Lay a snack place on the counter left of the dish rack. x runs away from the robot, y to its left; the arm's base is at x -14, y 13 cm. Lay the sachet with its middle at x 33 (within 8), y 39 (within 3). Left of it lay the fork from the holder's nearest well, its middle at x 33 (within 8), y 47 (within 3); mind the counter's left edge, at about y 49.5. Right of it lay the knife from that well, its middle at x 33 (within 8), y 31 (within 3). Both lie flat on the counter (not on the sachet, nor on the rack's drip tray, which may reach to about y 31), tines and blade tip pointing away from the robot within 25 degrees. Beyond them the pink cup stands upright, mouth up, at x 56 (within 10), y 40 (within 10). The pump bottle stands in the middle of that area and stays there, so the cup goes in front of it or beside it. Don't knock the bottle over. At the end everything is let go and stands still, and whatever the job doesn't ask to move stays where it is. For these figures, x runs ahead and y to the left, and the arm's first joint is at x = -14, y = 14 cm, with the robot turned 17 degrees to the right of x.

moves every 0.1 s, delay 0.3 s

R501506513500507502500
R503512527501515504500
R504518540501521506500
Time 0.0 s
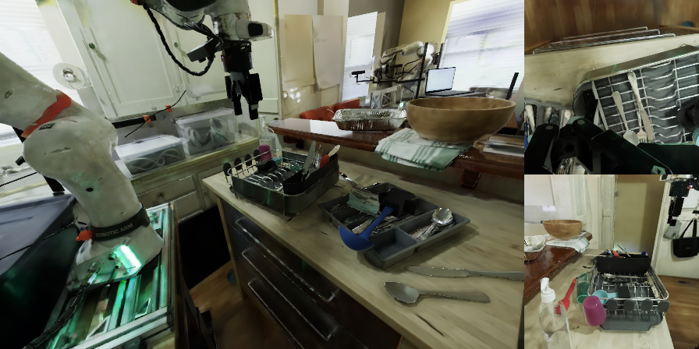C525 R487525387500600504448496585085e375443344

R507520547501524507500
R510520549501525508500
R512518550502525508500
R513517550502526508500
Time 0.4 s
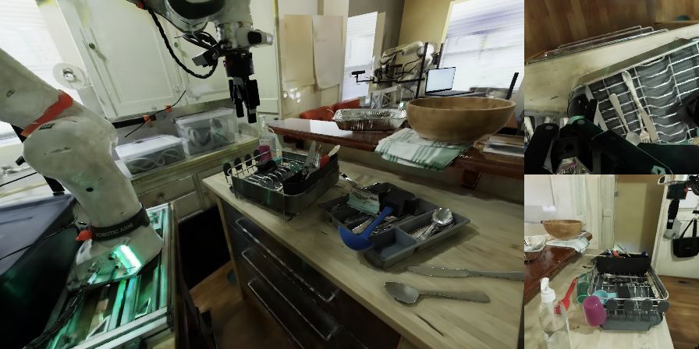C525 R486529393497600505460494592085e378442346

R513517550502526508500
R512517551502526508500
R511517551502526508500
R511517552502526508500
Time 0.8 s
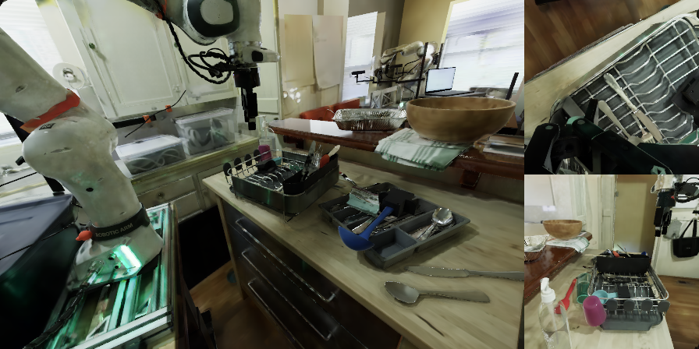C525 R488535406491599508485491598085e387440352

R511517552502526508500
R511518552502526508500
R510518552502526508500
R510518553502526508500
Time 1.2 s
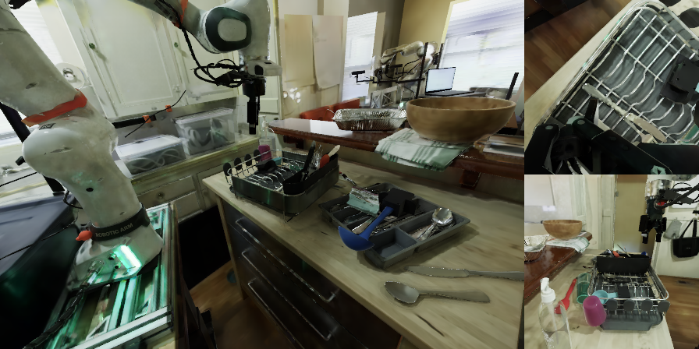C525 R489541420486598512511489599085e397439358

R510518553502526508500
R510518553502526508500
R510518553502526508500
R509518553502527509500
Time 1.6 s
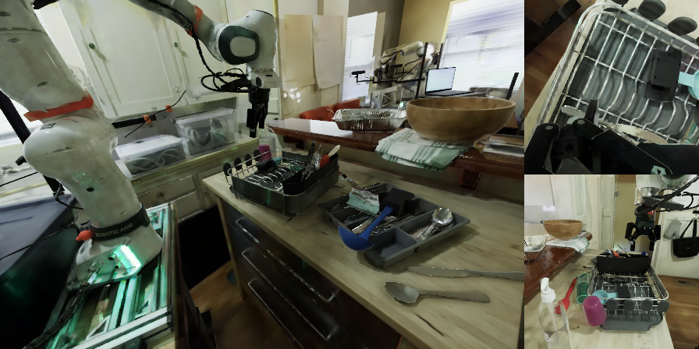C525 R491547433483597517536490593085e406440363

R509518553502527509500
R509518553502527509500
R510518553502526508500
R509518553502526508500
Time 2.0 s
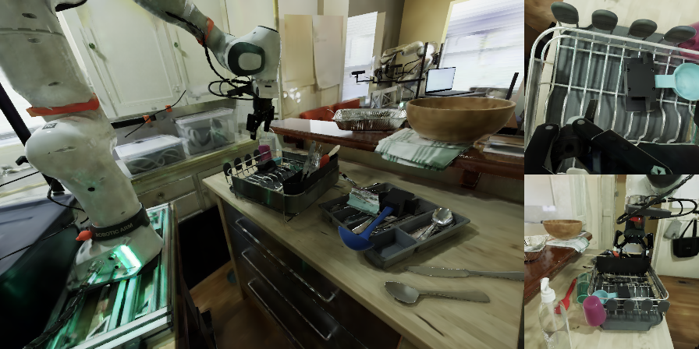C525 R493553446481595523559492580085e415442368

R509519554502526509500
R509518553503526509500
R509517549503524508500
R508513540502519506500
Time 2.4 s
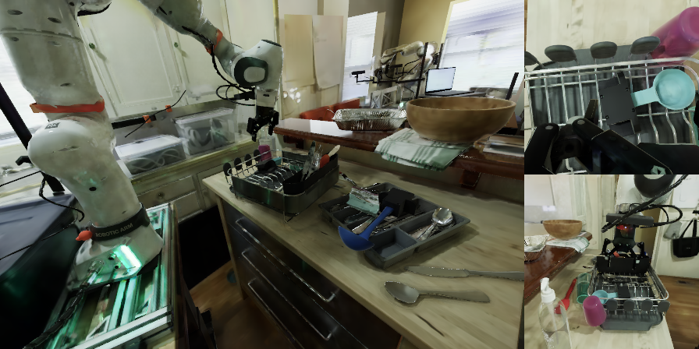C525 R494559459481594529578496562085e422445374

R507510535502516506500
R506507531502515505500
R506505528502513504500
R505504525502511504500
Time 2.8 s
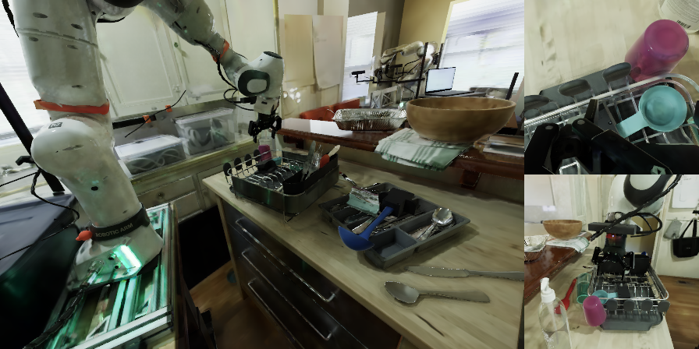C525 R496565471482592534590501544085e428449379

R504503522502509503500
R504503520502509503500
R503502517501507502500
R503501516501507502500
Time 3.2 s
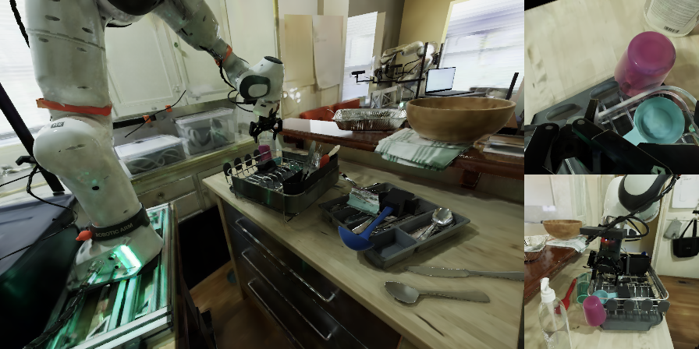C525 R497567477483591537594504534085e431451382

R503501517502507502500
R503501516502506502500
R502501514502505502500
R502500512501504502500
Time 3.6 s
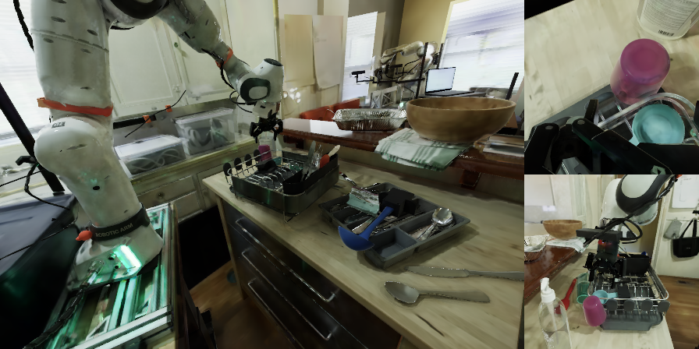C525 R497569479484591538596505529085e432452383

R502499510501503502500
R502498509501503501500
R502498508
R501498508
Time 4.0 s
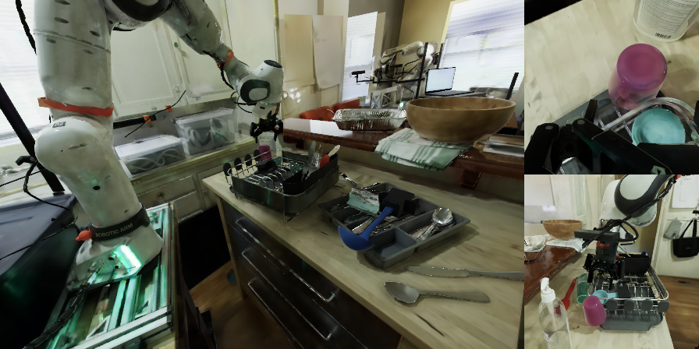C525 R498569481484591539596506526085e433453384

R501499507
R501499505
R501500503
hold
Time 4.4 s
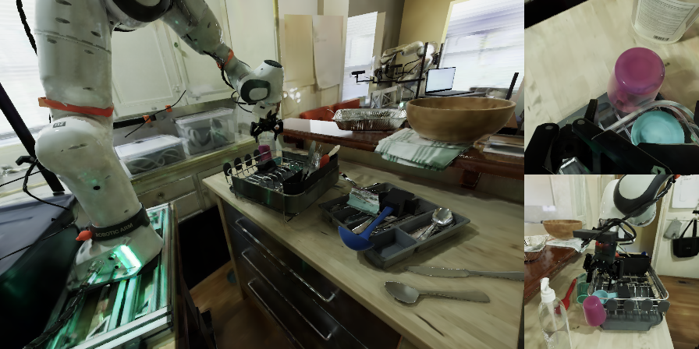C525 R498569482484591539597506525085e433453385

hold
hold
hold
hold
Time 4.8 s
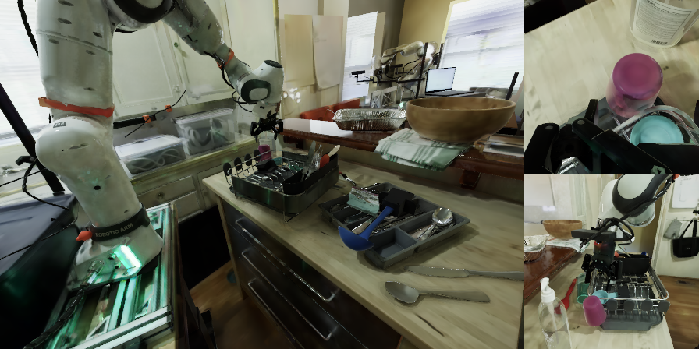C525 R498569484484590540597507524085e434454385

R498510504
R496520509500499501500
R494527512
R494529513
R496526513499499501500
R498516510
R499511508
R500508507
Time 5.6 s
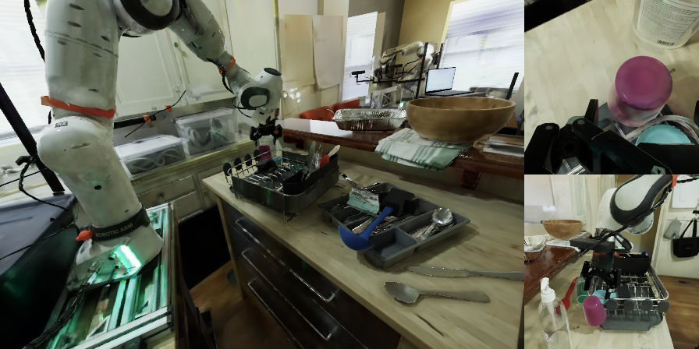C525 R496576486483590539597508524085e436456388

R500508505
R499509505
R499509505
R499509505
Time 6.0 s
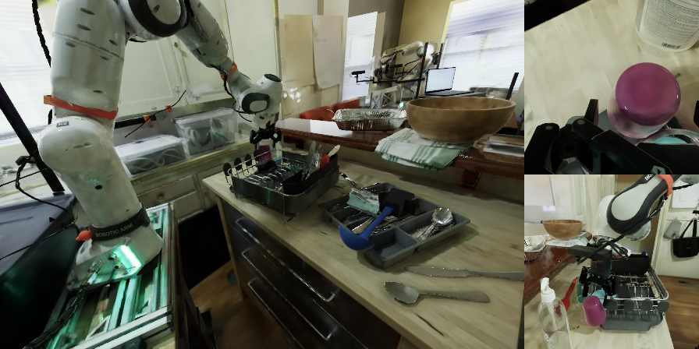C525 R495580489482590539597508524085e438459391

R499509505
R499506504
R500503503
R500501502
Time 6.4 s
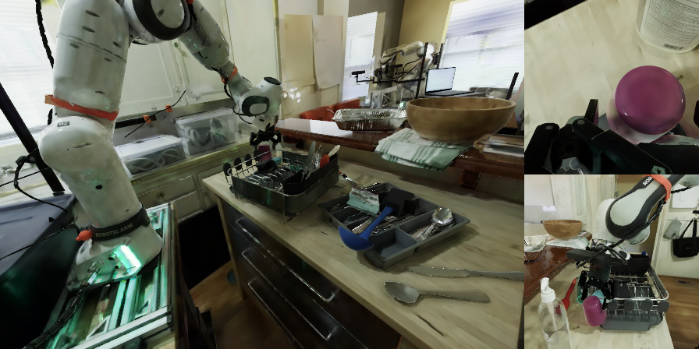C525 R495583490482590539597508524085e439460392

hold
hold
hold
R500499501500500500460
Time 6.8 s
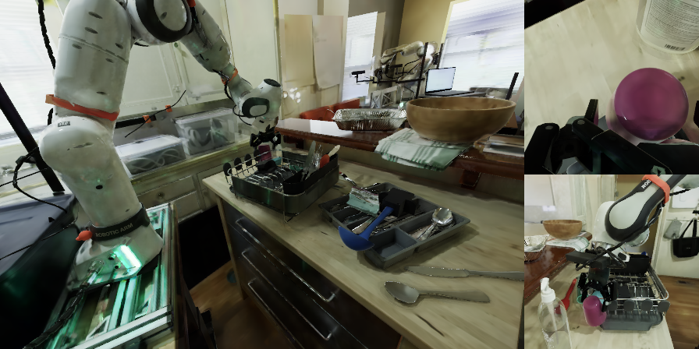C525 R495584490482590539597508524085e439461393

R499500501500500500460
R499500501499500500460
R499500500499500500460
R499500500500500500460
R499500500500499500460
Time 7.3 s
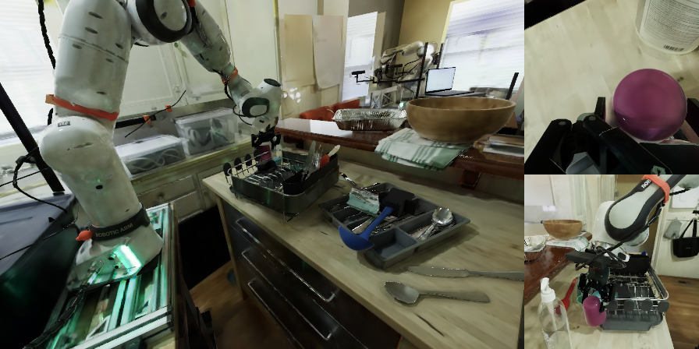C525 R495584491483590539597508524068e439461393

R500500500500499500460
hold
hold
hold
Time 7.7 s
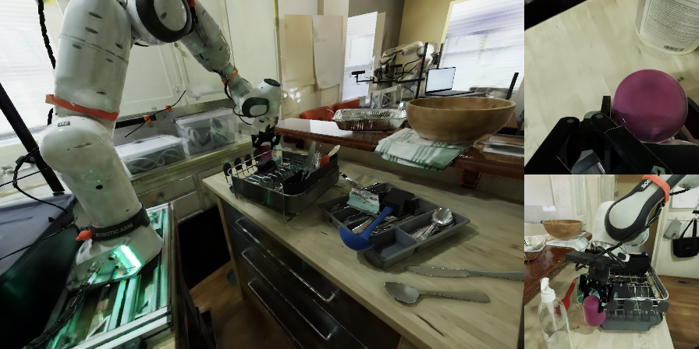C525 R495584491483590539597508524063e439461393

hold
R499497501
R498493502
R497486503
R496478505
R494467507
R492458509
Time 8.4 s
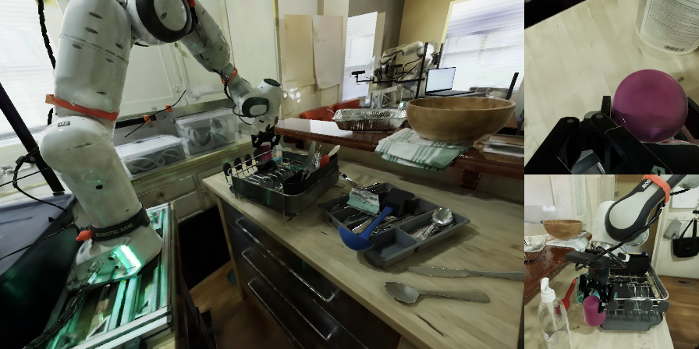C525 R495584491483591539597508524063e439461393

R490451509
R489448508
R488448507
R487449505
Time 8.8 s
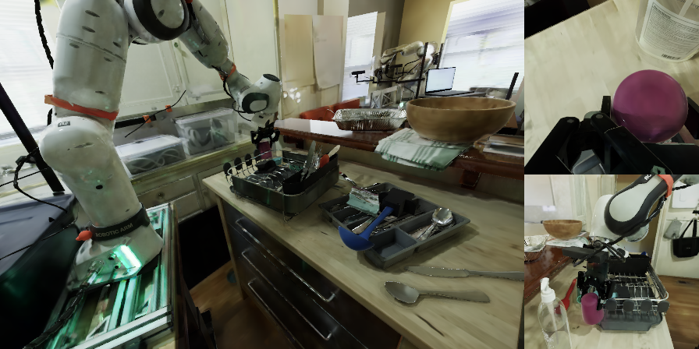C525 R494578493482590539597508525063e438459392

R489464501
R492478496
R495490492
R497496490
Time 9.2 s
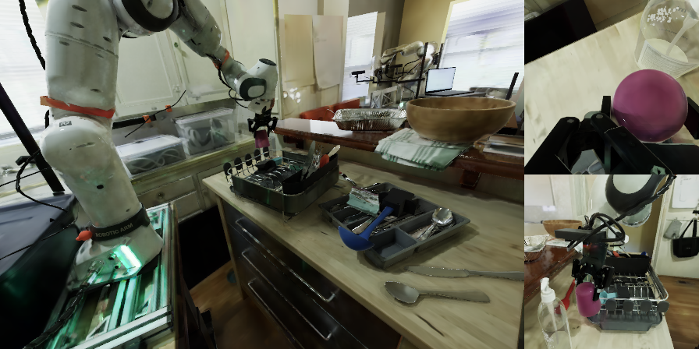C525 R492565497483590540597507525063e434456390

R497497490
R498496491
R498496493
R498496495
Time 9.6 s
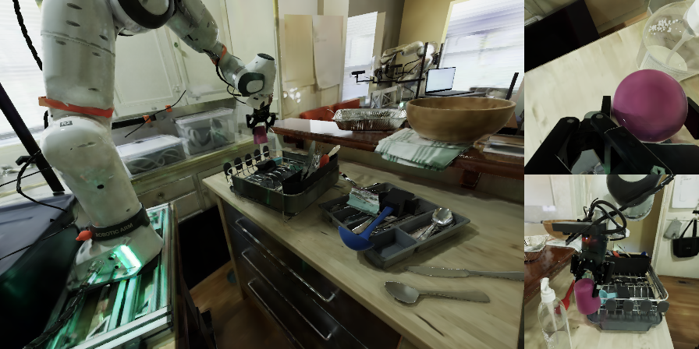C525 R491561498482590540597508525063e432454389

R497498497
R497500498
R498502498
R499502499
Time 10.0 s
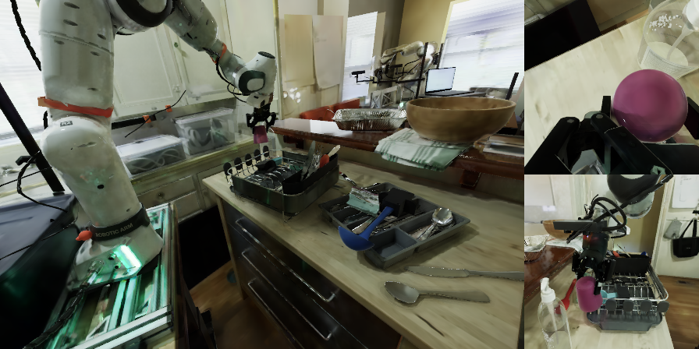C525 R491560496482590539597509525063e431454389

hold
hold
R502500501
R501500501
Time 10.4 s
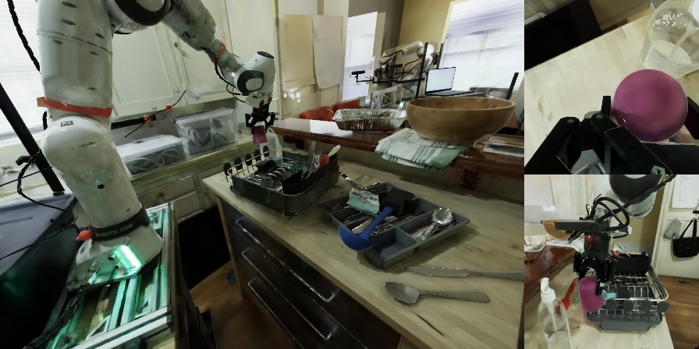C525 R490560496482591538597509525063e431453388

R501500502
R501500502
R501500502
R501500502
R501500502
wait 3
R493503500495496495490
R486506500489492490490
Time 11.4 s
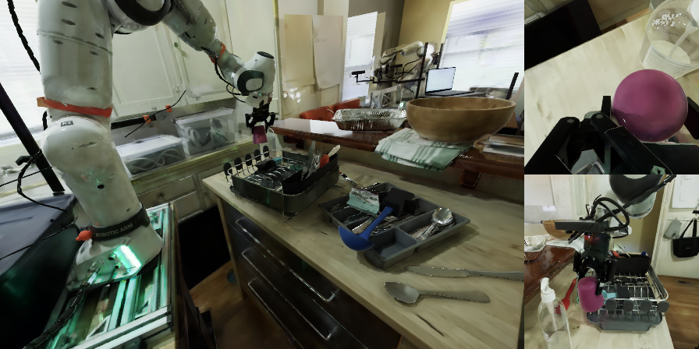C525 R491560496482590539597508524063e431453388

R479508501485489486490
R475507502484488484490
R475507501484488484490
R477507498483488484490
R479508495482488484490
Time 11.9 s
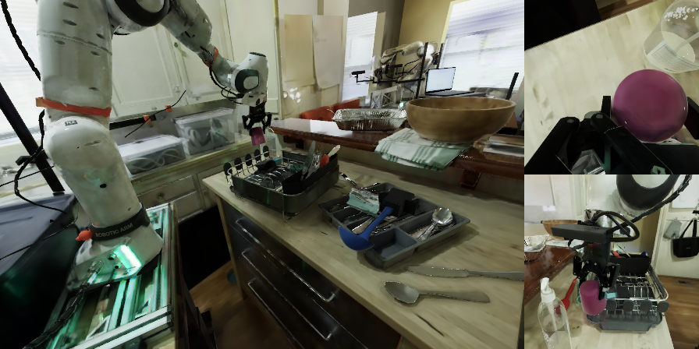C525 R487563496489596527595502532063e428453390

R479508493482487484490
R480509493481487484490
R480510493481488484490
R481512494481488484490
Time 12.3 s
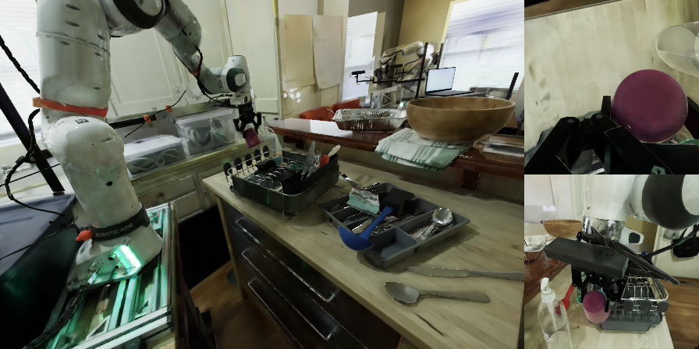C525 R479565498504599511588491546063e423453394

R483515496481488484490
R484520497481488484490
R485524499480488484490
R487528500480488483490
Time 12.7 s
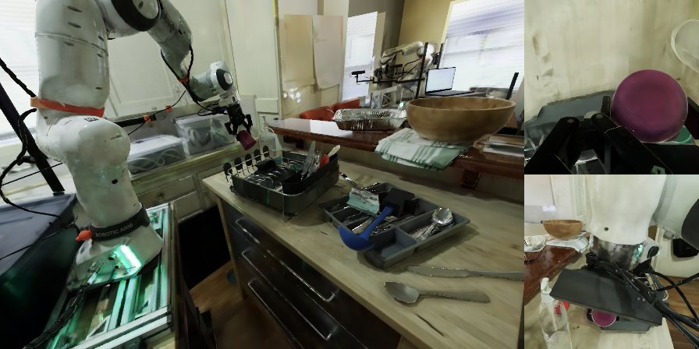C525 R471567496522598495578485560063e418454398

R488530502480488483490
R488534503481488482490
R489537504481488482490
R490541504481489482490
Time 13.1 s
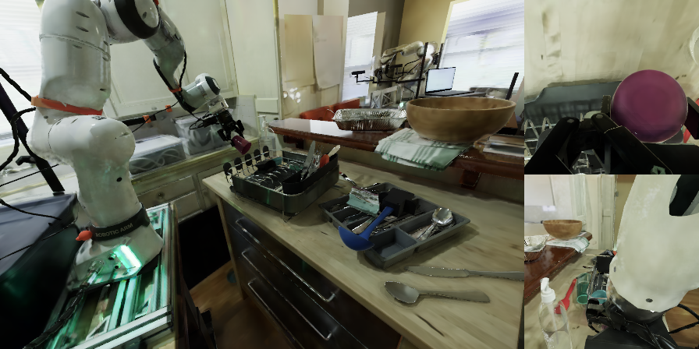C525 R464573495540590483566485574063e413456404

R490544504481489483490
R493544504483490484490
R496540505485491486490
R499534505487493488490
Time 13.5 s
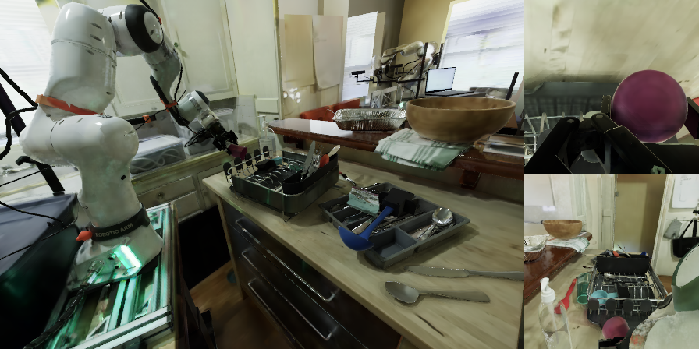C525 R458583494557578475553488584063e409463413

R502522505491496492490
R503517505492498493490
R503514504493498493490
R503513504493498493490
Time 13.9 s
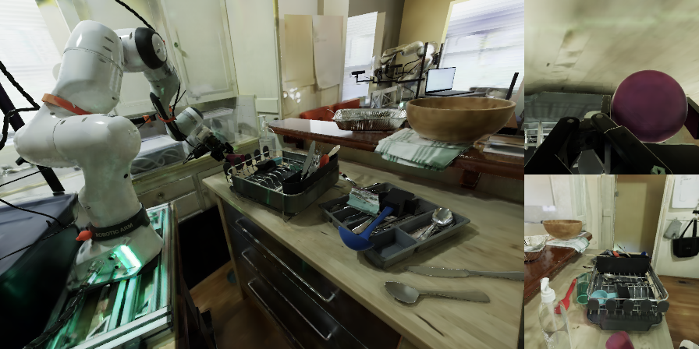C525 R454595494569566472542494590063e404472421

R501514503494498494490
R501511503495499495490
R502511502495499495490
R502510502495499495490
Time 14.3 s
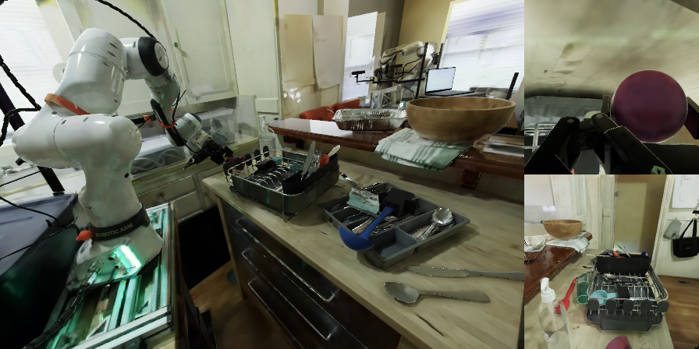C525 R453598494573562471539496592063e402476424

R502510502495499495490
R502510502495499496490
R502510502495499496490
R503508502496500496490
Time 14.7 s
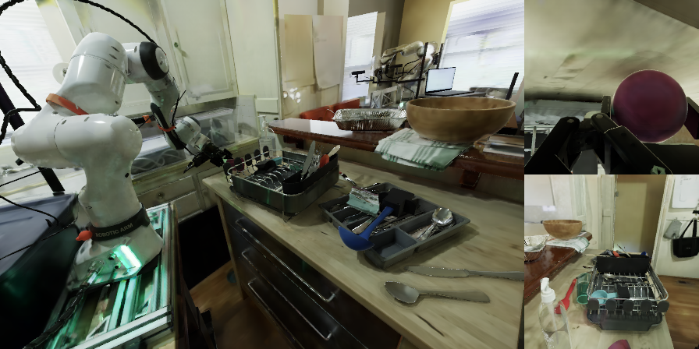C525 R453601494576559471537497593063e401479426

R504506502496500497490
R504505502497501498490
R504505501497501498490
R503505501497501498490
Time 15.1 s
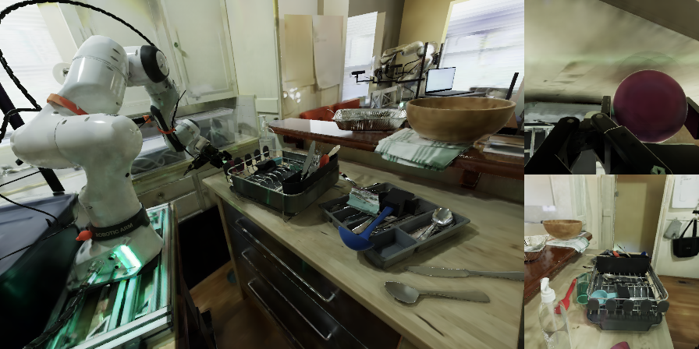C525 R452602494577557472536498593063e400481427

R503505501497501498490
R502504501497500499490
R501504501
R501503501
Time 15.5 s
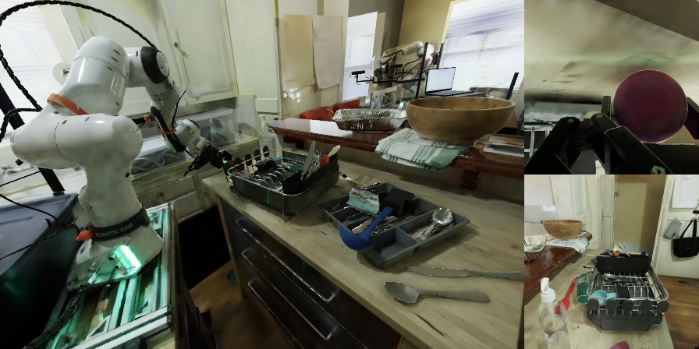C525 R453602494578556471536499593063e400482428

R500503501
R500503500
R500503500
R500503500
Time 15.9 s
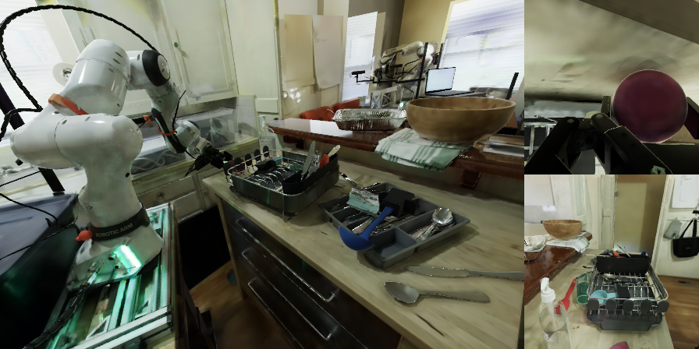C525 R453603494579554470536499593063e399483429

R500503500
R500503500
R500503500
R500503500
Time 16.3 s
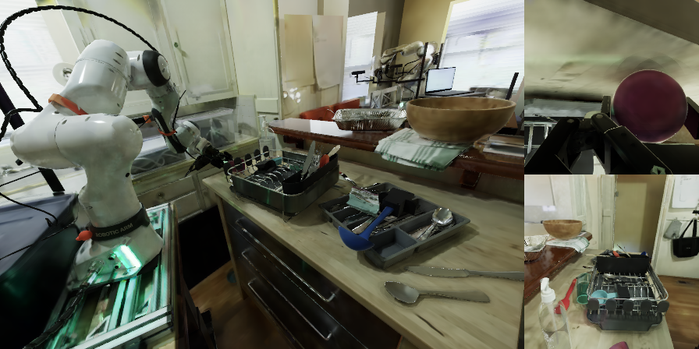C525 R453603494579554469536501593063e399484429

R500503500
R500503500
R500502500501500501522
R500502500501500501522
R500503500504500509522
R502500497506501515515
R502494494508502521506
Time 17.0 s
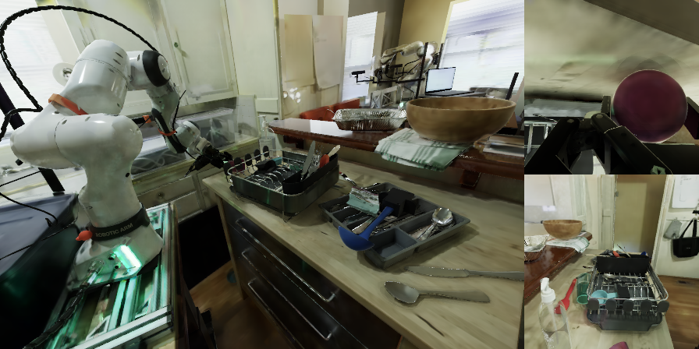C525 R453603495578554470535501593067e400484429

R500487490508502525500
R498481488509502526500
R495479486509501526500
R492480484509501526500
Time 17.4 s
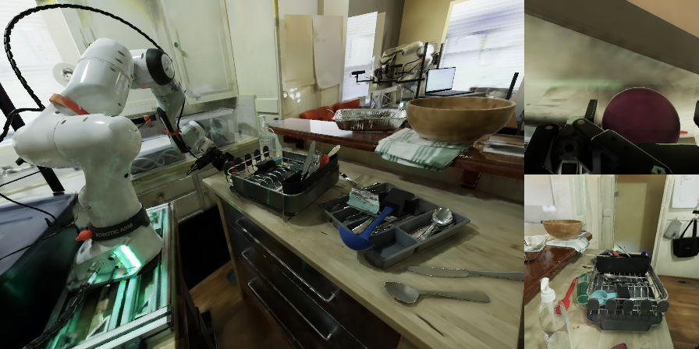C525 R455609497569567475535499594085e405482427

R491482483508500526500
R490484483508500526500
R491485484508500526500
R491486484508500526500
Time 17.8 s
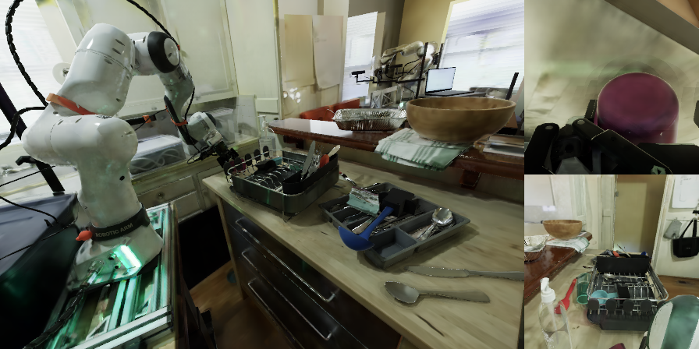C525 R456608498548586483536499593085e415474420

R491486485508500526500
R490487485508500526500
R490487486508499525500
R489488487508499525500
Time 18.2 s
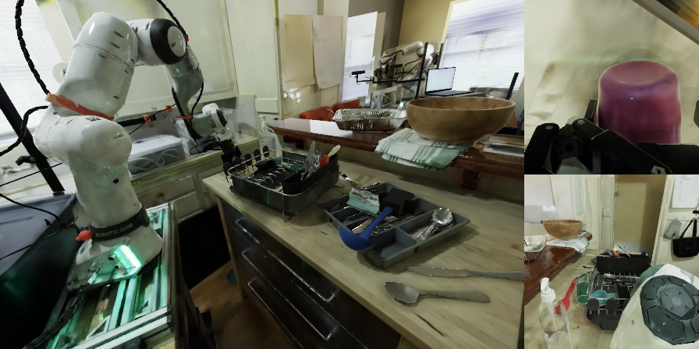C525 R457608497522597493536499593085e425469413

R488488488508499526500
R487490489508499526500
R487493492508498527500
R486496493508498527500
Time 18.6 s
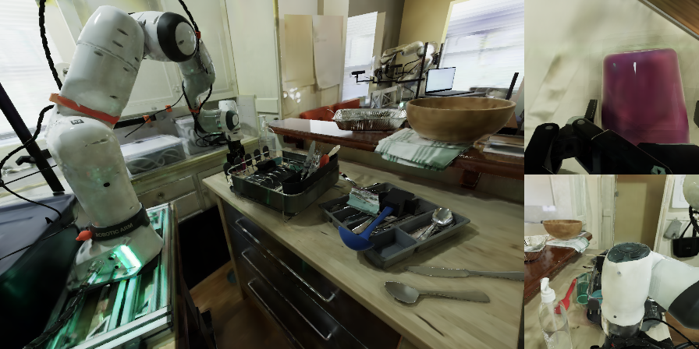C525 R458606496496600503537498593085e436468405

R485497494507498528500
R484497496504498522500
R484495500502497516500
R482494502500497510500
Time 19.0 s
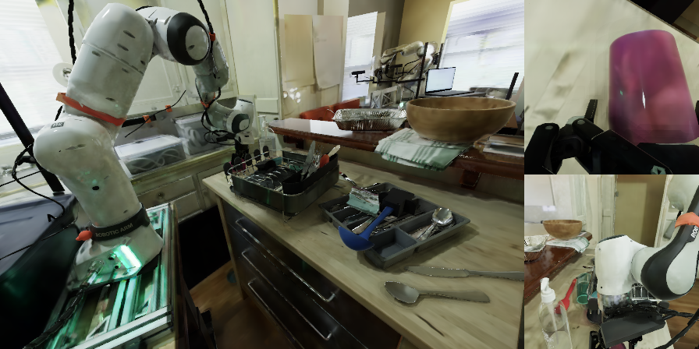C525 R459605494472595515538497593085e447470397

R480492502499497507500
R480491501498497505500
R482490499497497505500
R487492497497498504500
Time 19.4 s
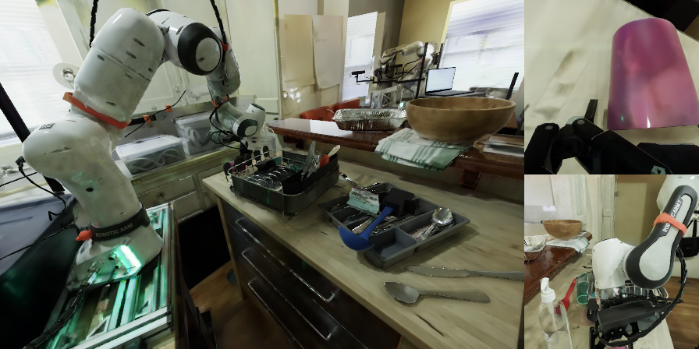C525 R459606494460590520538497592085e454474393

R493495496497498502500
R497498495
R499499496
R500499497
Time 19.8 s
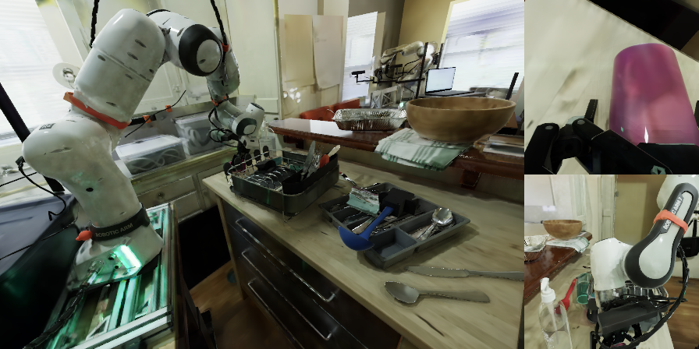C525 R455605495456588518537499593085e454475393

R501499498
R501499498
R501500498
R501500498
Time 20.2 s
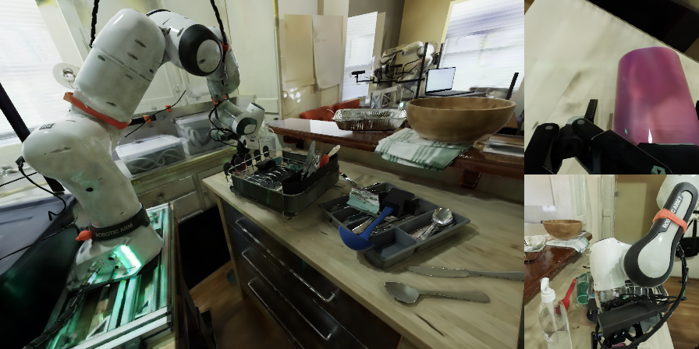C525 R454604494455588517536501593085e454475393

R501501498
R501501498
R500501498
hold
hold
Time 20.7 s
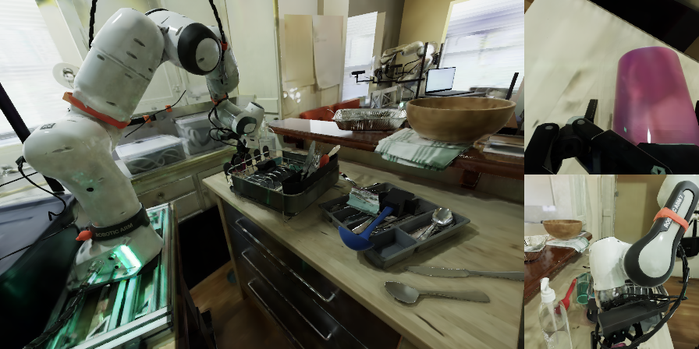C525 R455604494456588516535500594085e453474394

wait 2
R499500499500501500460
R499500499500501500460
R500500500500500500460
R500500500501500500460
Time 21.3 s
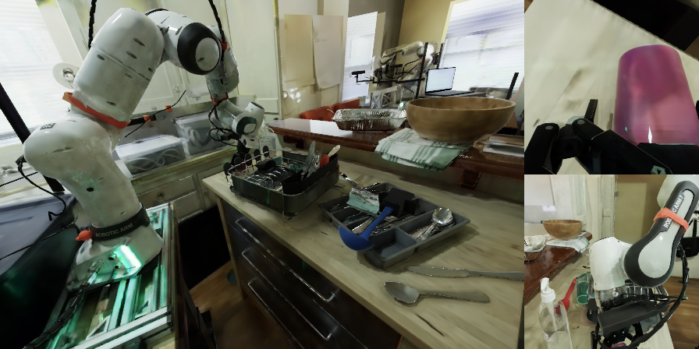C525 R455604494456588516536501593084e453474394

R500500500501500500460
R501500500501500500460
R501500501501500500460
hold
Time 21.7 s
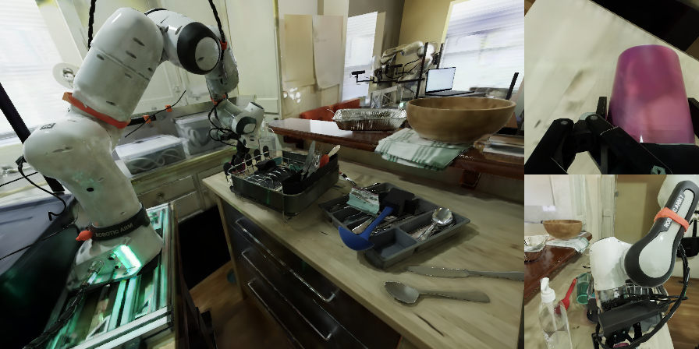C525 R455604494456588516536501593070e453474394

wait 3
R504488503498500492490
R506476505495500484490
R509472507492499477490
R510472509490499472490
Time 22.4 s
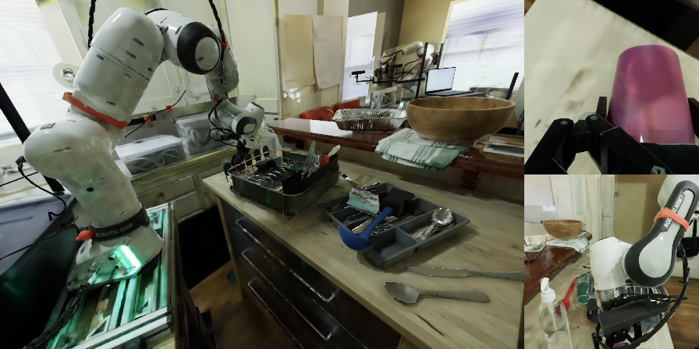C525 R455604494456588516536501593070e452473394

R510477511489500470490
R512484511489500469490
R515490511490500470490
R517493512490500471490
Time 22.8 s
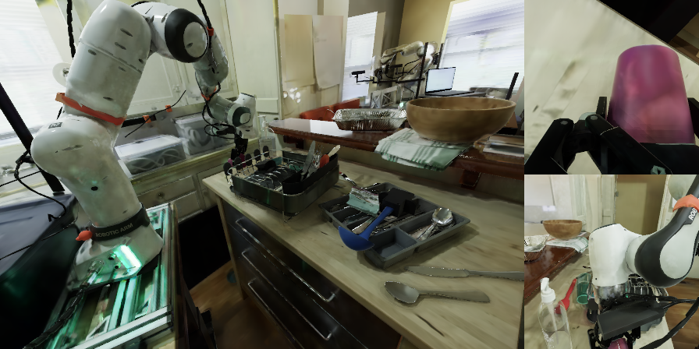C525 R458597496473596511534499594070e444467397

R519494515491501471490
R520495516490501471490
R520496517489501471490
R520498518489501471490
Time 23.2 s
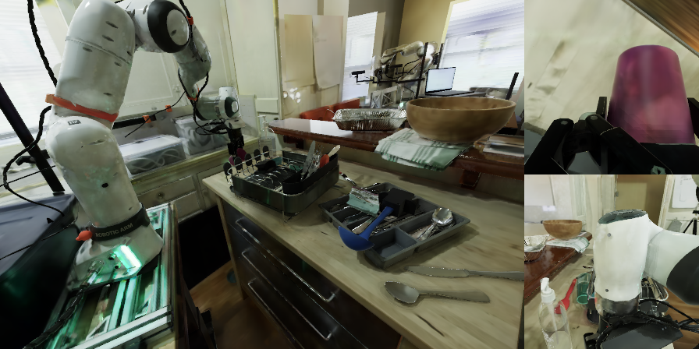C525 R460593499502600502531498595070e431463403

R521502521490501470490
R522508523490500470490
R522512525490500470490
R522515526490500470490
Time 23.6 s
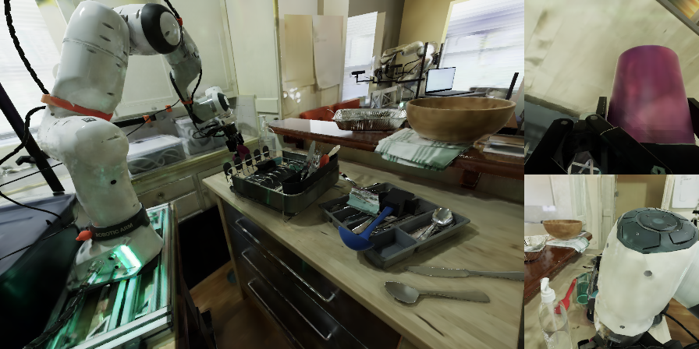C525 R464589502528596492530499595070e423464409

R523515528491500469490
R523514529491500469490
R521515529492500470490
R518516527494499474490
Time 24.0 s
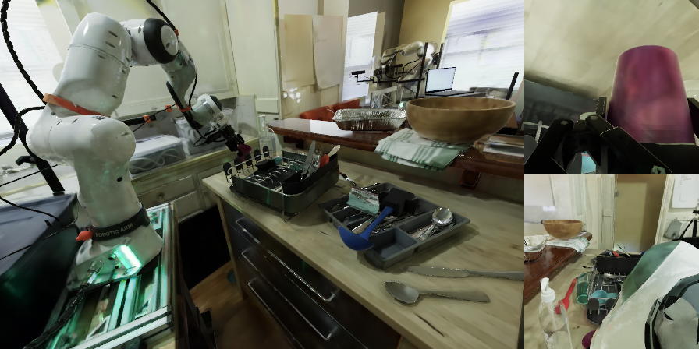C525 R469590505552584484529501596070e417470417

R516516525495499477490
R513515521497499483490
R511514517499500487490
R508513515500500490490
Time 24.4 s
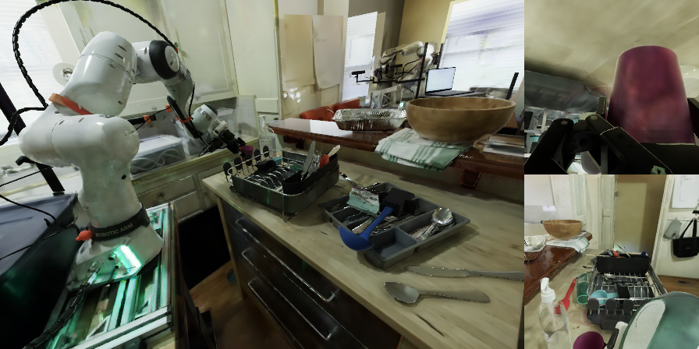C525 R473592509570567478528502596070e411480426

R507511513500500492490
R505510511500499493490
R504510510500499493490
R503509509500499493490
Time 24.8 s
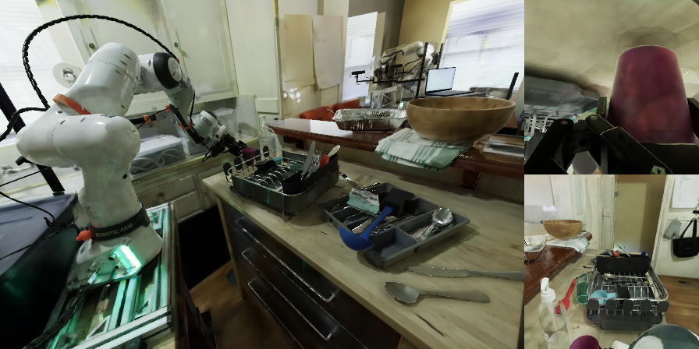C525 R475596511575561476528502596070e409487429

R503508509500499493490
R503507509500499493490
R503506509500499494490
R502506509500499494490
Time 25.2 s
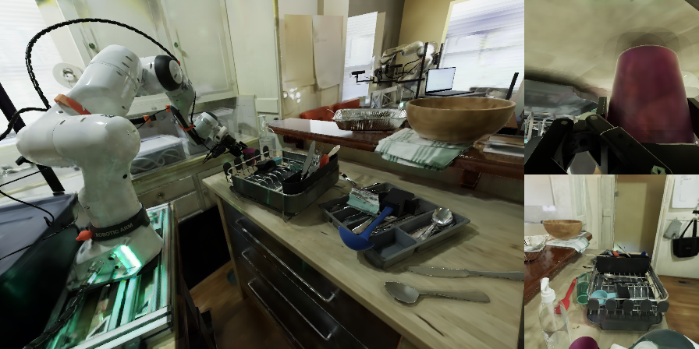C525 R475597512576561476528502596070e409489430

R502506509500499494490
R501506507500500495490
R501505506500500496490
R501503504
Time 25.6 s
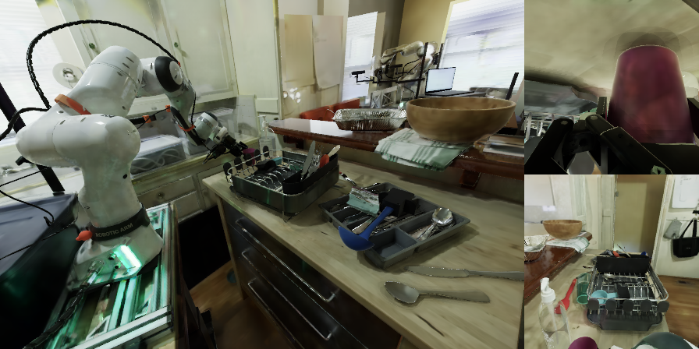C525 R476597512577560477528502596070e409490431

R501500502
hold
hold
hold
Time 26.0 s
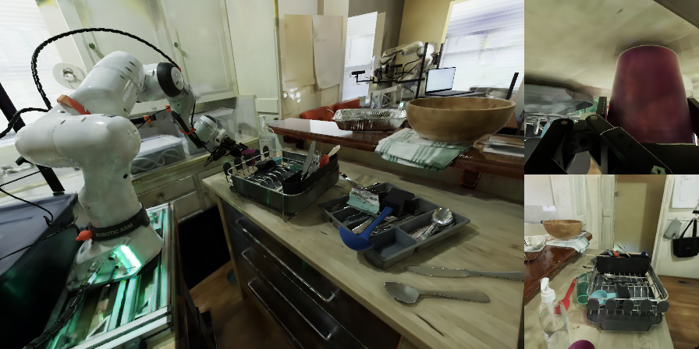C525 R476599514580556476528501596070e408493432

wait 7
R500501499500500501515
R500501499500500501515
R488492502500500501515
R476484506500500501509
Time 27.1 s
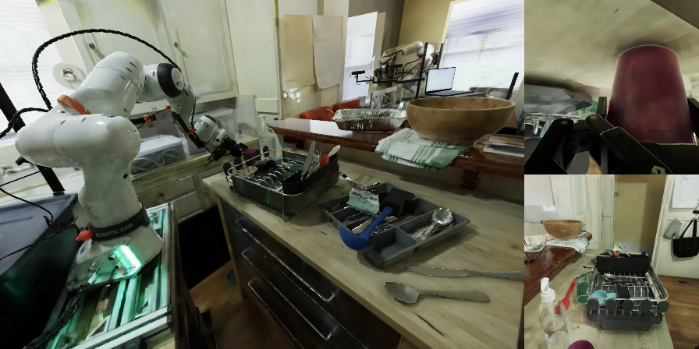C525 R476599514580556476528500596070e408494432

R464469507500498502500
R455455506500497503500
R464440493498492505500
R475430480496488507500
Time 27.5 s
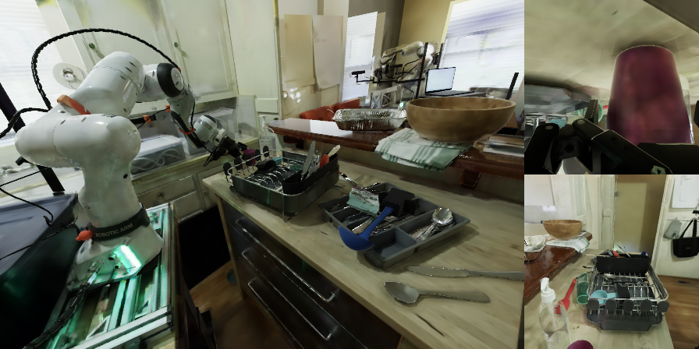C525 R474598516580556478527500596085e407492432

R491426465495484509500
R500426456495480511500
R507436448496478511500
R509445442496478511500
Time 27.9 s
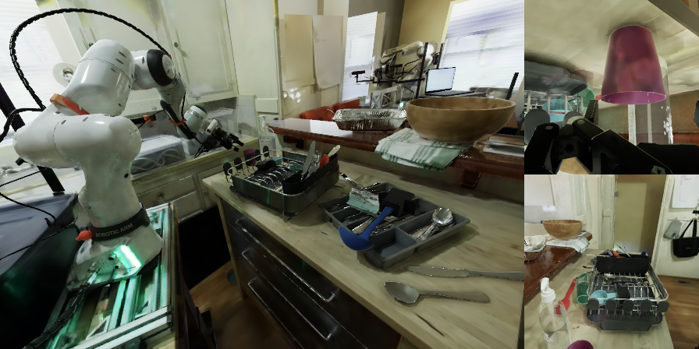C525 R465583518579559484520500598085e404481426

R508458440496479509500
R507468441496480508500
R507476443496481507500
R508481446496482507500
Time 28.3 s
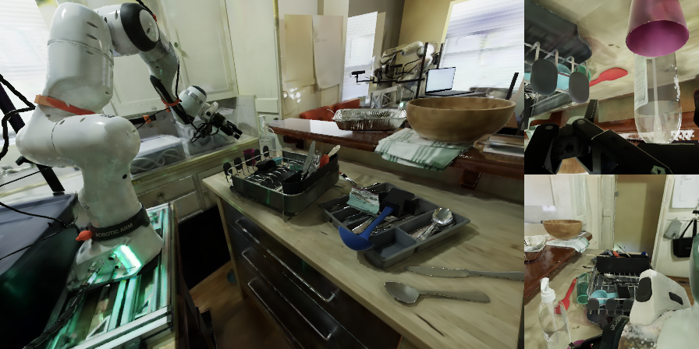C525 R469565508574567497501503600085e407460409

R511482448497483506500
R513482449497484505500
R514481450498484505500
R514481451498484505500
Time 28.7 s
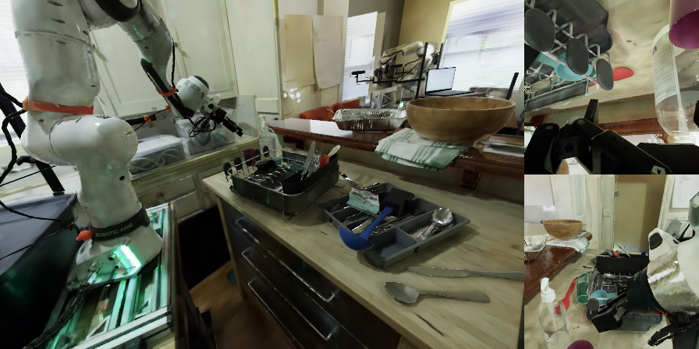C525 R472560493568573507485505599085e408448391

R515481451498484505500
R516480451498483504500
R517481452498484504500
R517481453499484504500
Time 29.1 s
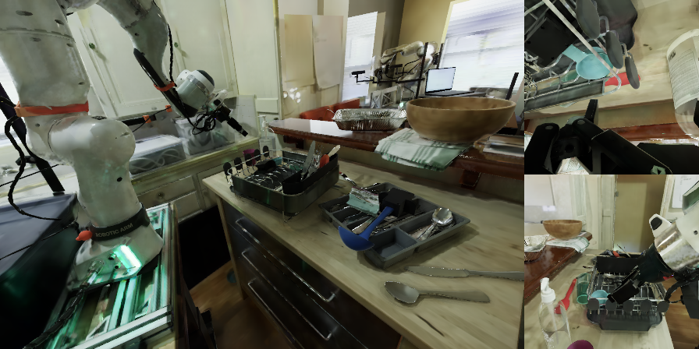C525 R477557480561578515471504596085e408443377

R519482455499485504500
R520483457499485503500
R523484459500486502500
R525485461500486502500
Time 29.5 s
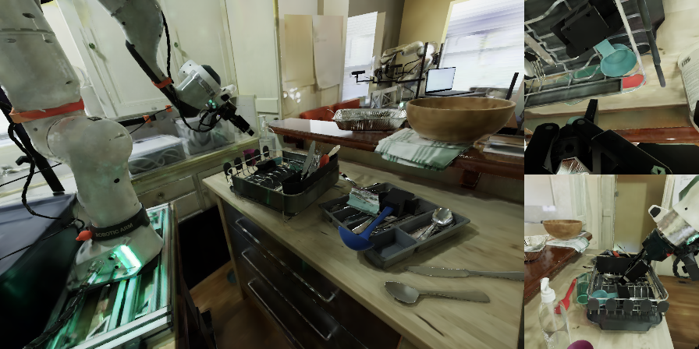C525 R483554466553581523457503590085e407440365

R529487464500486501500
R531487466501487500500
R533488469501487499500
R533490473502487499500
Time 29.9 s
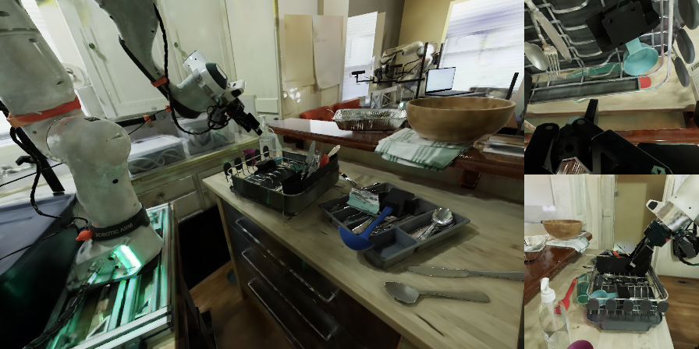C525 R491551454547583530446501584085e406440356

R534491477502487498500
R536492479503487497500
R538493482503488496500
R540493484503489496500
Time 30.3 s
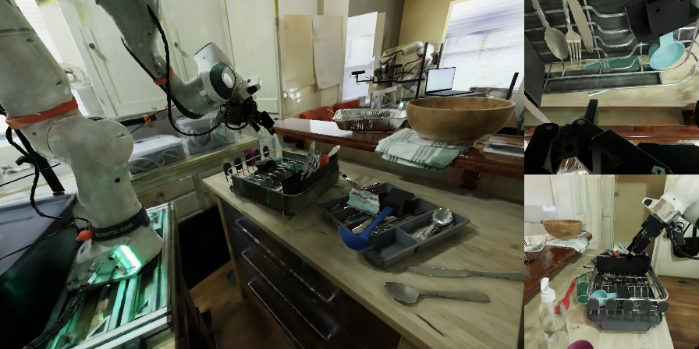C525 R502549443543583536437499578085e409440350

R542493488504489495500
R546491491504489495500
R548490492505489495500
R549490493505490495500
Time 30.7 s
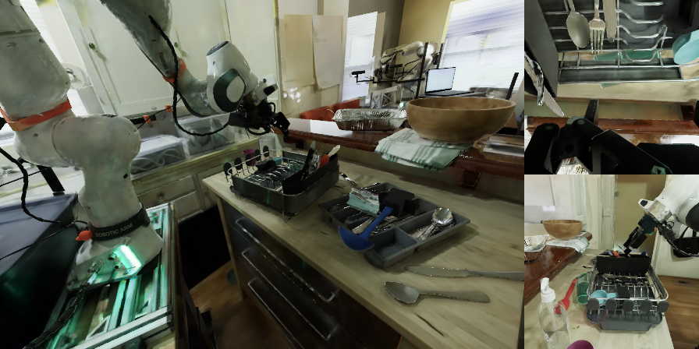C525 R514550435542580543430499572085e415442345

R550489493506490495500
R549490494506490495500
R539490498506491496500
R533492497505492497500
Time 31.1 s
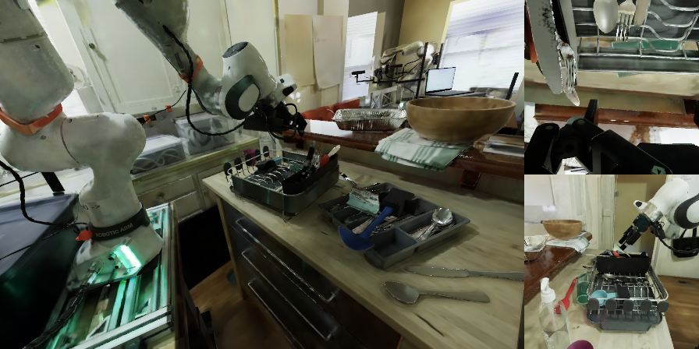C525 R526550429542577548425500566085e425446338

R529494496503493497500
R527495494502494497500
R526495494501494497500
R523494496501494497500
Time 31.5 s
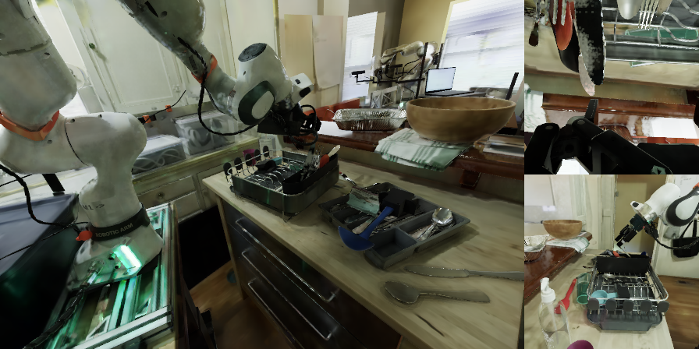C525 R535549426542573554422499563085e433452330

R521494496500495498500
R519494496500496498500
R518495495499496498500
R518495494499496497500
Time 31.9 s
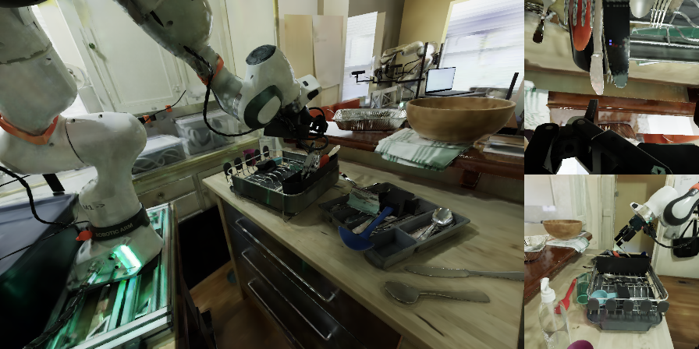C525 R539550423542571556421498561085e435455325

R518495493499496497500
R516495495499496497500
R515494497499497498500
R514493498499497498500
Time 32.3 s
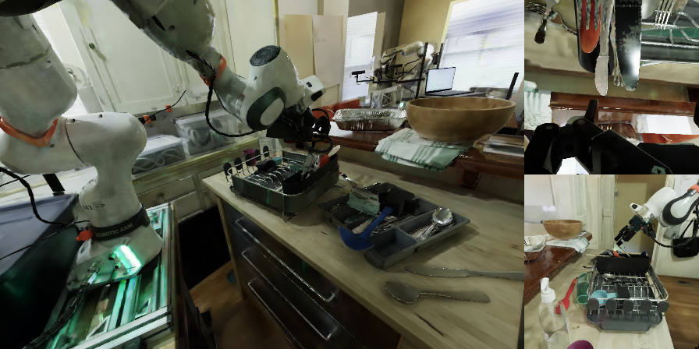C525 R540551421541571557420498560085e436457322

R514493499498497498500
R514493498498497497500
R514492499498497497500
R512493499499497498500
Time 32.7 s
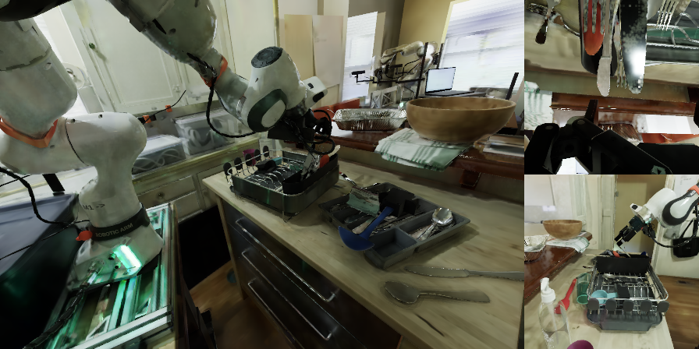C525 R541551421541571558420497560085e437458321

R508496501
R504498502
R501500503
R499501502
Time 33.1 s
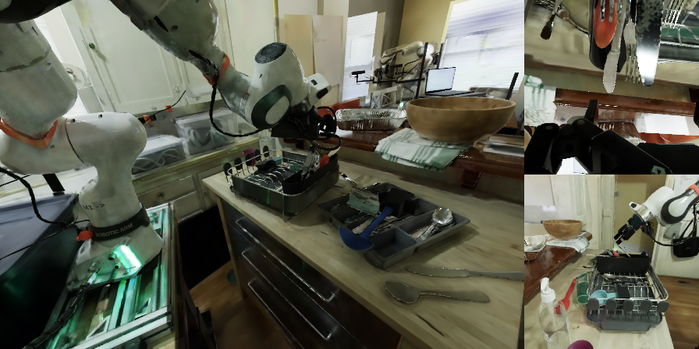C525 R544550420541571557419500559085e437458321

hold
hold
hold
hold
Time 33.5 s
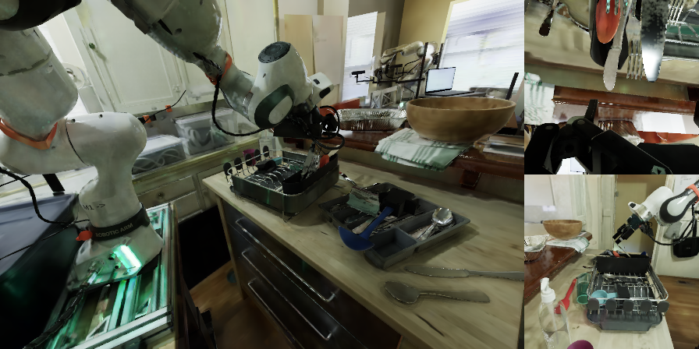C525 R544549420540571558418500557085e438460320

R495508493500501500460
R492514488500501500460
R489518485500501500460
R489514488500501499470
R489511489501500498479
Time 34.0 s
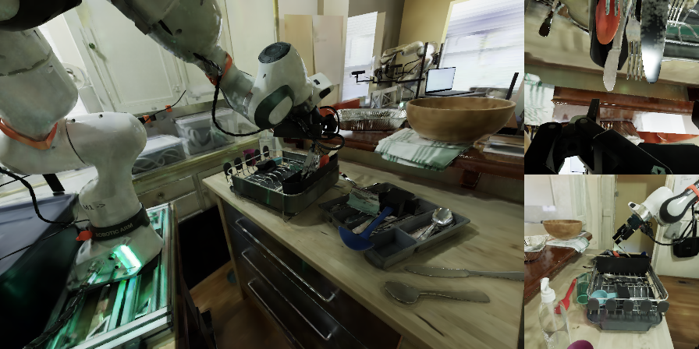C525 R544550420540571558418499557077e438460320

R489509490501500498488
R490508490
R491507490
R491506491
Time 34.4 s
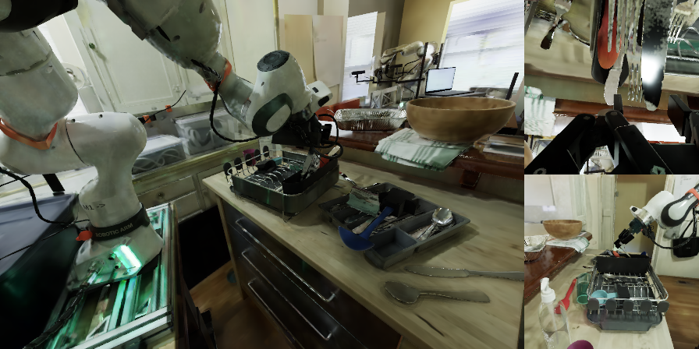C525 R542555417539572557418500557043e438460319

R491506491502501498500
R491505491502501498500
R492505492502501499500
R493502493
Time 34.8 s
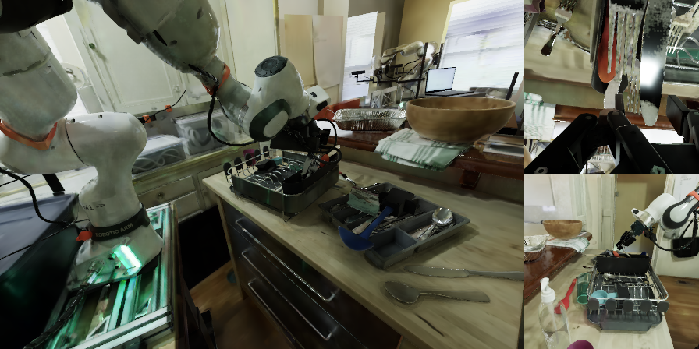C525 R541558415539572557418500557042e438461318

R495500495502501498500
R496499496502501498500
R496499497502501498500
R496499497
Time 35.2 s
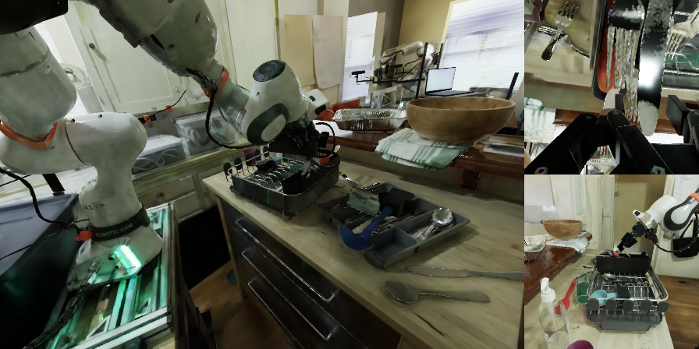C525 R540560413539572557418500557042e438461317

R496499497
R496499497
R497499497
R498499498
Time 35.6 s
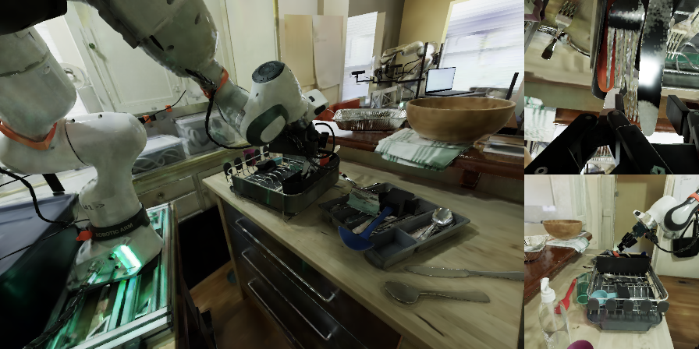C525 R539559413540572557418500557042e438461317

hold
R500498502
R500498502
R500498502
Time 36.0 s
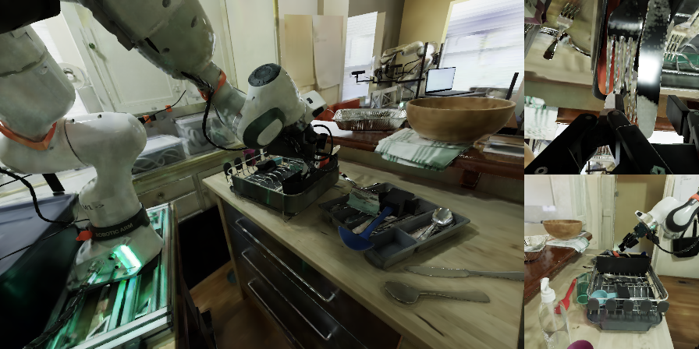C525 R539560412541571557419500558042e437461316

hold
hold
hold
hold
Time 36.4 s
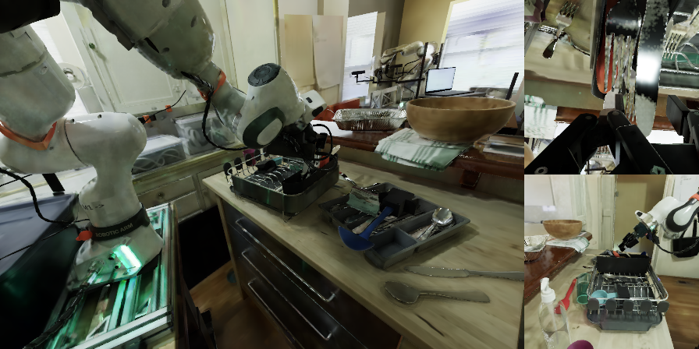C525 R539559413541571558418500558042e437461316

R500500500500500501460
R500500500500500501460
R500501500500500501461
R500501500500500501471
R500501500500500501480
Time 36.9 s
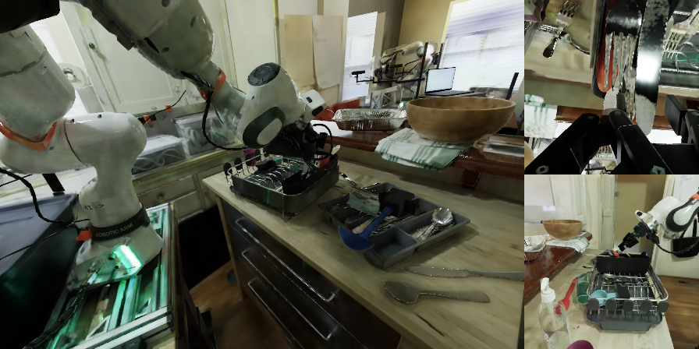C525 R539559413541570558418501558034e437461316

R500501500500500501482
R500501500500500501482
R500501500500500501482
hold
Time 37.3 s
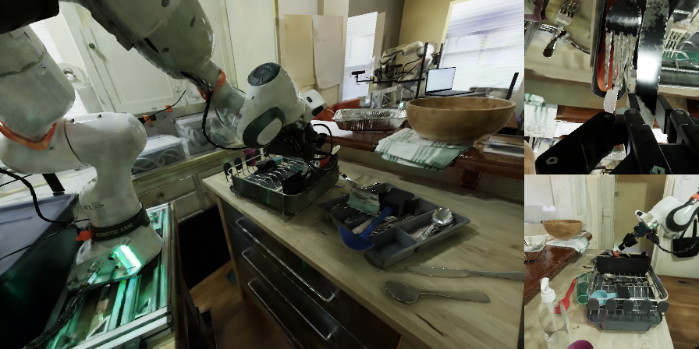C525 R539559413541570558418500558018e437461316

hold
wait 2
R507489510
R514476520
R519462528
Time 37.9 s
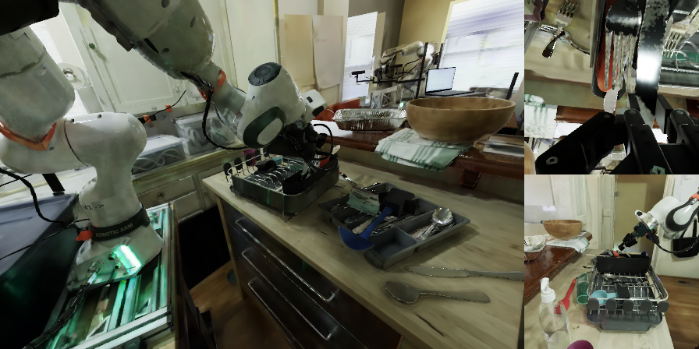C525 R539559413541570558418500558018e437461316

R524450533499502500490
R520444527497503502490
R516442519494505504490
R510440509492506505490
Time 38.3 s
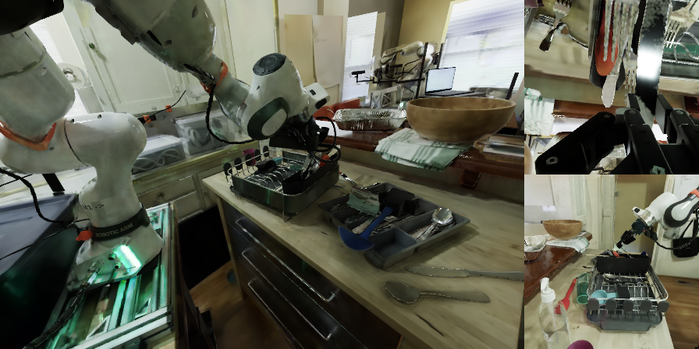C525 R541553416539571558417499556018e437461317

R506441502490507506490
R504460498491506504490
R504480497493506502490
R503496498495505501490
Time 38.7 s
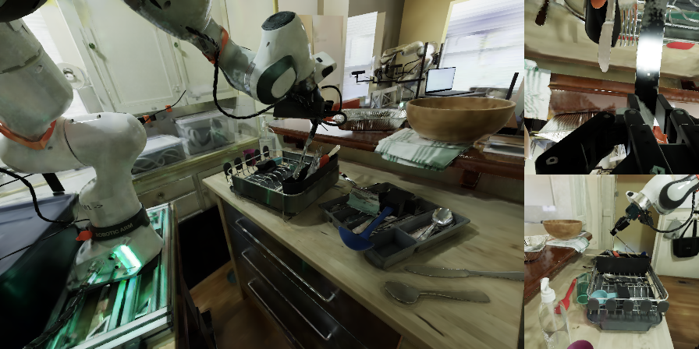C525 R545536423536574557418497557018e434457320

R502503499497504501490
R502503500497503500490
R503502500498503500490
R503502500498503500490
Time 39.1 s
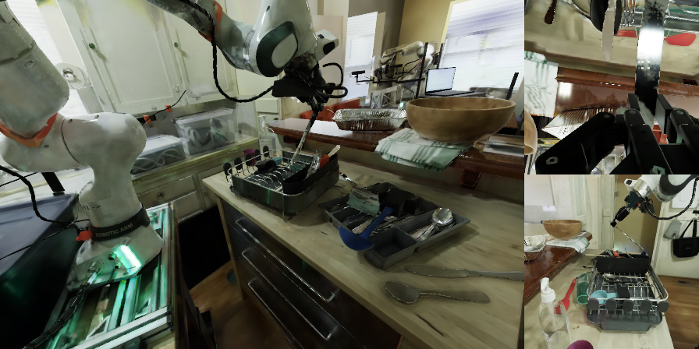C525 R545527422536577552419497559018e429453322

R503502500498502499490
R503501501
R503500501
R502499501
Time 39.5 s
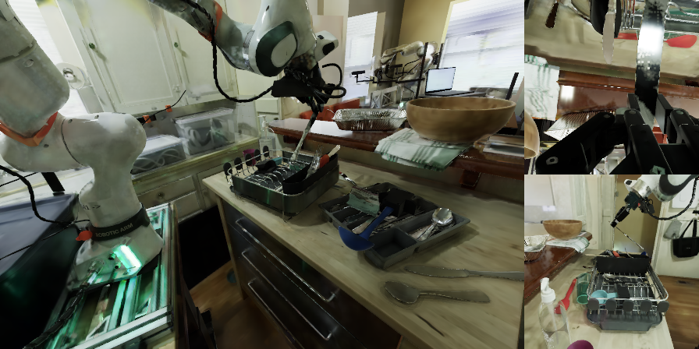C525 R545528422536578551420497560018e429453323

R502498501
R502498501
hold
hold
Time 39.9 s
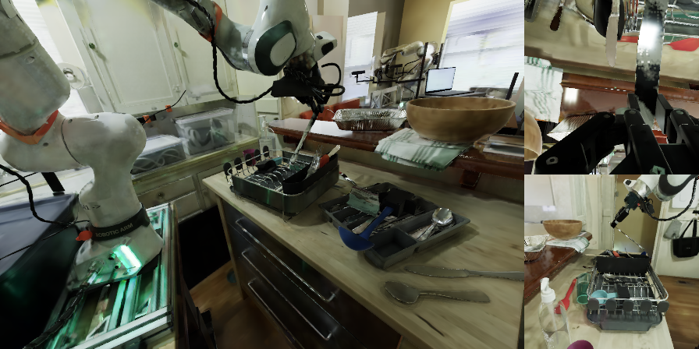C525 R545528422537579549421499561018e428451326

R499500502
R499500503
R499500503
R488505512499500501490
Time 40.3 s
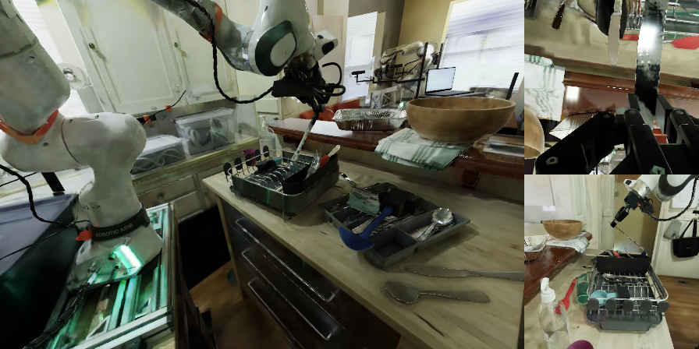C525 R546528422538579549421499562018e428451326

R478509520496501502490
R469514527494501502490
R463517530491502502490
R463520529490503502490
R464522526489504502490
R465524522488505501490
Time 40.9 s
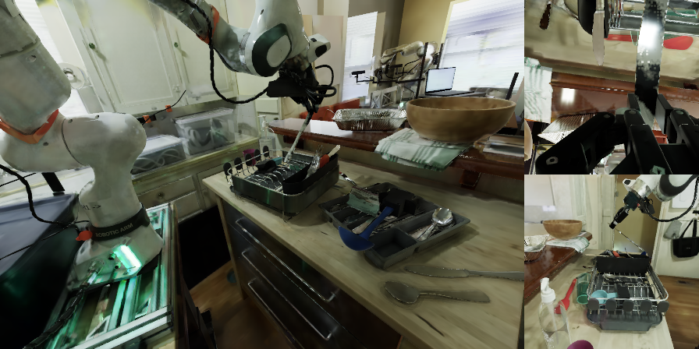C525 R541529428535580549420498561018e428450328

R466525520488505501490
R467526519488505501490
R467527518488505502490
R467527518488505502490
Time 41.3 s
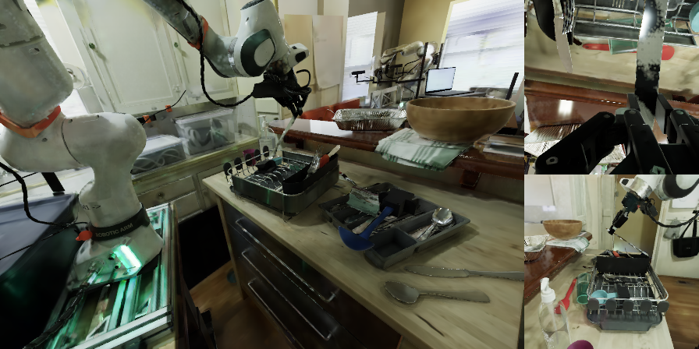C525 R529532440534584543421501561018e424446338

R467527517488505503490
R467528516488505503490
R467528516487504503490
R468528516487504503490
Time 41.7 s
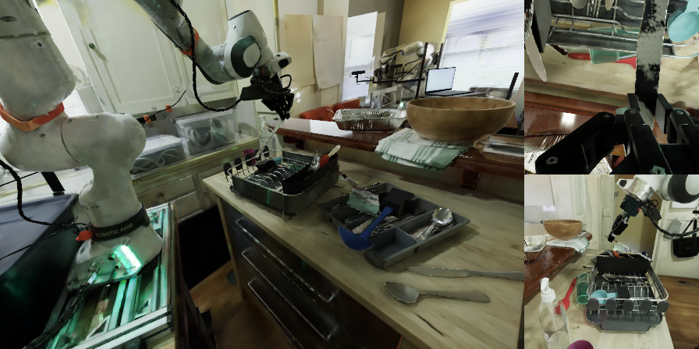C525 R519537450534587535422505563018e420442349

R469527516487504503490
R470525517487505503490
R470524519487505503490
R470523521487505503490
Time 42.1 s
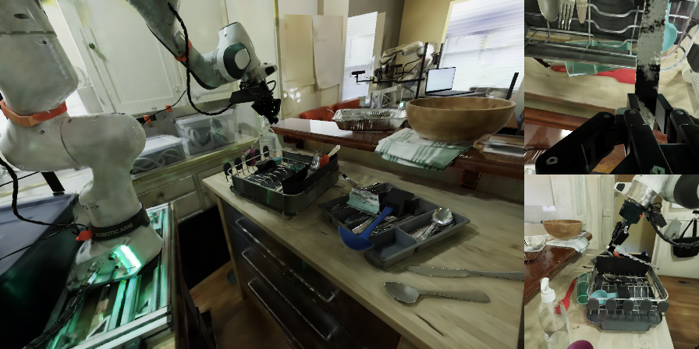C525 R508542459532591528423508563018e416441358

R470523522487505502490
R470524521487505502490
R471525521487505502490
R471525521487505502490
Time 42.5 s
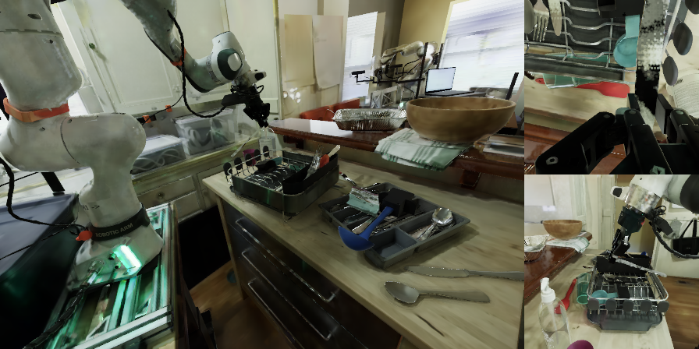C525 R497547467530593520424510564018e413441367

R471525521487505502490
R471525521486505502490
R472526520486505502490
R474529520486505502490
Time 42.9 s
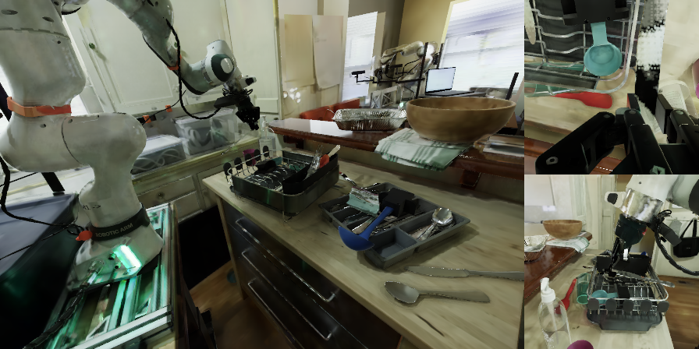C525 R487551477528595513425514564018e408443377

R475532519487505502490
R479539516487505502490
R483545513487505502490
R491552507488505502490
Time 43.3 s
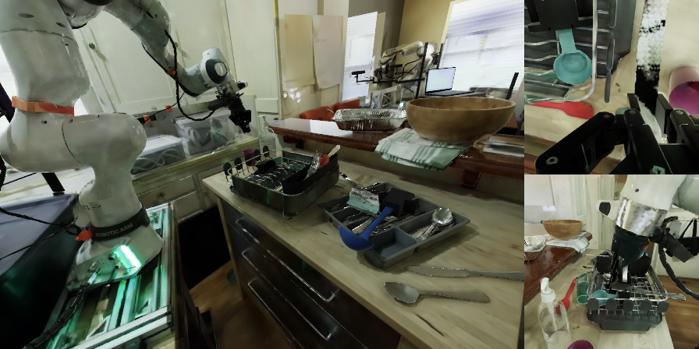C525 R476555486526596504425517564018e403446388

R499557502490505501490
R508560494491505501490
R513561490493505501490
R518561487495504501490
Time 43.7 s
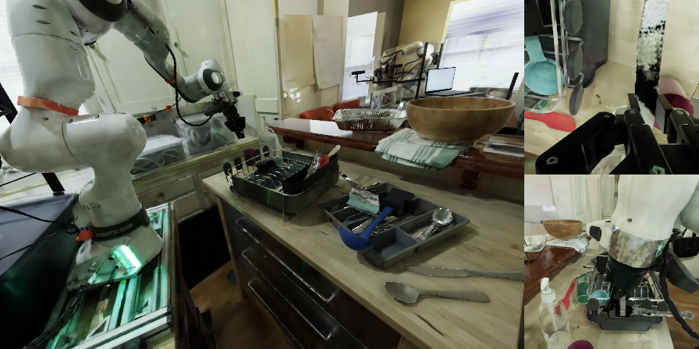C525 R468565493525597497426521564018e399452399

R519560486496503501490
R520560484496502502490
R518557484496501502490
R514546485497501502490
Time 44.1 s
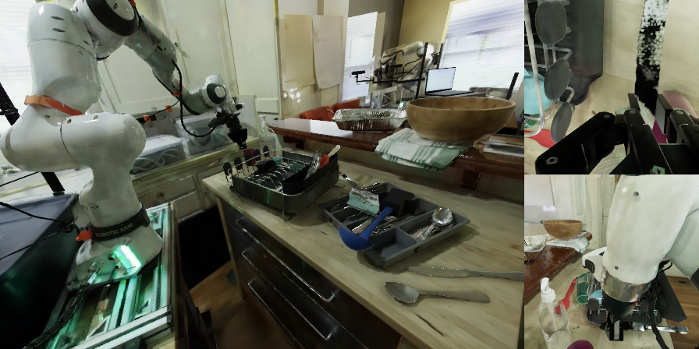C525 R470579493525597493427524565018e399458409

R512541486497500502490
R510537487497500503490
R509535487497500503490
R509532487497501503490
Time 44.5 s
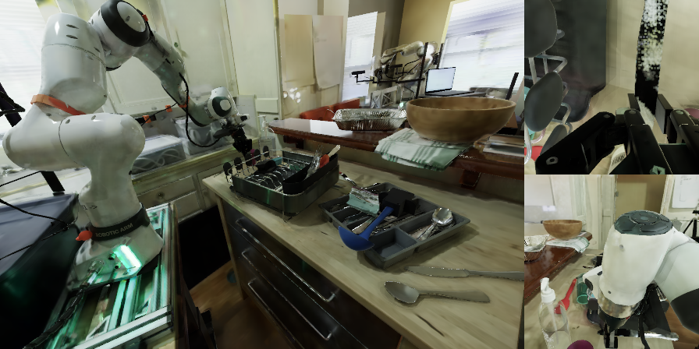C525 R474592491526596492428525565018e401464415

R508530486497501503490
R507528487497500503490
R506526487497500503490
R506525487497500503490
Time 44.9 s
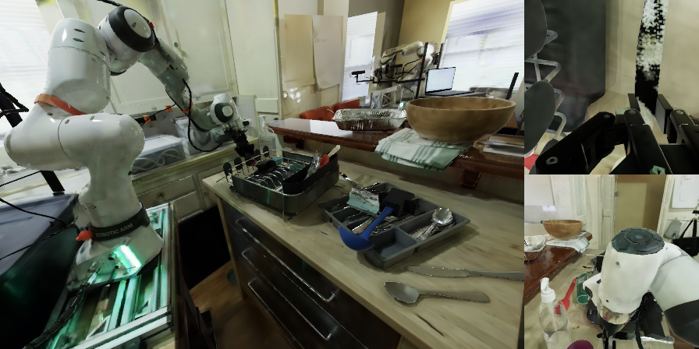C525 R476597491526596492429525565018e402467417

R506524486497500503490
R506524486497500503490
R505522486497501503490
R505521487497501503490
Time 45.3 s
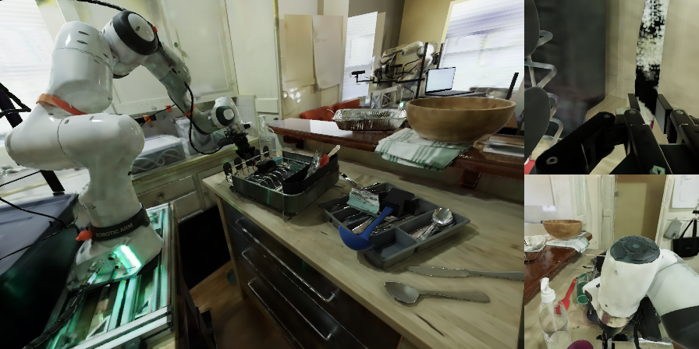C525 R477601491526596492428525565018e402469419

R504518487497501503490
R503517487497501503490
R503516487497501503490
R503516487497501503490
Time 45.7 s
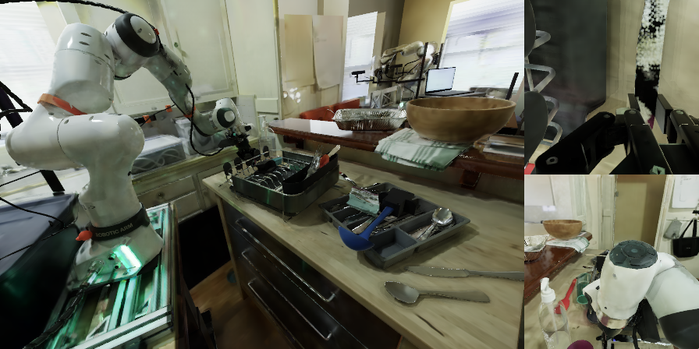C525 R477602490526596492428525565018e403470420

R503514488497500503490
R502510491
R500504496
hold
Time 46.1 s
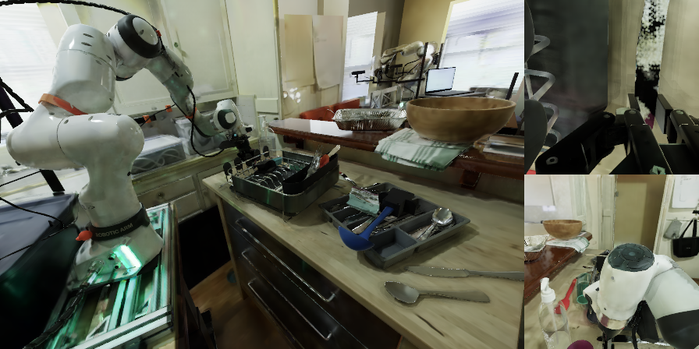C525 R478605489525596491428525565018e404471420

R497498501
R497498500
R498498499
R499498498
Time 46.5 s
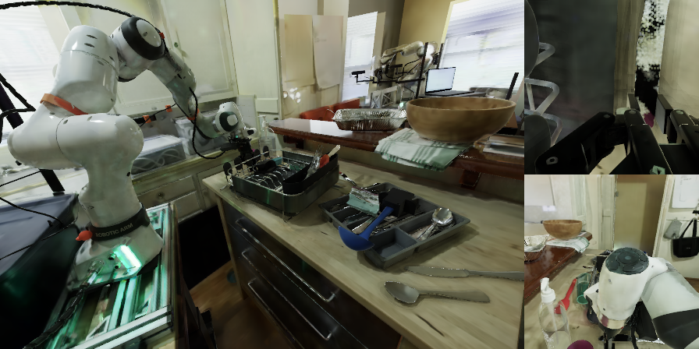C525 R479607487524597490428525565018e406472421

R499498498
R499498498
R499498498
R500498499
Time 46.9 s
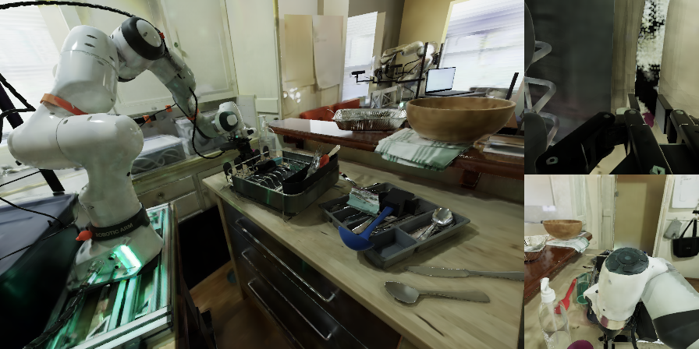C525 R478607488523597489428524565018e405472421

R500498499
R500498499500500500516
R500498499500500500516
R495477501501500500516
R490456504501500500508
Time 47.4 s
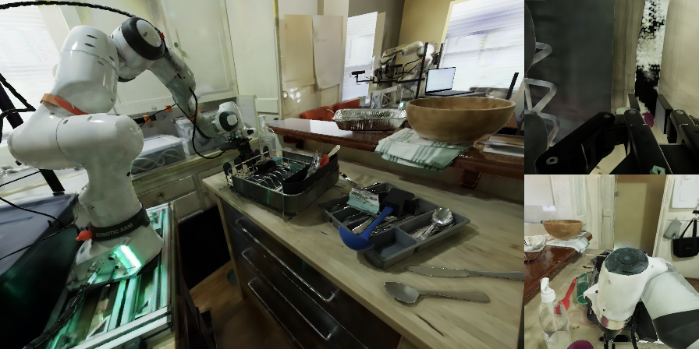C525 R478607487523597489428525565018e405472421

R484437505
R481427505502500500500
R482424500
R485426495502502499500
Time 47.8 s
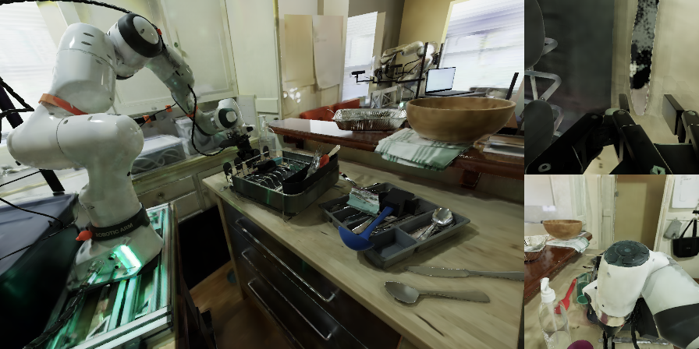C525 R477601489523597490428524565034e404469418

R494431482503503499500
R501436472504503499500
R511449461505503499500
R516461455506503500500
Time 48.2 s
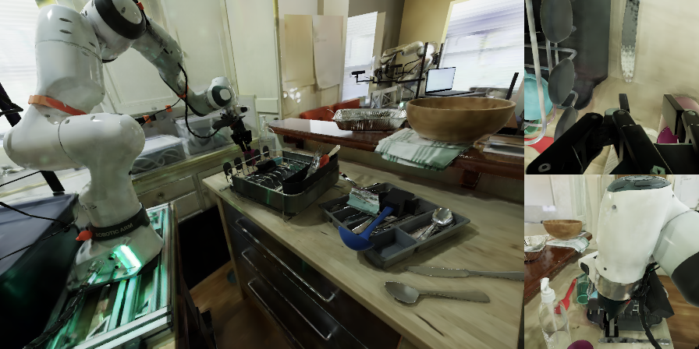C525 R473578492522597492427522564034e402458408

R518474453506502500500
R519483454506502500500
R520489458506501499500
R523492461507500499500
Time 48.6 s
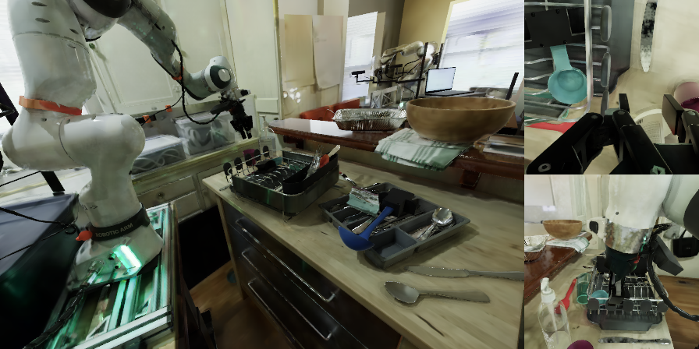C525 R478561483521598495428519567034e405449394

R524493462508499499500
R526492462508499499500
R526491462508499498500
R526490463508498498500
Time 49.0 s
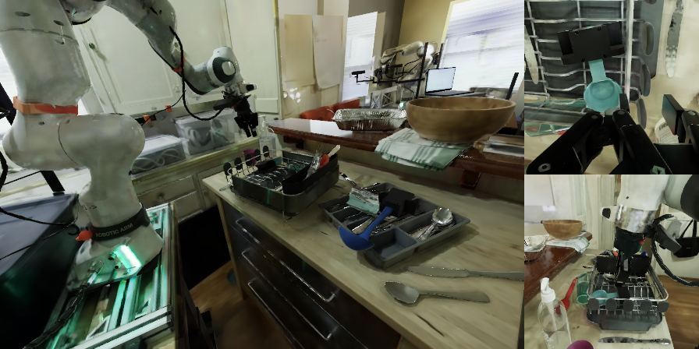C525 R485557470519598498430515570034e408444382

R525490464508498498500
R525490465508498498500
R526490465509499498500
R527490465509499497500
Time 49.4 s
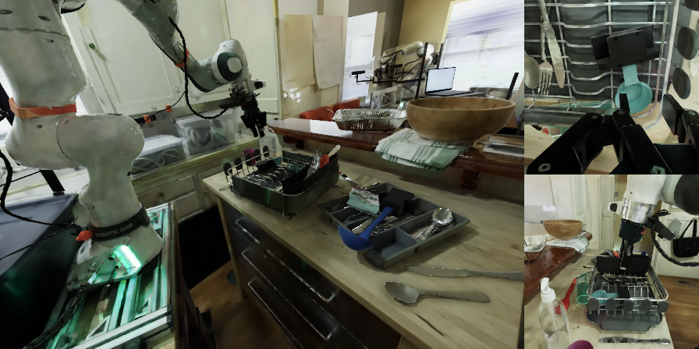C525 R493555458518598503431511571034e411442372

R528491466509498496500
R529492466509498496500
R530493468510498494500
R532494469510498493500
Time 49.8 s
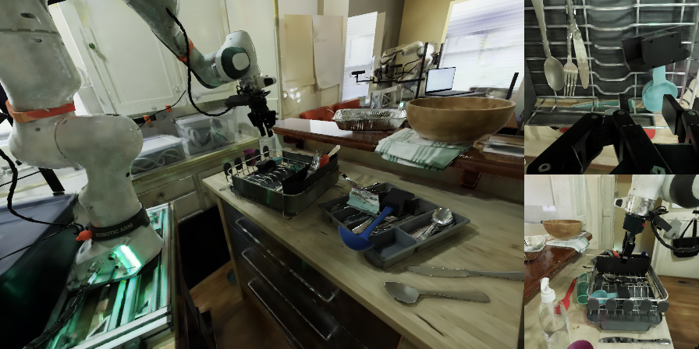C525 R502552447518598509431506572034e413441363

R532496470511498492500
R533497471511498492500
R534499472512498491500
R535499474513498490500
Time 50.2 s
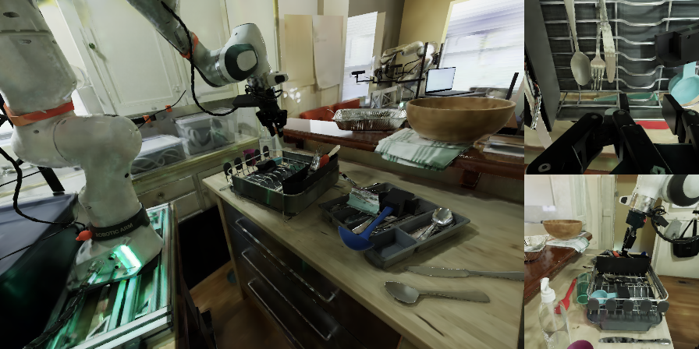C525 R512550436521597516431503572034e414441356

R536501475514498489500
R537501477514498488500
R537502479514498486500
R537502481514498486500
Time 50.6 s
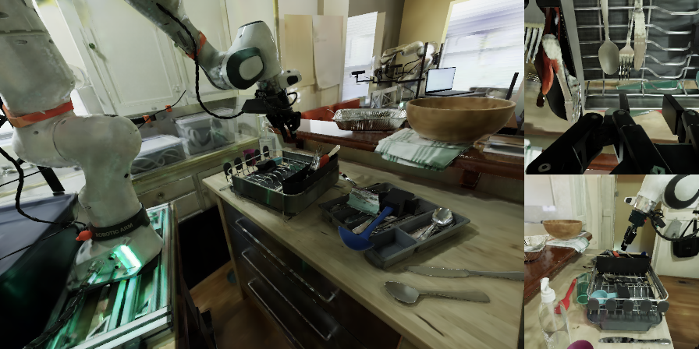C525 R522550425527593526430501572034e416441351

R526501489511498489500
R522501491510498490500
R521500492509498491500
R522499492509498491500
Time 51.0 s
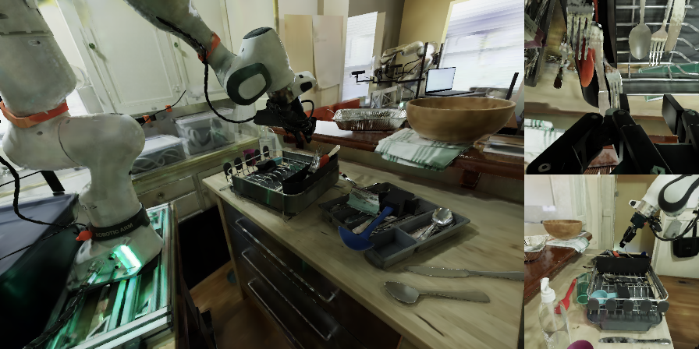C525 R533552416536586536429500571034e420443348

R521498493508499492500
R519496494506499493500
R517495495505499493500
R516493496503500493500
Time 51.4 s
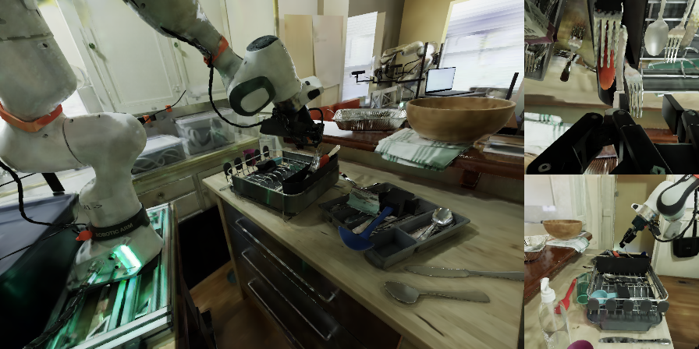C525 R538555412539582542428499570034e426445341

R516492496503500493500
R516492496502500493500
R517492496502500493500
R517492495502500493500
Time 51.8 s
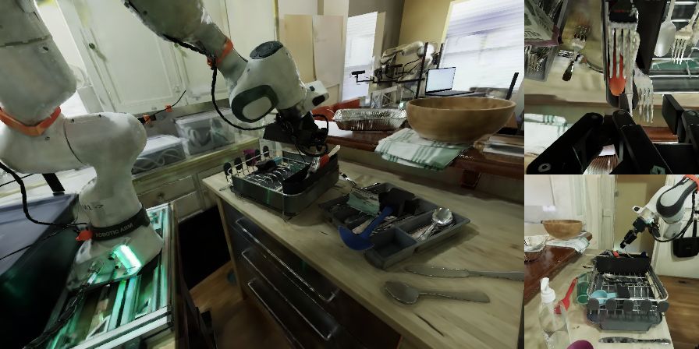C525 R539557409540580545428497569034e429448335

R516490497501500493500
R516489500501500493500
R515488501501500493500
R515487502501500493500
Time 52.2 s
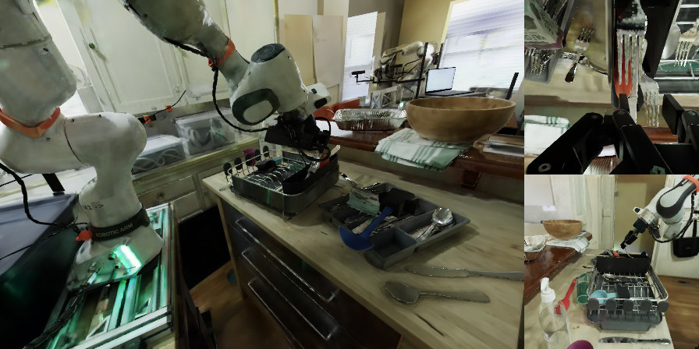C525 R540558407540580546428496569034e430449334

R515487502501500493500
R515487501501500493500
R512490501501500495500
R508494501501500497500
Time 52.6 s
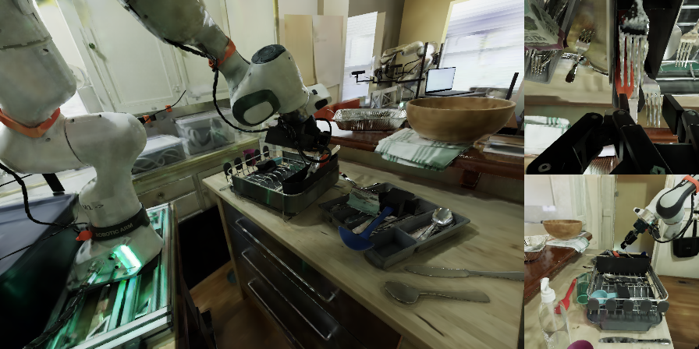C525 R541558407540579546428497569034e430449333

R504496501
R502498501
hold
hold
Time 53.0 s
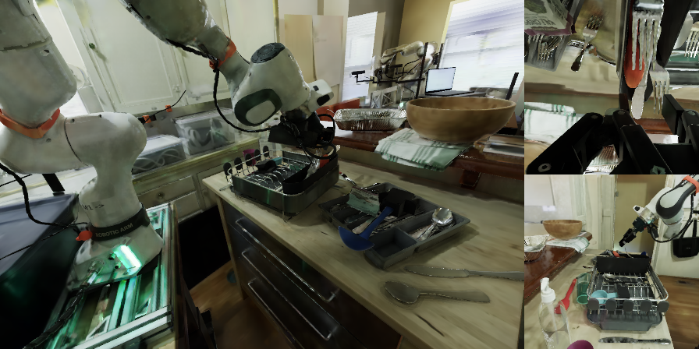C525 R544555407544577546427500569034e431450332

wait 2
R495510494500501500508
R492517490500501500508
R489522488500500500506
R489519492
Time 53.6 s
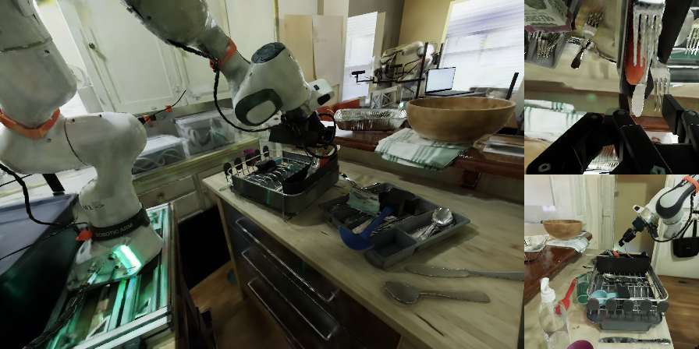C525 R544555407544576547427500569035e431450331

R489517494
R491515495
R491514495
R492513495
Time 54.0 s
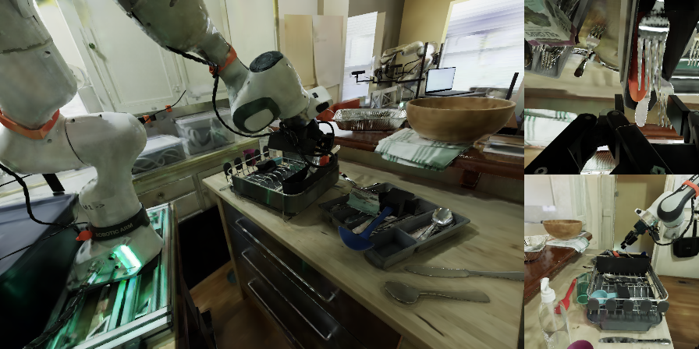C525 R543559404545577546428500570042e432451330

R492512495
R492511495
R492511495
R493510495
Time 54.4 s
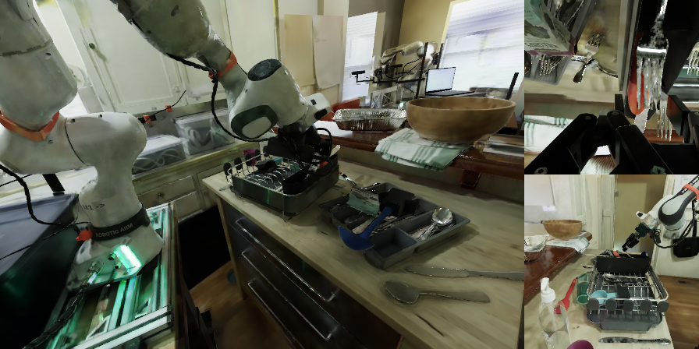C525 R541563403544577547428499569042e433453328

R494507497
R495505498
R496503498
R497503498
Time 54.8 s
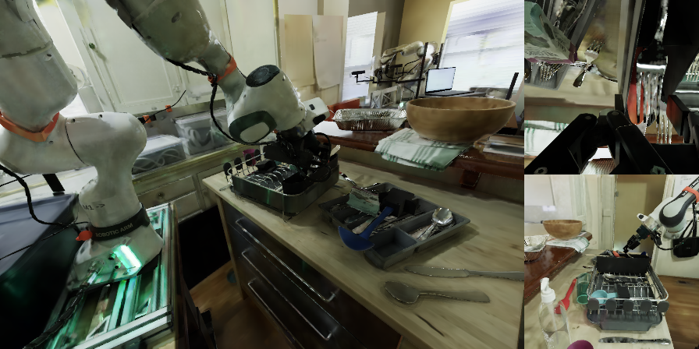C525 R540565401544577547428499569042e434454327

R497502498
R497502498
R497502499
R497502499
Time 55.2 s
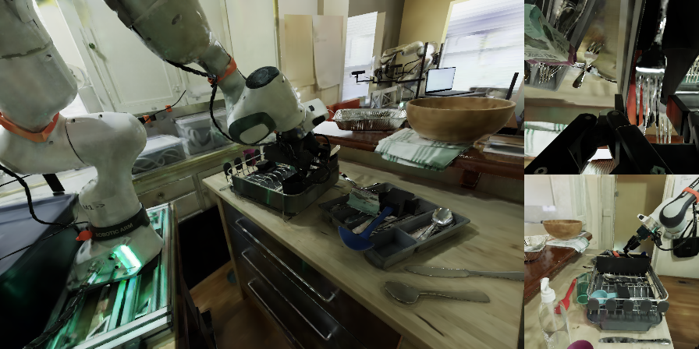C525 R540566401544576547428499569042e434454326

R498501499
hold
hold
hold
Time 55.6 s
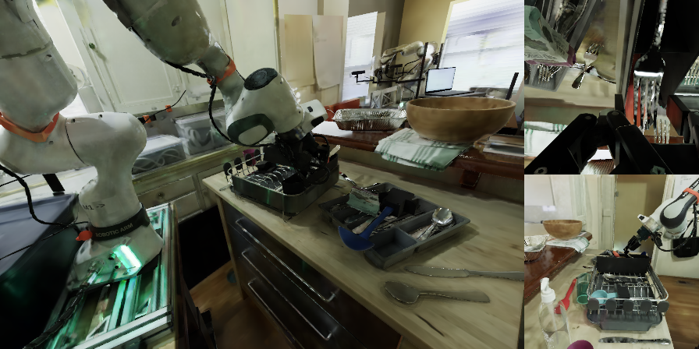C525 R539566401544576547427500569042e434454326

hold
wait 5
R500500500500500500460
R500500500500500500460
R500500500500500501461
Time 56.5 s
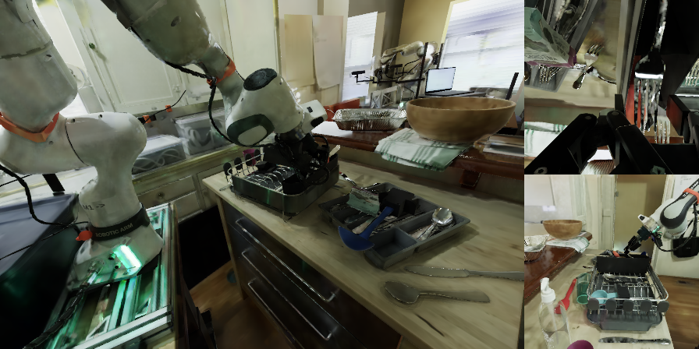C525 R539566401545576547428500569042e434454326

R500500500500500501470
R500500500500500501477
R500500500500500501477
R500500500500500501477
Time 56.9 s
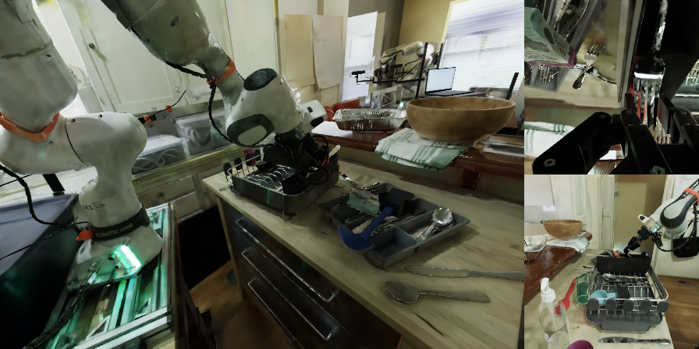C525 R539566401545576547428500569023e434454326

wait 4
R507486507
R513472514
R518458517
R519450517498502501490
R514447511495503503490
R509446505493504505490
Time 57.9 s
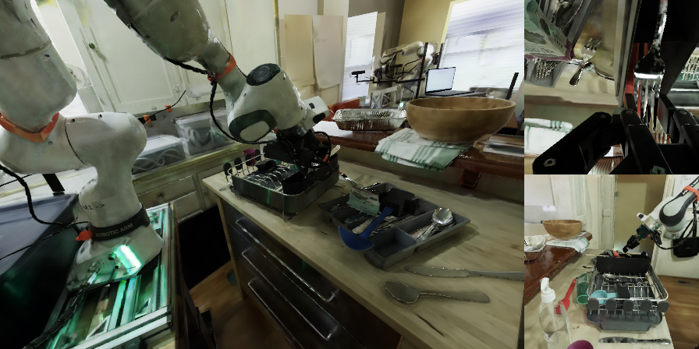C525 R540563403543576548426499568023e433453327

R504447500491505506490
R502450497489506507490
R500469496491505506490
R500488496493505504490
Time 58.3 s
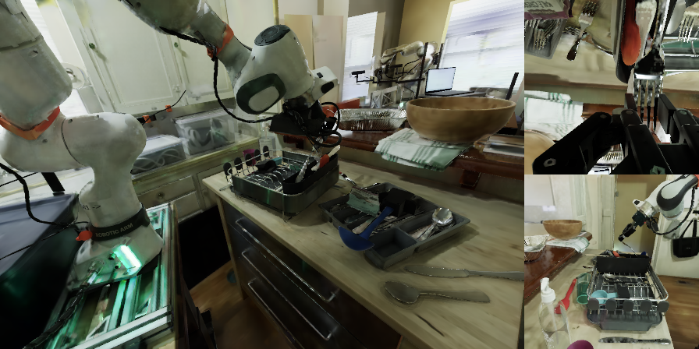C525 R545545408541577549426497567023e426449330

R500503497495504503490
R499508498496503502490
R499507499497503502490
R499506500497503501490
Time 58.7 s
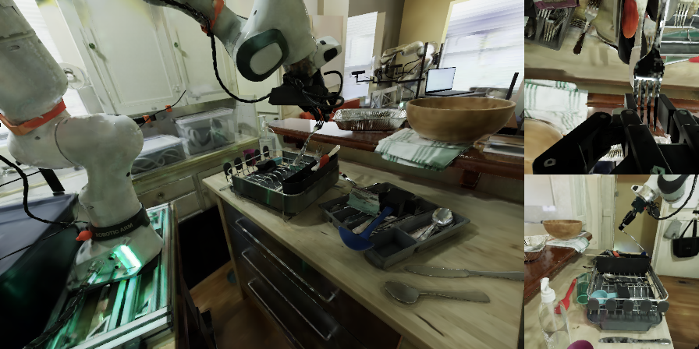C525 R545533407539581544427498569023e419444336

R500505500498502501490
R500504500
R500502500
hold
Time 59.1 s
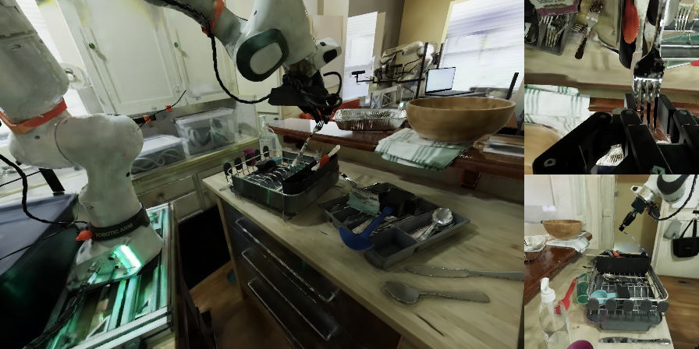C525 R545535407539582542428498570023e418444338

hold
hold
hold
hold
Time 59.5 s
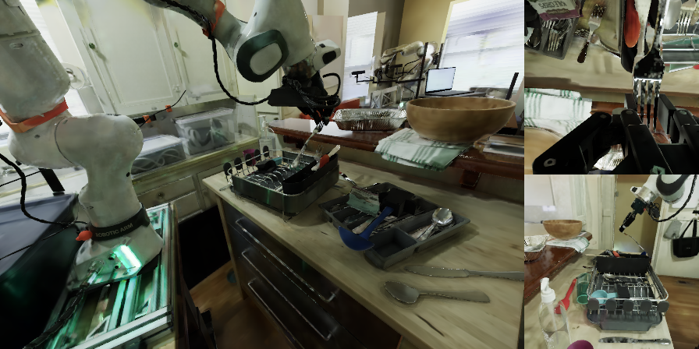C525 R545536407539583540429499571023e418443340

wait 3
R500498501
R491502512499500501490
R481505523498500503490
R472509532496500504490
R466514533494501505490
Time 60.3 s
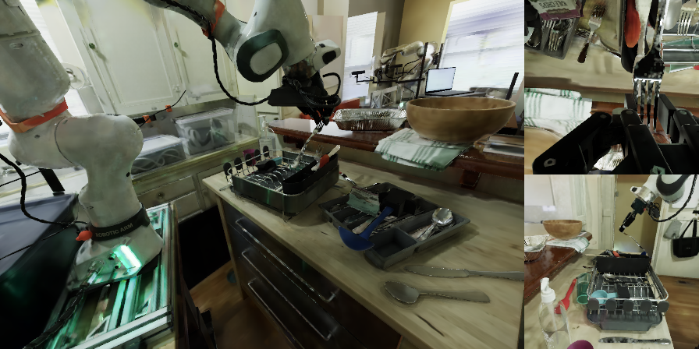C525 R545536407539583540429500571023e418443340

R466518529493502505490
R467521527492502506490
R467523525492502506490
R468523525492502506490
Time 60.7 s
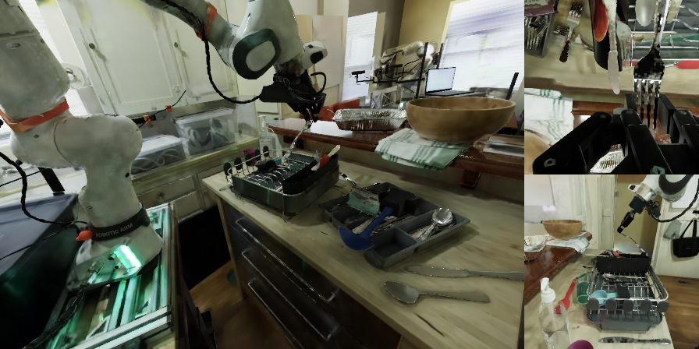C525 R537535418536585539428498570023e416442342

R468523525492502506490
R468523526492502506490
R468523526492502506490
R468523526492502506490
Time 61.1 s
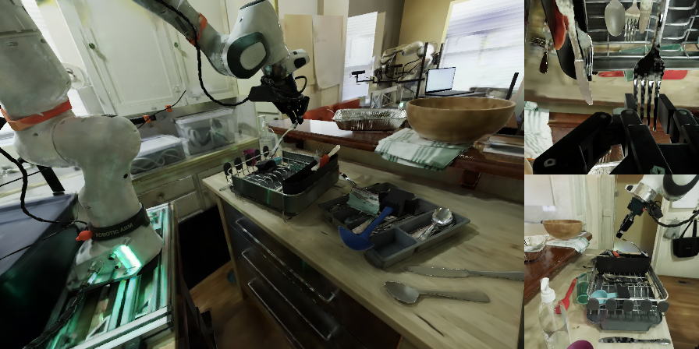C525 R527538429532588535429498570023e414441347

R469523526491502506490
R470523526491502506490
R472522527491502505490
R473521528491502505490
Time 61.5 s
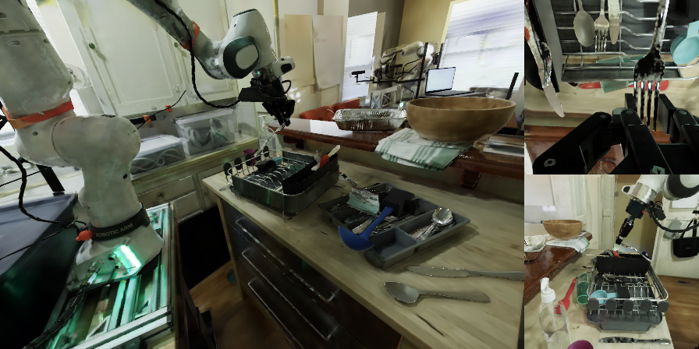C525 R517541439527591530429497570023e413441352

R473521529491502505490
R472521531491502506490
R472522532492502506490
R471522533492502506490
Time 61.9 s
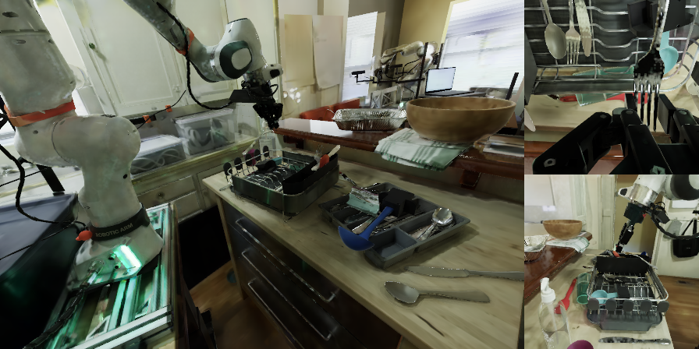C525 R507544449522594525430498571023e412440357

R470523534492502507490
R469523535492502507490
R469523536492503507490
R470523536493503507490
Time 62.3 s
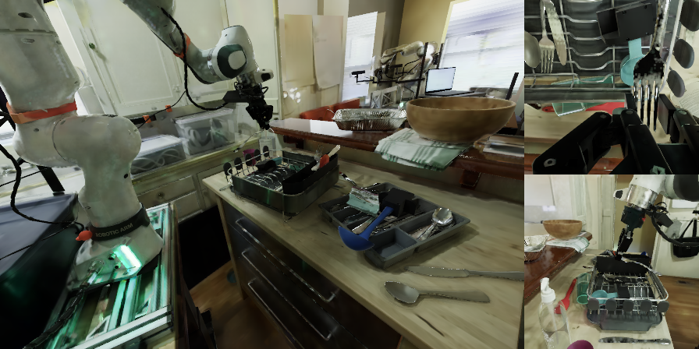C525 R498547459519596519430499571023e412441364

R469524536493503507490
R469524536492502507490
R469525536492502508490
R469525536492502508490
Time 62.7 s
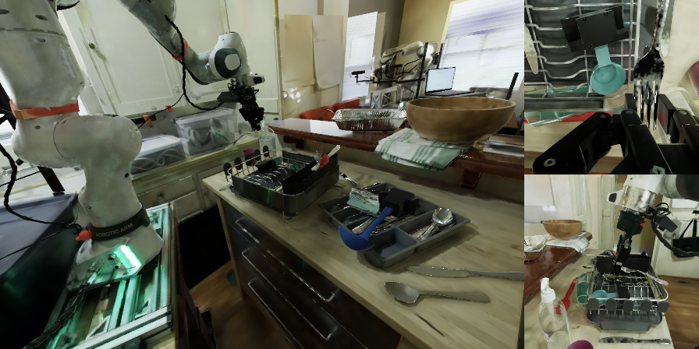C525 R488550469514598514430499572023e411442372

R469525537492502508490
R469526537492502507490
R469527537493503507490
R468529537493503507490
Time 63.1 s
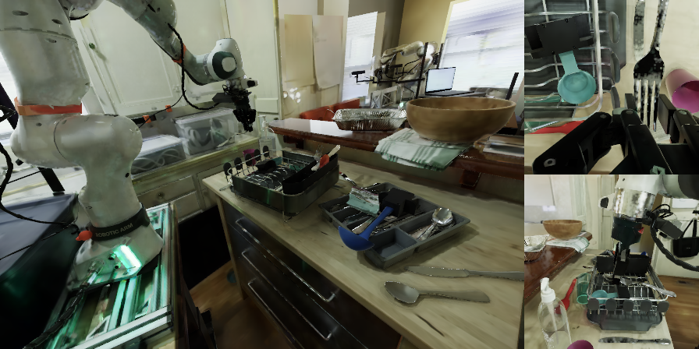C525 R479552480509599509431500572023e410444382

R469533535493502508490
R469536534493502508490
R472542531493502507490
R474547529493502506490
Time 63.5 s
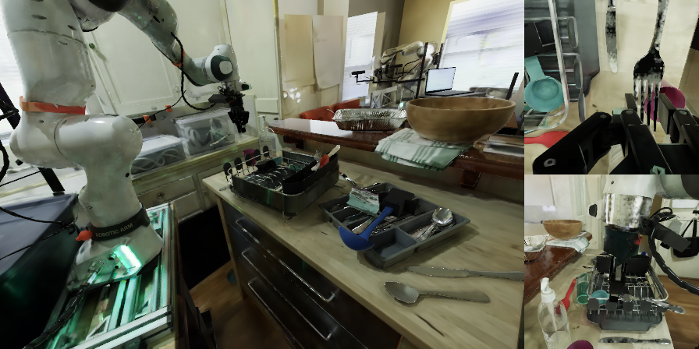C525 R470555490504600504431500572023e408448391

R477554524494502506490
R479558521495502506490
R483562515496502505490
R486563512497503504490
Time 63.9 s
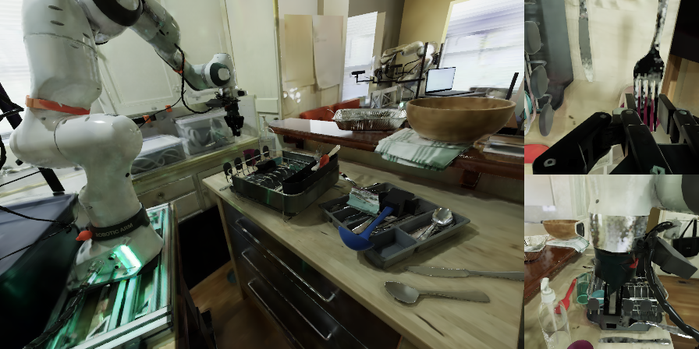C525 R461562499501600500431501572023e407453400

R490565510498503504490
R492566508499503503490
R493566507500502503490
R494564506500502503490
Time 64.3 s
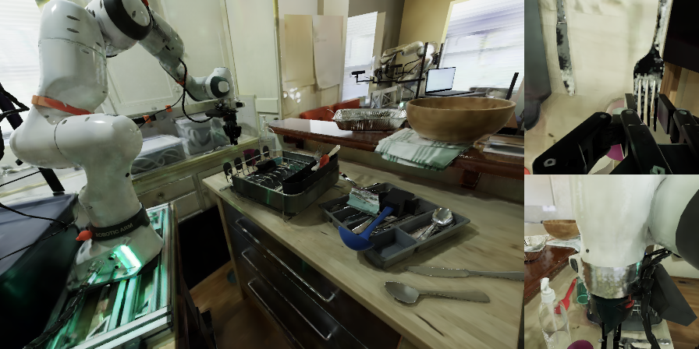C525 R456575504498600496431502572023e407459409

R496553504500502503490
R497547503500503503490
R497542502500503504490
R497539502500503504490
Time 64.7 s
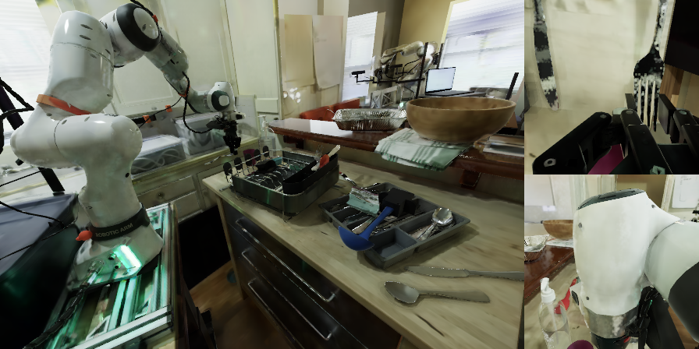C525 R453589506499600495431502572023e407465415

R497536501500502504490
R497534501501502503490
R497532500501502503490
R497531499500502503490
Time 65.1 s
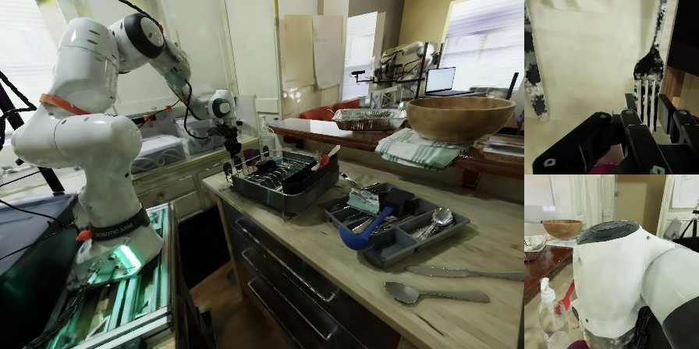C525 R453596507498600495431503573023e408469418

R497529498500502503490
R498529498500502503490
R498529498500503504490
R498527498500503504490
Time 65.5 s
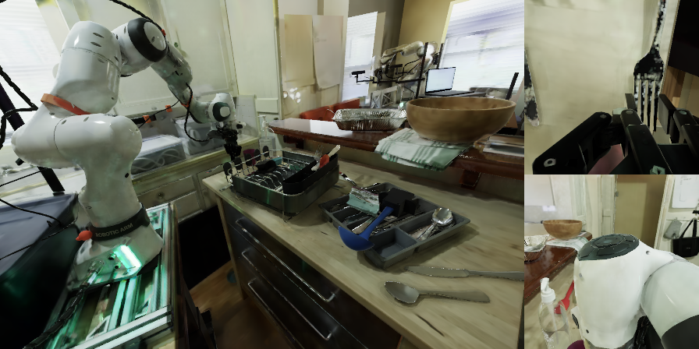C525 R452600507499600495431503572023e408471420

R499526498500503504490
R499523498500502503490
R499522497500502503490
R498521497500502503490
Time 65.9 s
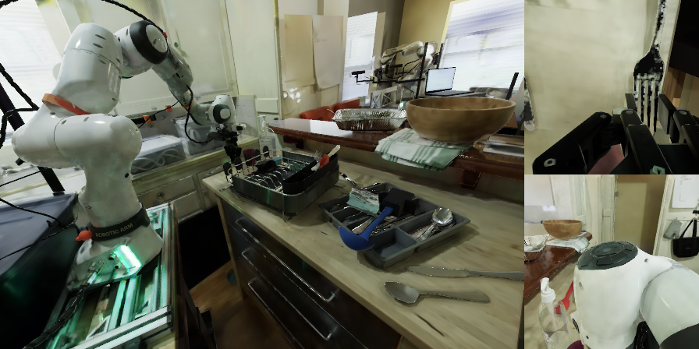C525 R452602507498600495431503573023e408472421

R498521496500502503490
R499519497500502503490
R500513498
R501506499
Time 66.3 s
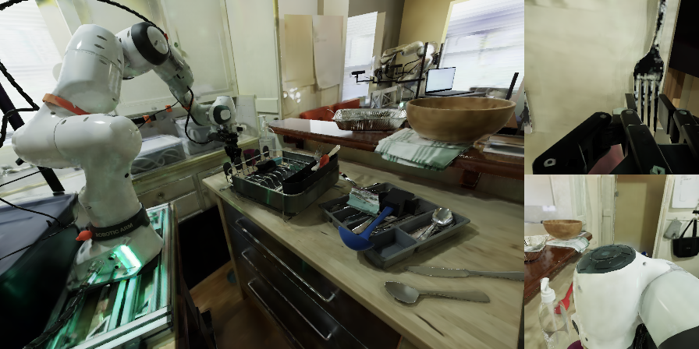C525 R452604508498600495432502573023e408473421

hold
R499496501
R499496501
R498497499
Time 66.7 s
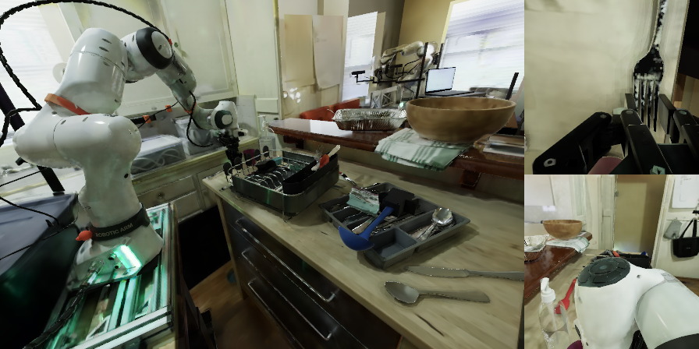C525 R452609507496600495433501575023e409475423

R498498498
R499498497
R499498497
R499498497
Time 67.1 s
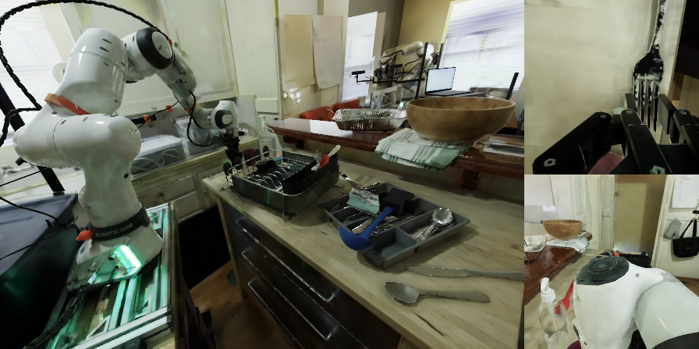C525 R452608508496600496433500574023e409475423

R499498497
R499498497
R499498497500500500540
R499498497500500500540
R500477496500500500540
R500455495500500500540
R502436493499500500540
R504425490499500499535
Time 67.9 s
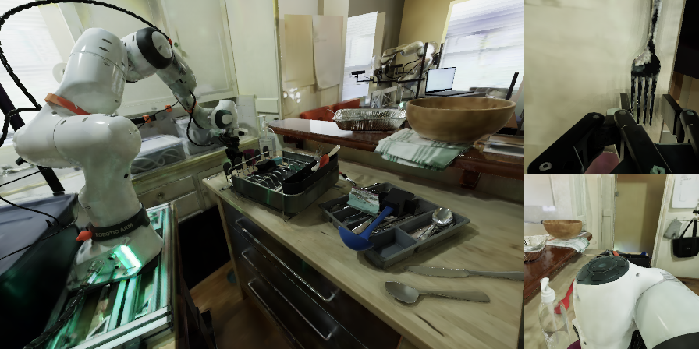C525 R452608508495600496433500574037e409475422

R509424483499499498526
R512428478498500498517
R520438469498500497508
R526447464498499497500
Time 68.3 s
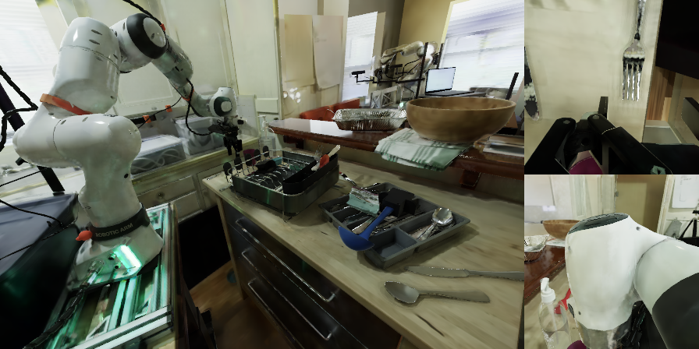C525 R452591509493600497432497574072e409467416

R531462461498499497500
R533473460498498497500
R535484460498498497500
R535490460498497497500
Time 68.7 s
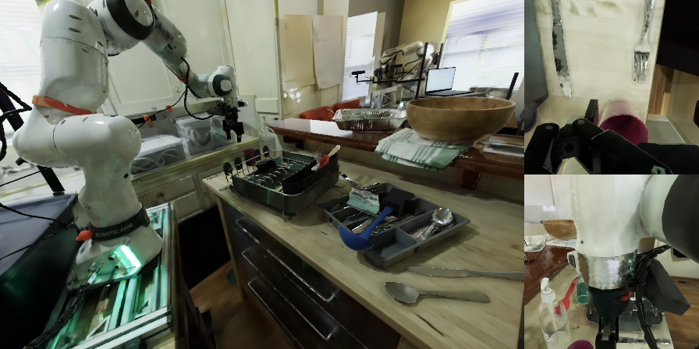C525 R458570502494600498432497573085e410458406

R535495461498497498500
R536497461498497498500
R536497462499497497500
R537497462499497497500
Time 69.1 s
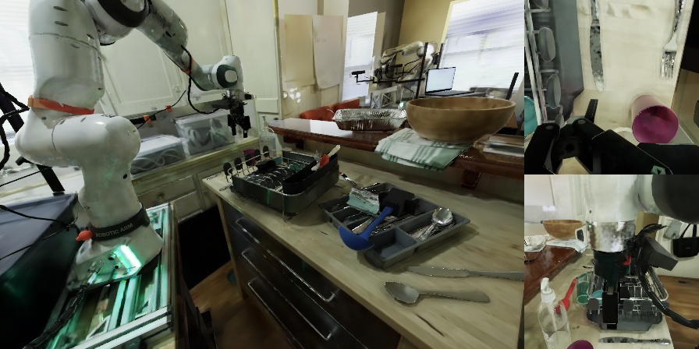C525 R468564492494600497431498572085e412453399

R537497463499497497500
R537497464500497497500
R538497465500497496500
R538497465500497496500
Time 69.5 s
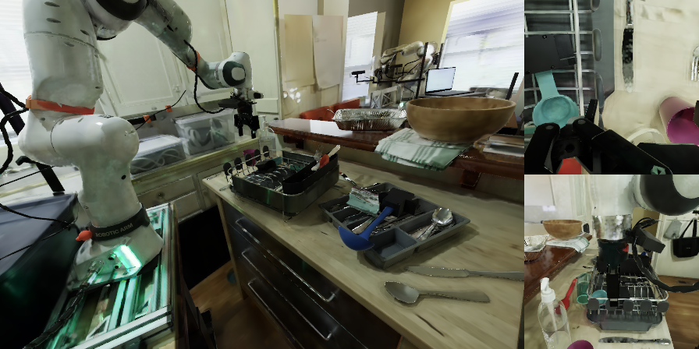C525 R478563481493600497429498571085e414451395

R539497466500497496500
R540497466500497496500
R541497467500497495500
R541496467500497495500
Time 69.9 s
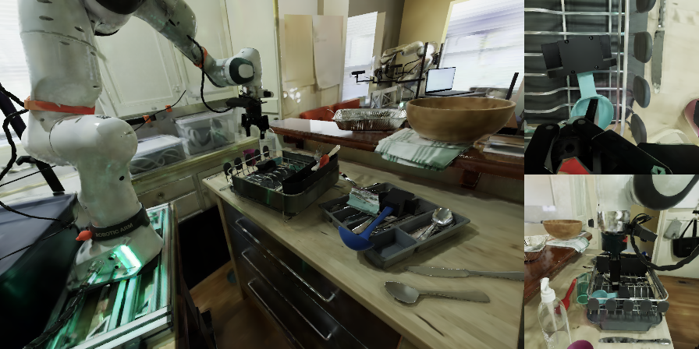C525 R488562470493600497428497569085e417449391

R542496468500497495500
R542495469500497496500
R544495470500497496500
R545494471500497496500
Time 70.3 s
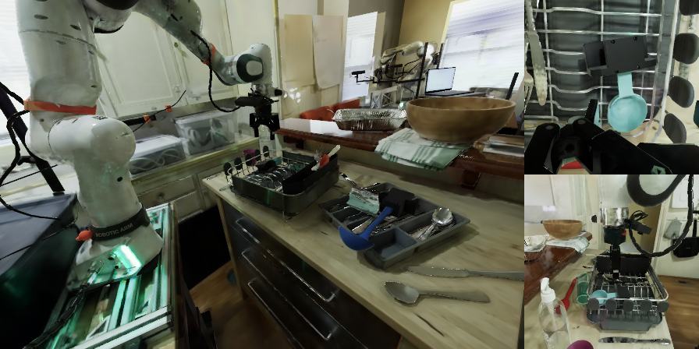C525 R498561460493600497426497567085e419449388

R546493473499496496500
R548492475499496496500
R549492477499496496500
R550492478499496496500
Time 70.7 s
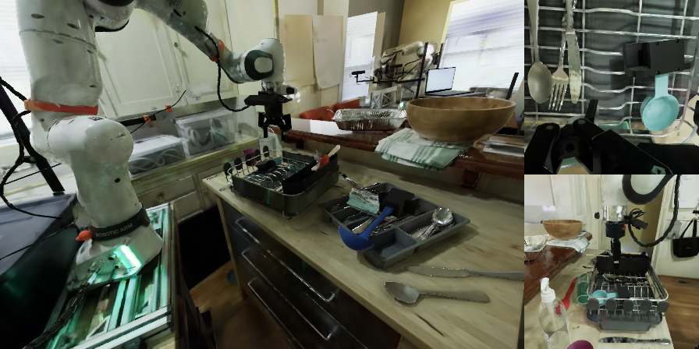C525 R509560450494600498424497565085e422449386

R551494479498496497500
R552495480498496498500
R553495481498496498500
R554496482498496499500
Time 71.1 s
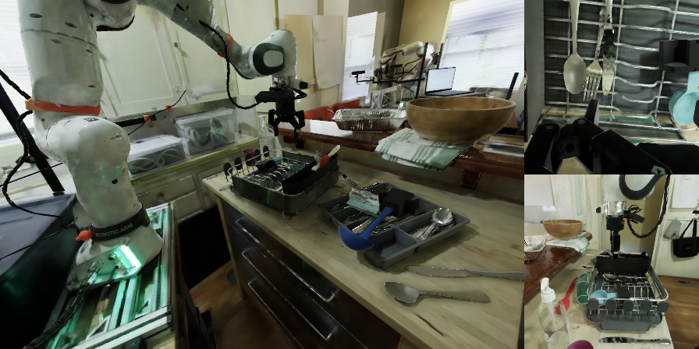C525 R520557441497600500422497562085e425449384

R554496482498497499500
R554496483498497499500
R554498481498496498500
R553499480498496498500
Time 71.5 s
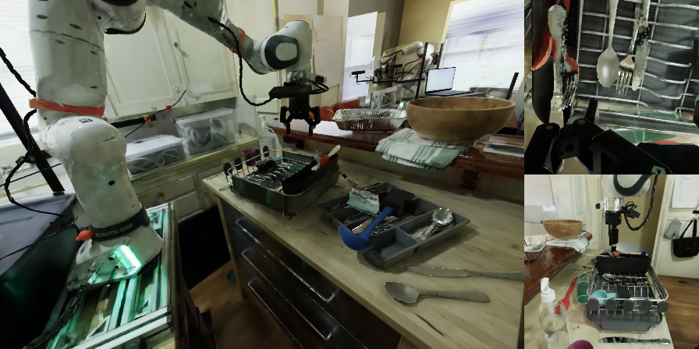C525 R532554433498600500419498559085e429451384

R550502476499497497500
R548504474499497497500
R544507470500497497500
R542509469501498496500
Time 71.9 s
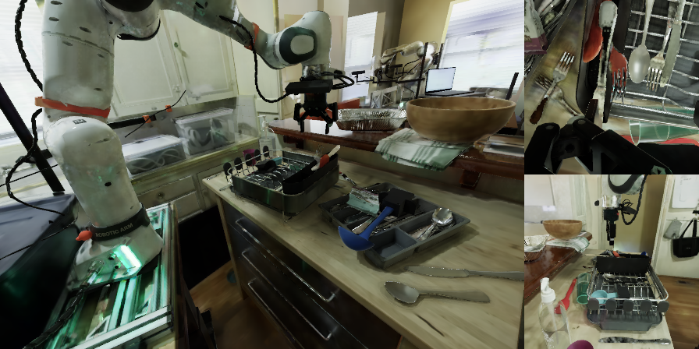C525 R544551425499600501417498556085e435454385

R539512467501498495500
R537514466501499494500
R535516465502499493500
R532518464502499493500
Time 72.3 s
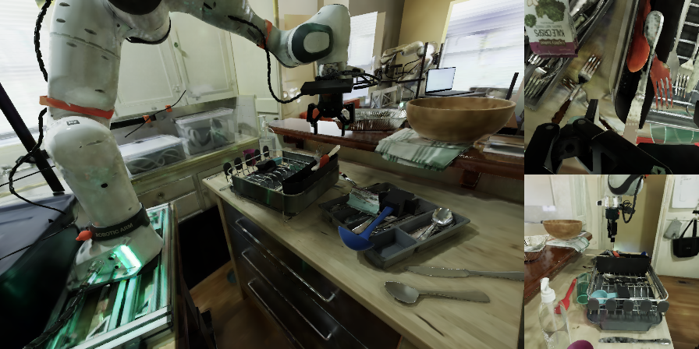C525 R554552414500600503416499554085e440456383

R529520462503499493500
R527521461503500493500
R525524463502500494500
R524528465502499494500
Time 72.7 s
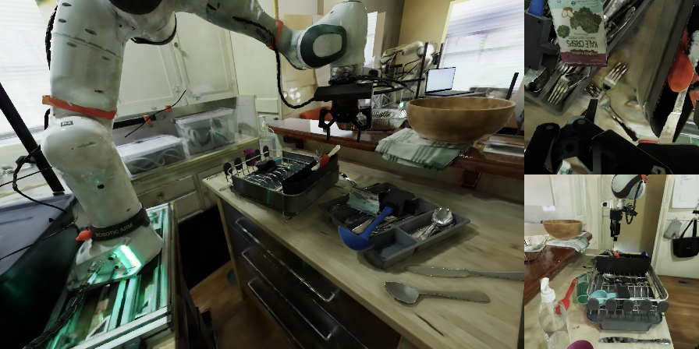C525 R561555402504600506415501553085e443457380

R522536472500499496500
R520542477499498497500
R517535487498499497500
R515535494498499498500
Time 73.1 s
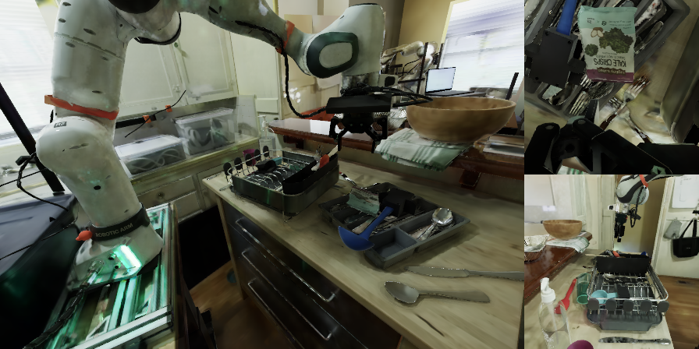C525 R566560390508599509415502552085e446458377

R513532499497499499500
R513530501497499499500
R514527500497499499500
R515524500498499498500
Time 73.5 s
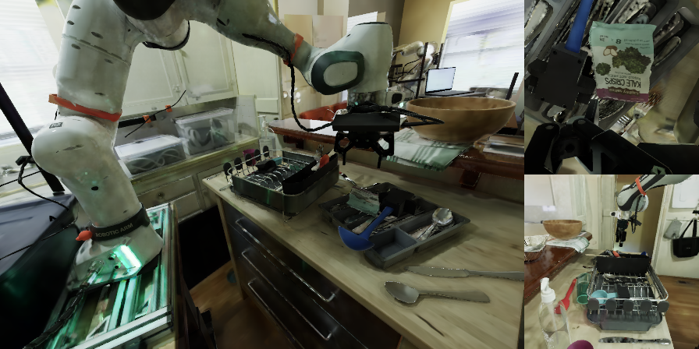C525 R567569384507599508414502551085e450462376

R516521500
R517518500498499498500
R516517500
R516516501
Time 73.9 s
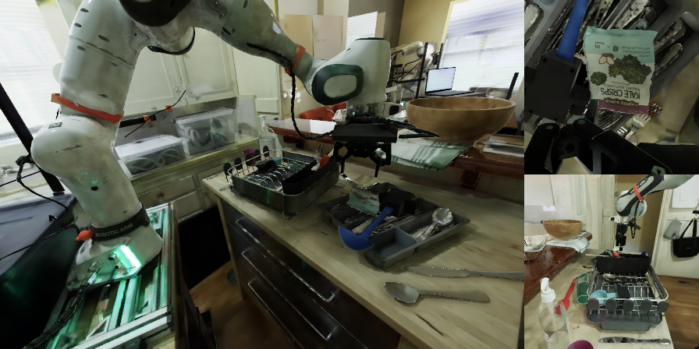C525 R567576385505600507414501551085e452464378

R516516501498499498500
R516515501
R516512500
R516510500
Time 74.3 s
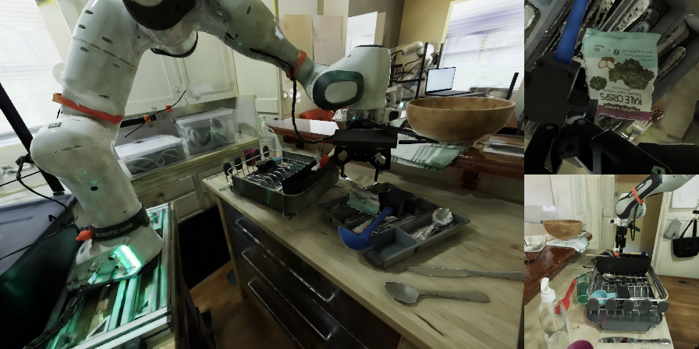C525 R567579384504600507413500550085e454465378

R516508500
R516507501
R516507501
R513507501
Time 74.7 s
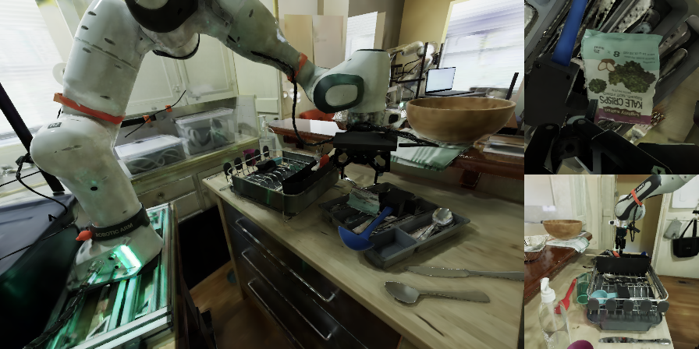C525 R567580384504600506413500550085e455467378

R509506500
R505504500
R502501500
hold
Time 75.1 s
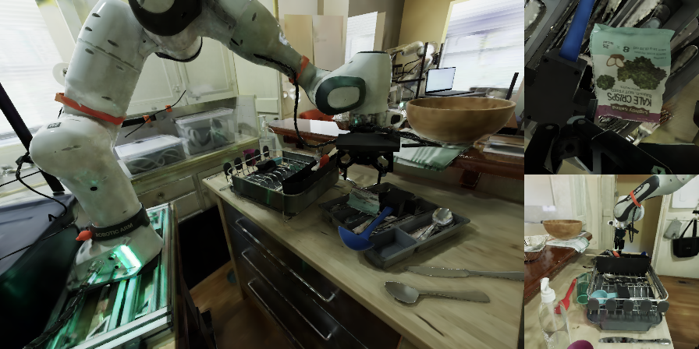C525 R570582385506600505413503549085e456468379

R499497500
R498497500
R498498500
R497498500
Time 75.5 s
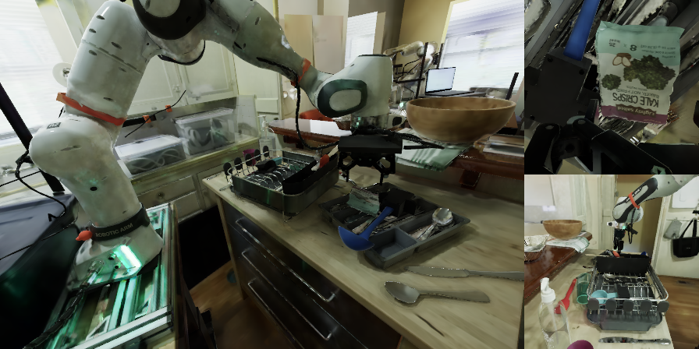C525 R571583384507600505413503549085e457470379

R497498500
R497498500
R497498500
R497498500
R497511500499500502500
R498522500498499502500
R498523500498499502500
R500529498498498503500
R503530497497498502500
R506524497497498501500
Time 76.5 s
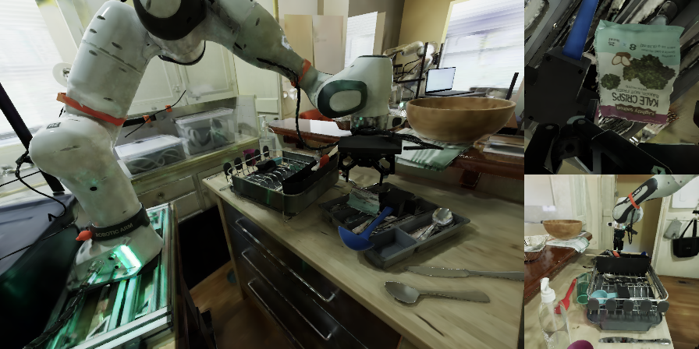C525 R571584385506600505413503549085e458470379

R509522497497498501500
R510520497497498501500
R510518497498498500500
R509517497
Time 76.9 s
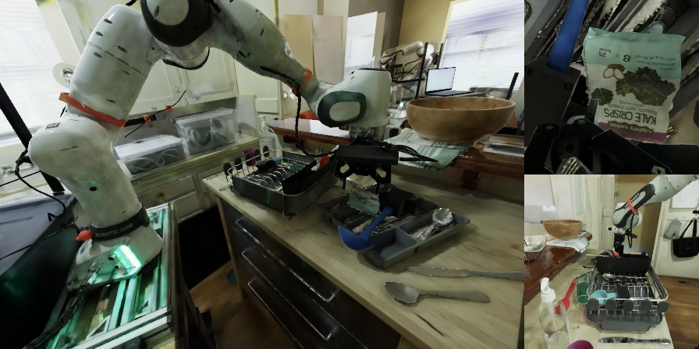C525 R569591385503600504413500549085e460473380

R508516497498498501500
R508516498498498501500
R508513499498498500500
R507514499498498500500
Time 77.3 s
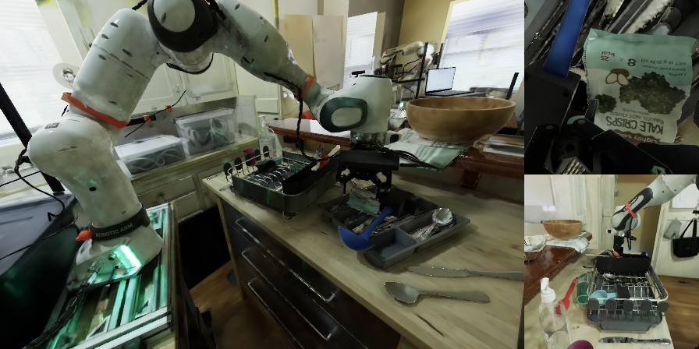C525 R570594384502600503413500548085e461475380

R506514499497498501500
R506513498498498501500
R506511498
R505510498
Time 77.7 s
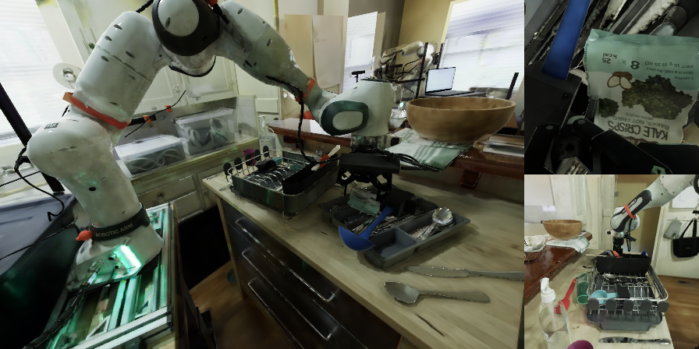C525 R570596384501600503412500548085e462477380

R504509498
R503509498
R503509498
R502508498
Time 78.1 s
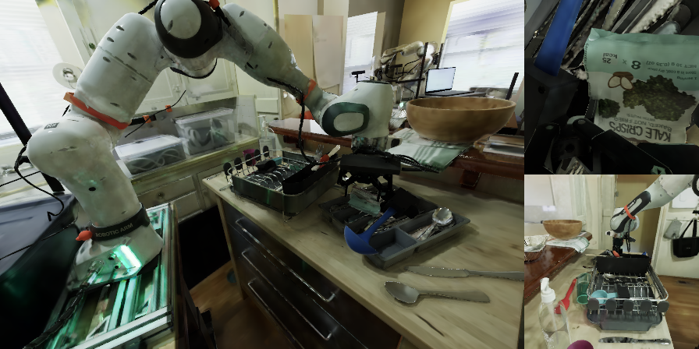C525 R571597384501600502412500548085e463478380

R501507498
R499504498
R498502498
R499499498
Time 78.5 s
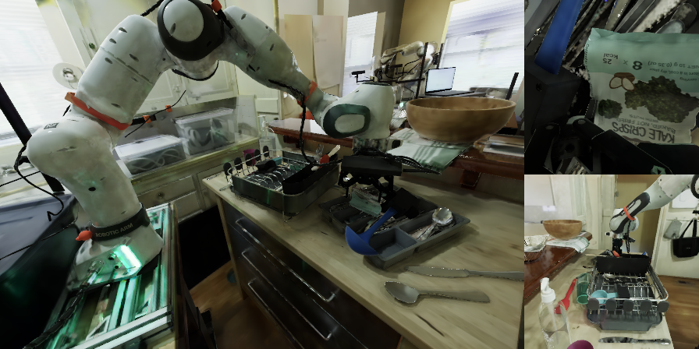C525 R572599384501600502412500547085e464479381

R499497499
R500497499
R500497500
R500497500
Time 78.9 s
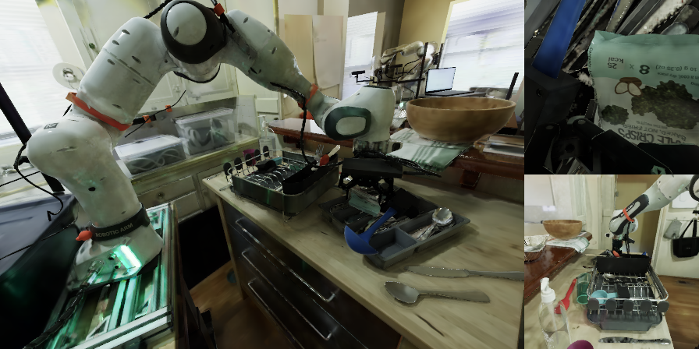C525 R572600384500600501411500547085e465481381

R500497501
R500497501
R499497501
R499497501
R499498501
R499498501
R499498500500501500460
R499498500500501500460
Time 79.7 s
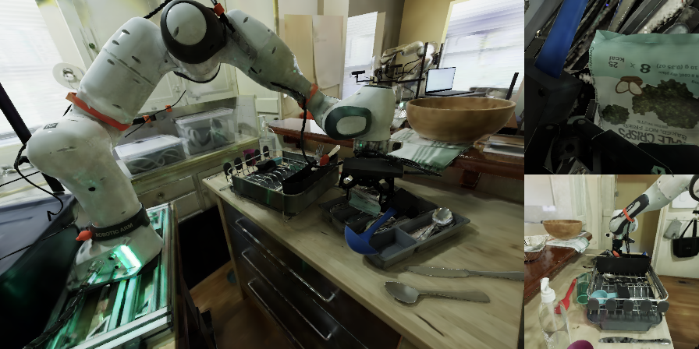C525 R572600384500600501411500546085e465481381

R498498500500501500460
R498500500500501500460
R498501500500501500460
R498501500500501500460
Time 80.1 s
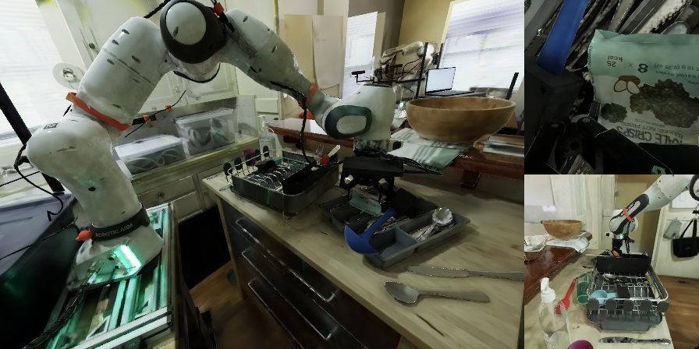C525 R572599384501600501411500546080e465481381

R498501500
R498501499
R498500499
hold
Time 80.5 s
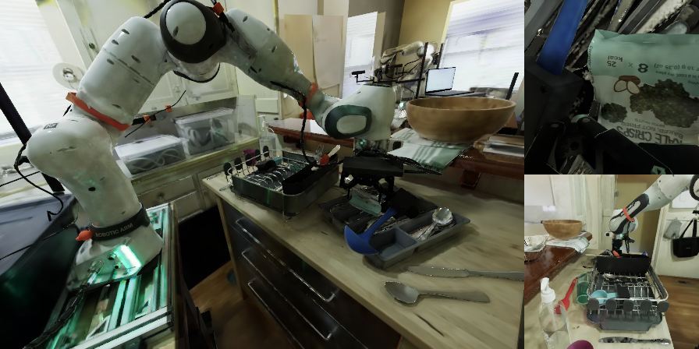C525 R572599384501600501412500547080e465480381

R495478502501500498490
R492457503502501496490
R493437504503502495490
R493425504503502495490
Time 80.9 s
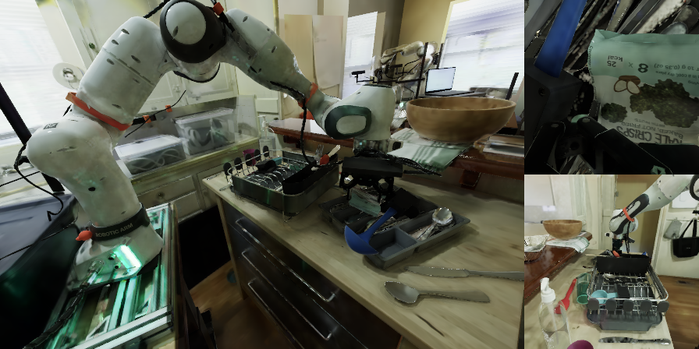C525 R572599384500600501412500547080e464479380

R492422502502502495490
R491424500502501496490
R492449499
R493473498
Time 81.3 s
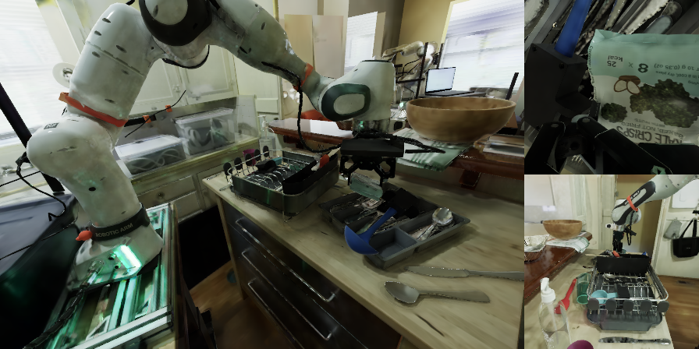C525 R572583385505600504413503548080e458471378

R495494498
R497504498
R499506499
R502503499
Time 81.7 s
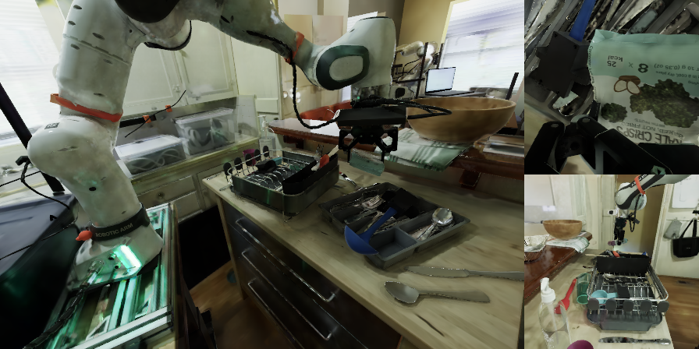C525 R571566385508599507413504549080e451462375

R505500500
R506500499
R506500499
R506501500
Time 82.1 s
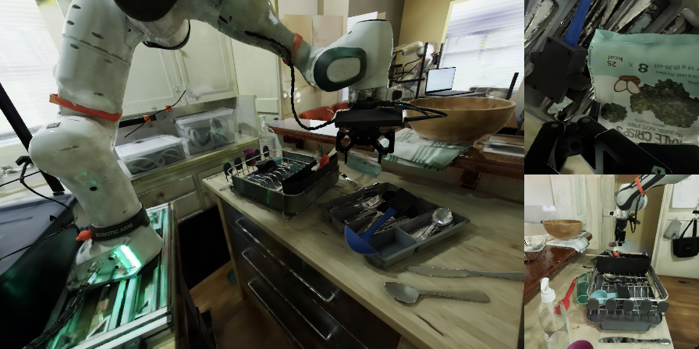C525 R569567385507600506413503549080e451462375

R506501500
R505500501
R505500501
R504499501
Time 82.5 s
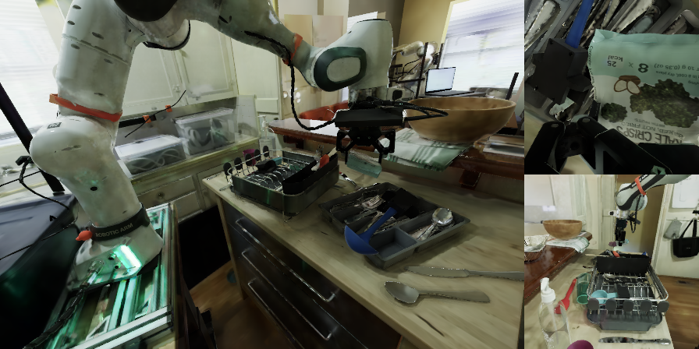C525 R569567385507600505413504549080e451462376

R502499501
hold
hold
hold
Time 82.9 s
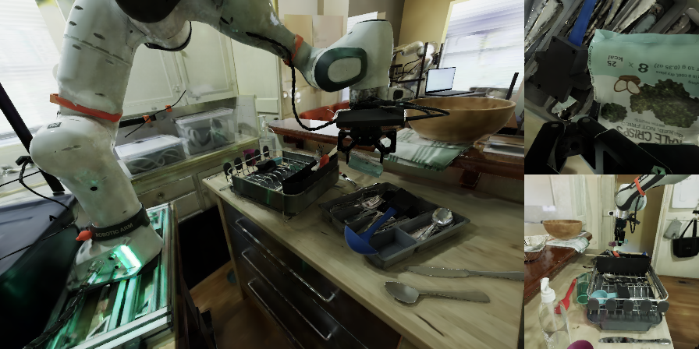C525 R570567385508600505413505549080e451462376

hold
R495479502500501500490
R491457503
R481442510500502500490
R469433516500502501490
R460445524500503502490
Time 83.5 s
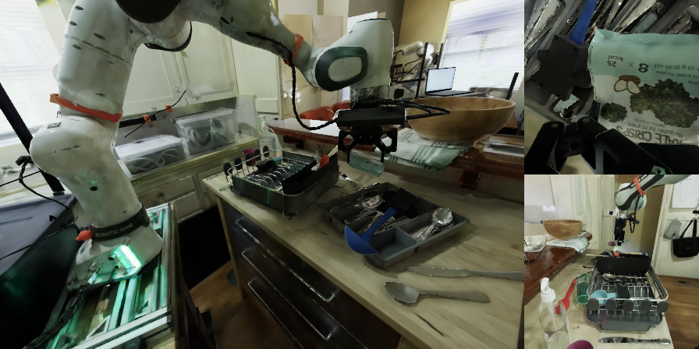C525 R571565385509599505413505550080e450462376

R454461529500502502490
R450481531500502502490
R448495532499502502490
R448500532499502502490
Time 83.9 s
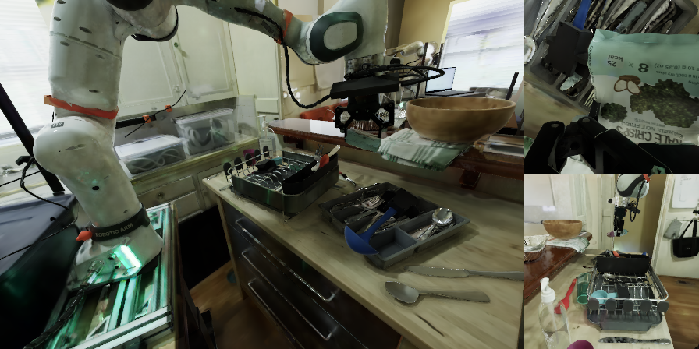C525 R568548391511599505415507552080e444456375

R451501532499502500490
R453500532500502499490
R453500533500502499490
R453500533
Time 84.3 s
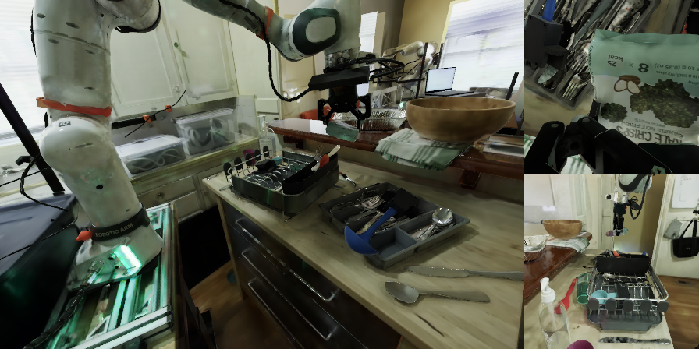C525 R558546402510599504417506555080e437452375

R453501533500502499490
R454502532
R454503532500502499490
R455504531
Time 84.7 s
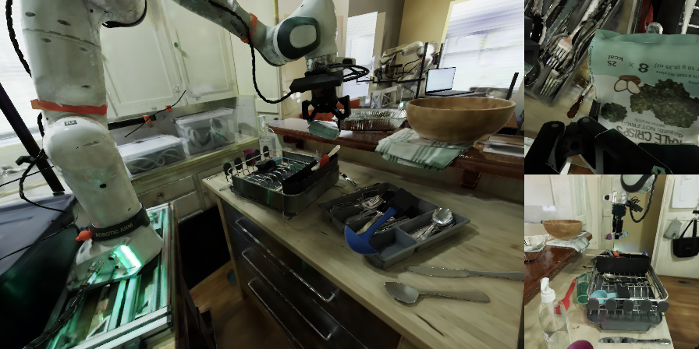C525 R548547413510599503418507557080e431449375

R456505531500502498490
R456506531
R456507531500502498490
R457508530
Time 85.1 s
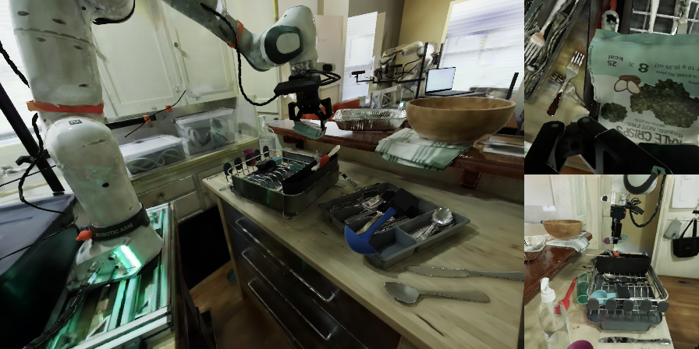C525 R539548425511599502420507560080e427447376

R458508530500501499490
R458508529500501499490
R458508529500502499490
R457507528
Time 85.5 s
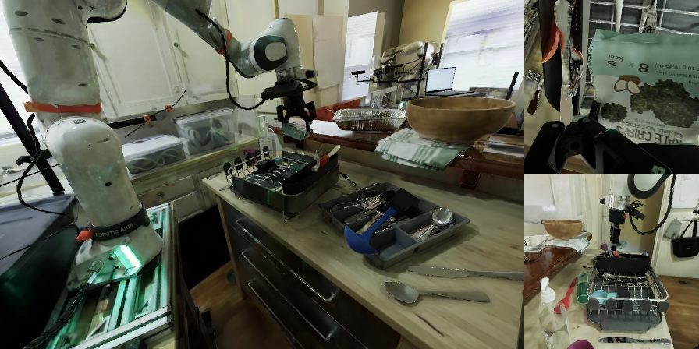C525 R529551436512599502422508562080e424446377

R457507527500501498490
R456507525499501498490
R455506524499502498490
R454506523
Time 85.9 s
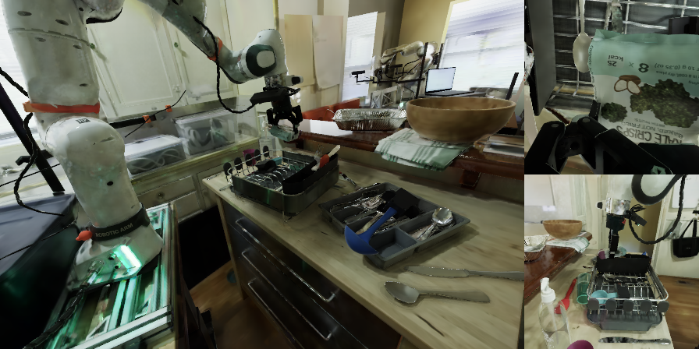C525 R519555447512599502424508564080e422446379

R454505522500502498490
R453505520
R452504518500502498490
R451504516
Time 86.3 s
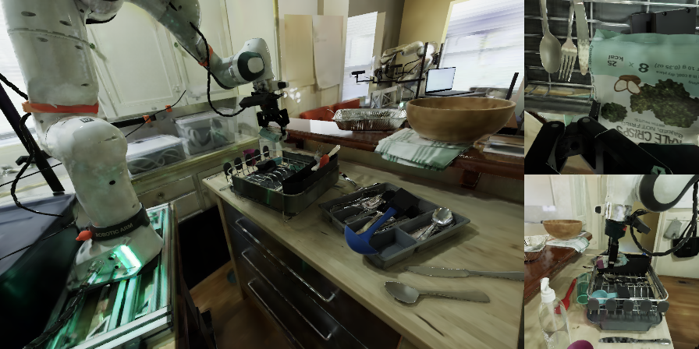C525 R509558458513599501426509566080e420446381

R450503515500502498490
R450502514
R449502513499502498490
R449502512
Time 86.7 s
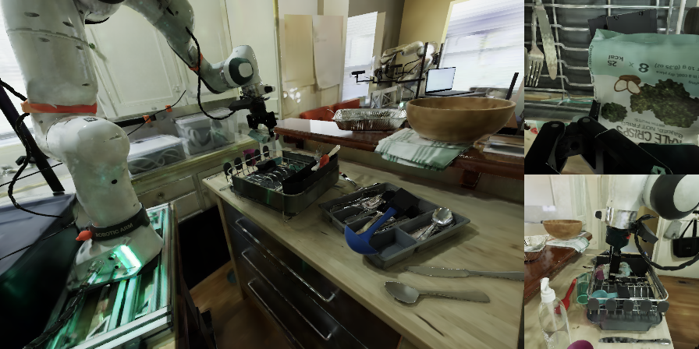C525 R497560466514599500428510569080e417446383

R449502511499502498490
R450504509
R451505508499502498490
R452510506499502498490
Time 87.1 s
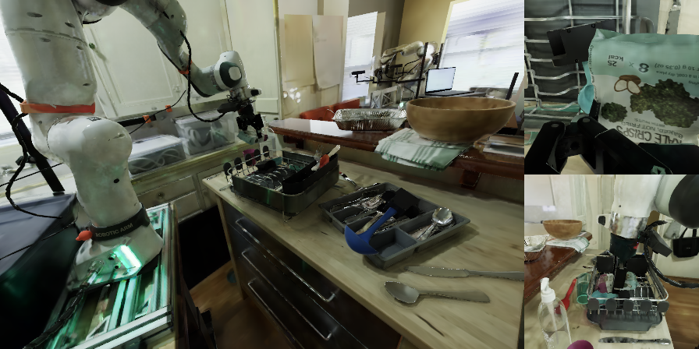C525 R484562474515599500430511571079e415446384

R454515506499503498490
R457522504499502498490
R461529504499502498490
R467537502499502498490
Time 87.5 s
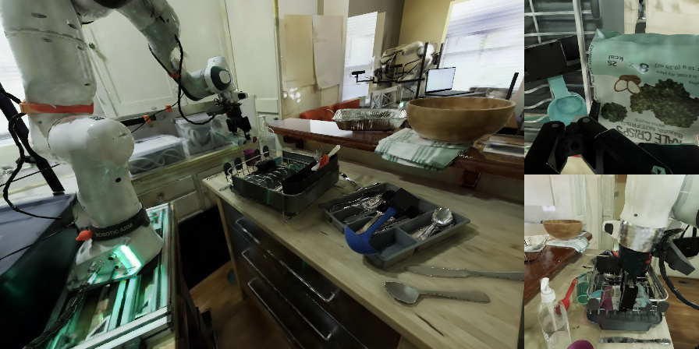C525 R470565480516599499433512573079e412446385

R472542501499502498490
R477546499499502498490
R480548497
R483549495499501498490
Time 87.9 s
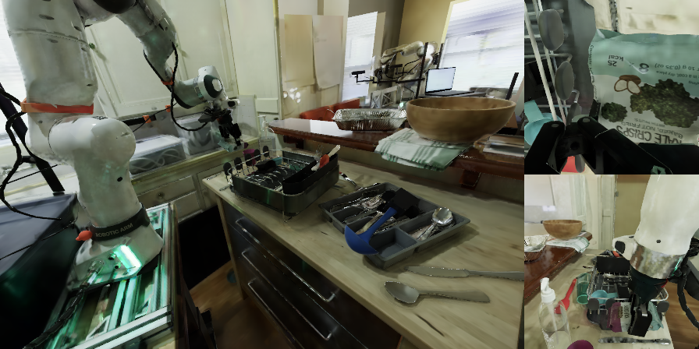C525 R459573483517599498436513576079e411447389

R485549494
R487546493499501498490
R488540493
R490533493
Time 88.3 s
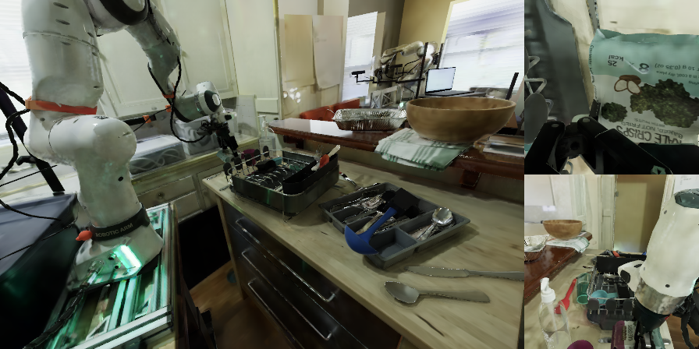C525 R455587483518598497439514578079e412451396

R492526494500500499490
R494520494
R495516494
R495512494499499498490
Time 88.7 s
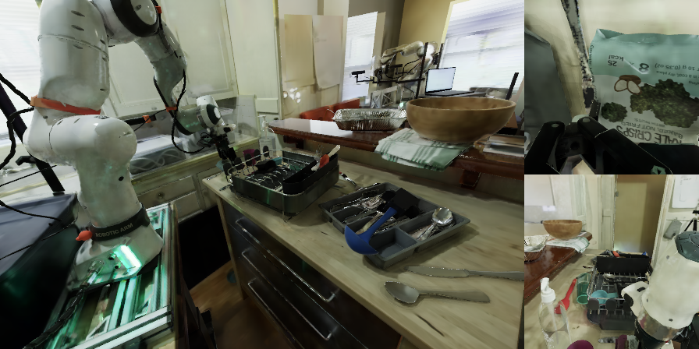C525 R452599483518598496440514579079e414456403

R495508495
R495507496
R495507496
R496507496
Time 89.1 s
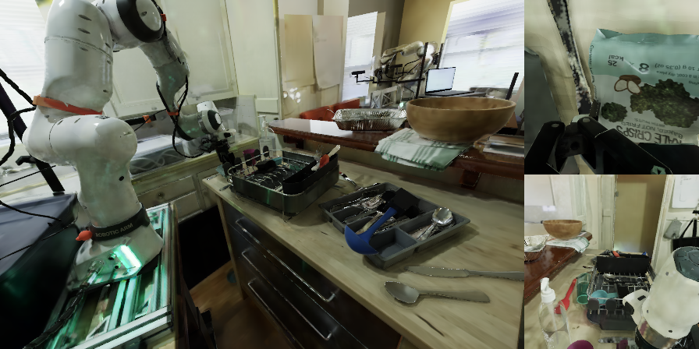C525 R451605482518598496441514580079e414458406

R497507496
R497507497500499499490
R497505497
R497503497
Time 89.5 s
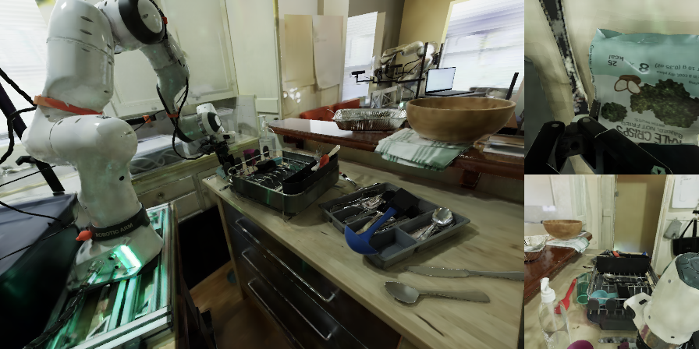C525 R450607482519598496442515580079e414459407

R497502497
R497502496
R497502496
R497502496
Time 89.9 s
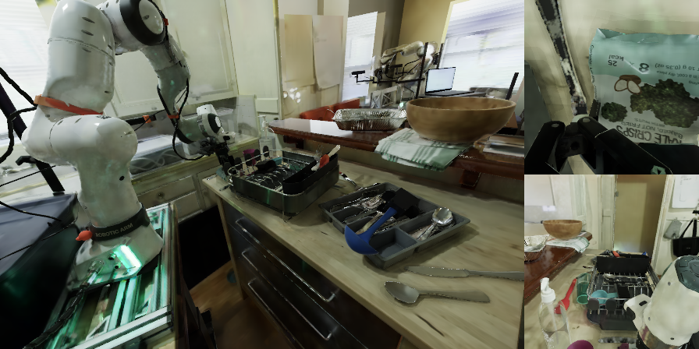C525 R450608482519598496442514580079e414460408

R497502496
R497502496
R497501496
R497501496
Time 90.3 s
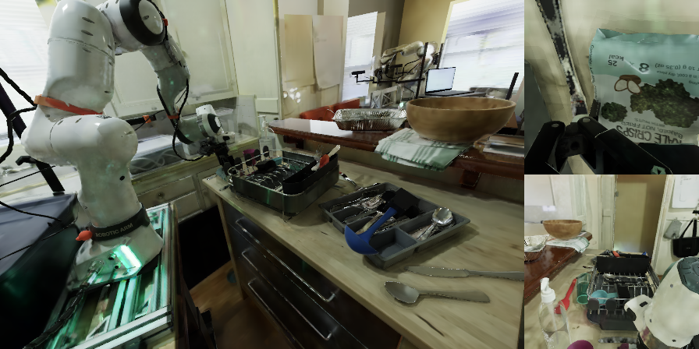C525 R450608482520598496441515579079e414460408

R498501496
R498501497
R498501497
R498500497
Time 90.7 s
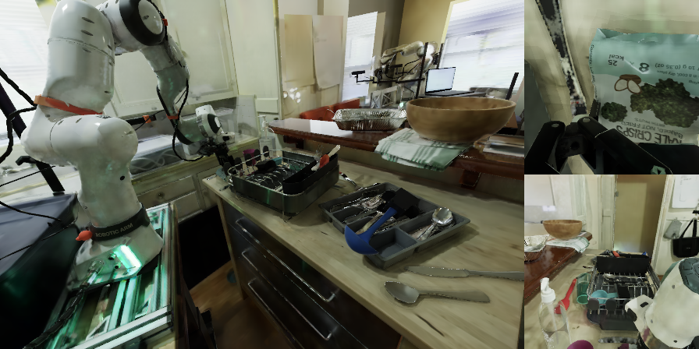C525 R450608482520598496441515579079e413460408

R499500497
R499500498
hold
hold
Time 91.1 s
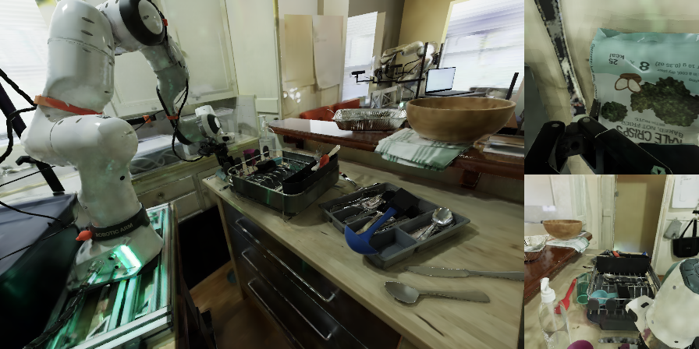C525 R450608482520598496441515579079e413460408

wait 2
R500499499500500500514
R500499499500500500506
R499493500500500500506
R499486503502500500500
R497471508504500499500
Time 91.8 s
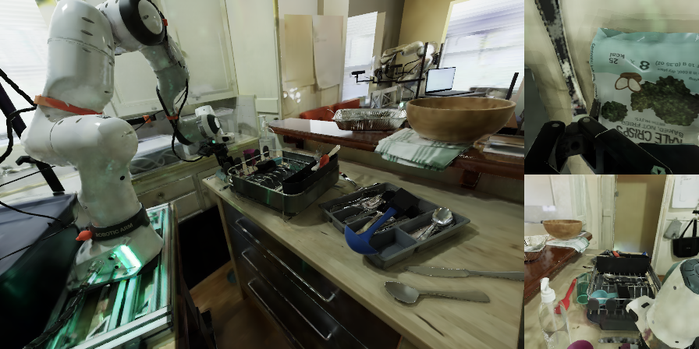C525 R449609481520598496441515579081e413460408

R495458510506499499500
R494439510506499500500
R495426509505499502500
R495416507503499503500
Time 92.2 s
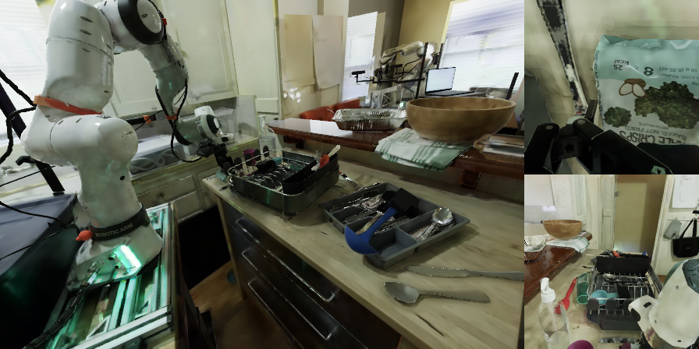C525 R449608480519598496441515579085e413458406

R496412505502498504500
R498418503502497504500
R498426502501497504500
R500449501501497503500
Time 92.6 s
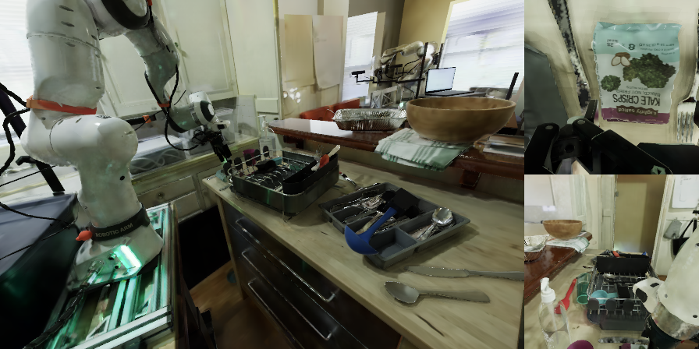C525 R447591483519598500442511581085e410451397

R500469501500497502500
R501484502500497502500
R501492503499497502500
R502493503500497502500
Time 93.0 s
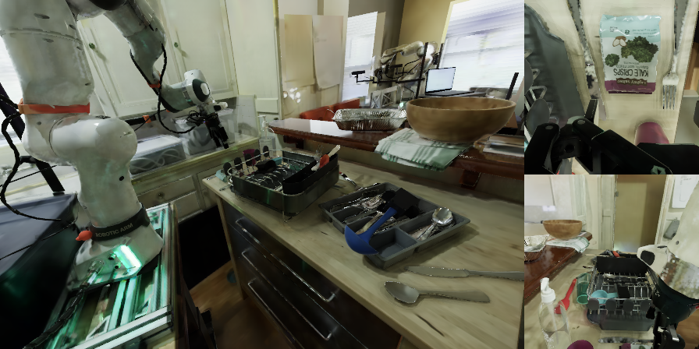C525 R446572483517599502441508581085e407445385

R502492504500497502500
R503491505
R502492505
R502493504
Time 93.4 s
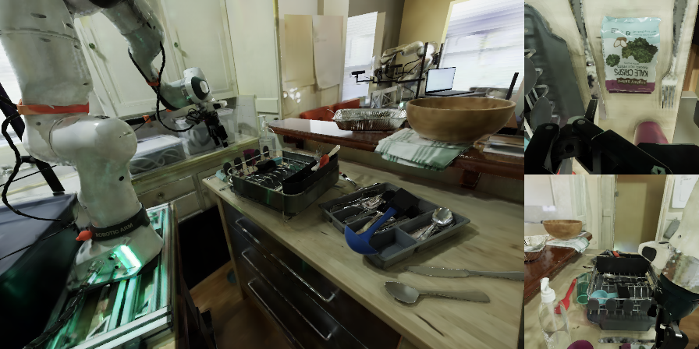C525 R445571483516599502440508580085e407445384

R500496503
R500499501
hold
hold
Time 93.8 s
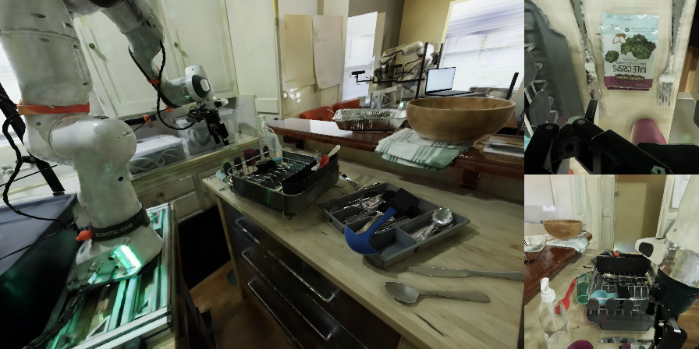C525 R446569483515599502439507579085e407444383

hold
hold
hold
hold
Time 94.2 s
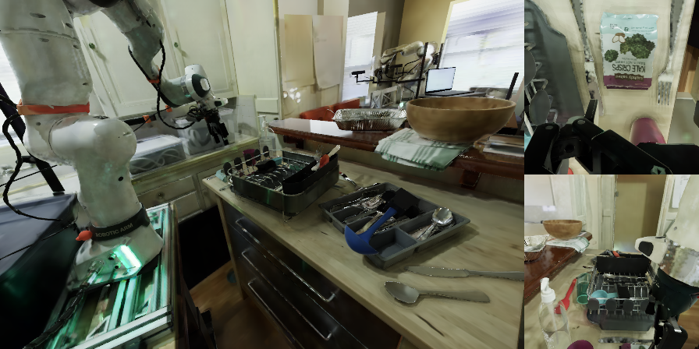C525 R446569484515599502439507579085e407444383

hold
hold
hold
hold
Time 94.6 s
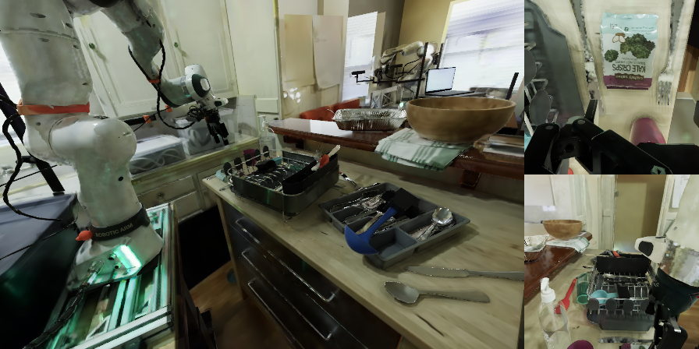C525 R446569484515599502439507579085e407444383

hold
hold
hold
hold
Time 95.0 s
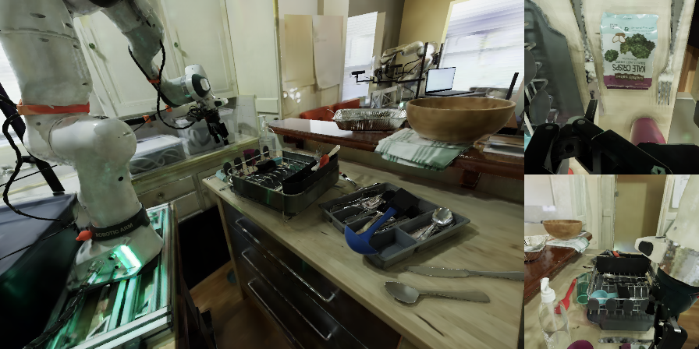C525 R446569484515599502439507579085e407444383

done
